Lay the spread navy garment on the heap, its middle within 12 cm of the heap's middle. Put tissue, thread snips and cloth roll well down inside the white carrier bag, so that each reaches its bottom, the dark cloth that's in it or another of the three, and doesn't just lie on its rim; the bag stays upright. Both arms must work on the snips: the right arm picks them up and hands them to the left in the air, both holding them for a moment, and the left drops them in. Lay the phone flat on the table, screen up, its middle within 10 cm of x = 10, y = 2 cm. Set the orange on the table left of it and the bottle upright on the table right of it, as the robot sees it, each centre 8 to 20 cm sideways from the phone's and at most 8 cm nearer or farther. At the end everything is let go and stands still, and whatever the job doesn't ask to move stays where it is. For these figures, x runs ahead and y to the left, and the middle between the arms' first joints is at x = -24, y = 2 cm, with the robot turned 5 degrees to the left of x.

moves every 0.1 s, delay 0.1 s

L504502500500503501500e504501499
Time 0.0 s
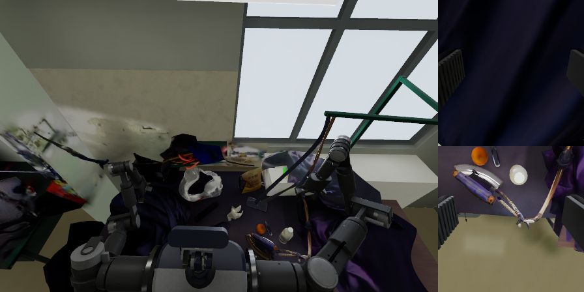C546 R609710364499600500600501500075e652689344 L388774397503600498496498400074e386755353

L517506501501511504500e514505497
L535510501503521509500e528509494
L551511500504530512500e540511490
L564509498505536514500e548512486
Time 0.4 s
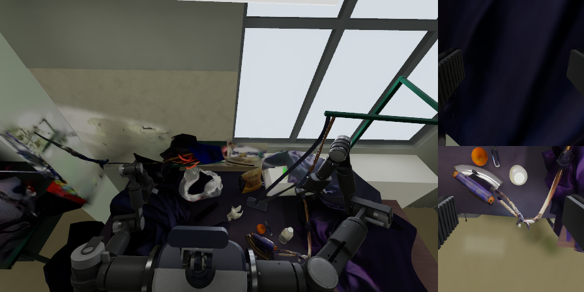C546 R609710364499600500600501500075e652689344 L401777398490599504467500406074e395758350

L574504496506540515500e553511482
L580498493508543515500e554509479
L582491489509542514500e552507476
L579485485509538512500e548504476
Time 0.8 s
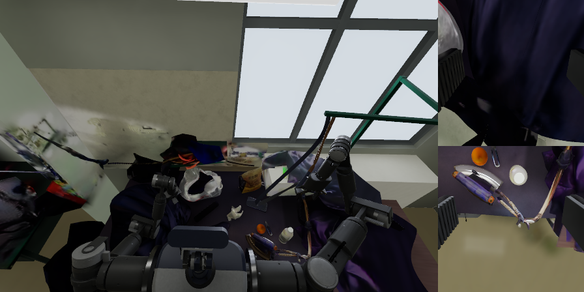C546 R609710364499600500600501500075e652689344 L432776395476593528418496442074e415762342

L570483484509533510500e540502478
L554484485508525508500e529501482
L532490489504514504500e518500489
L513497495501505501500e507500496
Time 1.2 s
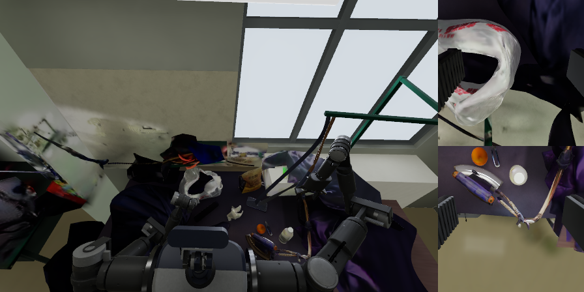C546 R609710364499600500600501500075e652689344 L454769389479586547404490476074e427762335

L503500499
hold
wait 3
L501504502499502500500e499502498
L502511506499507502500e495507494
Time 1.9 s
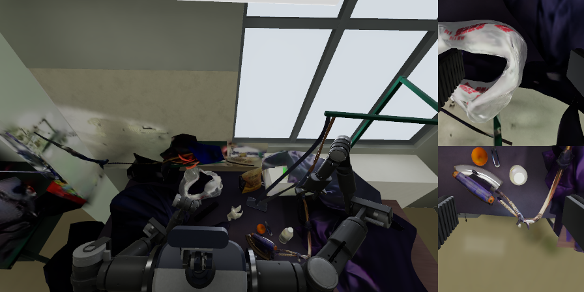C546 R609710364499600500600501500075e652689344 L455769389480585548403490478074e428763333

L502521510498513503500e489512488
L504532513496519504500e484518483
L506541513496523505500e481521477
L507548511496526505500e477523471
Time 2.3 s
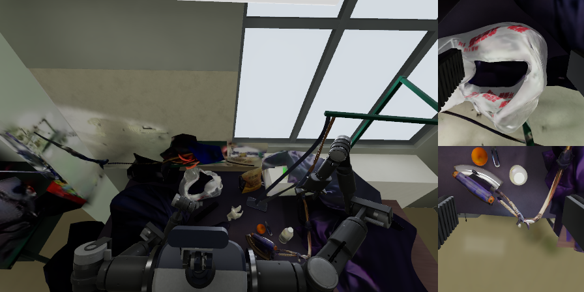C546 R609710364499600500600501500075e652689344 L459781396489586551402483507074e422769327

L508554506496528504500e475524466
L509557501497528503500e473523463
L509557496498527502500e472521461
L507554492499525501500e473518460
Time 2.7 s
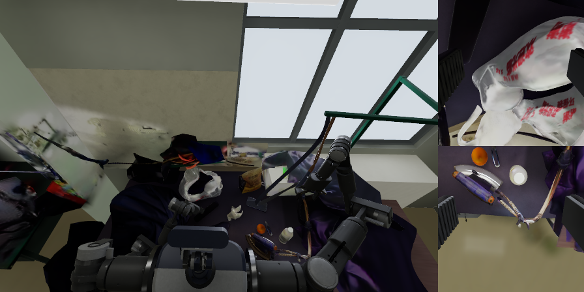C546 R609710364499600500600501500075e652689344 L465802398508586550416479550074e412778313

L505549488500521501500e475514461
L504542486501518500500e478511465
L503534487501515499500e480508470
L499526488501510500500e485505477
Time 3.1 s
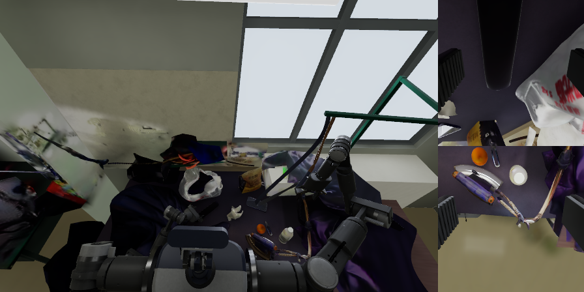C546 R609710364499600500600501500075e652689344 L469819394523585548435477572074e403783300

L498515492500505500500e492503486
L499507496e497501495
hold
hold
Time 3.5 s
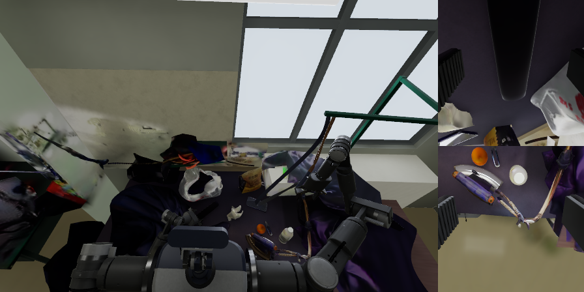C546 R609710364499600500600501500075e652689344 L468823392525585547438477575074e400784296

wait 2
L501505504
L502509507500499501500
L501506504
L502505504
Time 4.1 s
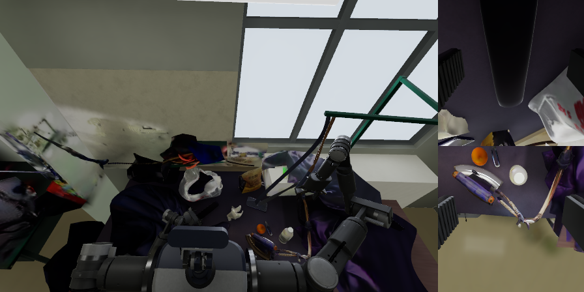C546 R609710364499600500600501500075e652689344 L468825394523585547438476575074e400784296

L502507505
L502507504499500501500
L502506504
L502505505
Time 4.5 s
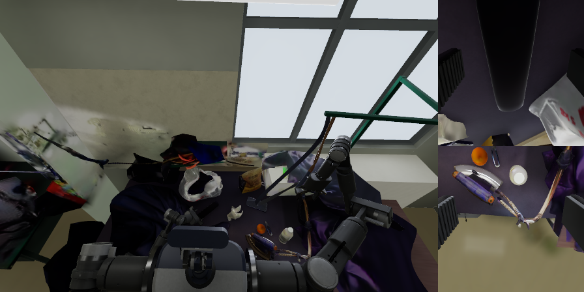C546 R609710364499600500600501500075e652689344 L469828396523586546438477575074e401784297

L501506503
L501506502
L501505502
L501505502
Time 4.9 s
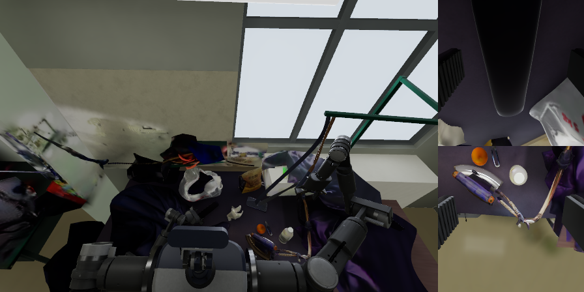C546 R609710364499600500600501500075e652689344 L469831397523586546438476575074e401784298

L501505502
L500504501499499500500
L500503501
L501503502
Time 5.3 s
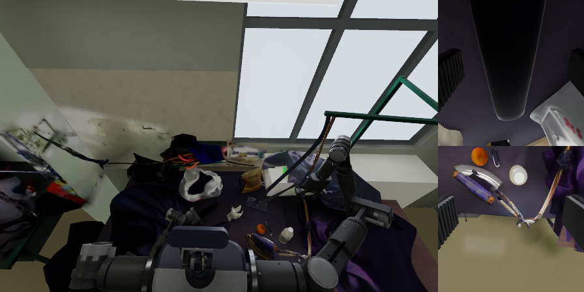C546 R609710364499600500600501500075e652689344 L470832397523586545437477575074e401783298

L501503501
L501502501
L500502501
L500502500
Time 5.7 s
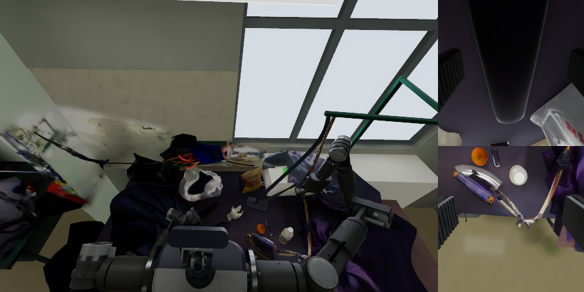C546 R609710364499600500600501500075e652689344 L470833398523586546437477574074e401783299

L500503500
L500503501
L500502500
L501502500
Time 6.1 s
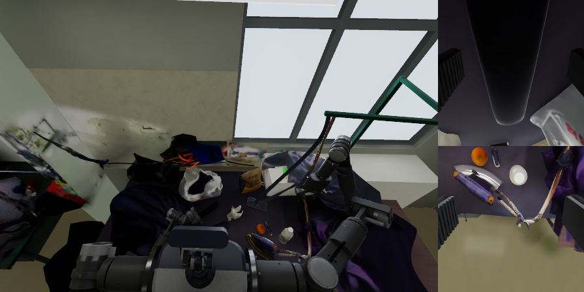C546 R609710364499600500600501500075e652689344 L470834398523586546437477574074e401783299

L501503500
L500502501
L500502501
L500502500
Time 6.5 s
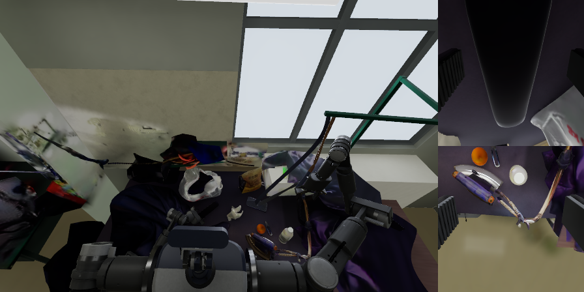C546 R609710364499600500600501500075e652689344 L470835399523586546437477574074e401783299

L500502500
Le496500503
hold
hold
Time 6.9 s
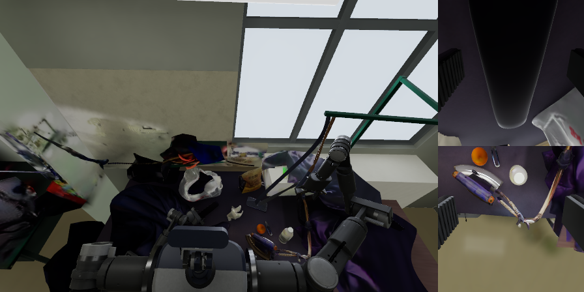C546 R609710364499600500600501500075e652689344 L470836399523586546437477574074e401783299

hold
hold
L500500500500500500492
L500500500500500500492
L500500500500500500483
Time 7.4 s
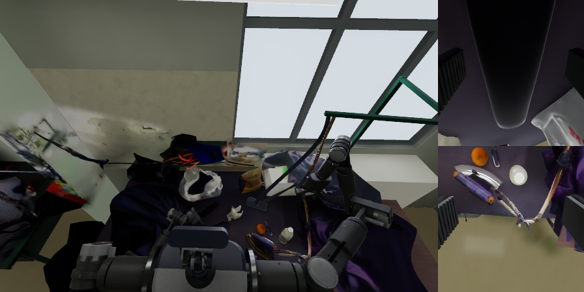C546 R609710364499600500600501500075e652689344 L470836399523586546437477574066e401783299

L500500500500500500483
L500500500500500500483
L500500500500500500483
L500500500500500500483
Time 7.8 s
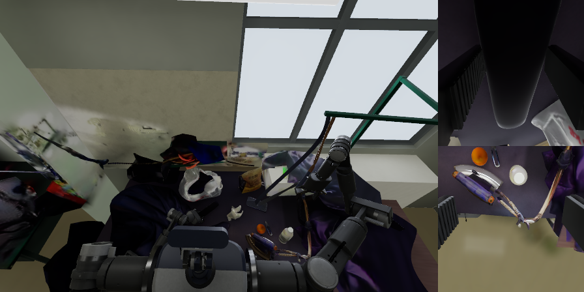C546 R609710364499600500600501500075e652689344 L471836399523586546437477574041e401783299

L500500500500500500489
L500500500500500500490
L500500500500500500492
L500500500500500500492
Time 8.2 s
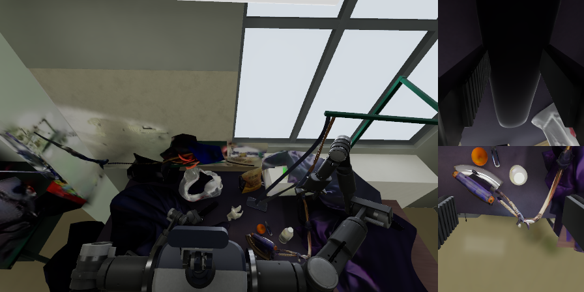C546 R609710364499600500600501500075e652689344 L471836399523586546437477574038e401783299

L499495499
L498489497
L498487498
L499487499
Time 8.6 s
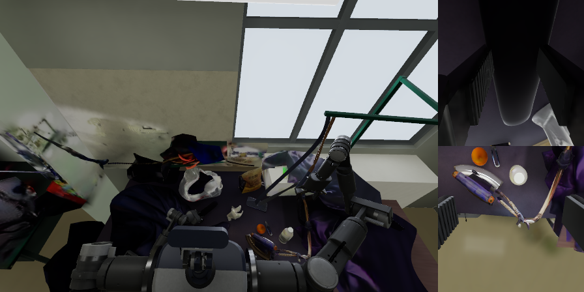C546 R609710364499600500600501500075e652689344 L470833397523586545437477575033e401783300

L499486500
L500485501
L501485501
L501486500
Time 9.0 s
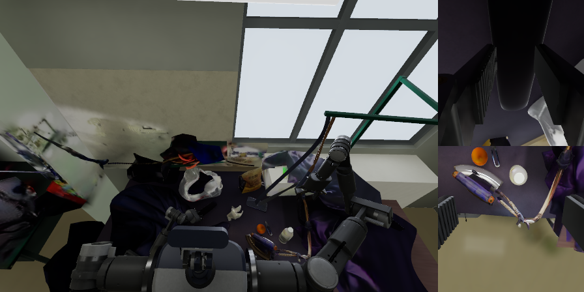C546 R609710364499600500600501500075e652689344 L469827397522586545437477574030e401783301

L500492500
L500500500
L500500500
hold
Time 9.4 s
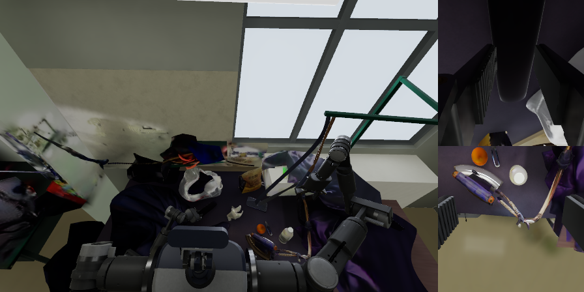C546 R609710364499600500600501500075e652689344 L469825397522586546437477574030e402783302

hold
L500503502496500502540
L500506504492499503540
L501505507492499503528
L501506506492499503510
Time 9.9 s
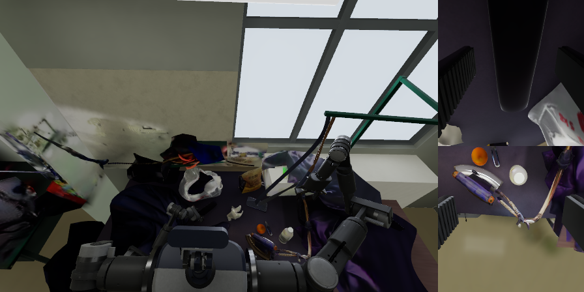C546 R609710364499600500600501500075e652689344 L469828398518591537437482576068e405781308

L501506506493499502500
L501506506494500502500e502493522
L501508504496500502500e498495518
L499509505497500502500
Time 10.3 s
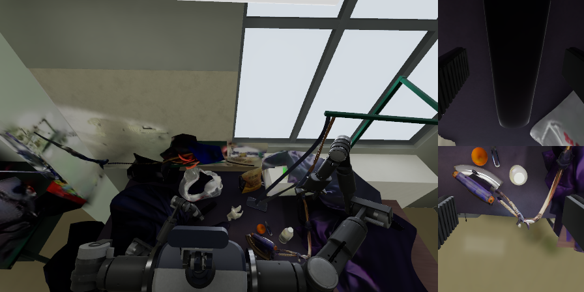C546 R609710364499600500600501500075e652689344 L469831400515594529437486576069e408778315

L499510502
L500510501
L500511500
L500512499
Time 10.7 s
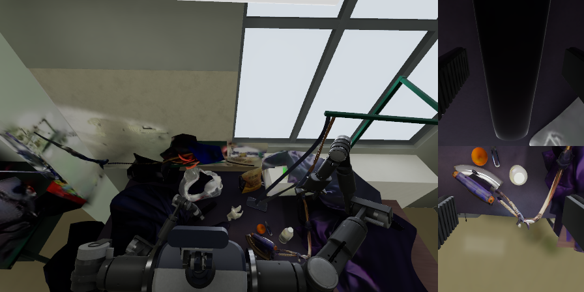C546 R609710364499600500600501500075e652689344 L469835401514595528437487577069e408778317

L503509497500498498500e493502497
L505507495501495496500e493504494
L504505495502494496500
L506503493501494495500
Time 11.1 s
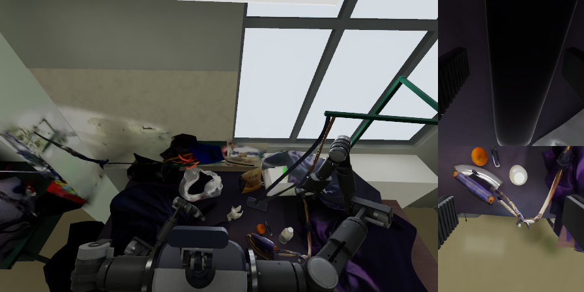C546 R609710364499600500600501500075e652689344 L471838399517594530432489572069e406779314

L508501492501494494500
L508501492501493494500
L507502492501493495500
L507502493502493496500
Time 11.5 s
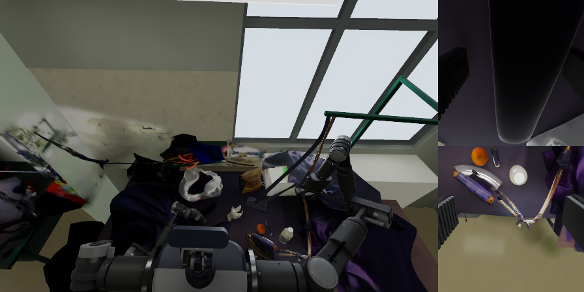C546 R609710364499600500600501500075e652689344 L474839396521592533424494565069e406781307

L506501494501496497500e496503492
L506501494501497497500e495502494
L504500498503495497500
L505501496502495497500
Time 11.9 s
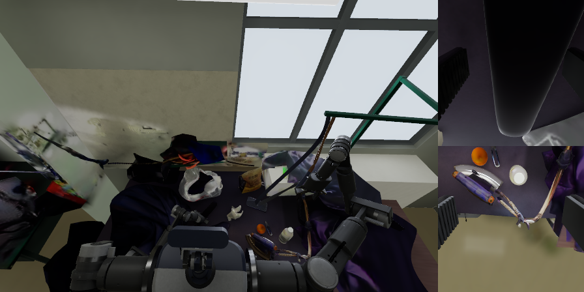C546 R609710364499600500600501500075e652689344 L476839395524589538419497558069e406782303

L503501496500497499500
L503501497501497499500
L505500498502496498500e497501495
L505501496501496498500e496501496
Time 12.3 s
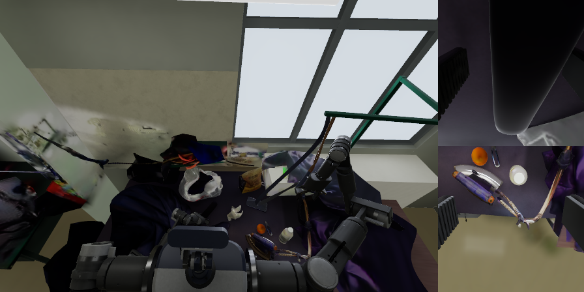C546 R609710364499600500600501500075e652689344 L478839394524588541415498553069e406783299

L503500499502497498500
L503500498502498499500
L502500497501498499500
L502499497502498498500
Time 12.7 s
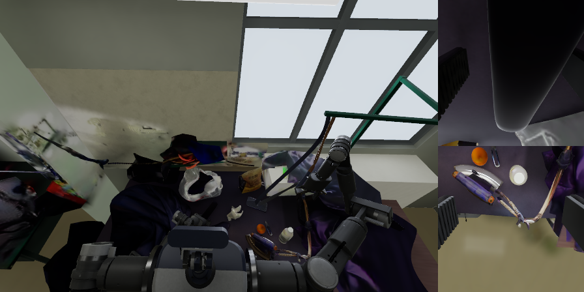C546 R609710364499600500600501500075e652689344 L479839393524587544413498550069e405783297

L501499497502498498500
L500500496501498498500
L500499497502498498500e493502496
L500500497e492501499
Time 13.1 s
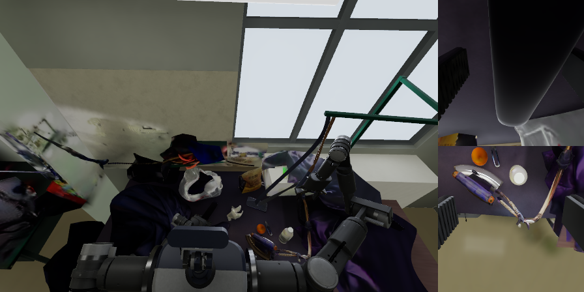C546 R609710364499600500600501500075e652689344 L479838392525584547411500546069e404784294

L498500499
L498499499501500500500
L498499499
L499500498501500499500
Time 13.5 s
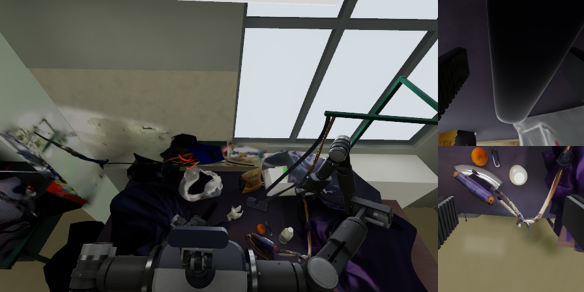C546 R609710364499600500600501500075e652689344 L479838392526583549412500547069e402784293

L499499499
L497500498501500500500
L498499498
L499499498501500499500
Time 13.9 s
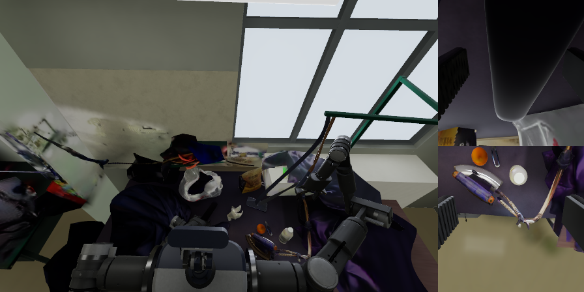C546 R609710364499600500600501500075e652689344 L478838391526583550412500547069e401784292

hold
hold
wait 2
L498500501500503500500
L495500501500506500500
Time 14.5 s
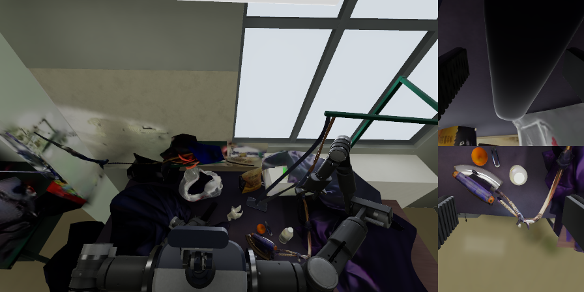C546 R609710364499600500600501500075e652689344 L478838390528582549413501548069e399785291

L494500502500504501492
L497500502501501501492
L500500501501500500483
L500500500500500500483
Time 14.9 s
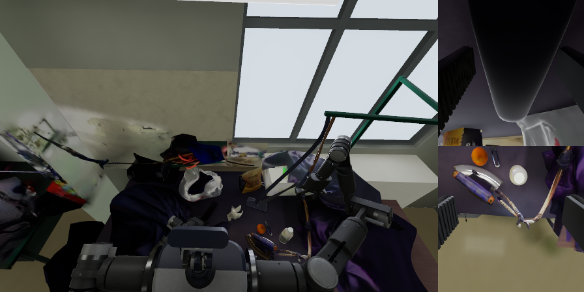C546 R609710364499600500600501500075e652689344 L477838391529582549414500552056e396785292

L500500500500500500483
L500500500500500500483
L500500500500500500486
L500500500500500500487
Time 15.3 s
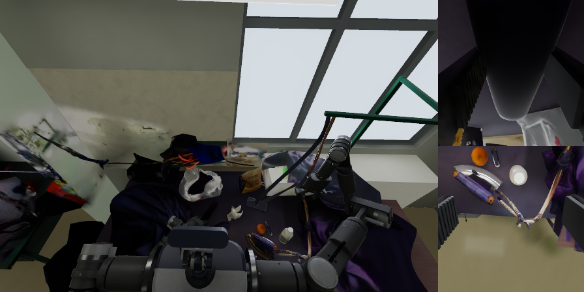C546 R609710364499600500600501500075e652689344 L477837391529582549414500552043e396785292

L500500500500500500492
L500500500500500500492
L498495499500500500492
L497489497
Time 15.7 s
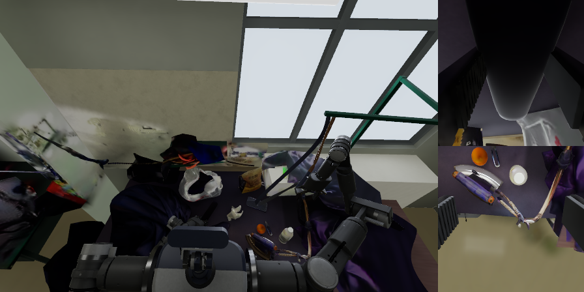C546 R609710364499600500600501500075e652689344 L477837391529582549414500552043e396785292

L497487498
L498487498
L499486499
L500486500
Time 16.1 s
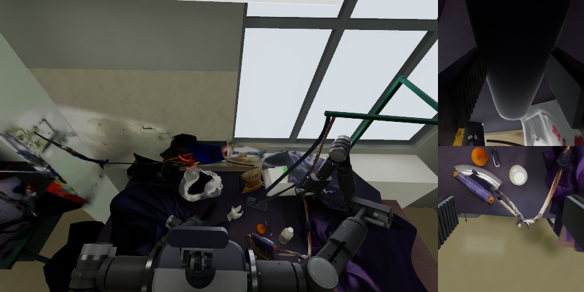C546 R609710364499600500600501500075e652689344 L475831389529582549414500552043e396785292

L500486500
L500485500
L501491501
L501497501
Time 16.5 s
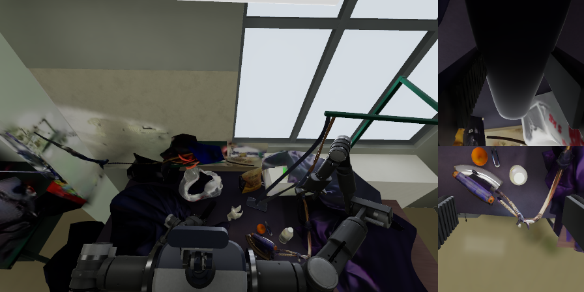C546 R609710364499600500600501500075e652689344 L475827389529582549414500552042e397785293

hold
hold
L503491508501499501490e506499509
L510469527505496505490e521494532
L517439546510492508490e536486556
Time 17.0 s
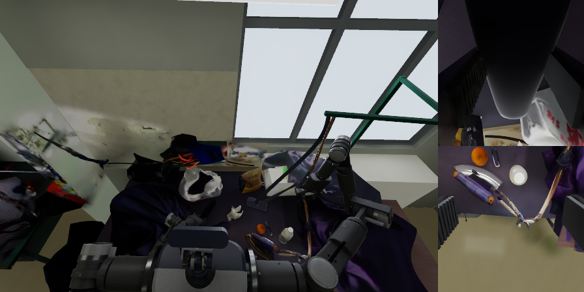C546 R609710364499600500600501500075e652689344 L475822394523582552412495548042e402782300

L520415552514489508490e544477566
L518410545516489507490e541473559
L514434528512493504490e528479539
L509470511505498501490e512490516
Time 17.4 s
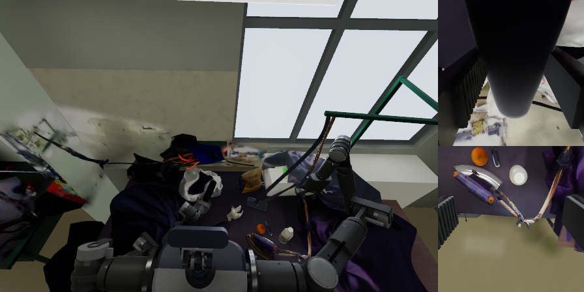C546 R609710364499600500600501500075e652689344 L482790411507572569407479531042e415776319

L503493502
hold
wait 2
L497502505498496499490
L494504510497493498490
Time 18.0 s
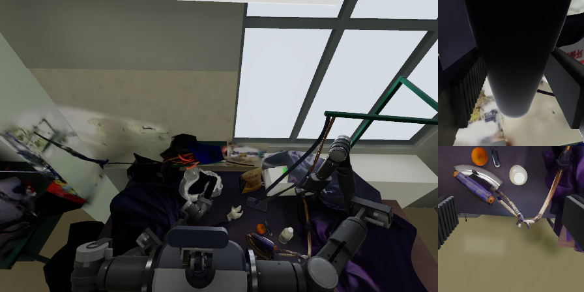C546 R609710364499600500600501500075e652689344 L482790412505573568407479529042e418773323

L494503511496493498490
L495503511496493498490e500490520
L495503511496492497490e497489523
L492502514497492499490
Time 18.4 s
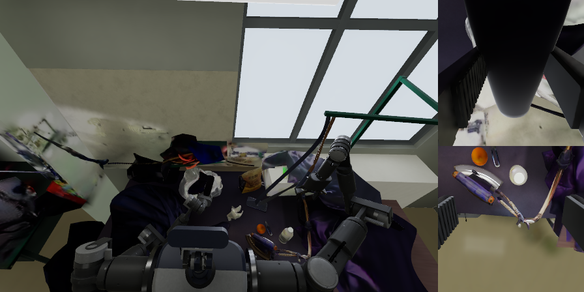C546 R609710364499600500600501500075e652689344 L480792416500577564403484519042e421770327

L493503513497492499490
L495503511497492498490
L495503511497492498490e499488520
L495503511497492499490e496487523
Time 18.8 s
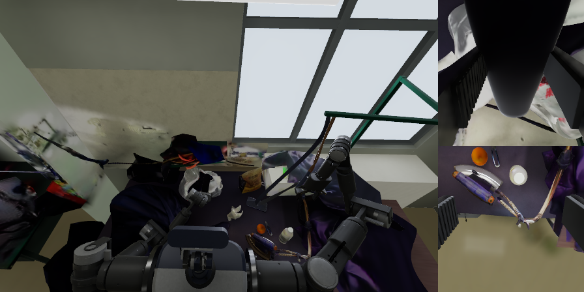C546 R609710364499600500600501500075e652689344 L477794422494581559401488506042e423765334

L491501515498492500490
L493503512497492499490
L494503511497492499490
L495503511497492499490e500486518
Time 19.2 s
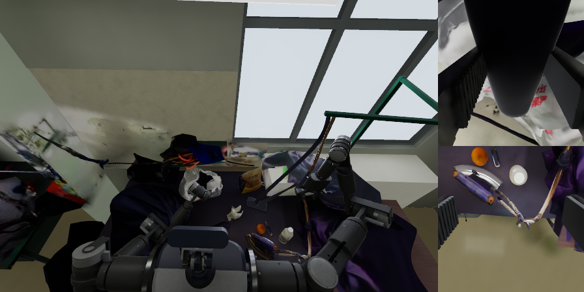C546 R609710364499600500600501500075e652689344 L473796426487583555401488495042e424761340

L495503511497492499490e498484520
L492501514499492500490
L493503512499492500490
L494504511498492500490
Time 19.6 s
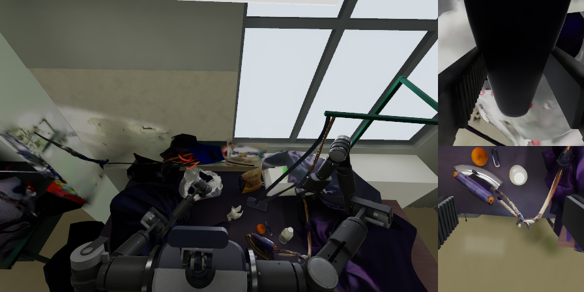C546 R609710364499600500600501500075e652689344 L471798431482585550402489483042e425755346

L494505510498492500490e500485515
L494505510498492499490e498485516
L491504512499493500490
L493506510500493500490
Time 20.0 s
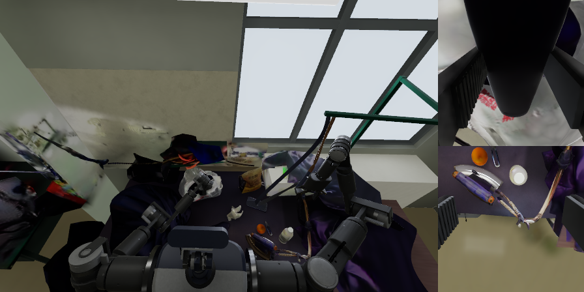C546 R609710364499600500600501500075e652689344 L468800435477586545405489471042e427750350

L494507509500493500490
L494508508499494499490e499490510
L494508507500494499490e496491510
L492507509501494500490
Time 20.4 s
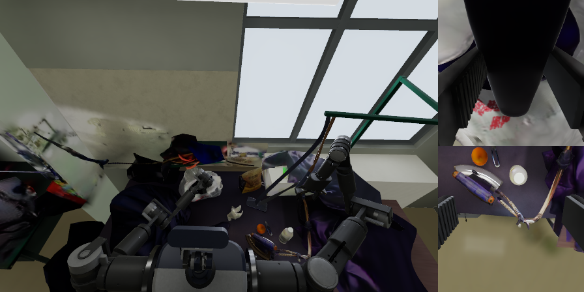C546 R609710364499600500600501500075e652689344 L466804439474587542408491462042e427747353

L493509507500495500490
L493510506500495499490
L494511505500496499490
L494511504500496499490
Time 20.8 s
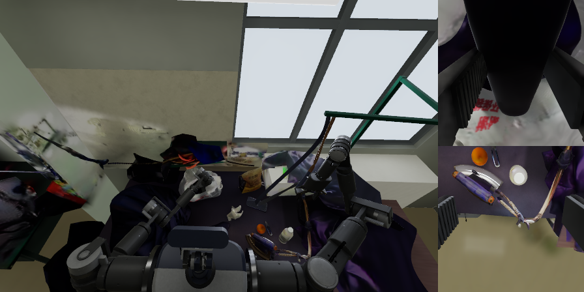C546 R609710364499600500600501500075e652689344 L463807443472586542411493455042e427745354

L494512503501496499490e494499504
L494513503501497499490e492501504
L491511505501497500490
L493512503501497499490
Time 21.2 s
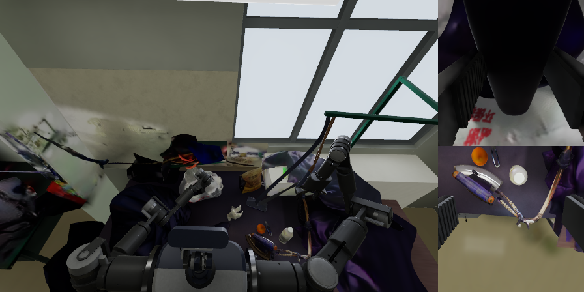C546 R609710364499600500600501500075e652689344 L461813444471587540413495450042e426745355

L495512503501497498490
L494512503501497498490
L496507501501498500516
L498503499500500500516
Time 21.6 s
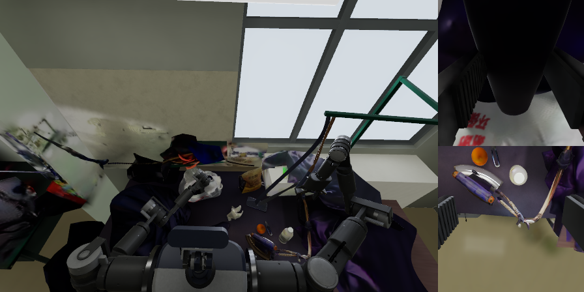C546 R609710364499600500600501500075e652689344 L459817445471587541415497447045e425746355

L500501500500500500512e496500502
hold
hold
hold
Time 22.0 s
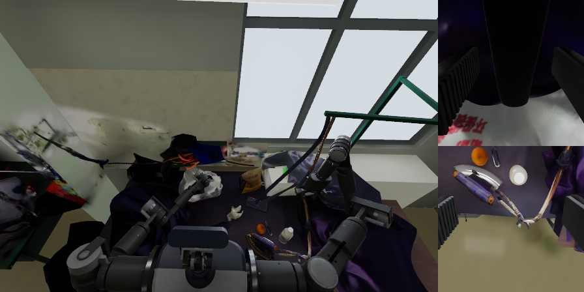C546 R609710364499600500600501500075e652689344 L459817445471586541415497447056e424746355

hold
L502495498
L505490497
L507488497
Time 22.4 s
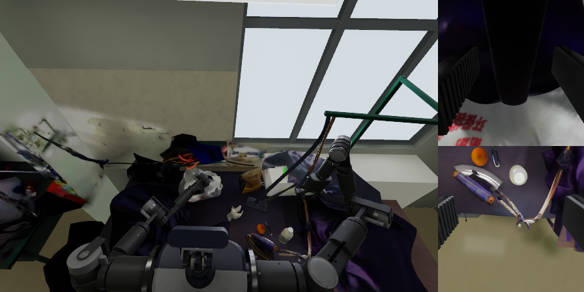C546 R609710364499600500600501500075e652689344 L459816444471586541416497447056e424746355

L506488497
L506487497
L507487497
L507488497
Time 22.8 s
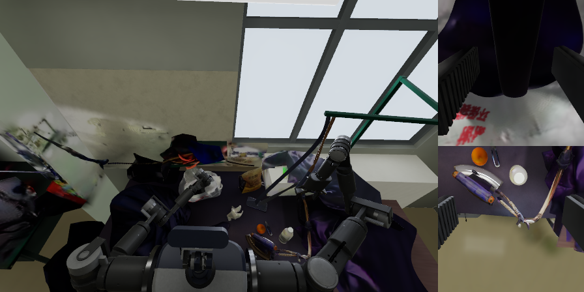C546 R609710364499600500600501500075e652689344 L462811443471587541415496447056e425745356

L506488497e497494506
L506488497e496493507
L506486499
L503492499
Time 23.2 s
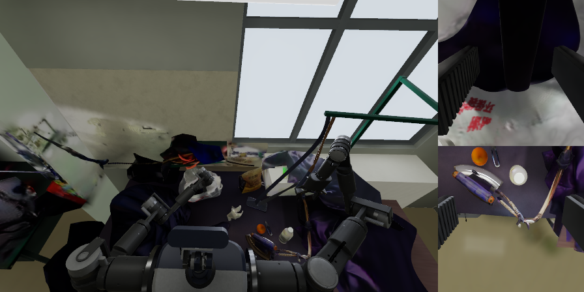C546 R609710364499600500600501500075e652689344 L464805441471587541416497446056e425743357

L501498500
hold
hold
L502499498499503500500e498500501
L507497492496509501500e496500502
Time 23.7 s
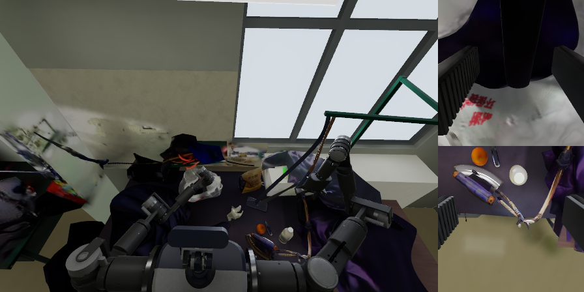C546 R609710364499600500600501500075e652689344 L466804440472587541414497449056e425742358

L512496486493516503500e494499504
L516495480491522504500e492498505
L516494475490526506500e489498506
L515495470490528506500e489498506
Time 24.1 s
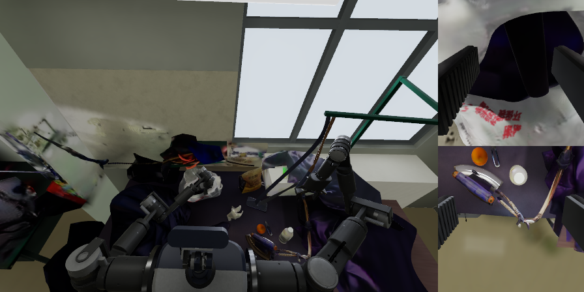C546 R609710364499600500600501500075e652689344 L472803431479591536403485480056e422742360

L512496469490528506500e488498506
L507498470490526506500e490498506
L504498476493520505500e492498504
L501499486496512503500e495498503
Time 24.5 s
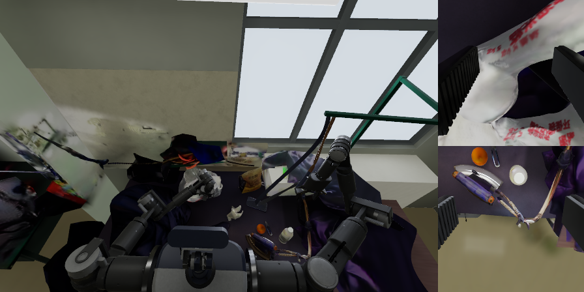C546 R609710364499600500600501500075e652689344 L476802417484594530405477521056e418741362

L500500496499504502500e498499501
hold
hold
hold
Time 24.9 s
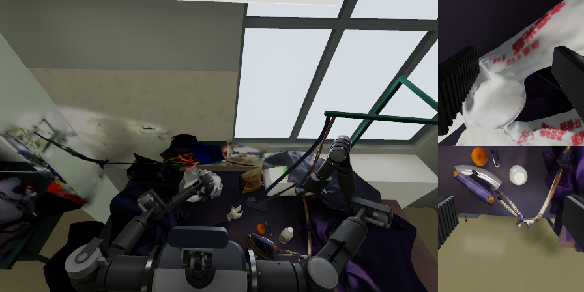C546 R609710364499600500600501500075e652689344 L476802416483594530406475525056e417742362

hold
L500504494498503500500e497502500
L503514480494512500500e492508497
L505527462489521501500e486515494
L504537444486527502500e482520491
L501540432484532501500e478523488
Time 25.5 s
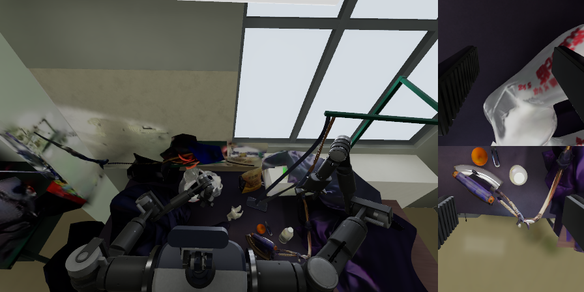C546 R609710364499600500600501500075e652689344 L478811401489597520419479555056e412746360

L498539425483533500500e477523487
L495533427484529499500e479521487
L493525439486523499500e483516489
L494515462491514499500e490510493
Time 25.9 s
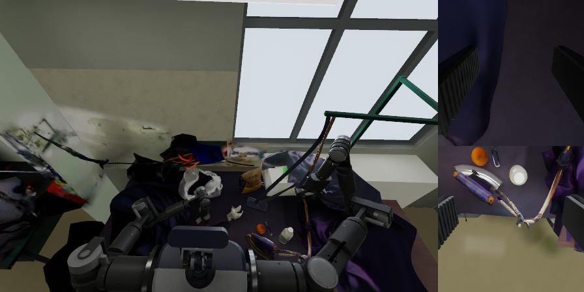C546 R609710364499600500600501500075e652689344 L476826369494600499454498589056e404754356

L497506486497505500500e496504497
L499502497
hold
hold
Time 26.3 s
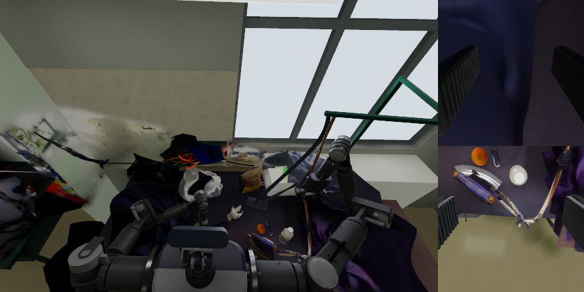C546 R609710364499600500600501500075e652689344 L475827367494600497456500590056e403756354

hold
L502504501
L504509503
L505511503e509512486
L505511502500501500500e511515482
L506507496
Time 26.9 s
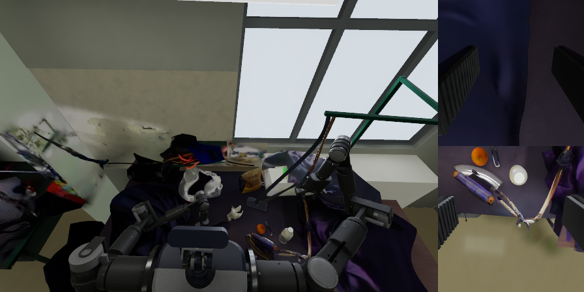C546 R609710364499600500600501500075e652689344 L477831369493600498458499591056e405758351

L504506498
L504507501e508509488
L503507501e509511485
L504507497499500499505
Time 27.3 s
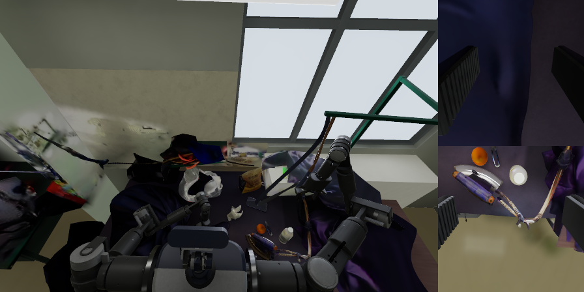C546 R609710364499600500600501500075e652689344 L478833369493600498458499591056e408761348

L503507499500501500505
L502507501
L502505500e506506490
L501505500e506508489
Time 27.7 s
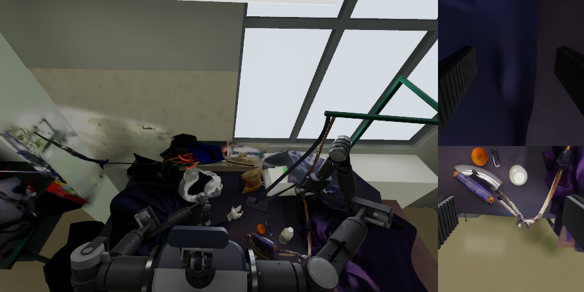C546 R609710364499600500600501500075e652689344 L479836370493600499459498591059e409763345

L502505497
L501504499
L501504500
L501504500
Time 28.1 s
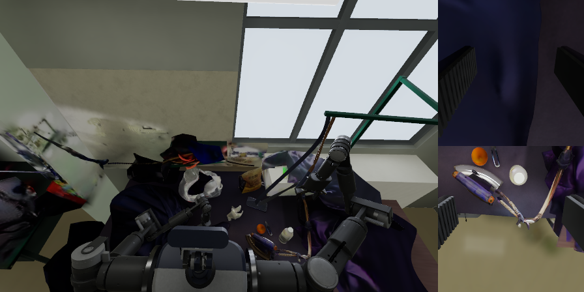C546 R609710364499600500600501500075e652689344 L479838370493600498458499591059e410765342

L500503500e503505493
L500502499e504505492
L502503497
L501503499
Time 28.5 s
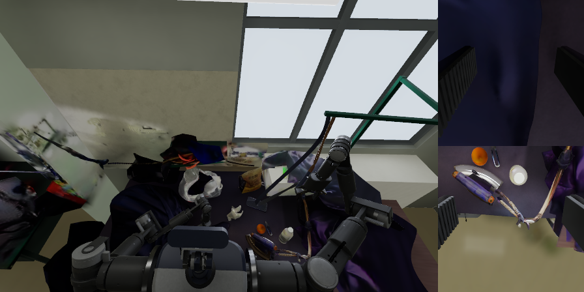C546 R609710364499600500600501500075e652689344 L479839370493600498458499591059e411765341

L500502500
L500502500
L500503500
L500503499
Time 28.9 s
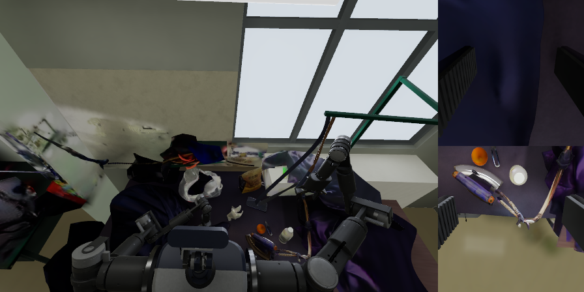C546 R609710364499600500600501500075e652689344 L479840370493600498459499591060e411766340

L500502499
L500502500
L500503500e503503494
L500503500e503504494
L501503498
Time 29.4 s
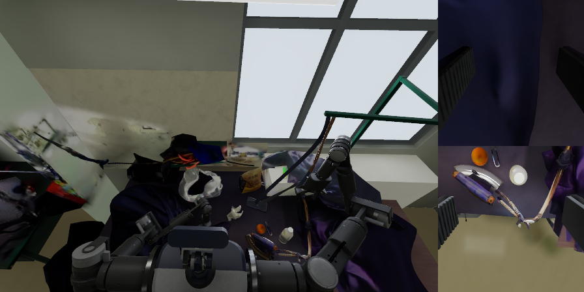C546 R609710364499600500600501500075e652689344 L479840370494600498459499591062e412766339

L500502498
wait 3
L500499499500500500492
L500497499500500500492
L500497499499500500483
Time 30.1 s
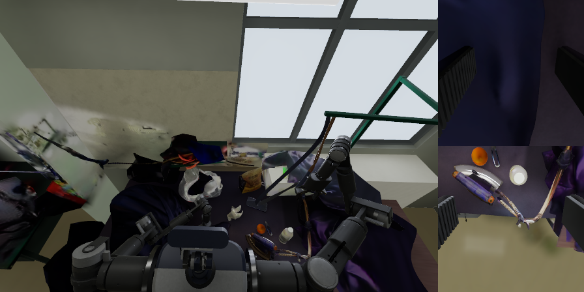C546 R609710364499600500600501500075e652689344 L480840369494600498459499591055e412767339

L500497500500500500483
L500498501500500500483
L500499501500500500483
L499500500500499500483
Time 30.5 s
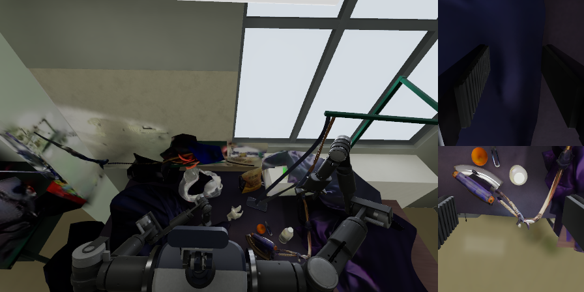C546 R609710364499600500600501500075e652689344 L480838370494600498459499591033e412766339

L499500499500499500483
L500500499500500500483
L500501499500500500485
L499501499499500500487
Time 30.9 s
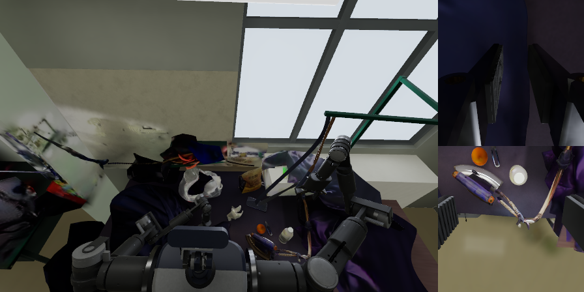C546 R609710364499600500600501500075e652689344 L480838370494600499459499591014e412766339

L499501499499500500490
L500501499500500500492
L500501499500500501493
L500501499500500501495
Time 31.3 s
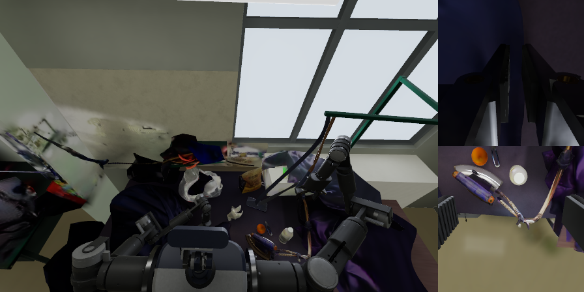C546 R609710364499600500600501500075e652689344 L480838370494600498459499591008e412766339

hold
hold
hold
L498496498
L497491497
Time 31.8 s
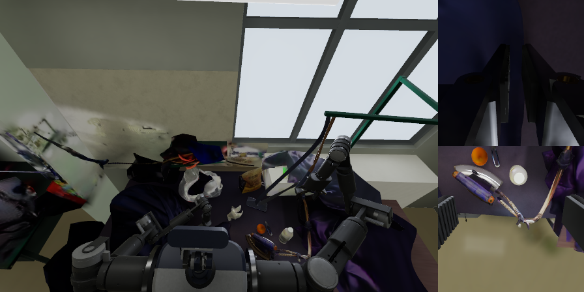C546 R609710364499600500600501500075e652689344 L480838370493600498459499591008e412766339

L497489497
L497488498
L497488498
L497489498
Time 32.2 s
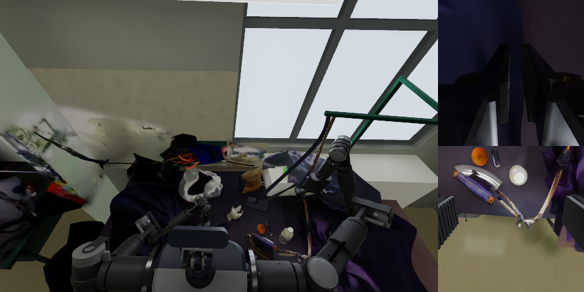C546 R609710364499600500600501500075e652689344 L478834368493600498459499591008e411766340

L497489498
L497488498
L499493499
hold
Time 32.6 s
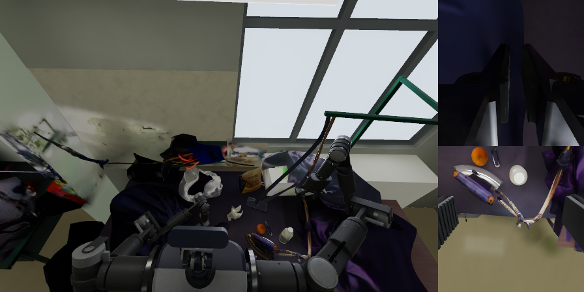C546 R609710364499600500600501500075e652689344 L477830367493600498459499591008e410766340

hold
hold
L500495501500498499492e498499502
L499481503499495498492e496495508
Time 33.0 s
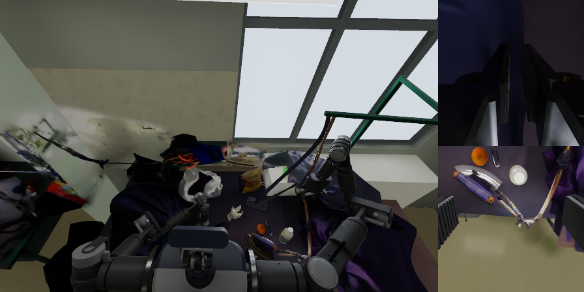C546 R609710364499600500600501500075e652689344 L477829367494600497458500591008e410765342

L497464505498491497492e494488516
L496447507498487495492e491482523
L491434509498486495492e488477528
L485426508499486495492e487472531
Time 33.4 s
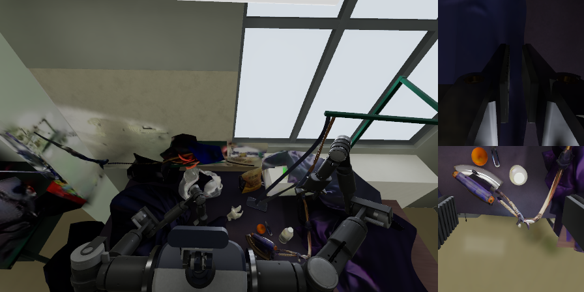C546 R609710364499600500600501500075e652689344 L474808367500600492442507581008e407758350

L480422506500487496492e486469531
L474424504501489497492e487467530
L470429501502490498492e487467527
L468438501503491500492e488468524
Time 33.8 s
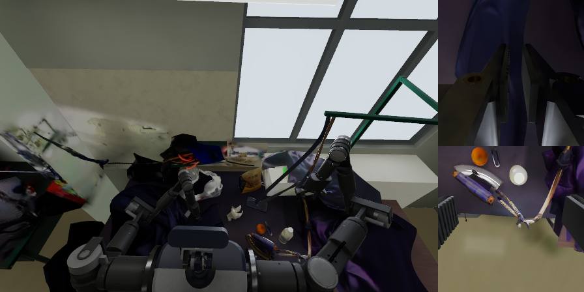C546 R609710364499600500600501500075e652689344 L464776367506599491428510568008e402746362

L470450501504493500492e490472519
L476463501504496500492e492479514
L486479501503498500492e495486508
L495492501e498494503
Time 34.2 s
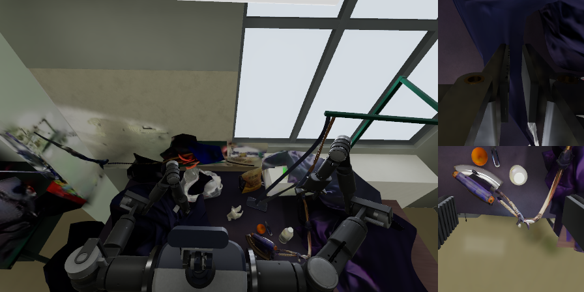C546 R609710364499600500600501500075e652689344 L454760367506600496423507563008e399738368

L499498500
hold
hold
hold
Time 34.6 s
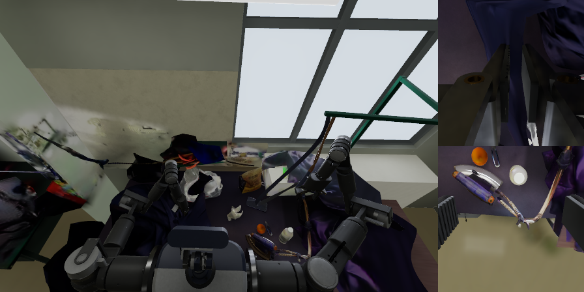C546 R609710364499600500600501500075e652689344 L453759367506600496423507563008e398737368

hold
hold
hold
hold
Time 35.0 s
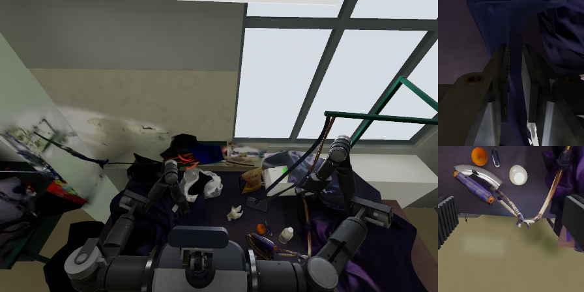C546 R609710364499600500600501500075e652689344 L453759367506600496423507563008e398737368

L496501503499499500492e495501499
L484503511495497497492e481506497
L467506521492494494492e462512492
L447511529490490492492e445516486
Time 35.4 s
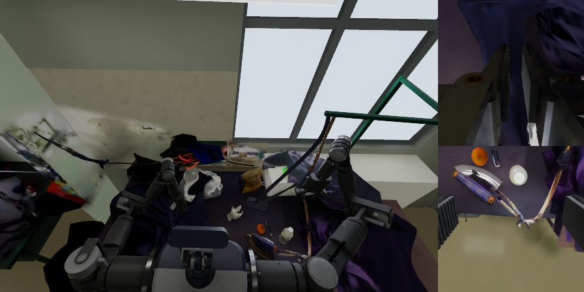C546 R609710364499600500600501500075e652689344 L447760372511599491421514560008e389739366

L429514533489487489492e433518478
L412515532490485487492e424517469
L398515526492484488492e421512461
L388513518495484489492e422506455
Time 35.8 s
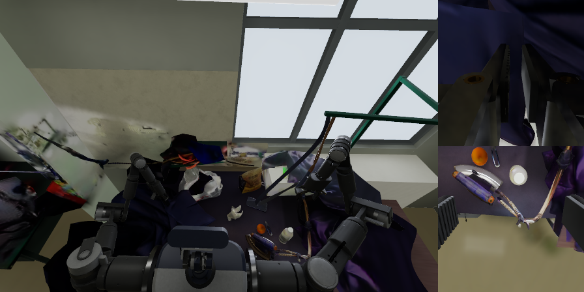C546 R609710364499600500600501500075e652689344 L413765387531593481417536543008e361744356

L386510509499484490492e427501451
L392505499501484493492e436496450
L406500492502487495492e448491455
L427498491503491497492e462490465
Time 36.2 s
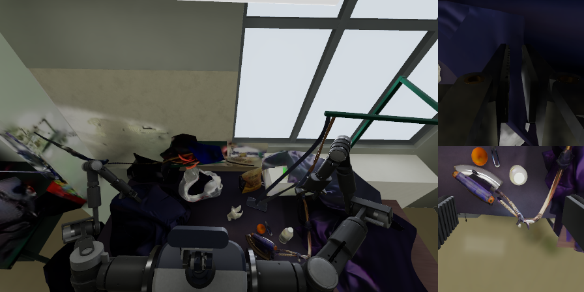C546 R609710364499600500600501500075e652689344 L366767389546588490415547526008e334744339

L456498493502494499492e478493478
L483499496e491497491
L496500499
hold
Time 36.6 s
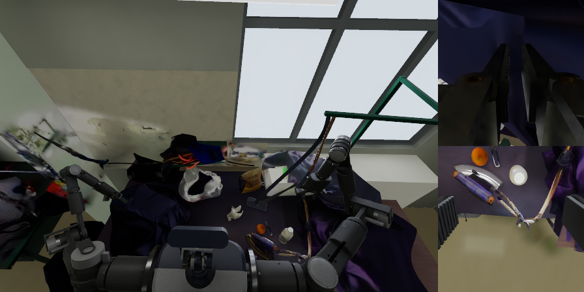C546 R609710364499600500600501500075e652689344 L358767388547588494415547523008e327742333

hold
hold
L500500500500500500514
L500500500500500500513
L500500500500500500511
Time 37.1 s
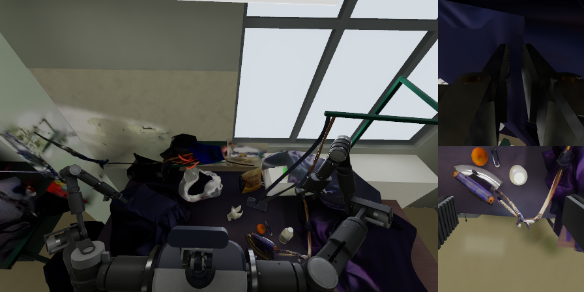C546 R609710364499600500600501500075e652689344 L358767388547588494415547523018e327742333

hold
hold
hold
hold
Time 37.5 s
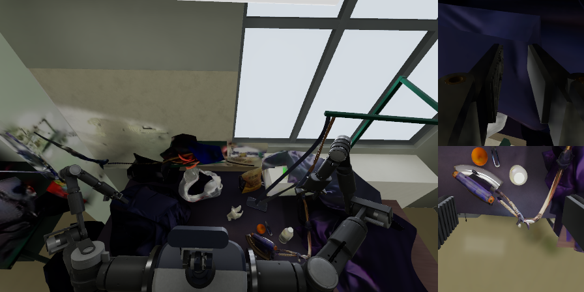C546 R609710364499600500600501500075e652689344 L358767388547588494415547523019e327742333

L498497500500500500515
L496493500500500500515
L495491501500500500524
L495490501500500500517
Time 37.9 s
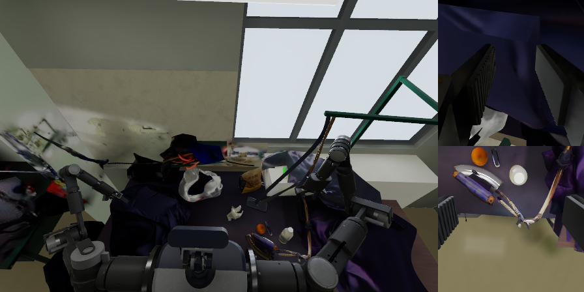C546 R609710364499600500600501500075e652689344 L357765389547588493415547523038e327741334

L495490501500500500524
L495490501500500500516
L495490501500500500522
L495491501501500500515
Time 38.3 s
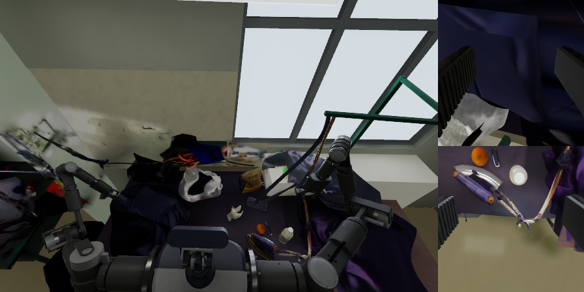C546 R609710364499600500600501500075e652689344 L355761389547588493415547523065e326738335

L497494501501500500509e494494498
L499498501e495496498
hold
hold
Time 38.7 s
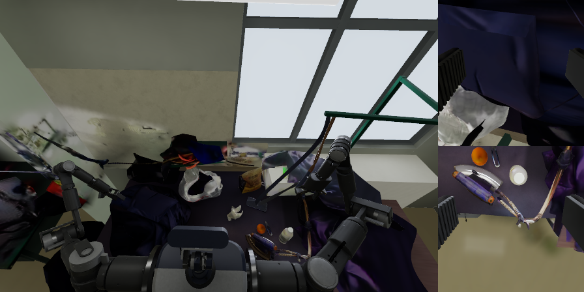C546 R609710364499600500600501500075e652689344 L354759389547588493415547524073e326738337

hold
L515506509501501501500e507504506
L557521531504505502500e525515519
L612535547508512501500e547525532
L656536542511517498500e564529537
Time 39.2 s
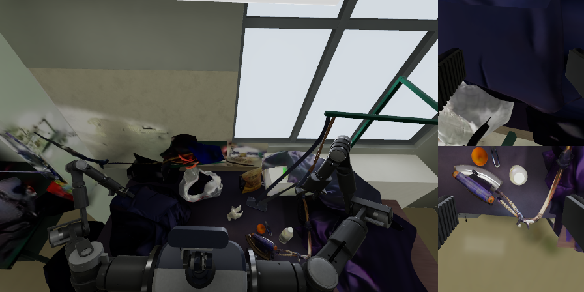C546 R609710364499600500600501500075e652689344 L378767401545589497416544532073e334741341

L600519518506511498500e541518522
L603512502507512497500e542515518
L633509498510513494500e552517519
L606505487506513495500e543512514
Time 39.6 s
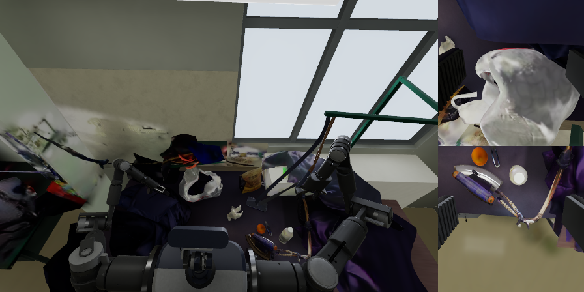C546 R609710364499600500600501500075e652689344 L431774405550587500426543553073e352749350

L542501491502506498500e518504506
L508500497
hold
hold
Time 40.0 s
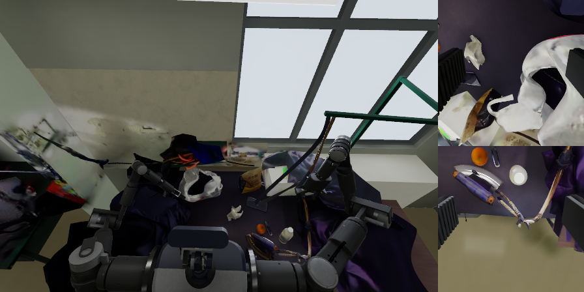C546 R609710364499600500600501500075e652689344 L442775402552586498430543557073e363752352

hold
L510505504e507503501
L535519513500499498500e524509502
L567538519501500496500e545518500
L594556516501501496500e564523497
L611567506502502498500e577523491
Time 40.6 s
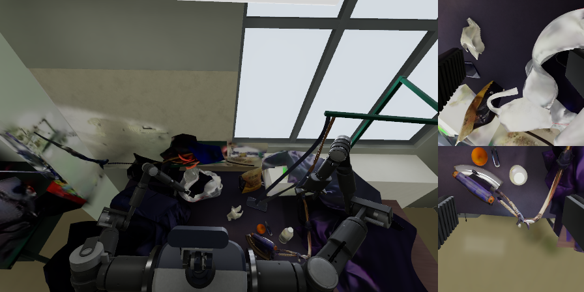C546 R609710364499600500600501500075e652689344 L467789411555583503431544557073e378757351

L618570492505504500500e583520484
L616565479506506501500e581515478
L603554469506508502500e572509476
L581537468506507502500e557504478
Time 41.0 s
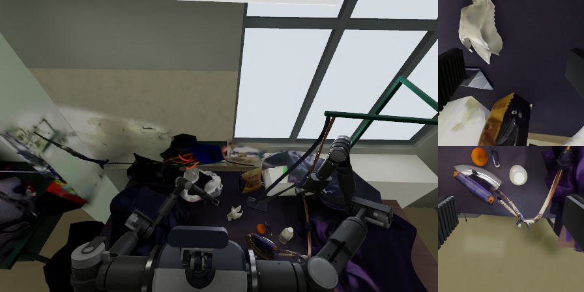C546 R609710364499600500600501500075e652689344 L512817406554584508434536566073e406763344

L551520476504505500500e534502484
L521507487501503500500e513501493
L504502496
hold
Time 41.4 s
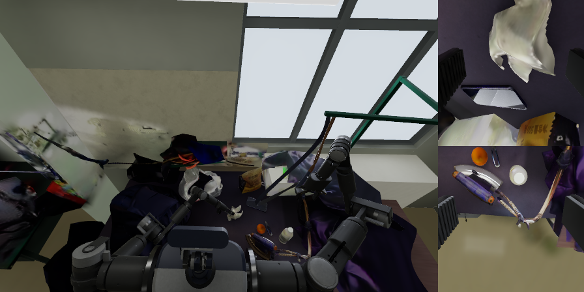C546 R609710364499600500600501500075e652689344 L525822399554584508437534570073e419764339

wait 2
L505503501
L510505502
L512506501
L512506501
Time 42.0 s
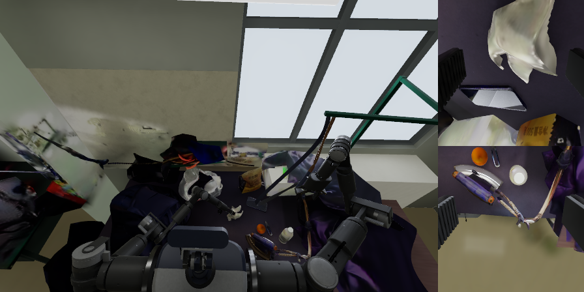C546 R609710364499600500600501500075e652689344 L528824400554584508437534570073e421763340

L508504500
L506504500e498497506
L506507501e497497507
L504507503
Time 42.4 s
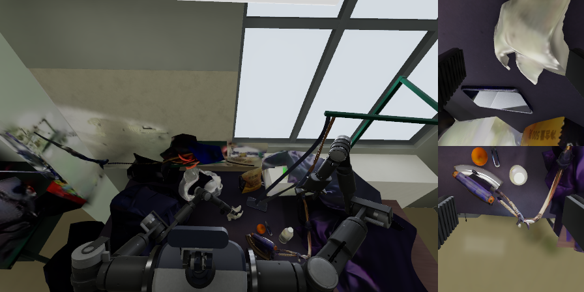C546 R609710364499600500600501500075e652689344 L531827400554584508437534570073e423761341

L504506501
L504506500
L503507500
L503506500
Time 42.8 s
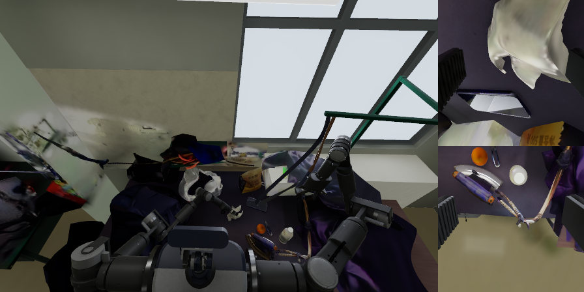C546 R609710364499600500600501500075e652689344 L532829401554584508437534570073e424760341

L502505500e496499504
L502505499e495499504
L500505501
L500504501
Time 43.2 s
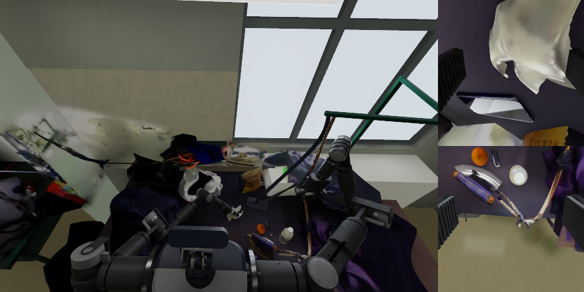C546 R609710364499600500600501500075e652689344 L533832400554584508437534570073e424759342

L500504500
L500504500
L501503500
L500502500
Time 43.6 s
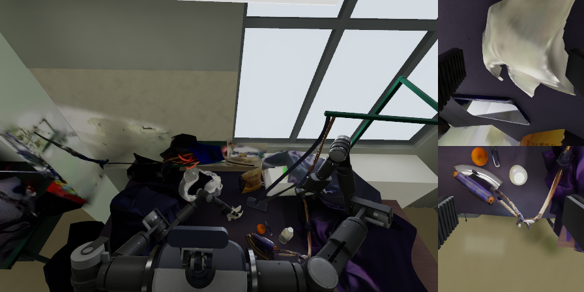C546 R609710364499600500600501500075e652689344 L533833401554584508437534570073e424759342

L500502499e494500503
L500503499e494500504
L498503502
L500503501
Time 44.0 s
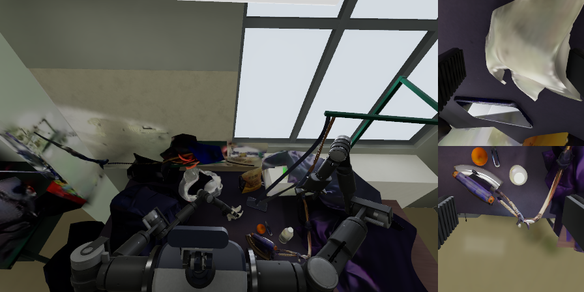C546 R609710364499600500600501500075e652689344 L534834400554584508437534570073e423759343

L500503500
L500502499
L500502500
L500503500
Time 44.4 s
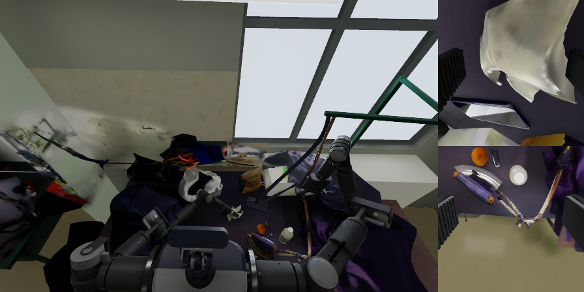C546 R609710364499600500600501500075e652689344 L533835401554584508437534570073e423759343

L500503500e495500503
L500503499e495500503
L498502501
hold
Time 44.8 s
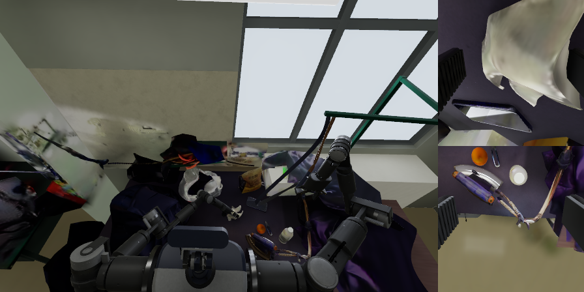C546 R609710364499600500600501500075e652689344 L534836400554584508437534570073e423758344

hold
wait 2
L500500502500499500500
L499500503
L499500501500500500495
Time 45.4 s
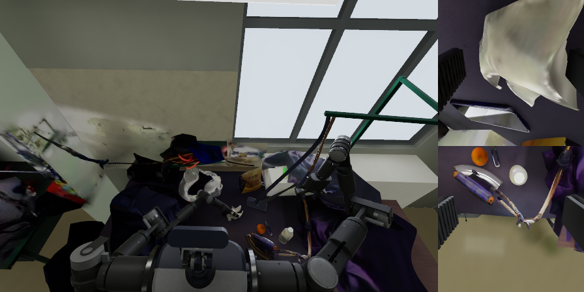C546 R609710364499600500600501500075e652689344 L533836400554584508437534570073e423758344

L500500500500500500495
L500500500500500500495
L500500500500500500495
L501500500500500499495
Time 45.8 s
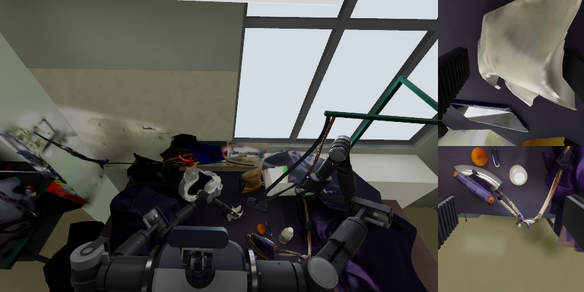C546 R609710364499600500600501500075e652689344 L533836401554584508437534570065e423758344

L500500500500500500495
L499500500500500500495
L501499500500500500495
L500501500500500500495
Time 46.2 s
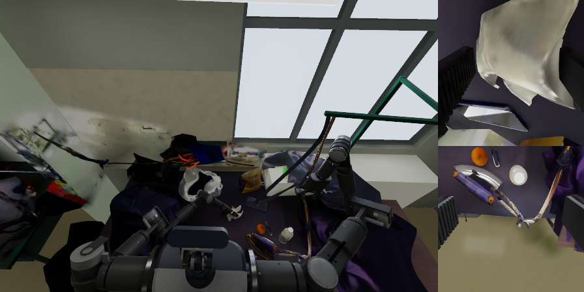C546 R609710364499600500600501500075e652689344 L533836401554584509436534569058e423758344

L500500500501500500495
L500500500500500500495
L501499500500500500495
L500500500500499500495
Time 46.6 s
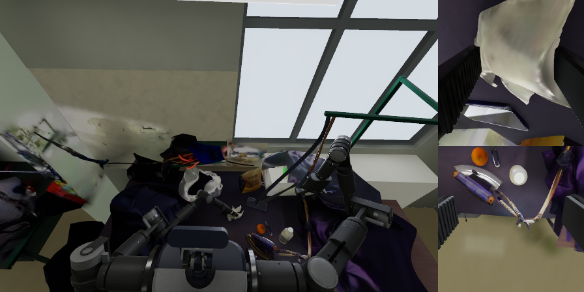C546 R609710364499600500600501500075e652689344 L533836401554584509436534569052e423759344

L500500500500500500495
L500500500500500500495
L500500500500500500495
L500500500500500500495
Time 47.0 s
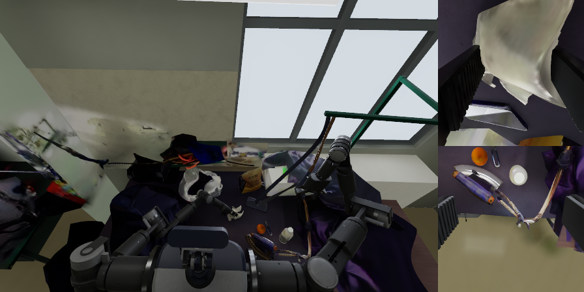C546 R609710364499600500600501500075e652689344 L533836401554584509436534569048e423759344

L500500500500500500495
L500495500500500500508
L500489500
L500486501
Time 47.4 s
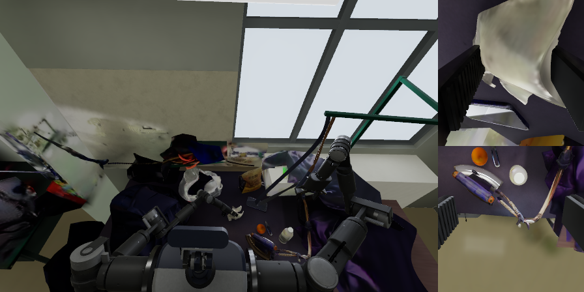C546 R609710364499600500600501500075e652689344 L533834400554584509436534569048e422758344

L500486502
L500487501
L500487501
L500487501
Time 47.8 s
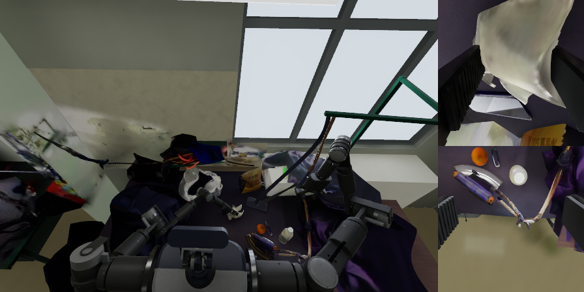C546 R609710364499600500600501500075e652689344 L533829400554584509436534570048e421757346

L500486501e494495508
L500492501e495496507
L499498502
hold
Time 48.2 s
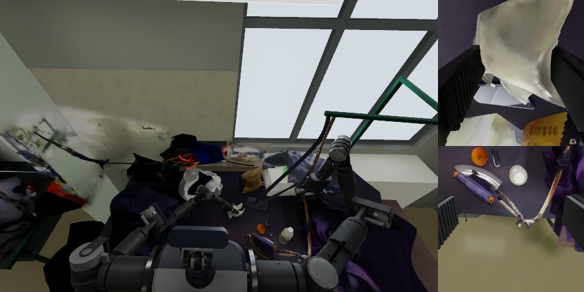C546 R609710364499600500600501500075e652689344 L534825401554584509437534569048e420756348

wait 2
L498500500500499501500e500500499
L494498500499496502500e500501498
L489494501498493504500e501502497
L482491503499490506500e502502496
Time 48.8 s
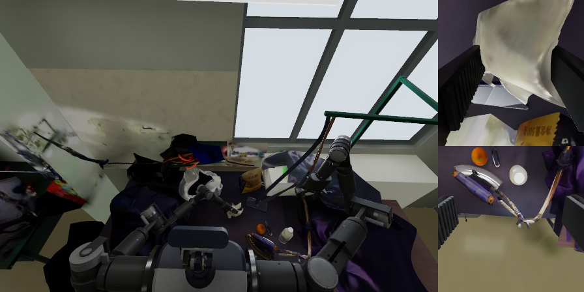C546 R609710364499600500600501500075e652689344 L530824402549586511431531565048e420757348

L477487508499485507500e502503495
L471483514500481507500e503503495
L466480518501478507500e503504494
L462478520502477506500e503503494
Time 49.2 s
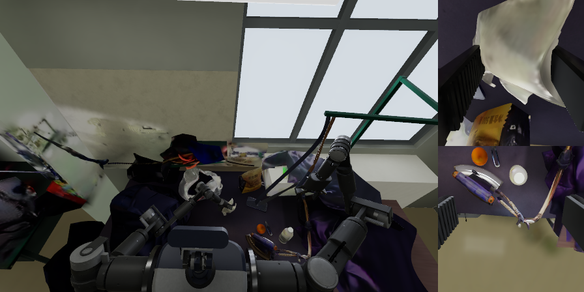C546 R609710364499600500600501500075e652689344 L516818408533591524411522541048e421758346

L461477520502477504500e501503495
L464479517502478503500e501503496
L472483514502483502500e502502496
L484490508501490500500e501502497
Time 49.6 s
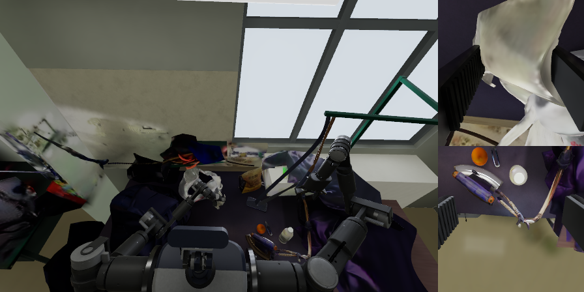C546 R609710364499600500600501500075e652689344 L500809417519592536402516511048e421759344

L495496502500496500500e499501499
hold
hold
hold
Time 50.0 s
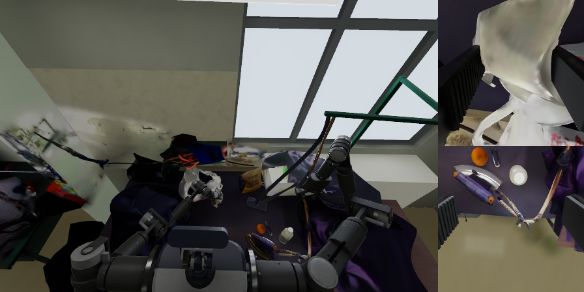C546 R609710364499600500600501500075e652689344 L499808417518592536402517507048e422759344

hold
L493500506502496501500e498502499
L476497522507487503500e497503498
L459491538514477504500e497503498
L449482546519471504500e497503498
L447475544520472503500e498502499
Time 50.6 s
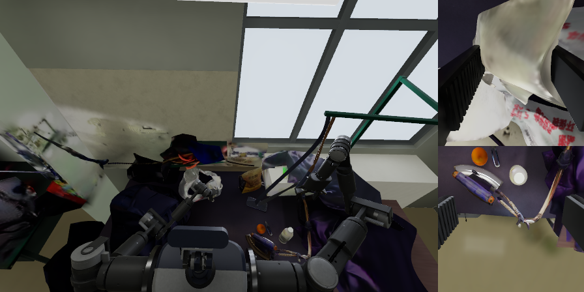C546 R609710364499600500600501500075e652689344 L483803433499583556404514477048e421760343

L456472535518477502500e499501499
L473480520512486501500e499501500
L492492506505496500500e499501499
L499499501
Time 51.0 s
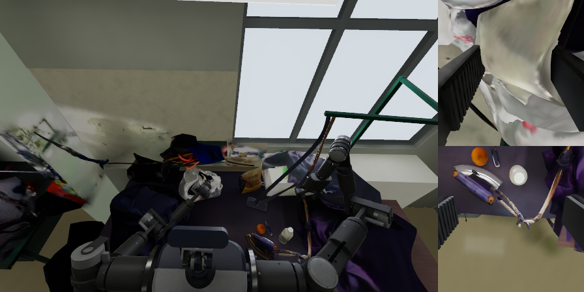C546 R609710364499600500600501500075e652689344 L471795443484571569411520459048e420760343

hold
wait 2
L497504503499500501500
L495509505499500502500
L494510506499499503500
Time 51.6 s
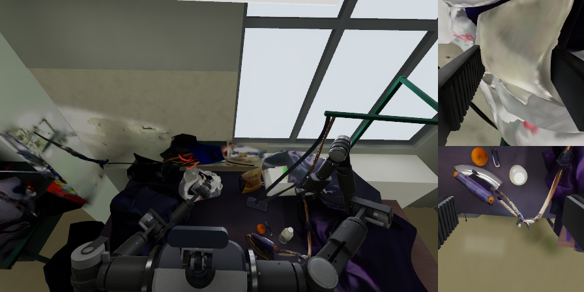C546 R609710364499600500600501500075e652689344 L471797444483571568411519459048e420760344

L494510506499499503500e495494510
L494509506499500502500e493494511
L492507508499500503500
L493509507
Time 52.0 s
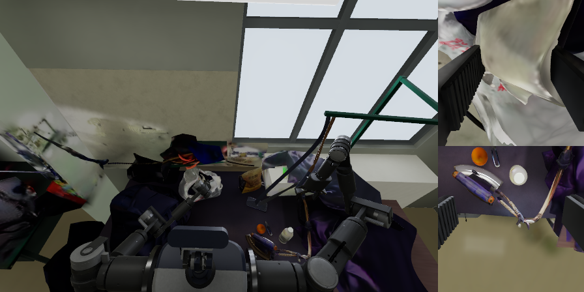C546 R609710364499600500600501500075e652689344 L468801446480572567411514457048e419758346

L495510506499500502500
L494510506499499503500
L494509506499499503500e498493509
L495509506499500502500e497492510
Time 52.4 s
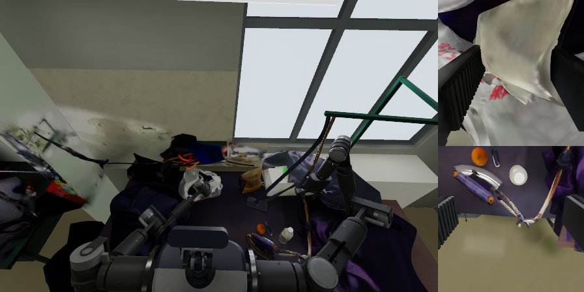C546 R609710364499600500600501500075e652689344 L466806449477572565410511457048e419757347

L494508508499500503500
L493509507499499503500
L494509506499500502500
L495509506499500502500
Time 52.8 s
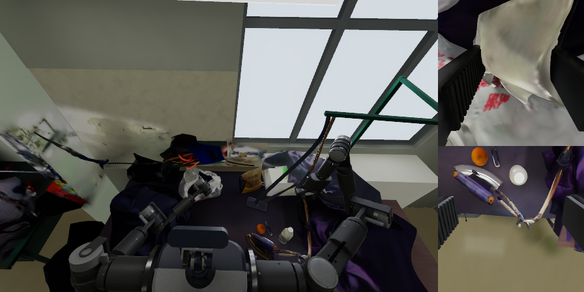C546 R609710364499600500600501500075e652689344 L462811452474572564410506456048e420754350

L494510506499499503500
L495509506
L495509506499500502500e501492508
L497506503499500502514e500493507
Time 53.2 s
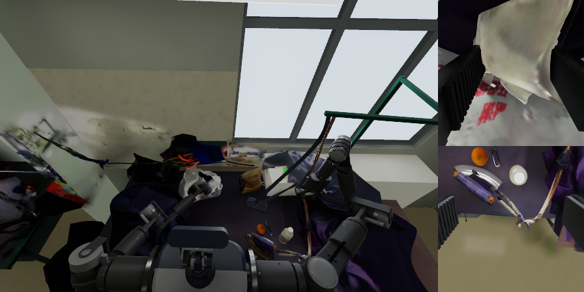C546 R609710364499600500600501500075e652689344 L460815454471572563410502456049e421753351

L498498503500500501514
L500499501500500500510
hold
hold
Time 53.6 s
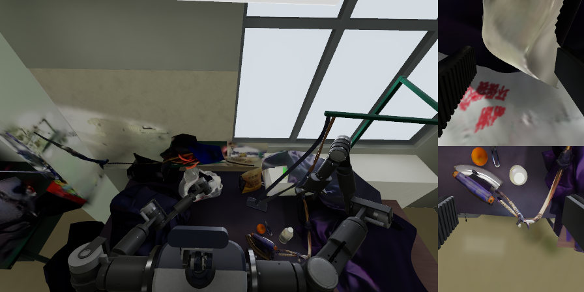C546 R609710364499600500600501500075e652689344 L460815455470572563410502456060e421752352

hold
hold
L503496498
L505492495
L507490495
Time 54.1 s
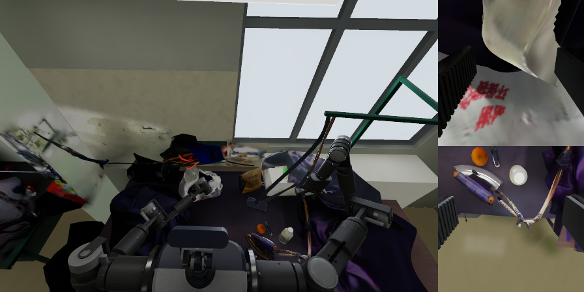C546 R609710364499600500600501500075e652689344 L461813453470572563410502456060e421751352

L506490495
L507490495
L507490495
L507490495
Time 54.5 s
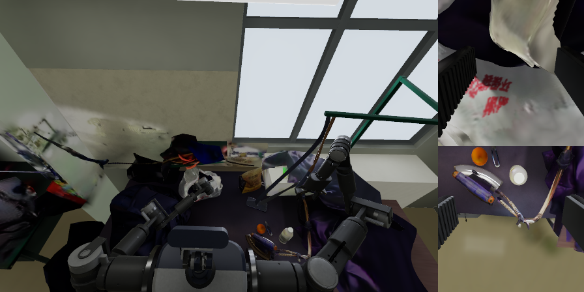C546 R609710364499600500600501500075e652689344 L463809451470572563410502456060e422751353

L507491495e500494505
L507491495e499494506
L505488497
L503494498
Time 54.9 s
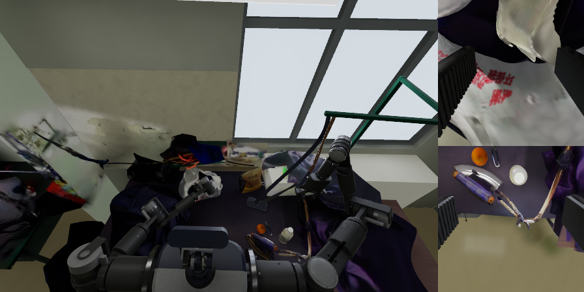C546 R609710364499600500600501500075e652689344 L466805449470572563410502456060e422749354

L502499499
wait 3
R499500500e500501500
R498502501500498501500e499503501
R496504503499495503500e499507502
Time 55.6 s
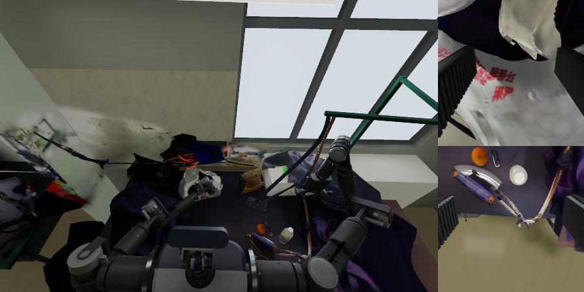C546 R609711364499600500600501501075e652690344 L466805449470572563410502456060e422749354

R493507504499493504500e498511502
R491509504499492505500e497514503
R490510505499490507500e496518503
R489512506499488508500e495521503
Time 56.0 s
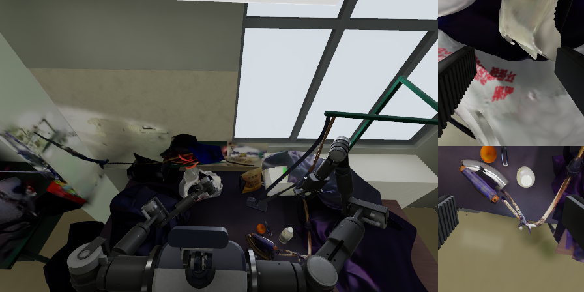C546 R606714366492600498598509515075e651696345 L466805449470572563410502456060e422749354

R488514506499488509500e495524503
R486516507499487511500e494527502
R486518507500486512500e494530501
R486519506501486512500e493532499
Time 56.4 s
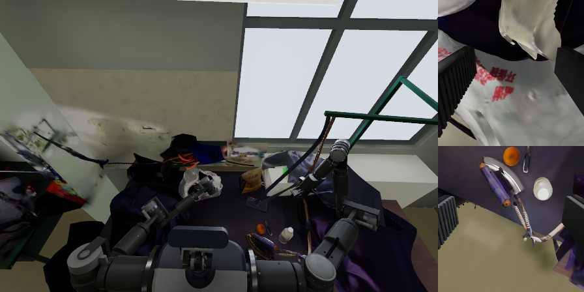C546 R600721370475597495589525539075e648708346 L467805449470572563410502456060e422749354

R487520506501485513500e493534497
R488521506502486514500e492536495
R489522505503487514500e492538492
R491524505504487515500e493538489
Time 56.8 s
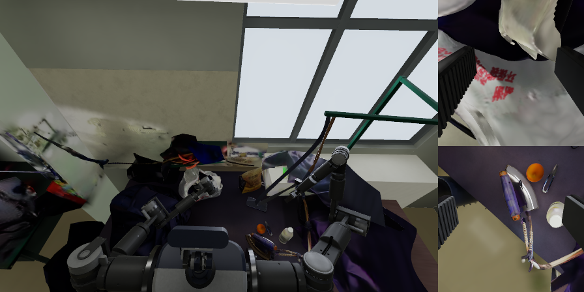C546 R595728373460591493573537557075e645721344 L467805449470572563410502456060e422749354

R493525504505488515500e493539486
R495526503506489515500e492539484
R497527502507491515500e492539481
R500528501507493514500e493538478
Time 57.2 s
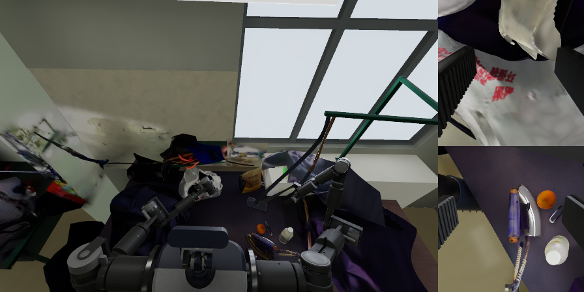C546 R593740375440580495549542576075e642738336 L467805449470572563410502456060e422749354

R503529499508493513500e493536475
R506530498509495512500e493535473
R509531496509497511500e493533470
R511531494509498510500e494531468
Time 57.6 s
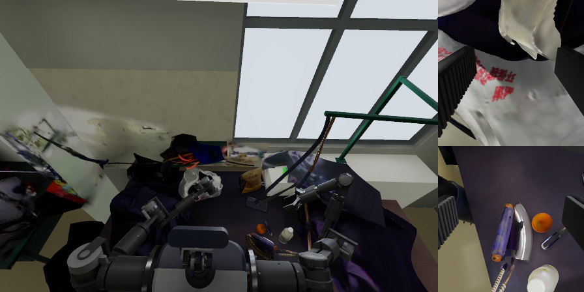C546 R596750375429570500536537585075e639751326 L467805449470572563410502456060e422749354

R514532492509499509500e494528467
R516532490509500507500e495526466
R517531488509501505500e495523465
R519530486509501504500e496520465
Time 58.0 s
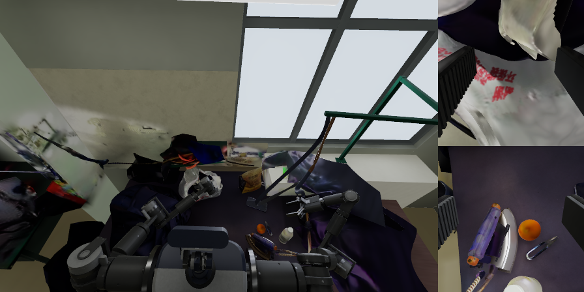C546 R602763371422562510531525592075e636762313 L467805449470572563410502456060e422749354

R520528485508502503500e496517466
R520526484508502502500e496515467
R519525483507502501500e496513468
R518523482506503500500e496510470
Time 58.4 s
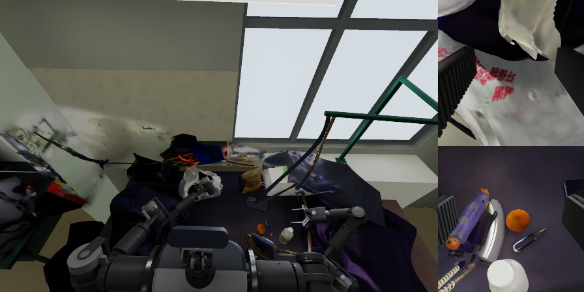C546 R611773365421558519532513594075e634768300 L467805449470572563410502456060e422749354

R517520483506502499500e497508473
R516517484504502499500e498506477
R514514486503502499500e498504480
R511511489503502499500e498503484
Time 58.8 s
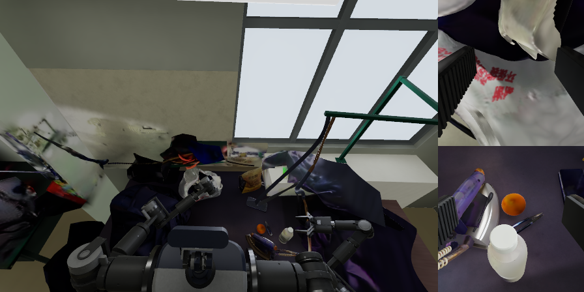C546 R617781358422558526534504594075e633771290 L467805449470572563410502456060e422749354

R508508492502501499500e498502488
R504505495e499501494
R501502498e499501497
hold
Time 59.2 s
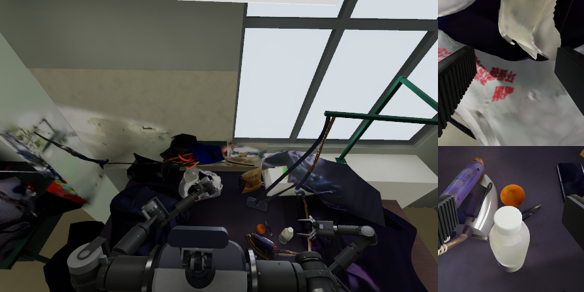C546 R619783356423558527535502594075e632772287 L467805449470572563410502456060e422749354

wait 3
R498504500
R496509501
R495511501500500500495
R495511500500500500495e501500485
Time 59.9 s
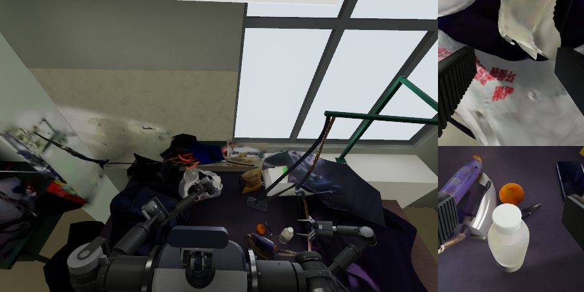C546 R619786357423558528536502593075e632772285 L466805449470572563410502456060e422749354

R495511500500500500494e503499483
R496513497
R497507499
R497506500
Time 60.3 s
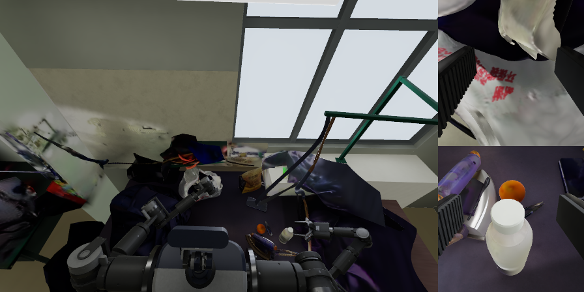C546 R617790357423558528536502593069e631773280 L466805449470572563410502456060e422749354

R497507501e502499490
R496507500e503498489
R497508498499500500495
R498506500500500500495
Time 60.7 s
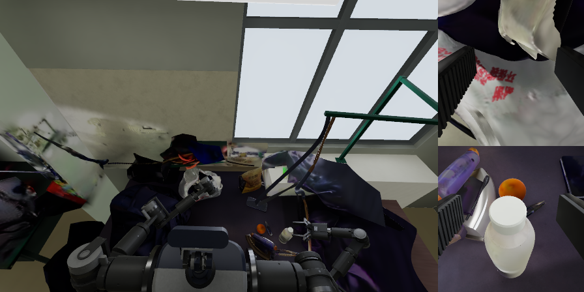C546 R615793357423558528536502593067e631773278 L466805449470572563410502456060e422749354

R497505500
R498505500
R498505500e503498493
R497504500e504498492
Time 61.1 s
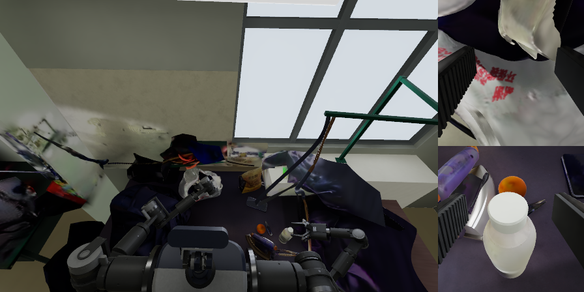C546 R614795358423557529536501593064e631773277 L466805449470572563410502456060e422749354

R498505498
R499504500
R498503501
R498502500
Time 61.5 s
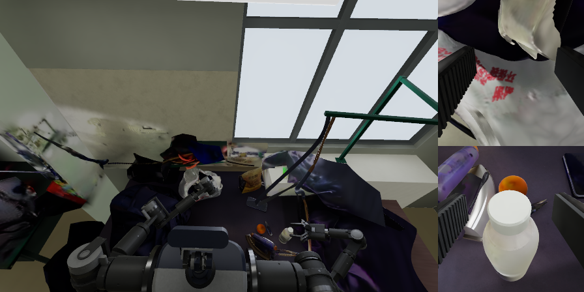C546 R614796358423558528536502593064e631773275 L466805449470572563410502456060e422749354

R499502500
R499502501
R498501500
R498501500e503498495
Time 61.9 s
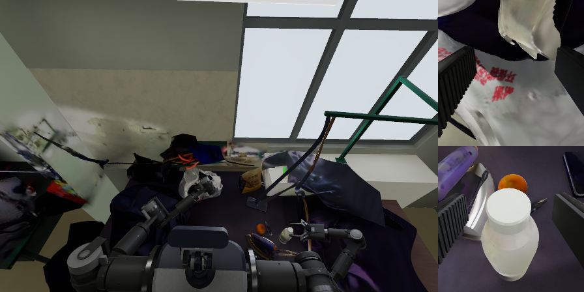C546 R613797358423558528536502593064e631773275 L466805449470572563410502456060e422749354

R498502501e504498495
R498503499
R499502500
R499501501
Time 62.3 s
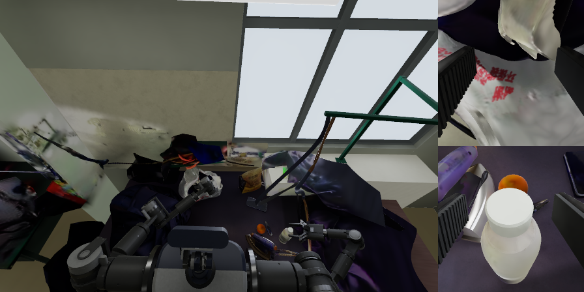C546 R613798358423557528536502593064e631773274 L466805449470572563410502456060e422749354

R498501501
R498501500
R498502500
hold
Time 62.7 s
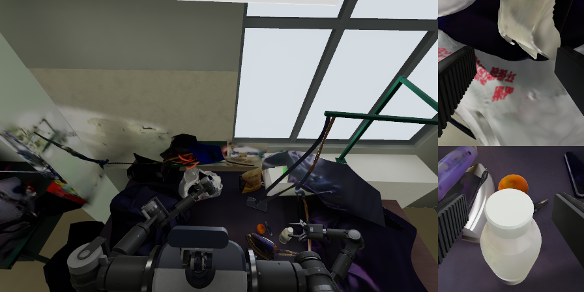C546 R612798358423558528536502593064e631773274 L466805449470572563410502456060e422749354

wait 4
R499500501
R499500502
R499500501500500500491
R499499500500500500491
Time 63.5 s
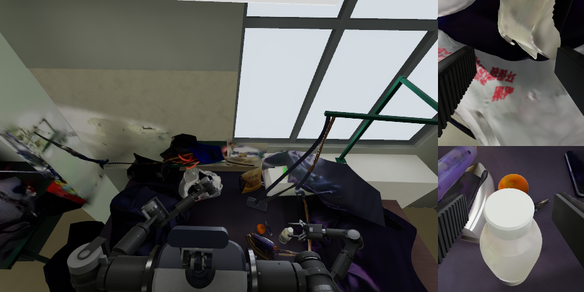C546 R612799358423558528536502593061e631773274 L466805449470572563410502456060e422749354

R500500500500500500481
R500500501500500500481
R500500501500500500481
R500500500500500500482
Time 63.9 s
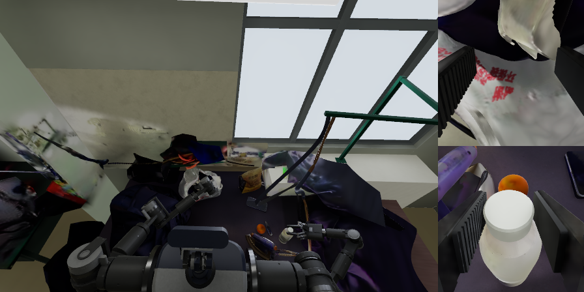C546 R612799358423558528535502593032e631773274 L466805449470572563410502456060e422749354

R500500500500500500486
R500500500500500500488
R500500500500500500491
R500500500500500500491
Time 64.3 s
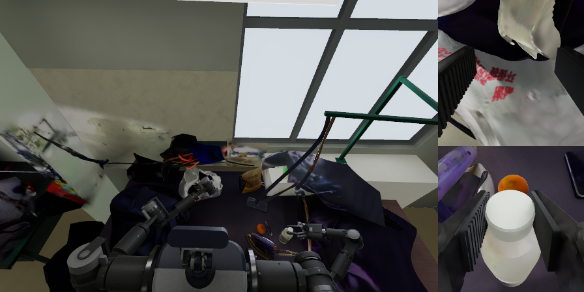C546 R612799358423558528535502593031e631773274 L466805449470572563410502456060e422749354

R500494500
R500489500
R501487501
R501487501
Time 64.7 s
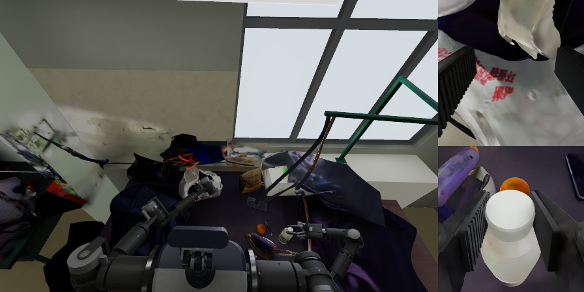C546 R611796358423557528536503593031e631773274 L466805449470572563410502456060e422749354

R501486500
R500486500
R500487501
R500487501
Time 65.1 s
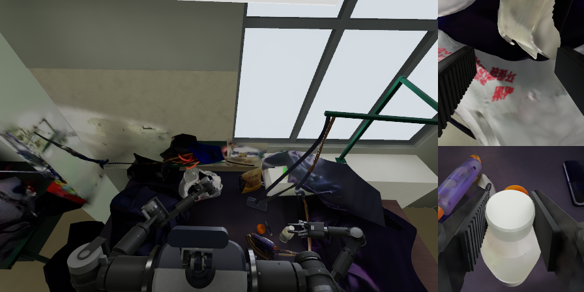C546 R611790358423557528536503593031e633772275 L466805449470572563410502456060e422749354

R501492501e506496498
R501498500e504497497
hold
hold
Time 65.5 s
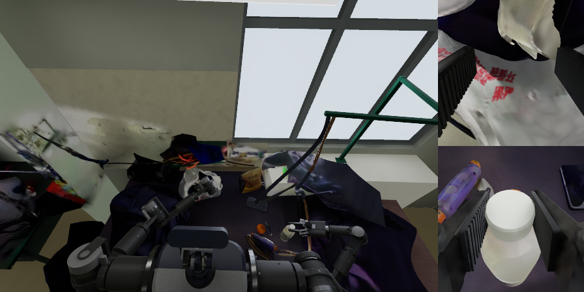C546 R611788359423557528536502593031e633772277 L466805449470572563410502456060e422749354

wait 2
R477494510504497502490e489506510
R425476531514488505490e466518532
R387455542523482506490e449522551
R404453532521485506490e456515545
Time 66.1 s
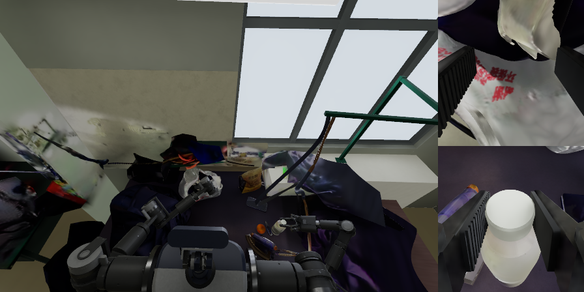C546 R585779369417550526522486597031e626775284 L466805449470572563410502456060e422749354

R457475513510493503490e480505522
R491494503
hold
hold
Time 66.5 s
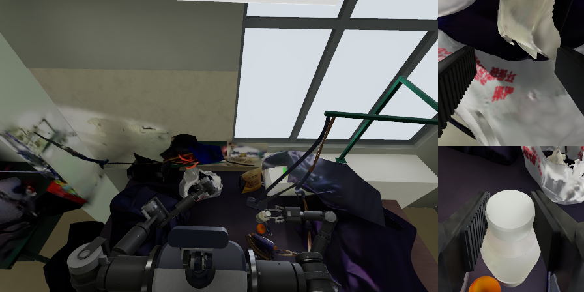C546 R574772373414545524516478596031e616779293 L466805449470572563410502456060e422749354

hold
R492506500498499500490e496501503
R470520498493496499490e483504508
R444532494488492497490e468507514
R427535490487489495490e458507518
R423529486490488494490e455505518
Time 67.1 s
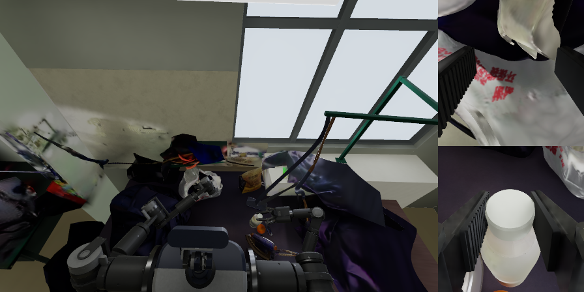C546 R555786371416553508506494600031e607780297 L466805449470572563410502456060e422749354

R433519485493489495490e461503515
R457509489496492497490e475501511
R482501496499496499490e490500506
R495499500
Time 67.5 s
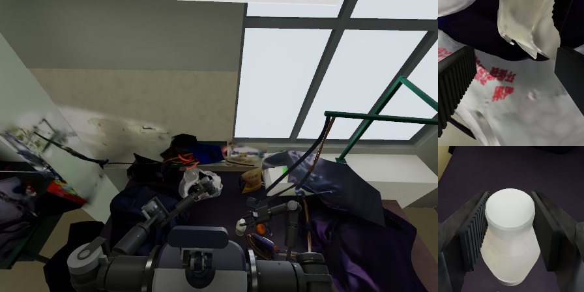C546 R535792367419558495494501600031e596781302 L466805449470572563410502456060e422749354

hold
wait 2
R500505500
R500510500
R500511500
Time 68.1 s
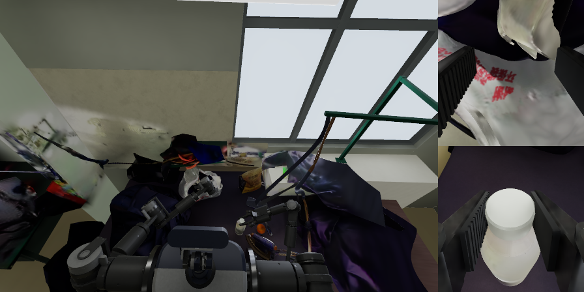C546 R536794368419558495494500600031e596781302 L466805449470572563410502456060e422749354

R500512499
R500512499
R500511499
R500507499
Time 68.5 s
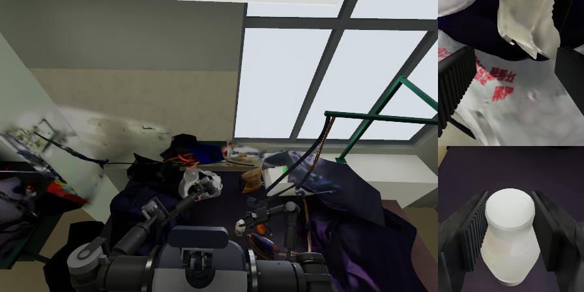C546 R535798368419558495494500600031e595782300 L466805449470572563410502456060e422749354

R500503499500500500526
R500501500500500500526
R500500500500500500520
hold
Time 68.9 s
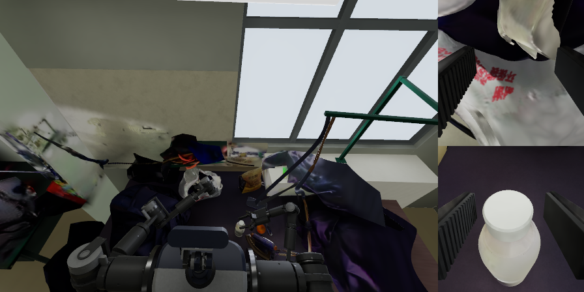C546 R535799368418558495495501600055e595782299 L466805449470572563410502456060e422749354

hold
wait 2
R503495500500500500508
R506490501500500500508
R507488501500500500512
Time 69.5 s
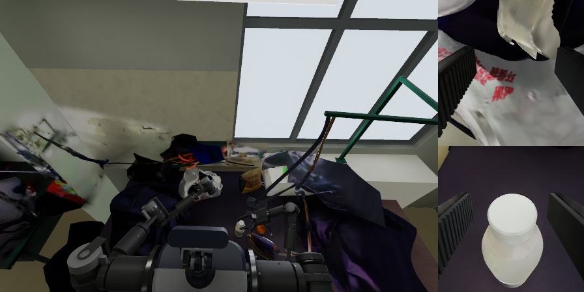C546 R536797367418557494494501600061e596782300 L466805449470572563410502456060e422749354

R507487502500500500508
R506488502500500500511
R506488502501501500508e510497504
R504493501501501500505e508498502
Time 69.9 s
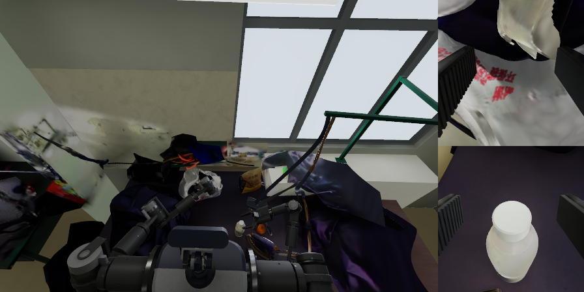C546 R538791368418557495494501600073e597781302 L466805449470572563410502456060e422749354

R503500499
hold
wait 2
R507506502501499497500e509498501
R525524507506496492500e532493498
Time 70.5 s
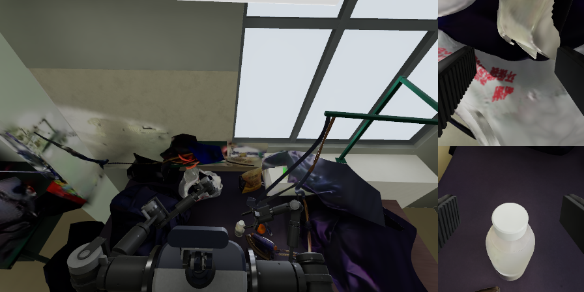C546 R540792368419558496494500600073e604779302 L466805449470572563410502456060e422749354

R549544509510493486500e558486492
R570555508511492481500e573476489
R581555506510490480500e575469489
R577546502508491482500e563467491
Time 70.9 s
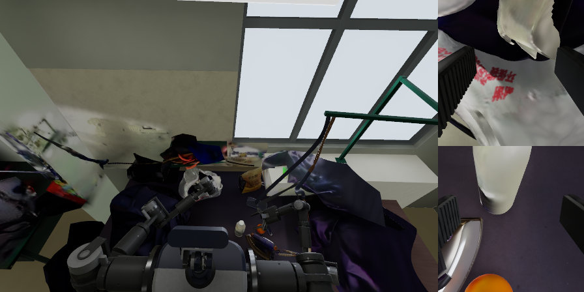C546 R565812373436576498479485597073e624773298 L466805449470572563410502456060e422749354

R554528500504495487500e540476493
R524511497500498494500e516489498
R505502499
hold
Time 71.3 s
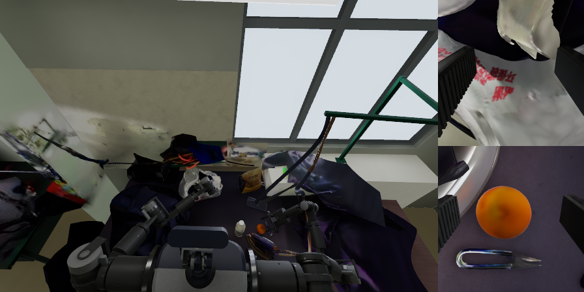C546 R579819372445584498473485595073e637766296 L466805449470572563410502456060e422749354

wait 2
R502505501503496500500
R505511501505491500500
R505513499504491500500
R503512500504492500500
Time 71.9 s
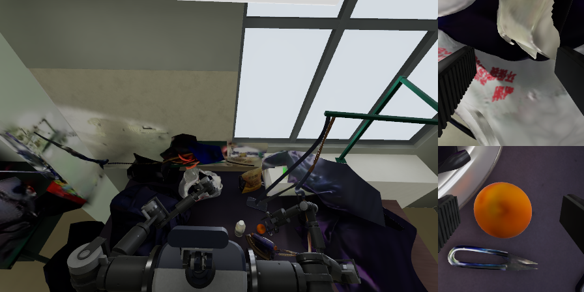C546 R580823372445583497463479591073e637766296 L466805449470572563410502456060e422749354

R502507500503496500500
R501507500502497500500
R500510499502495500500
R499509500501496500500
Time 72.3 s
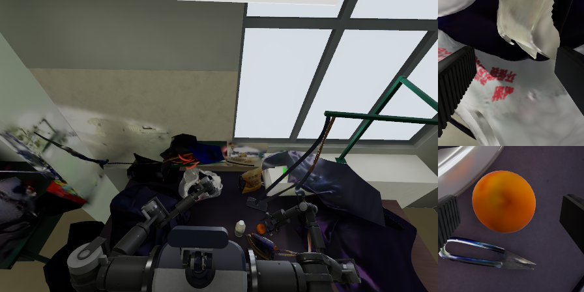C546 R581826372446584496456476587073e638765296 L466805449470572563410502456060e422749354

R499507500501498500500
R498507500501498500500
R498507499
R497506500501499500500
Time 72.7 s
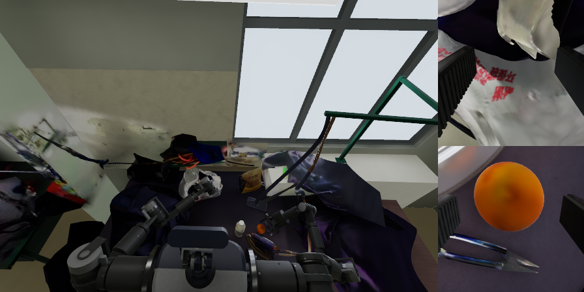C546 R581829372446584496454475585073e637766296 L466805449470572563410502456060e422749354

R497505500
R497504499
R497504499
R498504499
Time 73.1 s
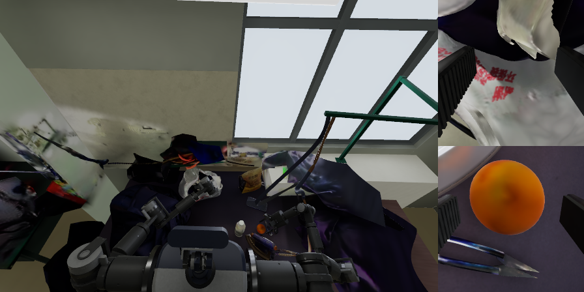C546 R580831372446584496453474584073e636766296 L466805449470572563410502456060e422749354

R498504499
R498503499
R498502500
R498502500
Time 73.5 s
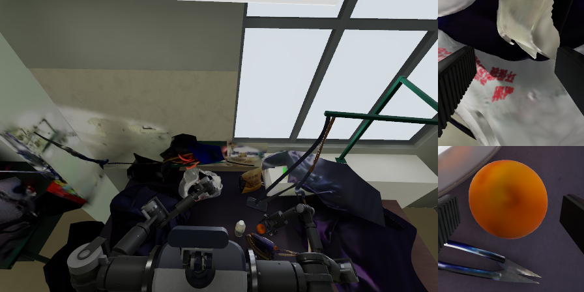C546 R579832372446584496453474584073e636767296 L466805449470572563410502456060e422749354

R498502500
R498503500
R498502499
R499502499
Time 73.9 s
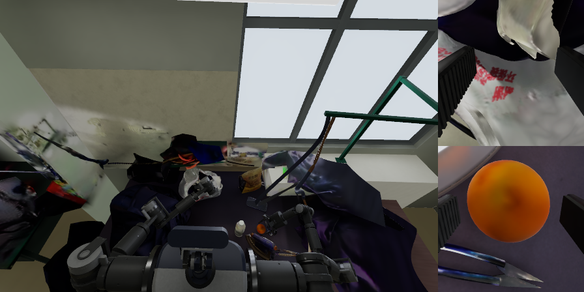C546 R579833372446584496453474584073e635767296 L466805449470572563410502456060e422749354

R499502500
R498502500
R498502500
R498502500e503498501
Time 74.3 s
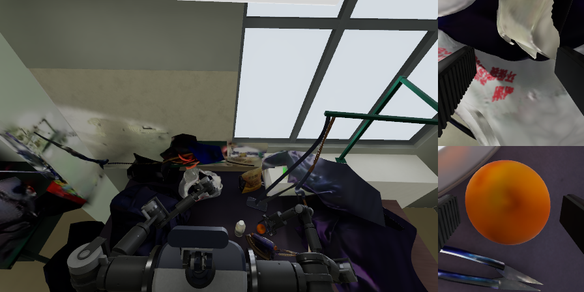C546 R578834372446584496453474584073e635767296 L466805449470572563410502456060e422749354

R499502499e503498501
R499502499
R499502500
hold
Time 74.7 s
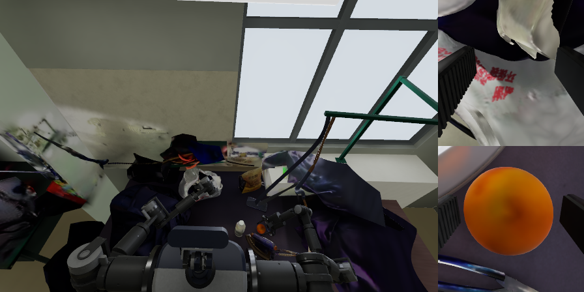C546 R577835372446584496453474584073e635767295 L466805449470572563410502456060e422749354

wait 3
R501500500
R503500501
R502500500500499500495
R501500500500499500495
R500500501500500500492
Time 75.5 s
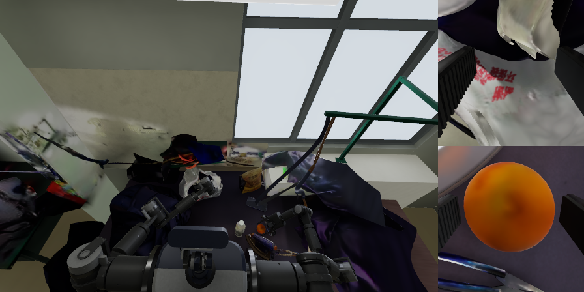C546 R577835372446584496453474584069e635767296 L466805449470572563410502456060e422749354

R500500500500500500492
R500500500500500500492
R500500500500500500492
R500500500500500500492
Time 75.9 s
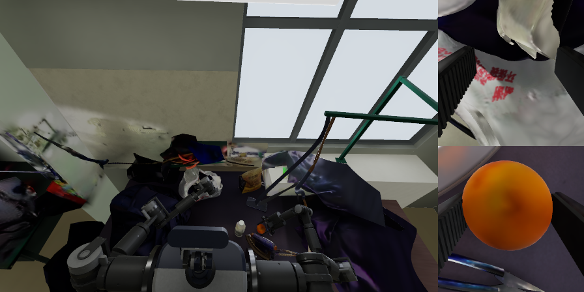C546 R577835372446584496453474584058e635767296 L466805449470572563410502456060e422749354

R500500500500500500492
R500500500500500500492
R500500500500500500495
R500500500500500500495
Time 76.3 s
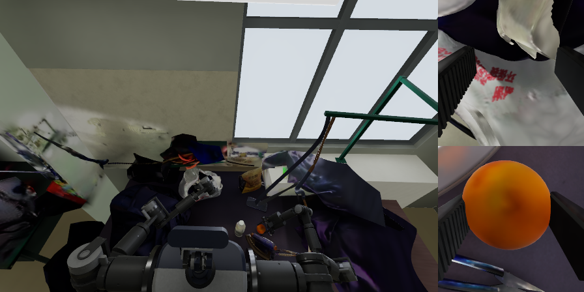C546 R577835372446584496453474584054e635767296 L466805449470572563410502456060e422749354

R502494499500500500506
R503489498
R504488499
R503487500
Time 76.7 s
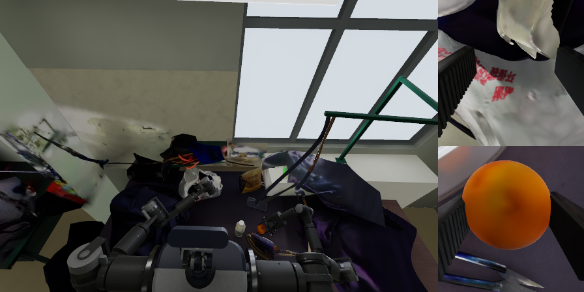C546 R578832371446584495452474584054e636766296 L466805449470572563410502456060e422749354

R502487500
R502487500
R502487500
R501487500
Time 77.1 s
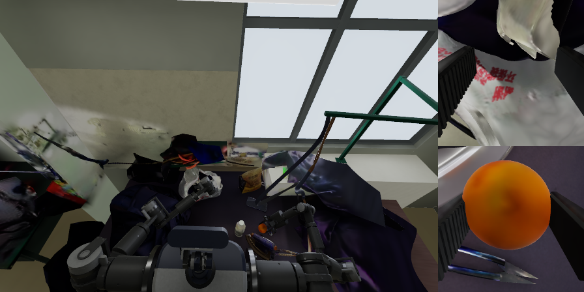C546 R579827370446584495452474584054e638765296 L466805449470572563410502456060e422749354

R501492500
R501498501
hold
hold
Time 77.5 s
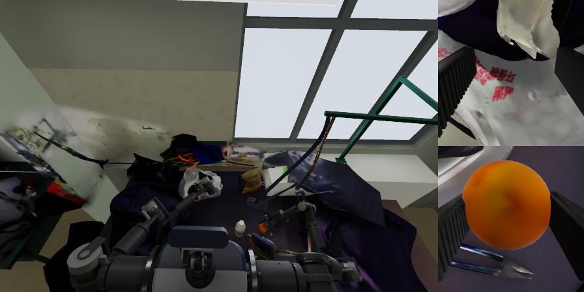C546 R579825371446584495452474584054e635766298 L466805449470572563410502456060e422749354

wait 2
R470492517504502509500e487508504
R408470556511506530500e458523515
R371446582514510543500e434530526
R399448566510509534500e442522523
R456474527504504514500e472509511
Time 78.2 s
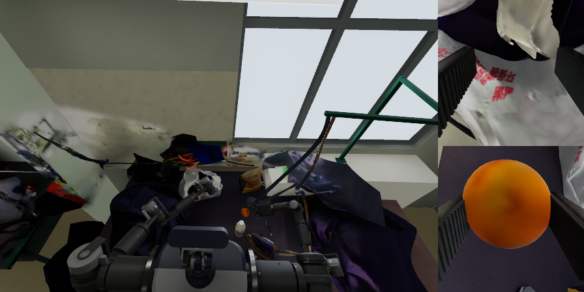C546 R539807398414549516482443580054e623772303 L466805449470572563410502456060e422749354

R489495504
R499499500
hold
hold
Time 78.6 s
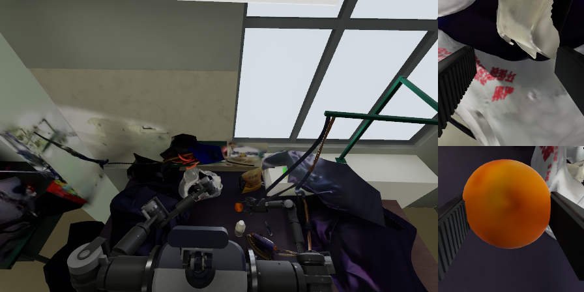C546 R537806400414548517484442580054e615774307 L466805449470572563410502456060e422749354

hold
R491505499498499500500e495501504
R465516493494496498500e482502512
R432525484490493495500e465503522
R407528474489490492500e450501530
R395527465491486488500e441496536
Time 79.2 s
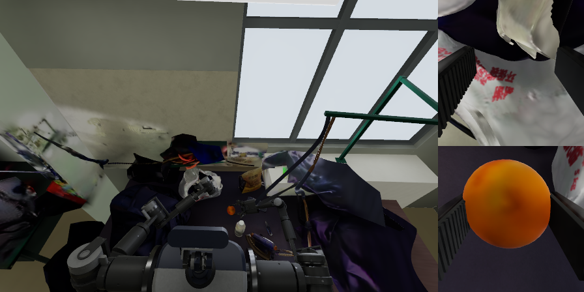C546 R513817394418557503473456585054e604774314 L466805449470572563410502456060e422749354

R396522461494484485500e437489539
R408514463500485483500e439483537
R427509469505487483500e447481531
R448505479506489486500e458482524
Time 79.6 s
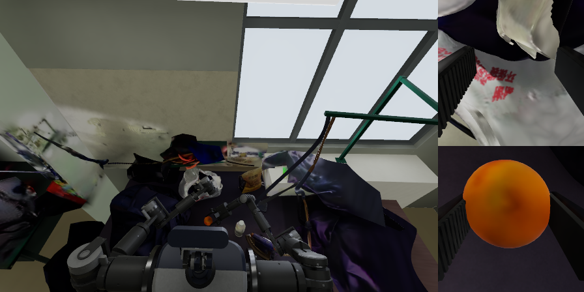C546 R477828380437576486447470579054e583770328 L466805449470572563410502456060e422749354

R470501489505493492500e473487515
R487497496503497498500e490495505
R497499499
hold
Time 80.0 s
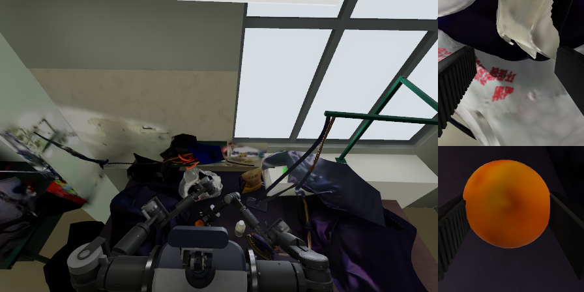C546 R468828377443581485440471574054e574766333 L466805449470572563410502456060e422749354

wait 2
R500505500
R500510500
R500512499
R500511499
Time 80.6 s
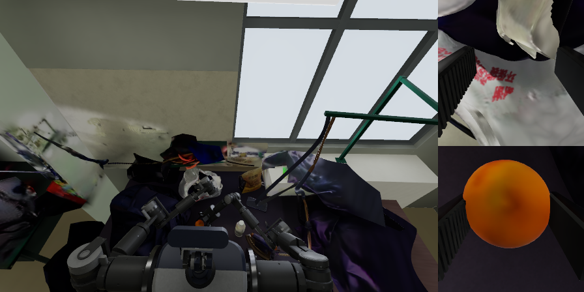C546 R469831378443581486440471574054e574766332 L466805449470572563410502456060e422749354

R500511499
R500512500
R500507499499500500521
R499501499499500500521
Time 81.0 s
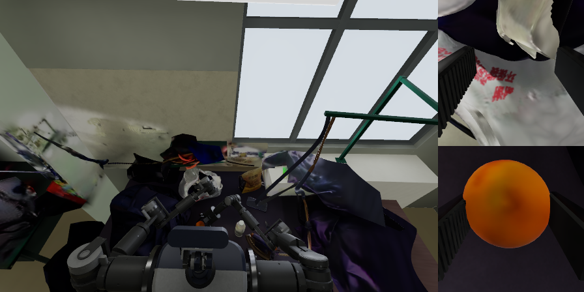C546 R469835378443581486440471574059e574767332 L466805449470572563410502456060e422749354

R500500500500500500515
hold
hold
hold
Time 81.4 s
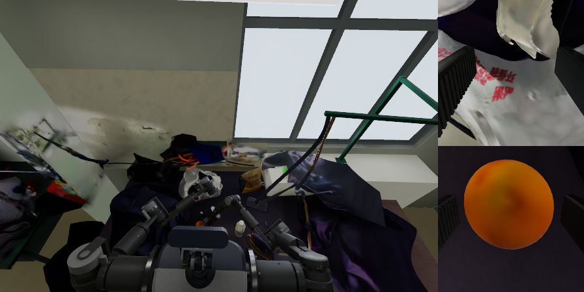C546 R469835378443581485440471574074e574767332 L466805449470572563410502456060e422749354

hold
R502496501
R504491501
R505489502
R505489502
R505489502
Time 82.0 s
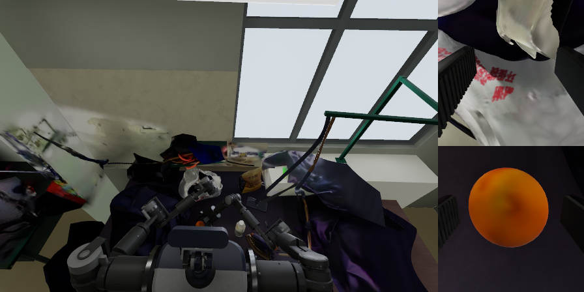C546 R470831377443581485439471574074e575766332 L466805449470572563410502456060e422749354

R505489502
R505489502
R505489503
R505489502
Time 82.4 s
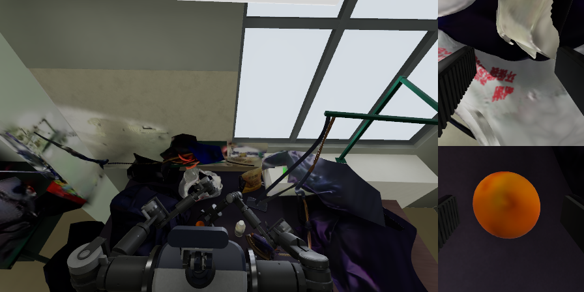C546 R472827378443581485439471574074e577766333 L466805449470572563410502456060e422749354

R505489502
R503494502
R501498501
hold
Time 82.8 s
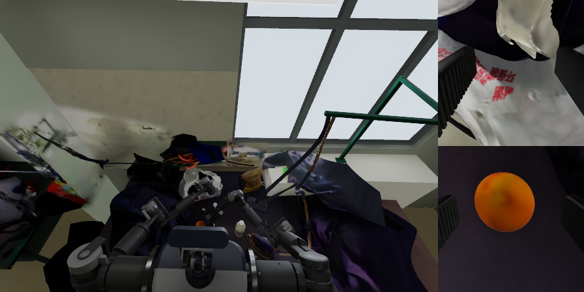C546 R473824378443581485439471574074e578766334 L466805449470572563410502456060e422749354

hold
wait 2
R501501501500501500500e501500500
R504502504500503499500e505500501
R508504508499506499500e511499502
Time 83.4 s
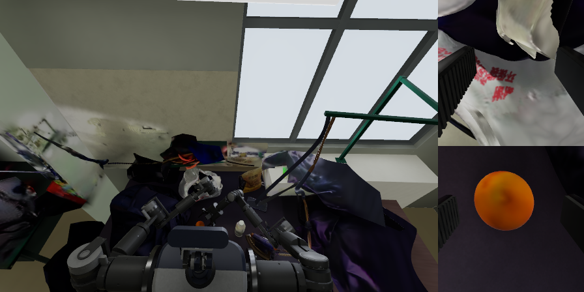C546 R474824379443581486441472576074e580766334 L466805449470572563410502456060e422749354

R512505512499509499500e517499502
R517507514498512499500e523499502
R520507516497514499500e527498503
R524508518497515499500e531496503
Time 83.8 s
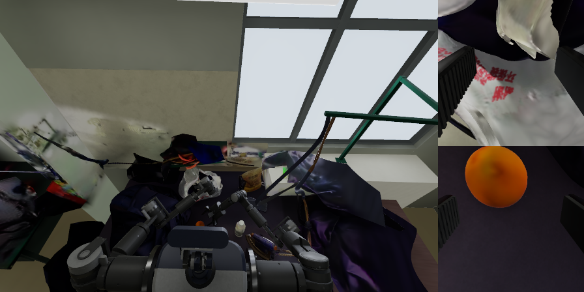C546 R480826385442581494457475587074e588765335 L466805449470572563410502456060e422749354

R527508519497517500500e535495502
R531508518495519500500e539493501
R534507517494520500500e541491501
R537506517494521501500e543489499
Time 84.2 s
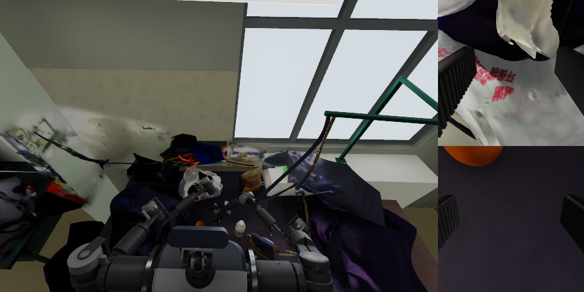C546 R491828393440580505485482597074e603762335 L466805449470572563410502456060e422749354

R539506515493522502500e545487497
R541505513492523503500e545484496
R542503511491523504500e545482495
R544502509490522504500e543480494
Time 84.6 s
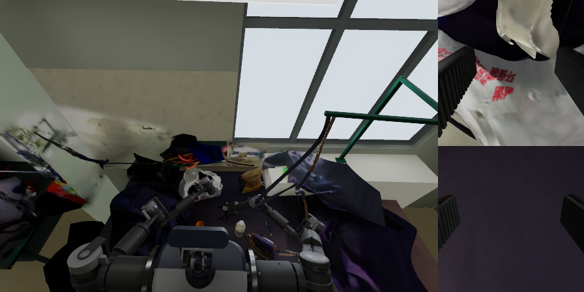C546 R506828398438577517522496598074e621756332 L466805449470572563410502456060e422749354

R544501508490522505500e541479492
R543499507490523506500e540478490
R544499504489522505500e538477489
R543498503489521506500e535476489
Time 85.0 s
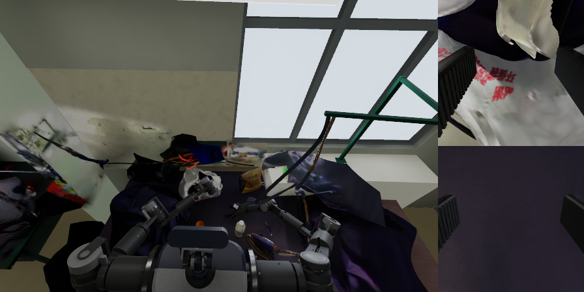C546 R523827401438574526554515583074e638747328 L466805449470572563410502456060e422749354

R540496503490521506500e532477488
R539497501491519505500e528478488
R535495501492517506500e525479488
R532496501492516505500e521481489
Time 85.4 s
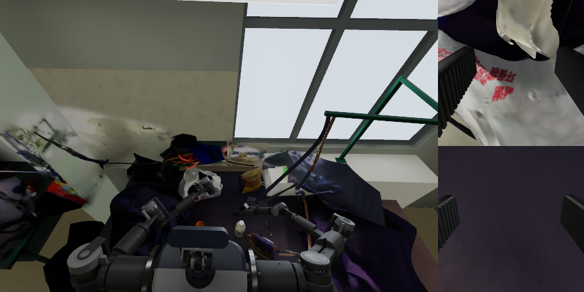C546 R538825401439571534573533560074e649738323 L466805449470572563410502456060e422749354

R527497500494513504500e517484490
R521497500495510504500e514487491
R516498499496508503500e510490494
R510499500498504501500e506494496
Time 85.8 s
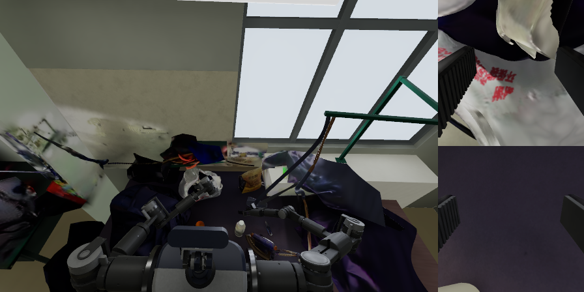C546 R547823401440570539579543544074e655733320 L466805449470572563410502456060e422749354

R504500499e502498498
R501499501
hold
hold
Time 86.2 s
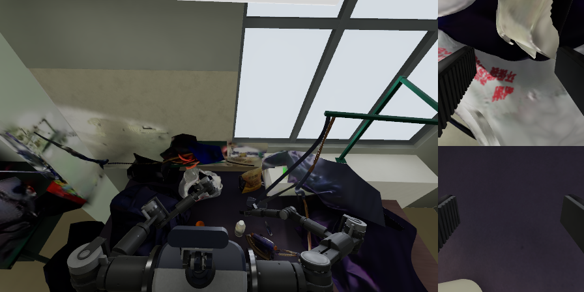C546 R548824401441571539579543543074e656731320 L466805449470572563410502456060e422749354

hold
R500500496e501497501
R502500487497498497500e503490505
R506501477493496493500e504480512
R513500472492497490500e505471516
R526500469492498487500e507463516
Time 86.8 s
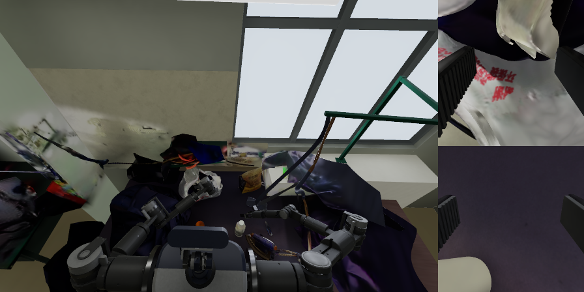C546 R550825391446579530582540541074e658723323 L466805449470572563410502456060e422749354

R541499469492499483500e508457514
R555498473493501481500e508454512
R563494480495504480500e507454508
R568491486498507480500e507457504
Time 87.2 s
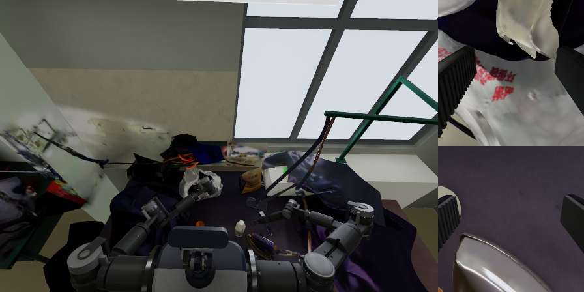C546 R573825377471594519592522533074e661707327 L466805449470572563410502456060e422749354

R561489492500506484500e506462500
R549489495501505487500e504471498
R530492499501504492500e502483499
R510496501e501493499
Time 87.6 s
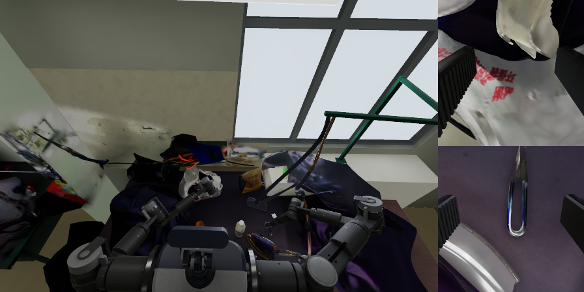C546 R593822373492598520597503525074e663695328 L466805449470572563410502456060e422749354

R502499501
hold
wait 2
R500504497499501500500
R501508494
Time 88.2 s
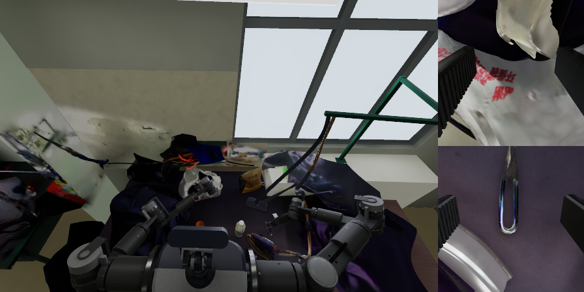C546 R594822373492598520597503524074e663694328 L466805449470572563410502456060e422749354

R501510492498502500494
R501511491497502500494
R501511492497502500492e495500508
R500510492498502500500e494499509
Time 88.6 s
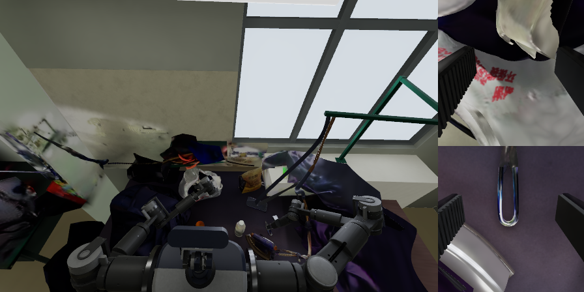C546 R595827369492598516598504520067e662695328 L466805449470572563410502456060e422749354

R501505496
R500505497499500499495
R500507496498501500495
R500507495
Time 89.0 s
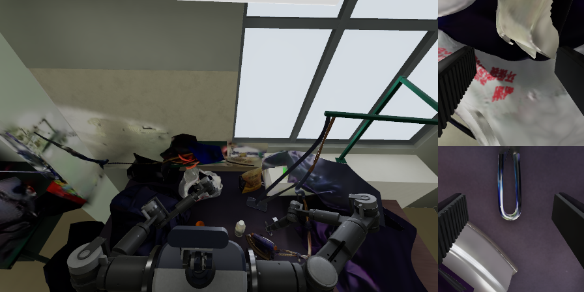C546 R594829368493599515598504519060e661695331 L466805449470572563410502456060e422749354

R501507497499501500500
R500507497e495499508
R500506497499501499500e494498508
R500505498
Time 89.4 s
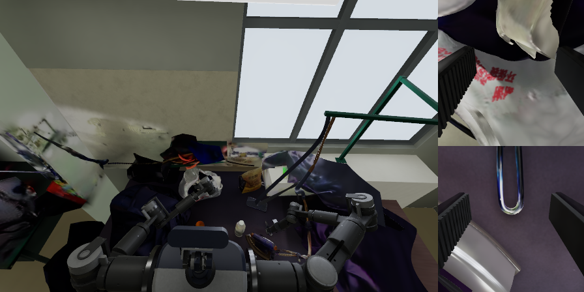C546 R595832365493599513598504517060e660696332 L466805449470572563410502456060e422749354

R499505499
R500505499
R499505500
R499504499
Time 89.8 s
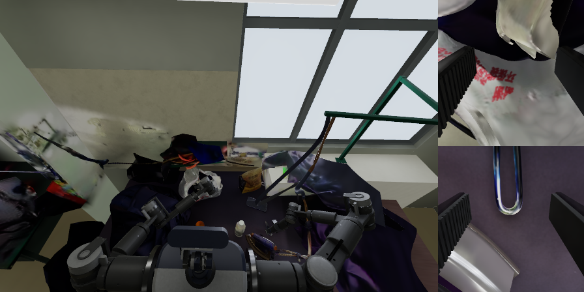C546 R595834365494599513598504517060e659697333 L466805449470572563410502456060e422749354

R500504499e497497505
R500503499e496496506
R501502500
R500502501
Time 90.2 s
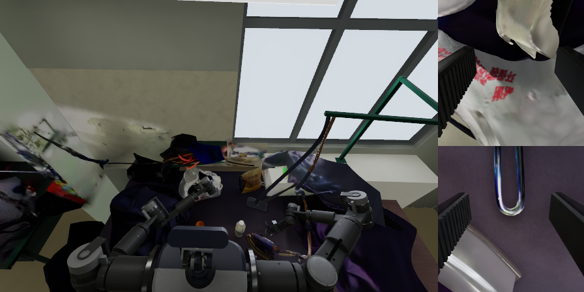C546 R595835365494599513598504517060e658697335 L466805449470572563410502456060e422749354

R500502500
R500503500
R500503500
R499502500
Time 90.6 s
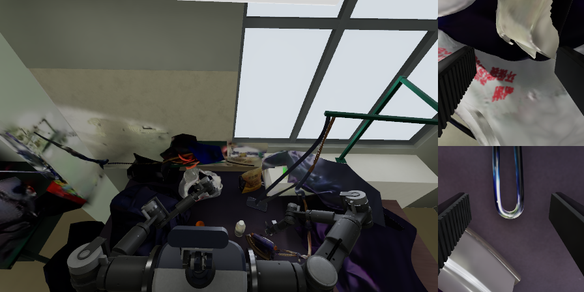C546 R595836366494599513598504517060e658697335 L466805449470572563410502456060e422749354

R499502500e496497505
R500503500e496496506
R500502501
R500502500
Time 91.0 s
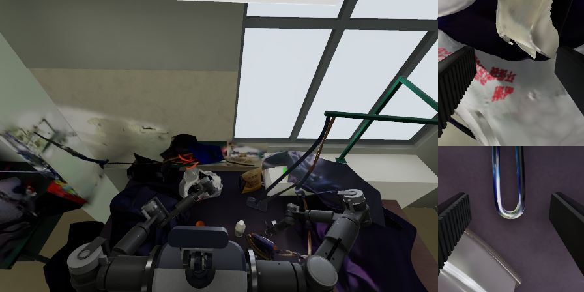C546 R595837365494599513598504517060e657696337 L466805449470572563410502456060e422749354

R500502500
R500502500
hold
hold
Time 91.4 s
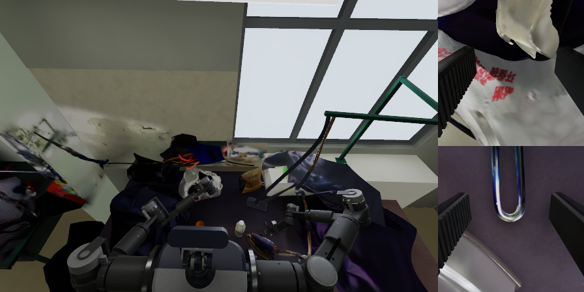C546 R595838366494599513598504517060e656697337 L466805449470572563410502456060e422749354

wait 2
R499500501500499500494
R498500502500497500494
R499500502500498500488
R500500501500500500488
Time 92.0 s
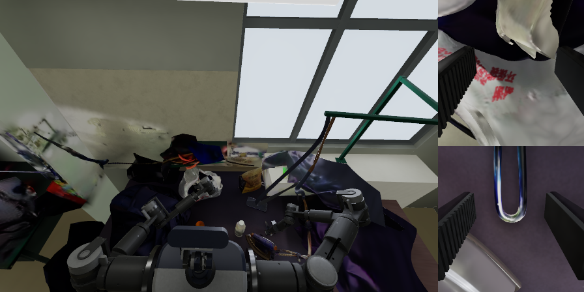C546 R594838366493599513598504519051e656697337 L466805449470572563410502456060e422749354

R500500500500500500488
R500500500500500500488
R500500500500500500488
R500500500500500500488
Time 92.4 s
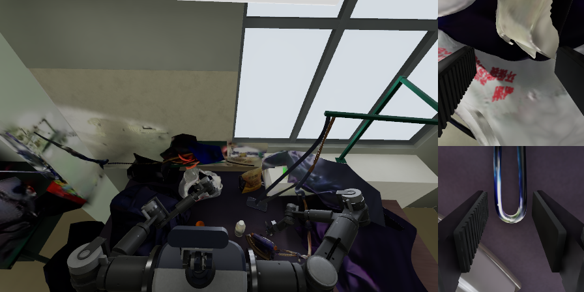C546 R594838366493599513598504519028e656697337 L466805449470572563410502456060e422749354

R500500500500500500488
R500500500500500500488
R500500500500500500488
R500500500500500500494
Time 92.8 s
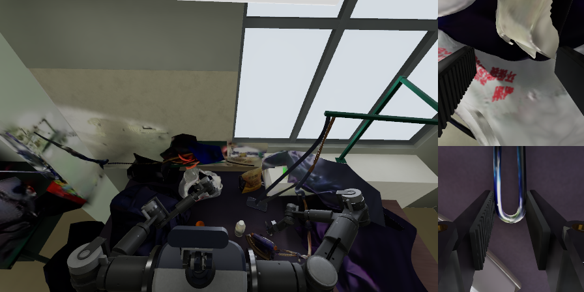C546 R594838366493599513598504519024e656697337 L466805449470572563410502456060e422749354

R499500500500500500494
R500494501500500500494
R502489502500500500504
R502487504
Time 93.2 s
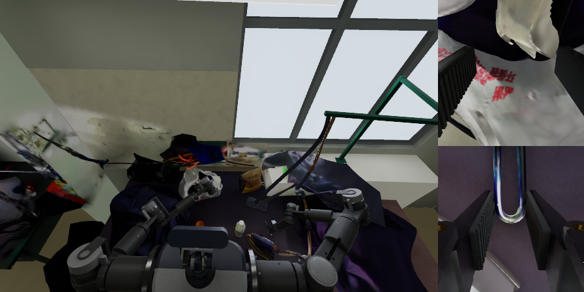C546 R594836367493599513598504519024e656695337 L466805449470572563410502456060e422749354

R501486503
R501486502
R501486502e501485500
R501486502e500485500
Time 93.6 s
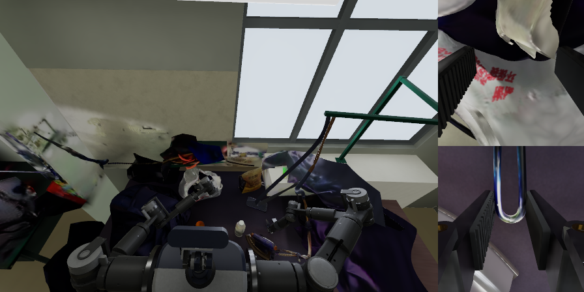C546 R595831367494599513598504519024e657691336 L466805449470572563410502456060e422749354

R501486502
R500492502
R500498501
hold
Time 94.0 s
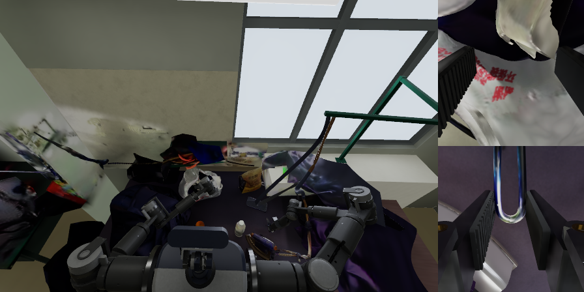C546 R595827368493599513598504519024e658689335 L466805449470572563410502456060e422749354

hold
R487498500500500505500e505504493
R457489503502501518500e517514477
R437472514507503528500e527522458
R448456530512506529500e530521447
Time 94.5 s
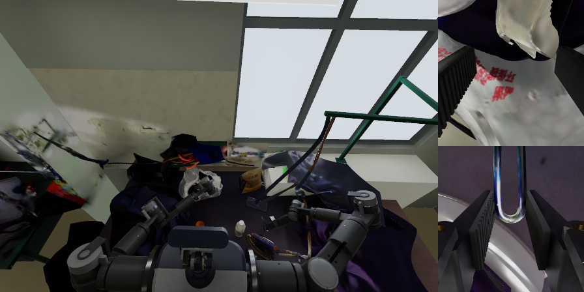C546 R578821371470593519594526521024e663692327 L466805449470572563410502456060e422749354

R473450539515508524500e525514449
R496464531511507514500e516506464
R504487511504503504500e506502485
R503500501
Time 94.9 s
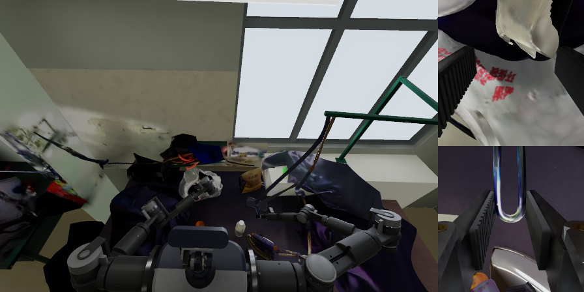C546 R571806383452580536588544520024e670697312 L466805449470572563410502456060e422749354

hold
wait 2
R491501502500499501500e498505505
R470504507501496504500e491518516
R442508512502492508500e481536528
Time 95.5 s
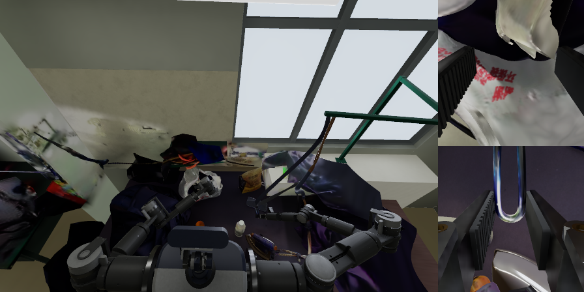C546 R566806385449578536586546523024e667703315 L466805449470572563410502456060e422749354

R418510512503490512500e471554533
R403510509502492515500e463568529
R401507505501495517500e458573519
R411503503500498517500e458569508
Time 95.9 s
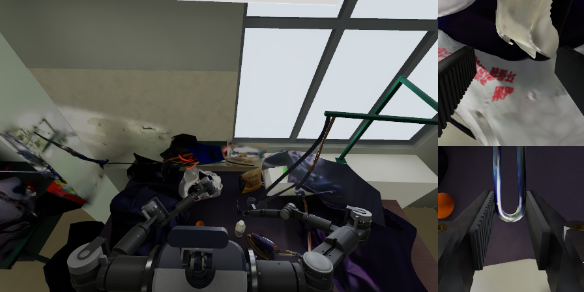C546 R529808392431564533572559536024e656723325 L466805449470572563410502456060e422749354

R431502500499500514500e463557499
R458501499499501509500e476536497
R483501498499501503500e490514498
R496500499
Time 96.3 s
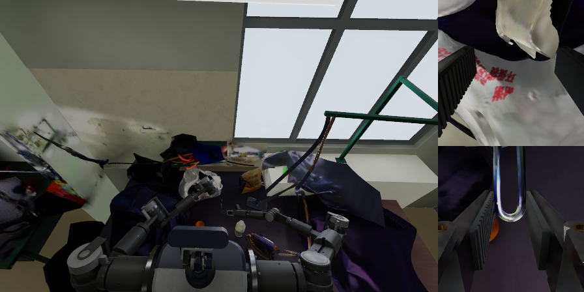C546 R509809393423554533563569535024e645741327 L466805449470572563410502456060e422749354

hold
hold
hold
L504502495497502498500e498501500
L515507482489507494500e491504500
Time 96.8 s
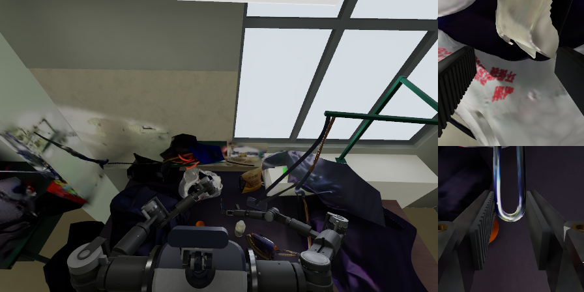C546 R510809393423554533564569535024e644741327 L468804448472573562410502457060e421750354

L528506470482515488500e485506500
L535496463481520484500e479509499
L531484464484522483500e477510498
L524477472490520485500e480508498
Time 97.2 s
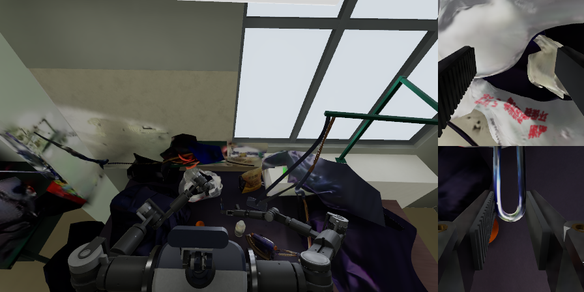C546 R510809393423554533564569535024e644741327 L482803432505590542402512485060e415752354

L513482484495512490500e487505499
L503493495498504497500e495502500
hold
hold
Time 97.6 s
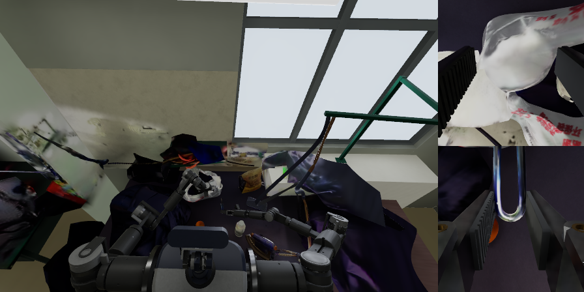C546 R510809393423554533564569535024e644741327 L485799428516592537402519495060e411754353

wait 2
L503501497499501499500e500502498
L510504488496506495500e501506494
L517506478492511491500e503510489
L522506471489513487500e506512485
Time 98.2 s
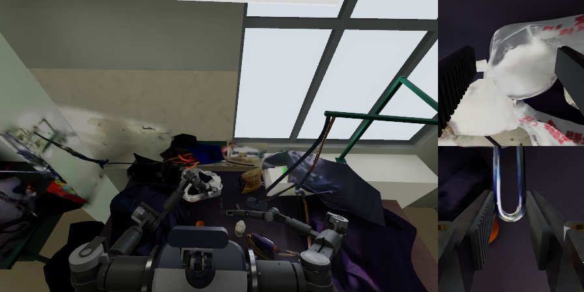C546 R510809393423554533564569535024e644741327 L489800423525592529403525503060e412756351

L526502469489514484500e508513483
L526498470490515482500e508513481
L522494473492514480500e507512481
L517492479494510481500e505511483
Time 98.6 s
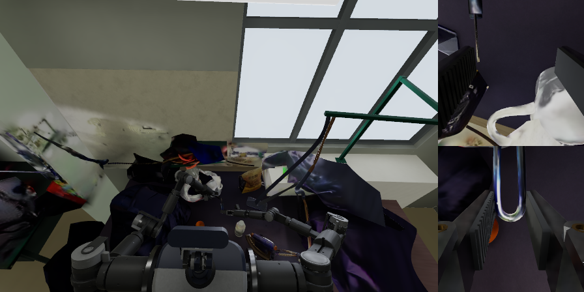C546 R510809393423554533564569535024e644741327 L500798409556583505418554521060e414761344

L511493486496507486500e504508487
L506495492498504491500e502505492
L502498497499501496500e501503496
hold
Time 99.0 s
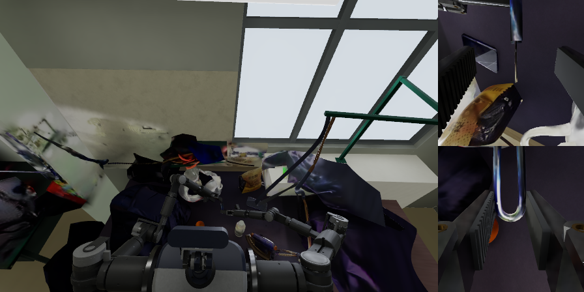C546 R510809393423554533564569535024e644741327 L502796406565576499426563524060e415763340

hold
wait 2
L504504500500500500494
L507508500500500500494
L505506499500500500493
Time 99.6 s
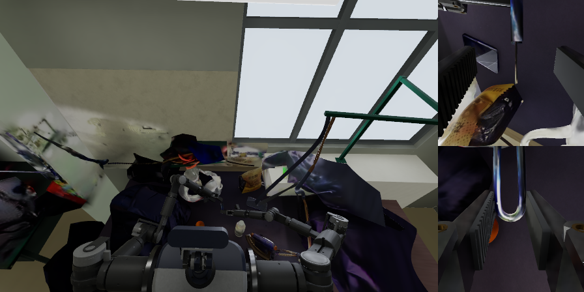C546 R510809393423554533564569535024e644741327 L504797406565576499426563523054e416764340

L504505499500500500489
L505506500500500500490e493500503
L505506500500500500495e492500504
L502508501500500501493
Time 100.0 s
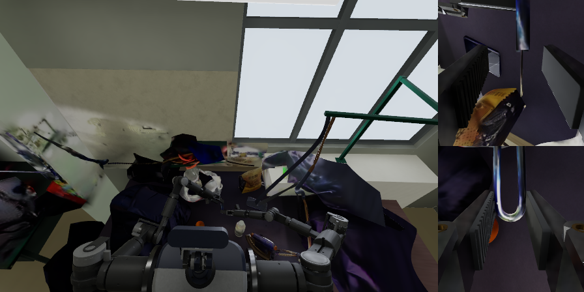C546 R510809393423554533564569535024e644741327 L506800405565576499426563524042e415764339

L504506501500500501494
L505505500500500500495
L504504500
L503504500e493500504
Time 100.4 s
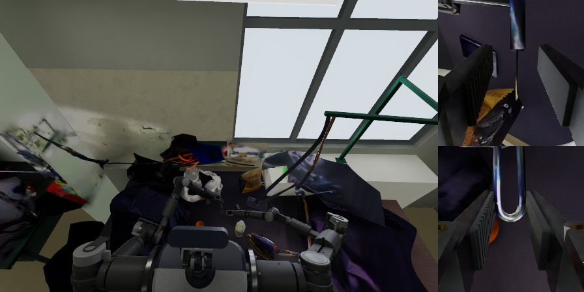C546 R510809393423554533564569535024e644741327 L508802406565576499426563523035e415764340

L503503500e492499505
L500504501
L502503501
L502503500
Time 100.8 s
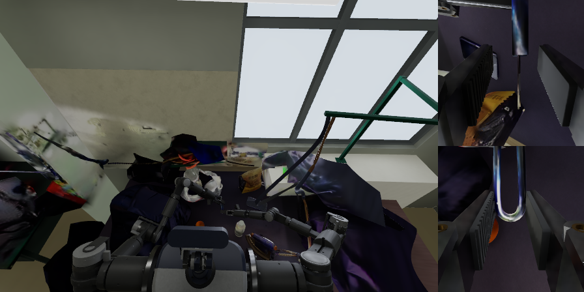C546 R510809393423554533564569535024e644741327 L509804406565576499426563523035e413764341

L502503500
L502502500e494499504
L502501500e493499504
L499503501
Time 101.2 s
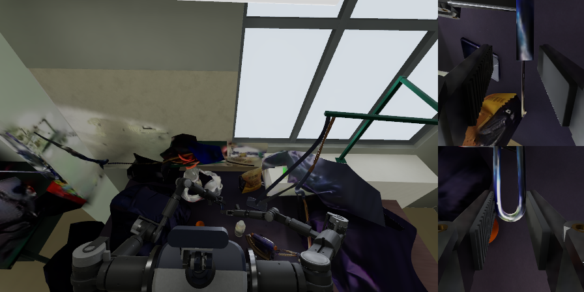C546 R510809393423554533564569535024e644741327 L510805405565576499426563523035e413764341

L501502501
L501502500
L501502500
L501502500
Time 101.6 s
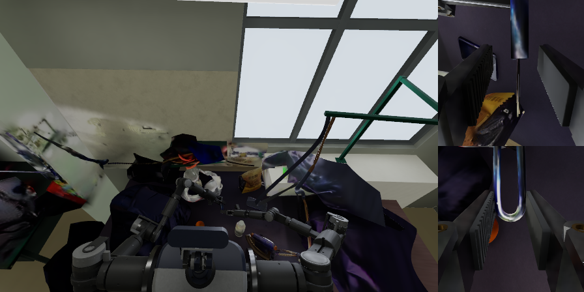C546 R510809393423554533564569535024e644741327 L510806406565576499426563523035e412764342

L502502500e494499504
L502501500e493499505
L499502501
L500502501
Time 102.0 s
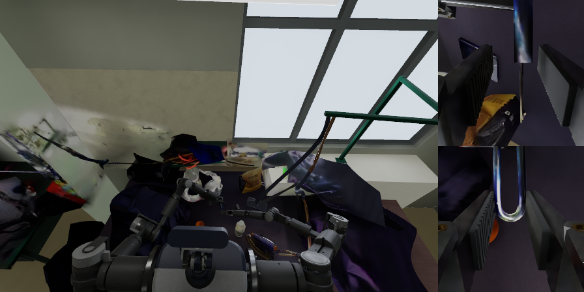C546 R510809393423554533564569535024e644741327 L511806405565576499426563523035e411763342

L501502501
L501501500500500500494
L501500500500500500494
L500500500500500500488
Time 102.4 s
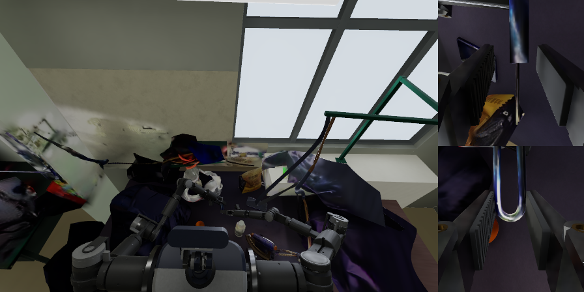C546 R510809393423554533564569535024e644741327 L511807406565576499426563523029e411763342

L500500500500500500488
L500500500500500500488
L500500500500500500489
L500500500500500501491
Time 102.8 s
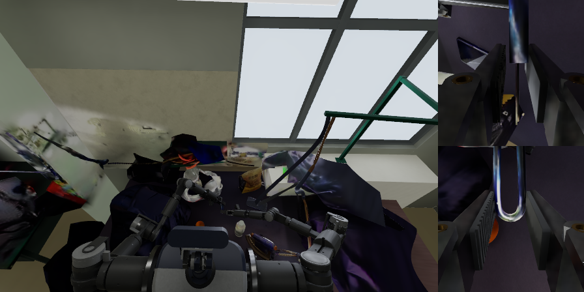C546 R510809393423554533564569535024e644741327 L511807406565576499426563523011e411763342

L500499500500500500494
L500499501500500500495
L500501500500500500495
L500500500500500500504
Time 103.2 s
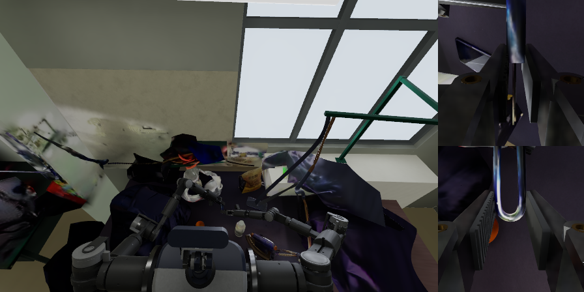C546 R510809393423554533564569535024e644741327 L511807406564577499426563523010e411763343

hold
hold
hold
R500500500500500500518
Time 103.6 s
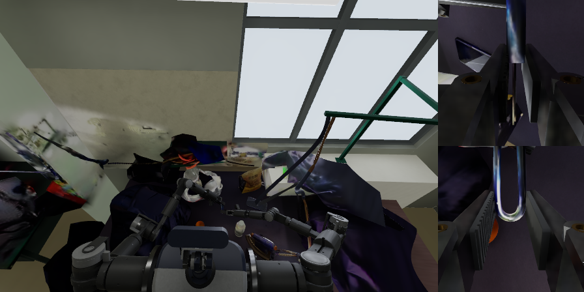C546 R510809393423554533564569535024e644741327 L511807406564577499425563523010e411763343

R500500500500500500518
R500500500500500500513
hold
hold
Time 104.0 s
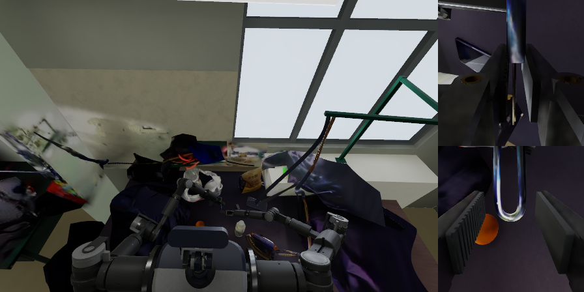C546 R510809393423554533564569535040e645741327 L511807406564577499426563523010e411763343

hold
hold
R504496498500500500513
R508493497500500500513
R510492497500500500520
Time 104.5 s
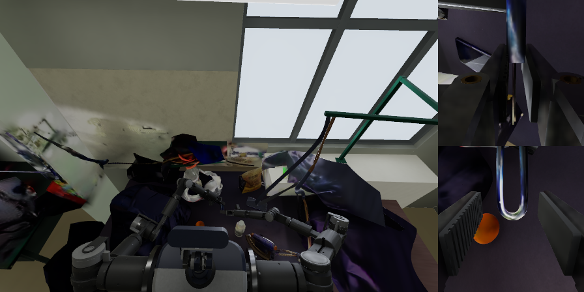C546 R511808393423554533564569535051e646740326 L511807406564577499426563523010e411763343

R510492497500500500514
R511492497500500500519
R510492497500500500512
R506496498500500500508
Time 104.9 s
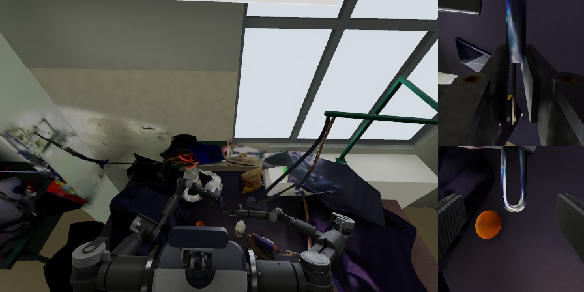C546 R515804391423554533563569535072e649737324 L511807406564577499426563523010e411763343

R502499500e502494502
Re501495503
hold
hold
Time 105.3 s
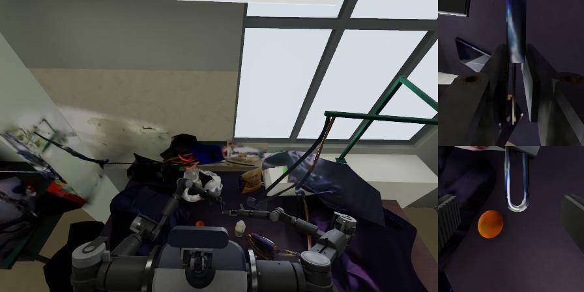C546 R515803391422554533563569535073e650736325 L511807406564577499426563523010e411763343

hold
L499502499501501504500e501498503
L492508499504503515500e505490512
L478511506510503527500e510479522
L462503522516501536500e512470530
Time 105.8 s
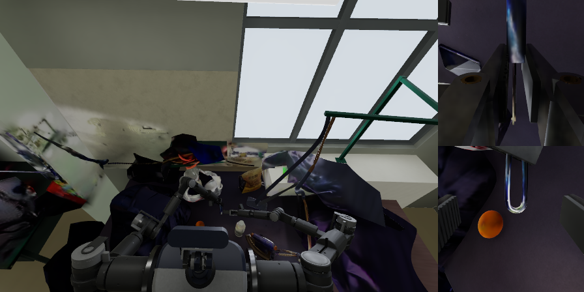C546 R515803391422554533563569535073e650736325 L506811406545589504414543528010e414758348

L447487541522497541500e515461534
L439463557527493540500e515457533
L442445559530490535500e514458528
L455440550527491526500e510465521
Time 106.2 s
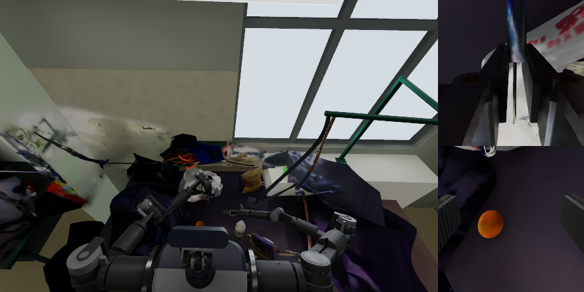C546 R515803391422554533563569535073e650736325 L480799428488590541404478519010e419744359

L475456531518495515500e506478513
L492481512507498505500e502491505
L499496502
L500500500
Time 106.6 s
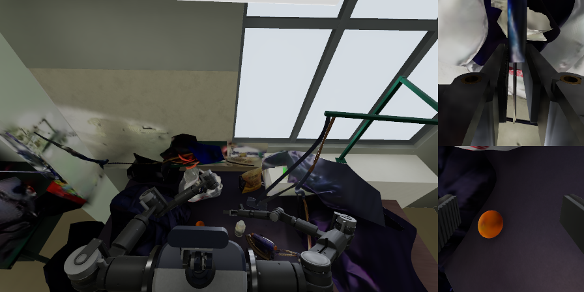C546 R515803391422554533563569535073e650736325 L474788436475580554407464510010e421737363

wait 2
L497505501
L495510502501499501500
L493512502502498501500
L494512502501498501500
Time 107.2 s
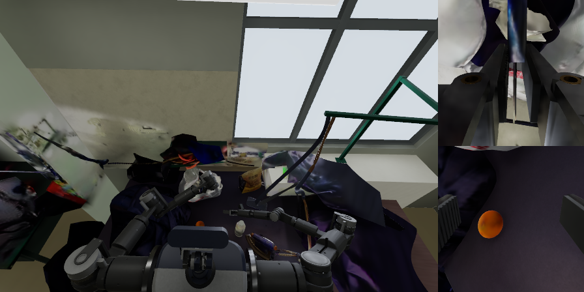C546 R515803391422554533563569535073e650736325 L473791437474579555407463509010e421738363

L493512502501498501500
L493512502e501512492
L493512502501498501500e502513491
L494514500
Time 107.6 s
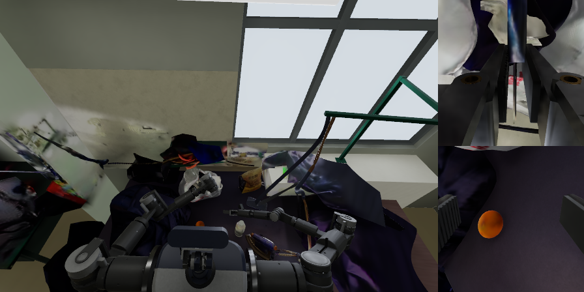C546 R515803391422554533563569535073e650736325 L469795438471577556408461505010e420742361

L494513501501498500500
L493512502501497501500
L493512502501498501500
L493511502e501510492
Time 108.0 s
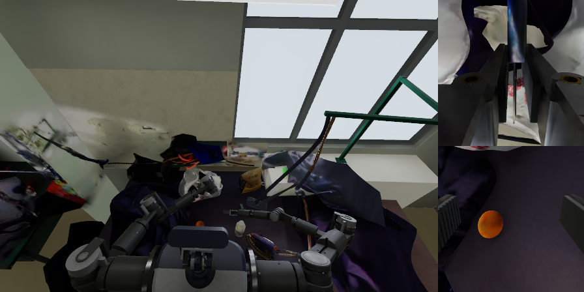C546 R515803391422554533563569535073e650736325 L467800439469577556408461502010e420745359

L493512501501498501500e502510491
L494514500
L494512502501498501500
L493511502
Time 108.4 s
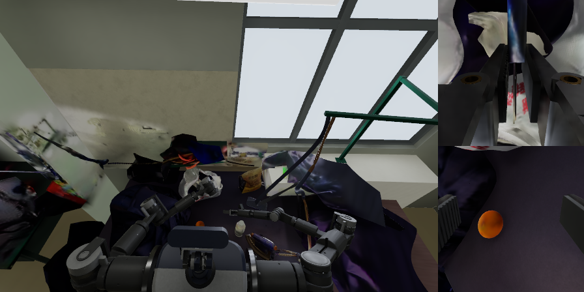C546 R515803391422554533563569535073e650736325 L464805441466575557408460498010e420748356

L493511501501499501500
L493512502502498501500e502509492
L493512502e504509491
L495513500501498500500
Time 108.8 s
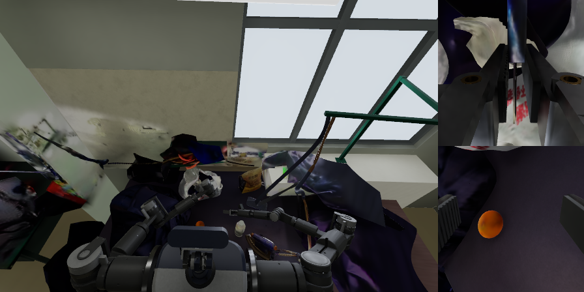C546 R515803391422554533563569535073e650736325 L461809442464573558409459496010e420750354

L497508500501498500517
L499503499499500501517
L500500500500500500513
hold
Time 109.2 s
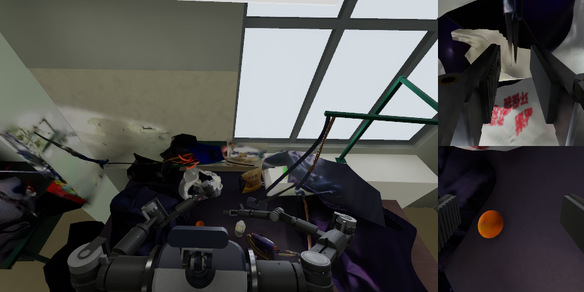C546 R515803391422554533563569535073e650736325 L460811442463573558409459494025e421751353

hold
hold
hold
L501496496
L503492492
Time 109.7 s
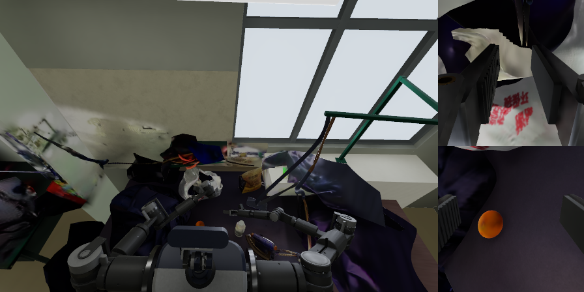C546 R515803391422554533563569535073e650736325 L461810441464573558409459494025e421751353

L505491492
L505491492
L505490492
L504490492
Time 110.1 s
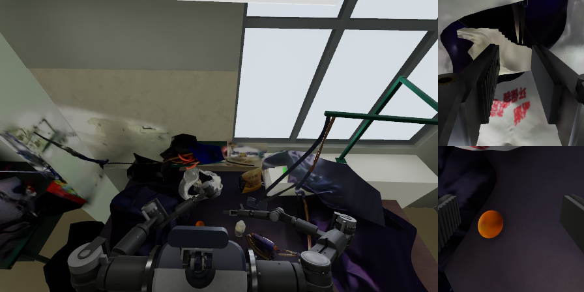C546 R515803391422554533563569535073e650736325 L462807437463573558409459494025e421751353

L505490492500500500505
L505491492500500500505
L505491492
L505490491
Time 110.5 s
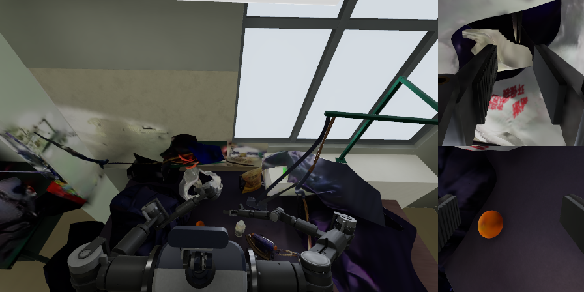C546 R515803391422554533563569535073e650736325 L464803434463573558409459494029e421751352

L503494495
L501499499
L500500500
hold
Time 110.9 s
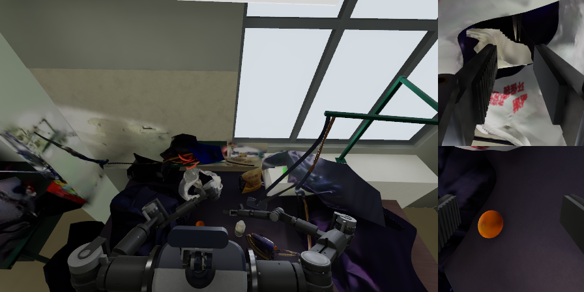C546 R515803391422554533563569535073e650736325 L465802432463573558409459494029e422750353

L500500500499499499500e500498502
L499501499496497498500e500492507
L498500498493495496500e500483514
L499497497490492493500e500476519
L499492496488489492500e501469522
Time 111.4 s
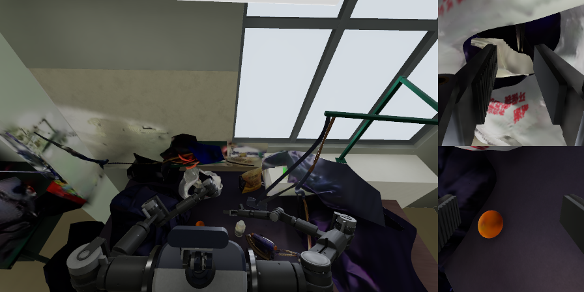C546 R515803391422554533563569535073e650736325 L465803430465581547407464492029e422744358

L501486494487487491500e502463524
L504478492487486490500e501460524
L508471491487486489500e501459522
L511466490488487489500e501459519
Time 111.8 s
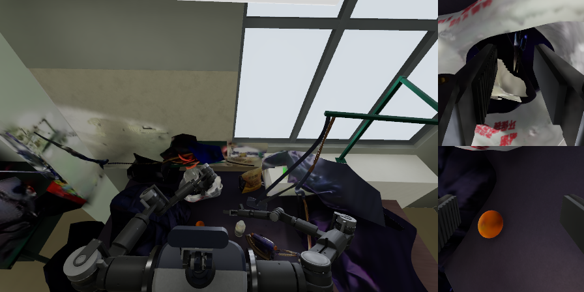C546 R515803391422554533563569535073e650736325 L466796425471593520406475479029e423730366

L513463490489488490500e501462515
L513465492491490491500e501467512
L511471494494493493500e500475508
L506481497496496496500e500485505
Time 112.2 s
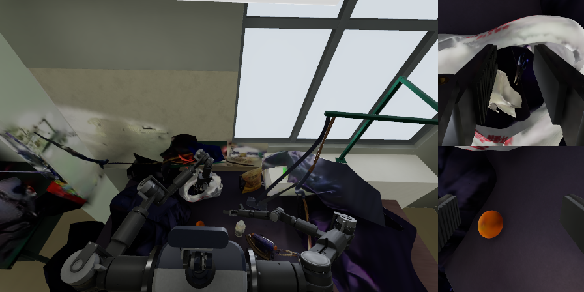C546 R515803391422554533563569535073e650736325 L472783420481598503407483468029e424717371

L502492499e500493502
L501497500
hold
hold
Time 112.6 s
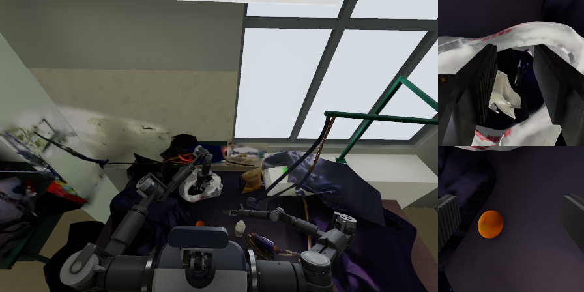C546 R515803391422554533563569535073e650736325 L472781420483598501407484467029e424714372

hold
R500501500e499501500
R497504499500499499500e497503502
R493507498500498497500e493506504
R489510498500497497500e489509506
R486512499501497496500e485512507
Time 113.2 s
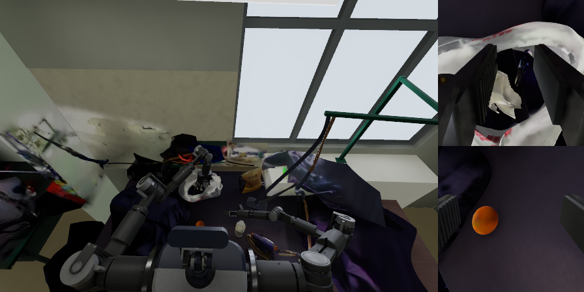C546 R513806391424557531565567537073e648738326 L472781420483599501407484467029e424714372

R485516500501498494500e482514508
R484517503502498494500e479516508
R484519507502499493500e476517509
R486520511501501492500e473518509
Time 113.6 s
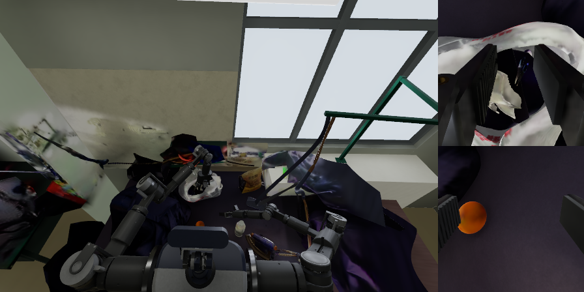C546 R509815392430564531571558540073e640744330 L472781420483599501407484467029e424714372

R487519517502503491500e471518509
R489518521503505491500e469518508
R490515525503506491500e468518507
R493513529503508491500e466517506
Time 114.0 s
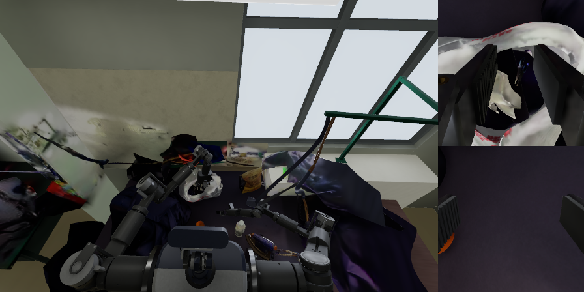C546 R506824402444573538582545535073e627751333 L472781420483599501407484467029e424714372

R495508532504511492500e466516505
R498505533505512493500e467515504
R500501533505513494500e467513503
R503498532504514494500e468512502
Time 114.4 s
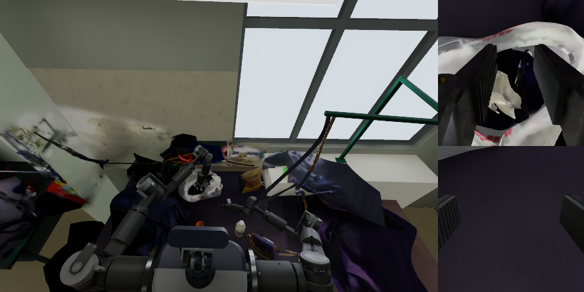C546 R508827418462576553592532521073e614757336 L472781420483599501407484467029e424714372

R504495530504513495500e469510501
R504493526504513497500e472509500
R506492522504513498500e475507500
R505492518503511498500e479505500
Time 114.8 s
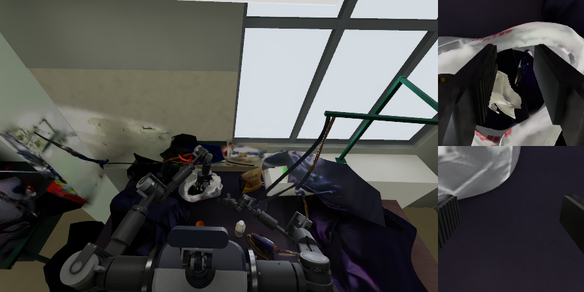C546 R513824430479574564597525502073e603761337 L472781420483599501407484467029e424714372

R505493513503509498500e482504500
R503494509502507499500e487503499
R501497504501503500500e493502499
Re498501499
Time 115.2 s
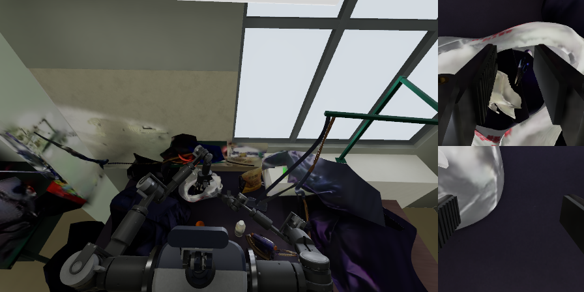C546 R515821435488572568597523493073e597762337 L472781420483599501407484467029e424714372

hold
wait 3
R510504500499503499500e500500500
R539512501498511495500e505499500
R574519500497520491500e511498500
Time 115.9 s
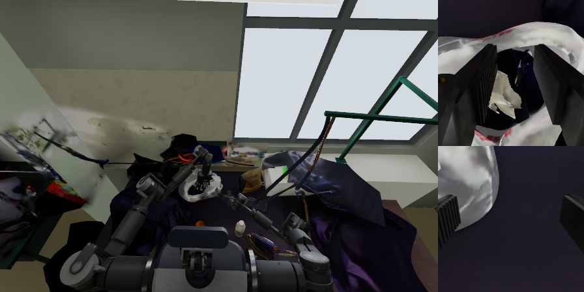C546 R522823434495574567597521485073e598762336 L472781420483599501407484467029e424714372

R600518497498527488500e516497499
R614511491500532486500e518497499
R614500486503532486500e518497498
R602491483505529488500e518497498
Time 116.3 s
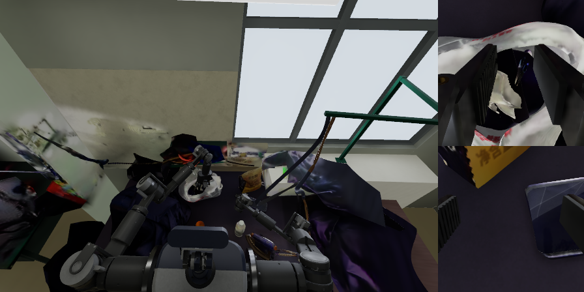C546 R569828429539571559581504442073e603761336 L472781420483599501407484467029e424714372

R580488483506523490500e515497498
R547491489504514493500e509498499
R517497495501505498500e503499500
R503499500
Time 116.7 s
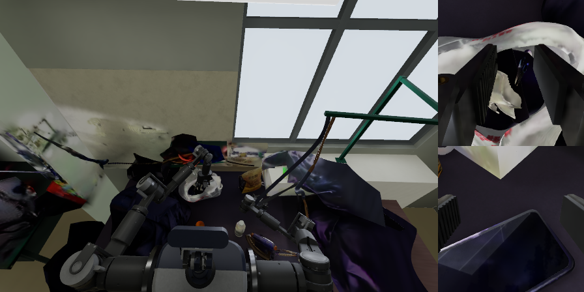C546 R592825423559563551565500424073e608760335 L472781420483599501407484467029e424714372

hold
hold
hold
R503504502
R506508504
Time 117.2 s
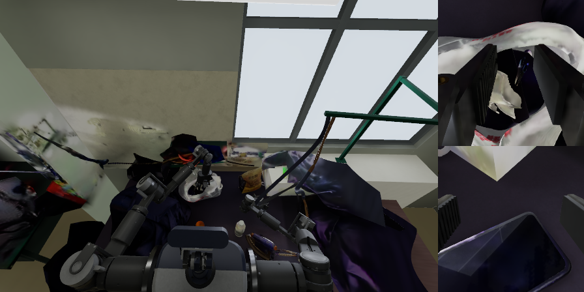C546 R591825424558563551566500425073e608760335 L472781420483599501407484467029e424714372

R508509504
R508509504
R505505502
R505505502
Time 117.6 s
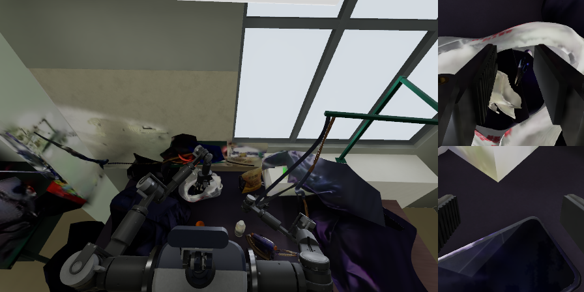C546 R594828426558563551566500425073e609760335 L472781420483599501407484467029e424714372

R506507504
R506506503
R504505502
R504506502
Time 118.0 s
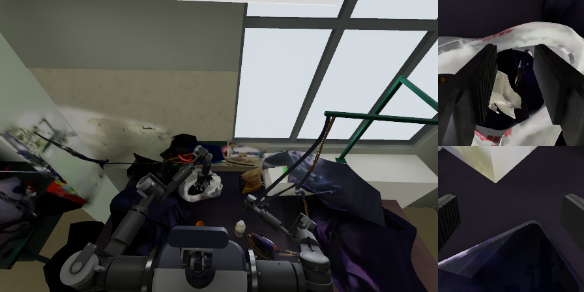C546 R596831427558563551566500425073e609760334 L472781420483599501407484467029e424714372

R503506502
R503505501
R502505501
R502505501
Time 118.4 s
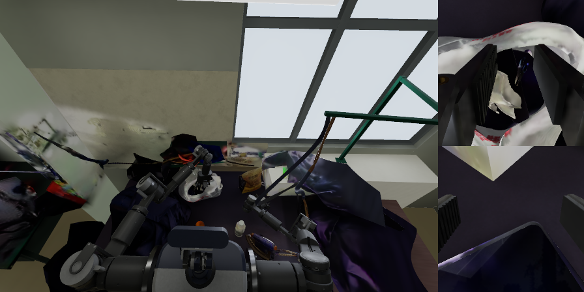C546 R598833428558563551566500425073e609761334 L472781420483599501407484467029e424714372

R501504500
R501504500
R500504500
R501503500
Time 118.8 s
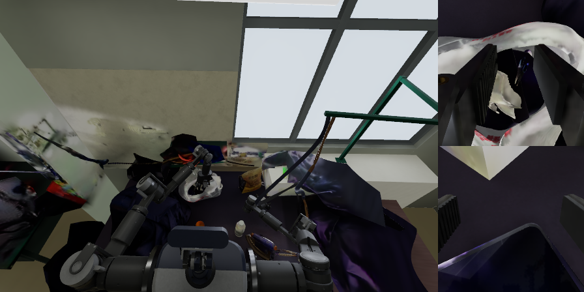C546 R599835428559563551566500425073e609761334 L472781420483599501407484467029e424714372

R501503500
R500503500
R500502500
R500502500
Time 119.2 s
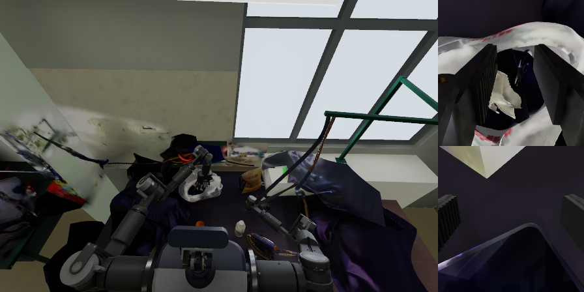C546 R599836428559563551566500425073e609761334 L472781420483599501407484467029e424714372

R500502500
R499503500
R499503500
R499502500
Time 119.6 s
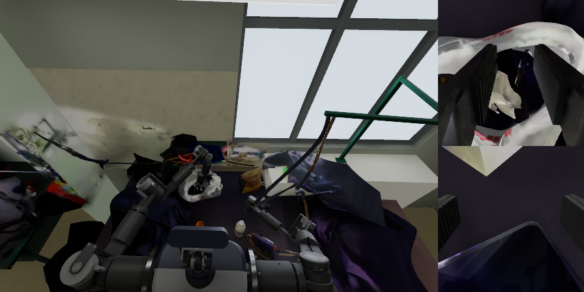C546 R599837428559563551566500425073e609761334 L472781420483599501407484467029e424714372

R500502500
R500503500
R500503500
R500502500
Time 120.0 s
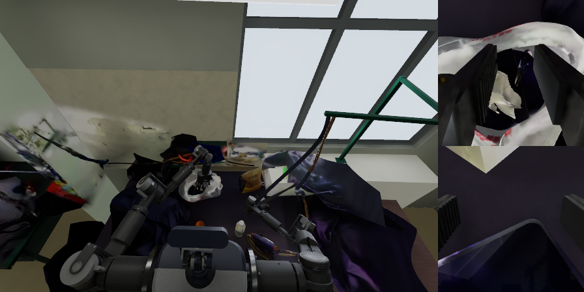C546 R599838428559563551566500425073e608762333 L472781420483599501407484467029e424714372

hold
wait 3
R494501497
R489501495499500501500
R486501494498499502500
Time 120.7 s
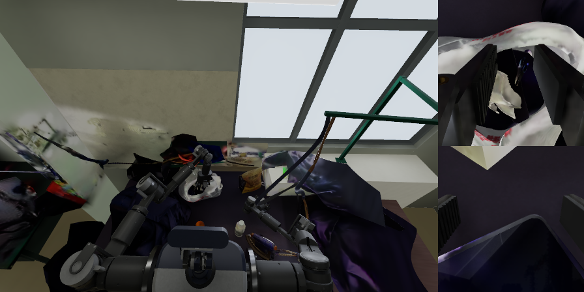C546 R597838427559563551565500424073e607762333 L472781420483599501407484467029e424714372

R486500495498498502500
R486500497498497502500
R486500498498497502500
R486500499498497502500
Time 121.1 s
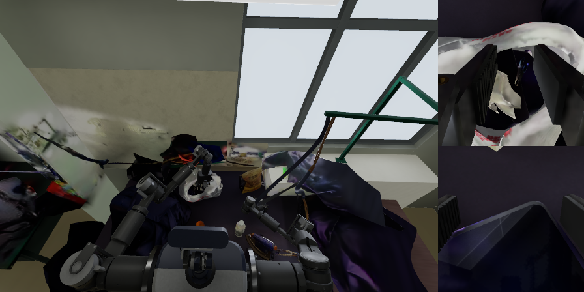C546 R592838425555567550568500426073e607762333 L472781420483599501407484467029e424714372

R486500500498496502500
R492500500
R492500499499498501500
R488500499498497502500
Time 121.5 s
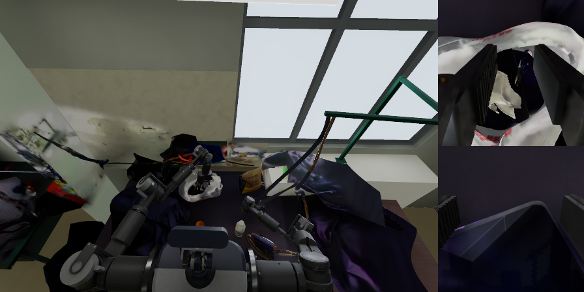C546 R587839425552569551570500429073e606762334 L472781420483599501407484467029e424714372

R487500499498497502500
R486500499498497502500
R491500500
R492500500500498500500
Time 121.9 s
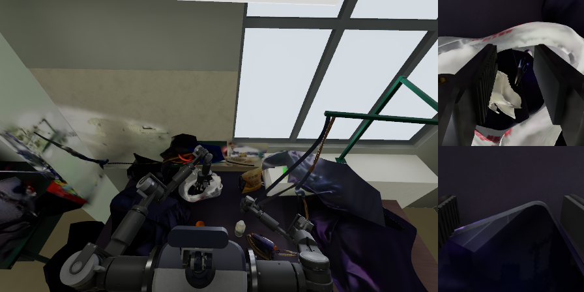C546 R582839425548572551573500432074e606762334 L472781420483599501407484467029e424714372

R488500499499496501500
R486500498498496502500
R486500498498497501500
R486500498498497501500
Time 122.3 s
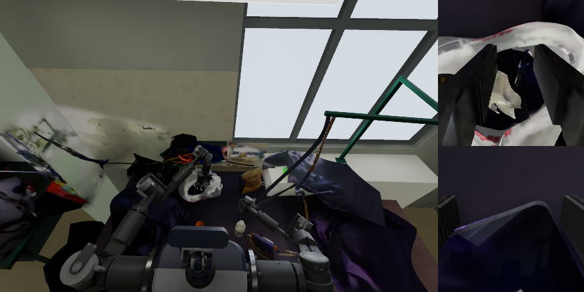C546 R577839424544574552577499436074e605762334 L472781420483599501407484467029e424714372

R485500497499496501500
R487500497499496501500
R486501497498496501500
R492500498
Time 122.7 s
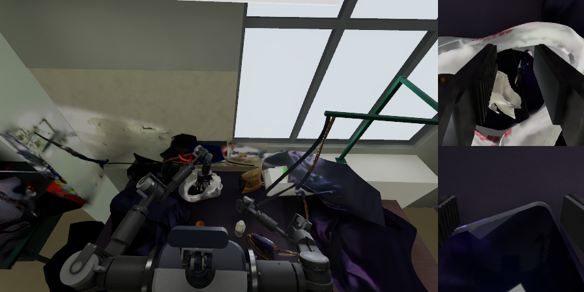C546 R571839423540576552580499440074e604762335 L472781420483599501407484467029e424714372

R492500498499498501500
R488500497499497501500
R486500496499497501500
R486500496498497501500
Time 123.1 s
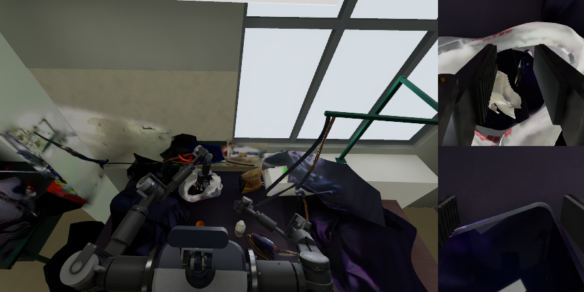C546 R567840422537577552582500443074e603762335 L472781420483599501407484467029e424714372

R492500498
R492500498499498501500
R488500497499497501500
R487500496499496501500
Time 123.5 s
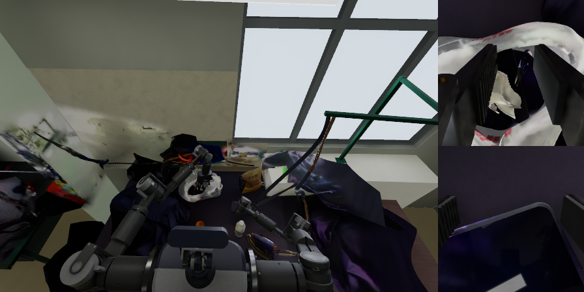C546 R562840421534578552584499446074e602762335 L472781420483599501407484467029e424714372

R486500495499496501500
R493500497
R492500497499498500500
R488500496498497500500
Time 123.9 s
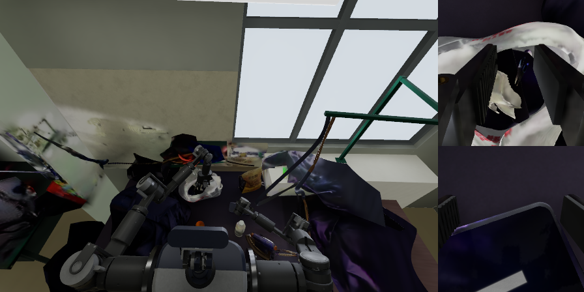C546 R558840420531579552586500450074e602762335 L472781420483599501407484467029e424714372

R486500495498496501500
R487500495499497501500
R488500494499497501500
R486500494499496501500
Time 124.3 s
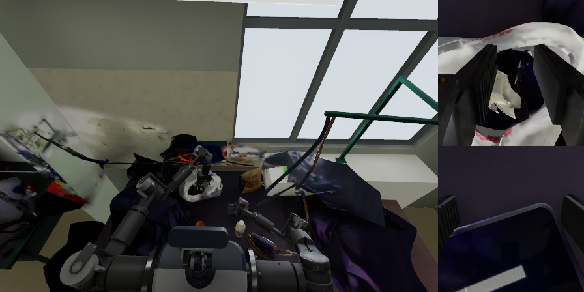C546 R552840418527581552589500454074e600762335 L472781420483599501407484467029e424714372

R487500494499496500500
R487500493498497500500
R492500496
R492500497499498501500
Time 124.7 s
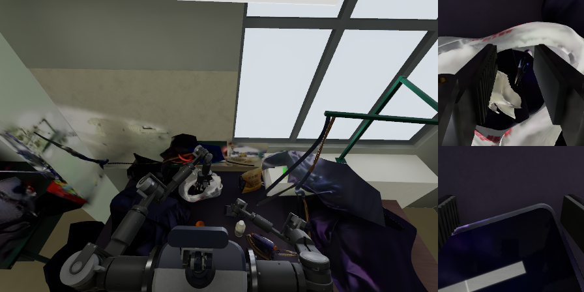C546 R547840416524582551591499458074e599763335 L472781420483599501407484467029e424714372

R489500494499497501500
R488500493499496500500
R487501493499496500500
R488501493499497501500
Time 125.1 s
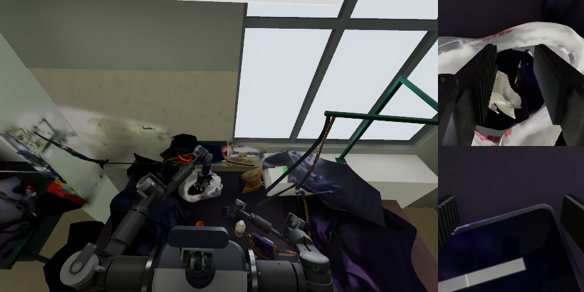C546 R542840413521583551593499463074e598763335 L472781420483599501407484467029e424714372

R488500492498497501500
R488500492498496500500
R488500493499496500500
R488500492499497501500
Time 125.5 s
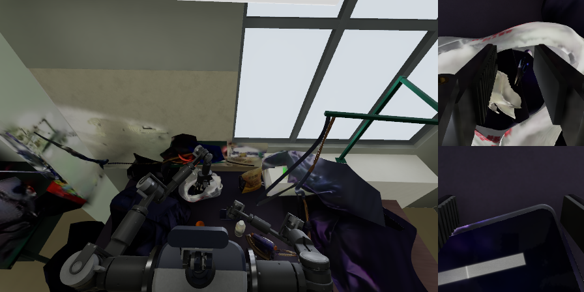C546 R537840410518584550594499467074e596763335 L472781420483599501407484467029e424714372

R488500492499497501500
R488500491499497500500
R488500491499497500500
R493500495
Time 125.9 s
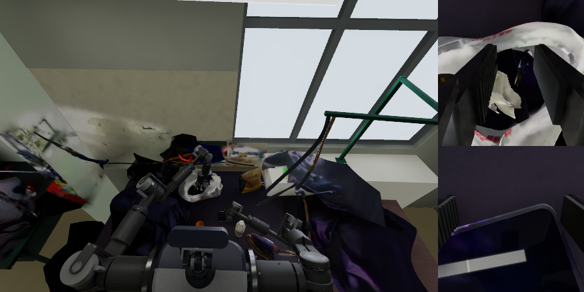C546 R532840407515585550596500471074e595764335 L472781420483599501407484467029e424714372

R494500494499498500500
R490500492498497500500
R493500495
R494500495500498501500
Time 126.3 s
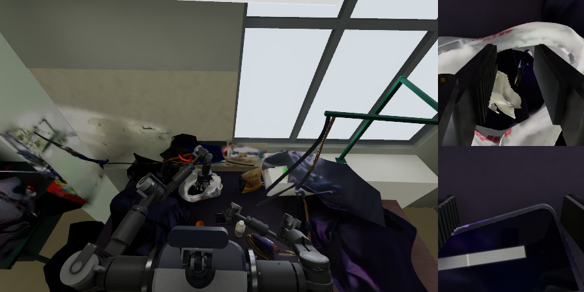C546 R529840405514586549597499474074e594764335 L472781420483599501407484467029e424714372

R491500492499497501500
R490501490498497500500
R490501491499497500500
R489500490499497500500
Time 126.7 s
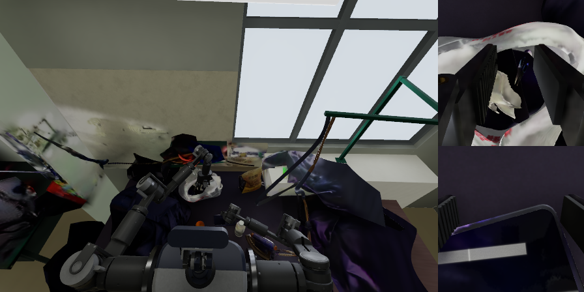C546 R525840401511587548598500478074e593764334 L472781420483599501407484467029e424714372

R490500489499497500500
R493500494
R494500494499498500500
R492500491499497500500
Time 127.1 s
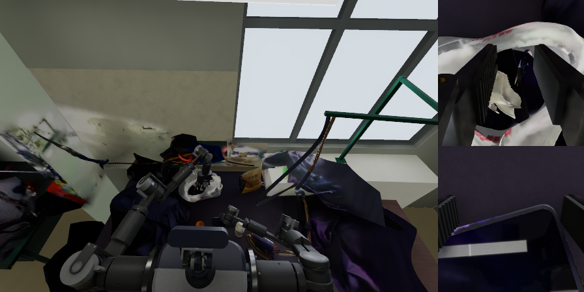C546 R522840398509588547598499481074e592765334 L472781420483599501407484467029e424714372

R490500490499497500500
R490501489499497500500
R490501489499497500500
R491500489498497500500
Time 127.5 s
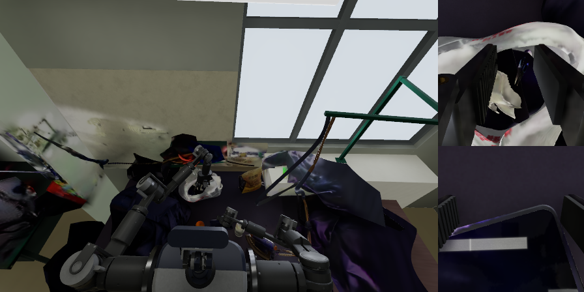C546 R518841394507588546599499486074e590765333 L472781420483599501407484467029e424714372

R494500493
R495500494
R493500492499498500500
R494500493
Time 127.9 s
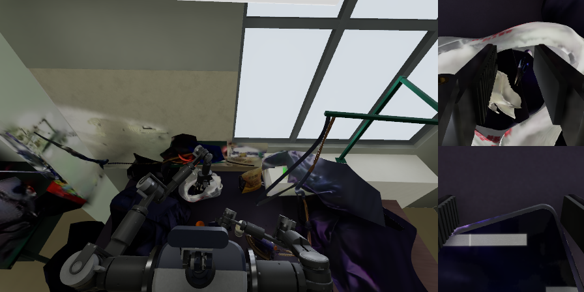C546 R515841391506589545599499488074e589766333 L472781420483599501407484467029e424714372

R498496501
R499492506
R500490505
R500488503
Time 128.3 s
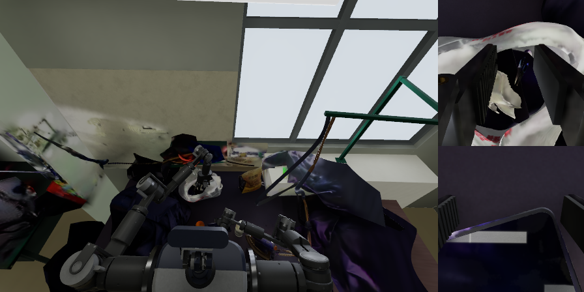C546 R514838390506590544599499489074e588765334 L472781420483599501407484467029e424714372

R500488502
R500488502
R500488501
R499488501
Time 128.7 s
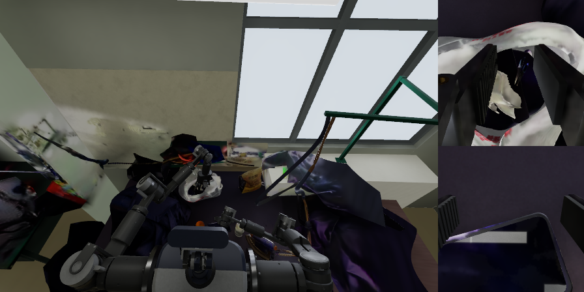C546 R514833391506590544599499489074e588764336 L472781420483599501407484467029e424714372

R499493501e502495507
R500498501e503496505
hold
hold
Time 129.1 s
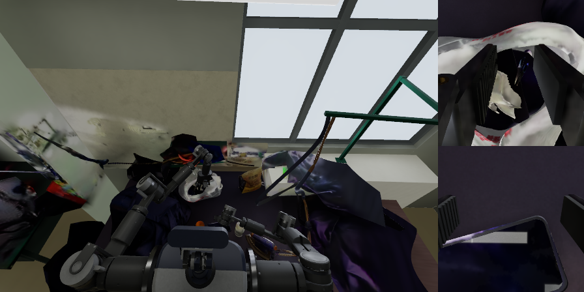C546 R514831391505590544599499489074e587763337 L472781420483599501407484467029e424714372

hold
R494483503502499501500e495504495
R487449511506499501500e480512485
R490428514507501502500e468516478
R497444508504503503500e474512481
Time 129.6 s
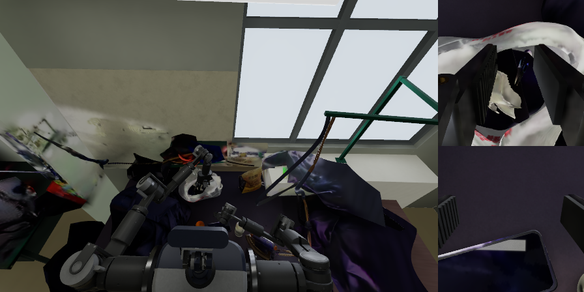C546 R512813396506586551600499491074e583765334 L472781420483599501407484467029e424714372

R499478501501503503500e488505491
R499497499
hold
hold
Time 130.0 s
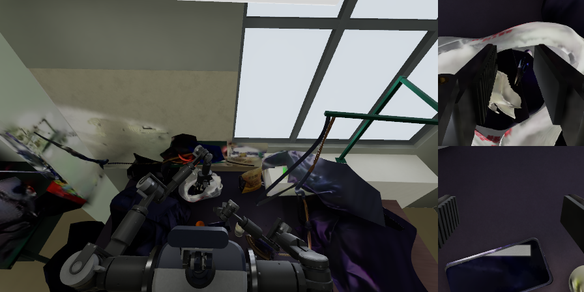C546 R512807397505585552599502488074e578768331 L472781420483599501407484467029e424714372

hold
hold
hold
hold
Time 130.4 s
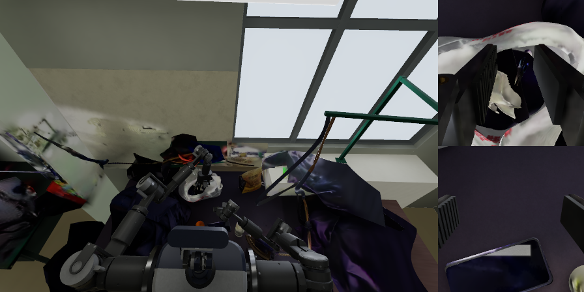C546 R512807396505585552599502488074e578768331 L472781420483599501407484467029e424714372

hold
hold
hold
hold
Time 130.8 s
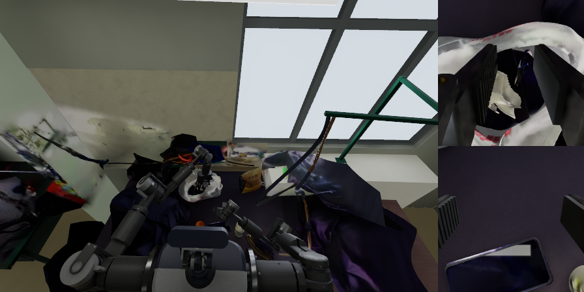C546 R512807396505585552599502488074e578768331 L472781420483599501407484467029e424714372

hold
hold
hold
hold
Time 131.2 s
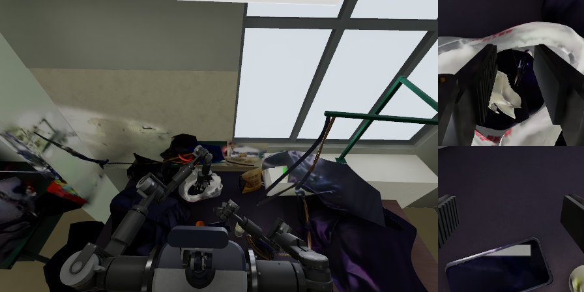C546 R512807396505585552599502488074e578768331 L472781420483599501407484467029e424714372

done
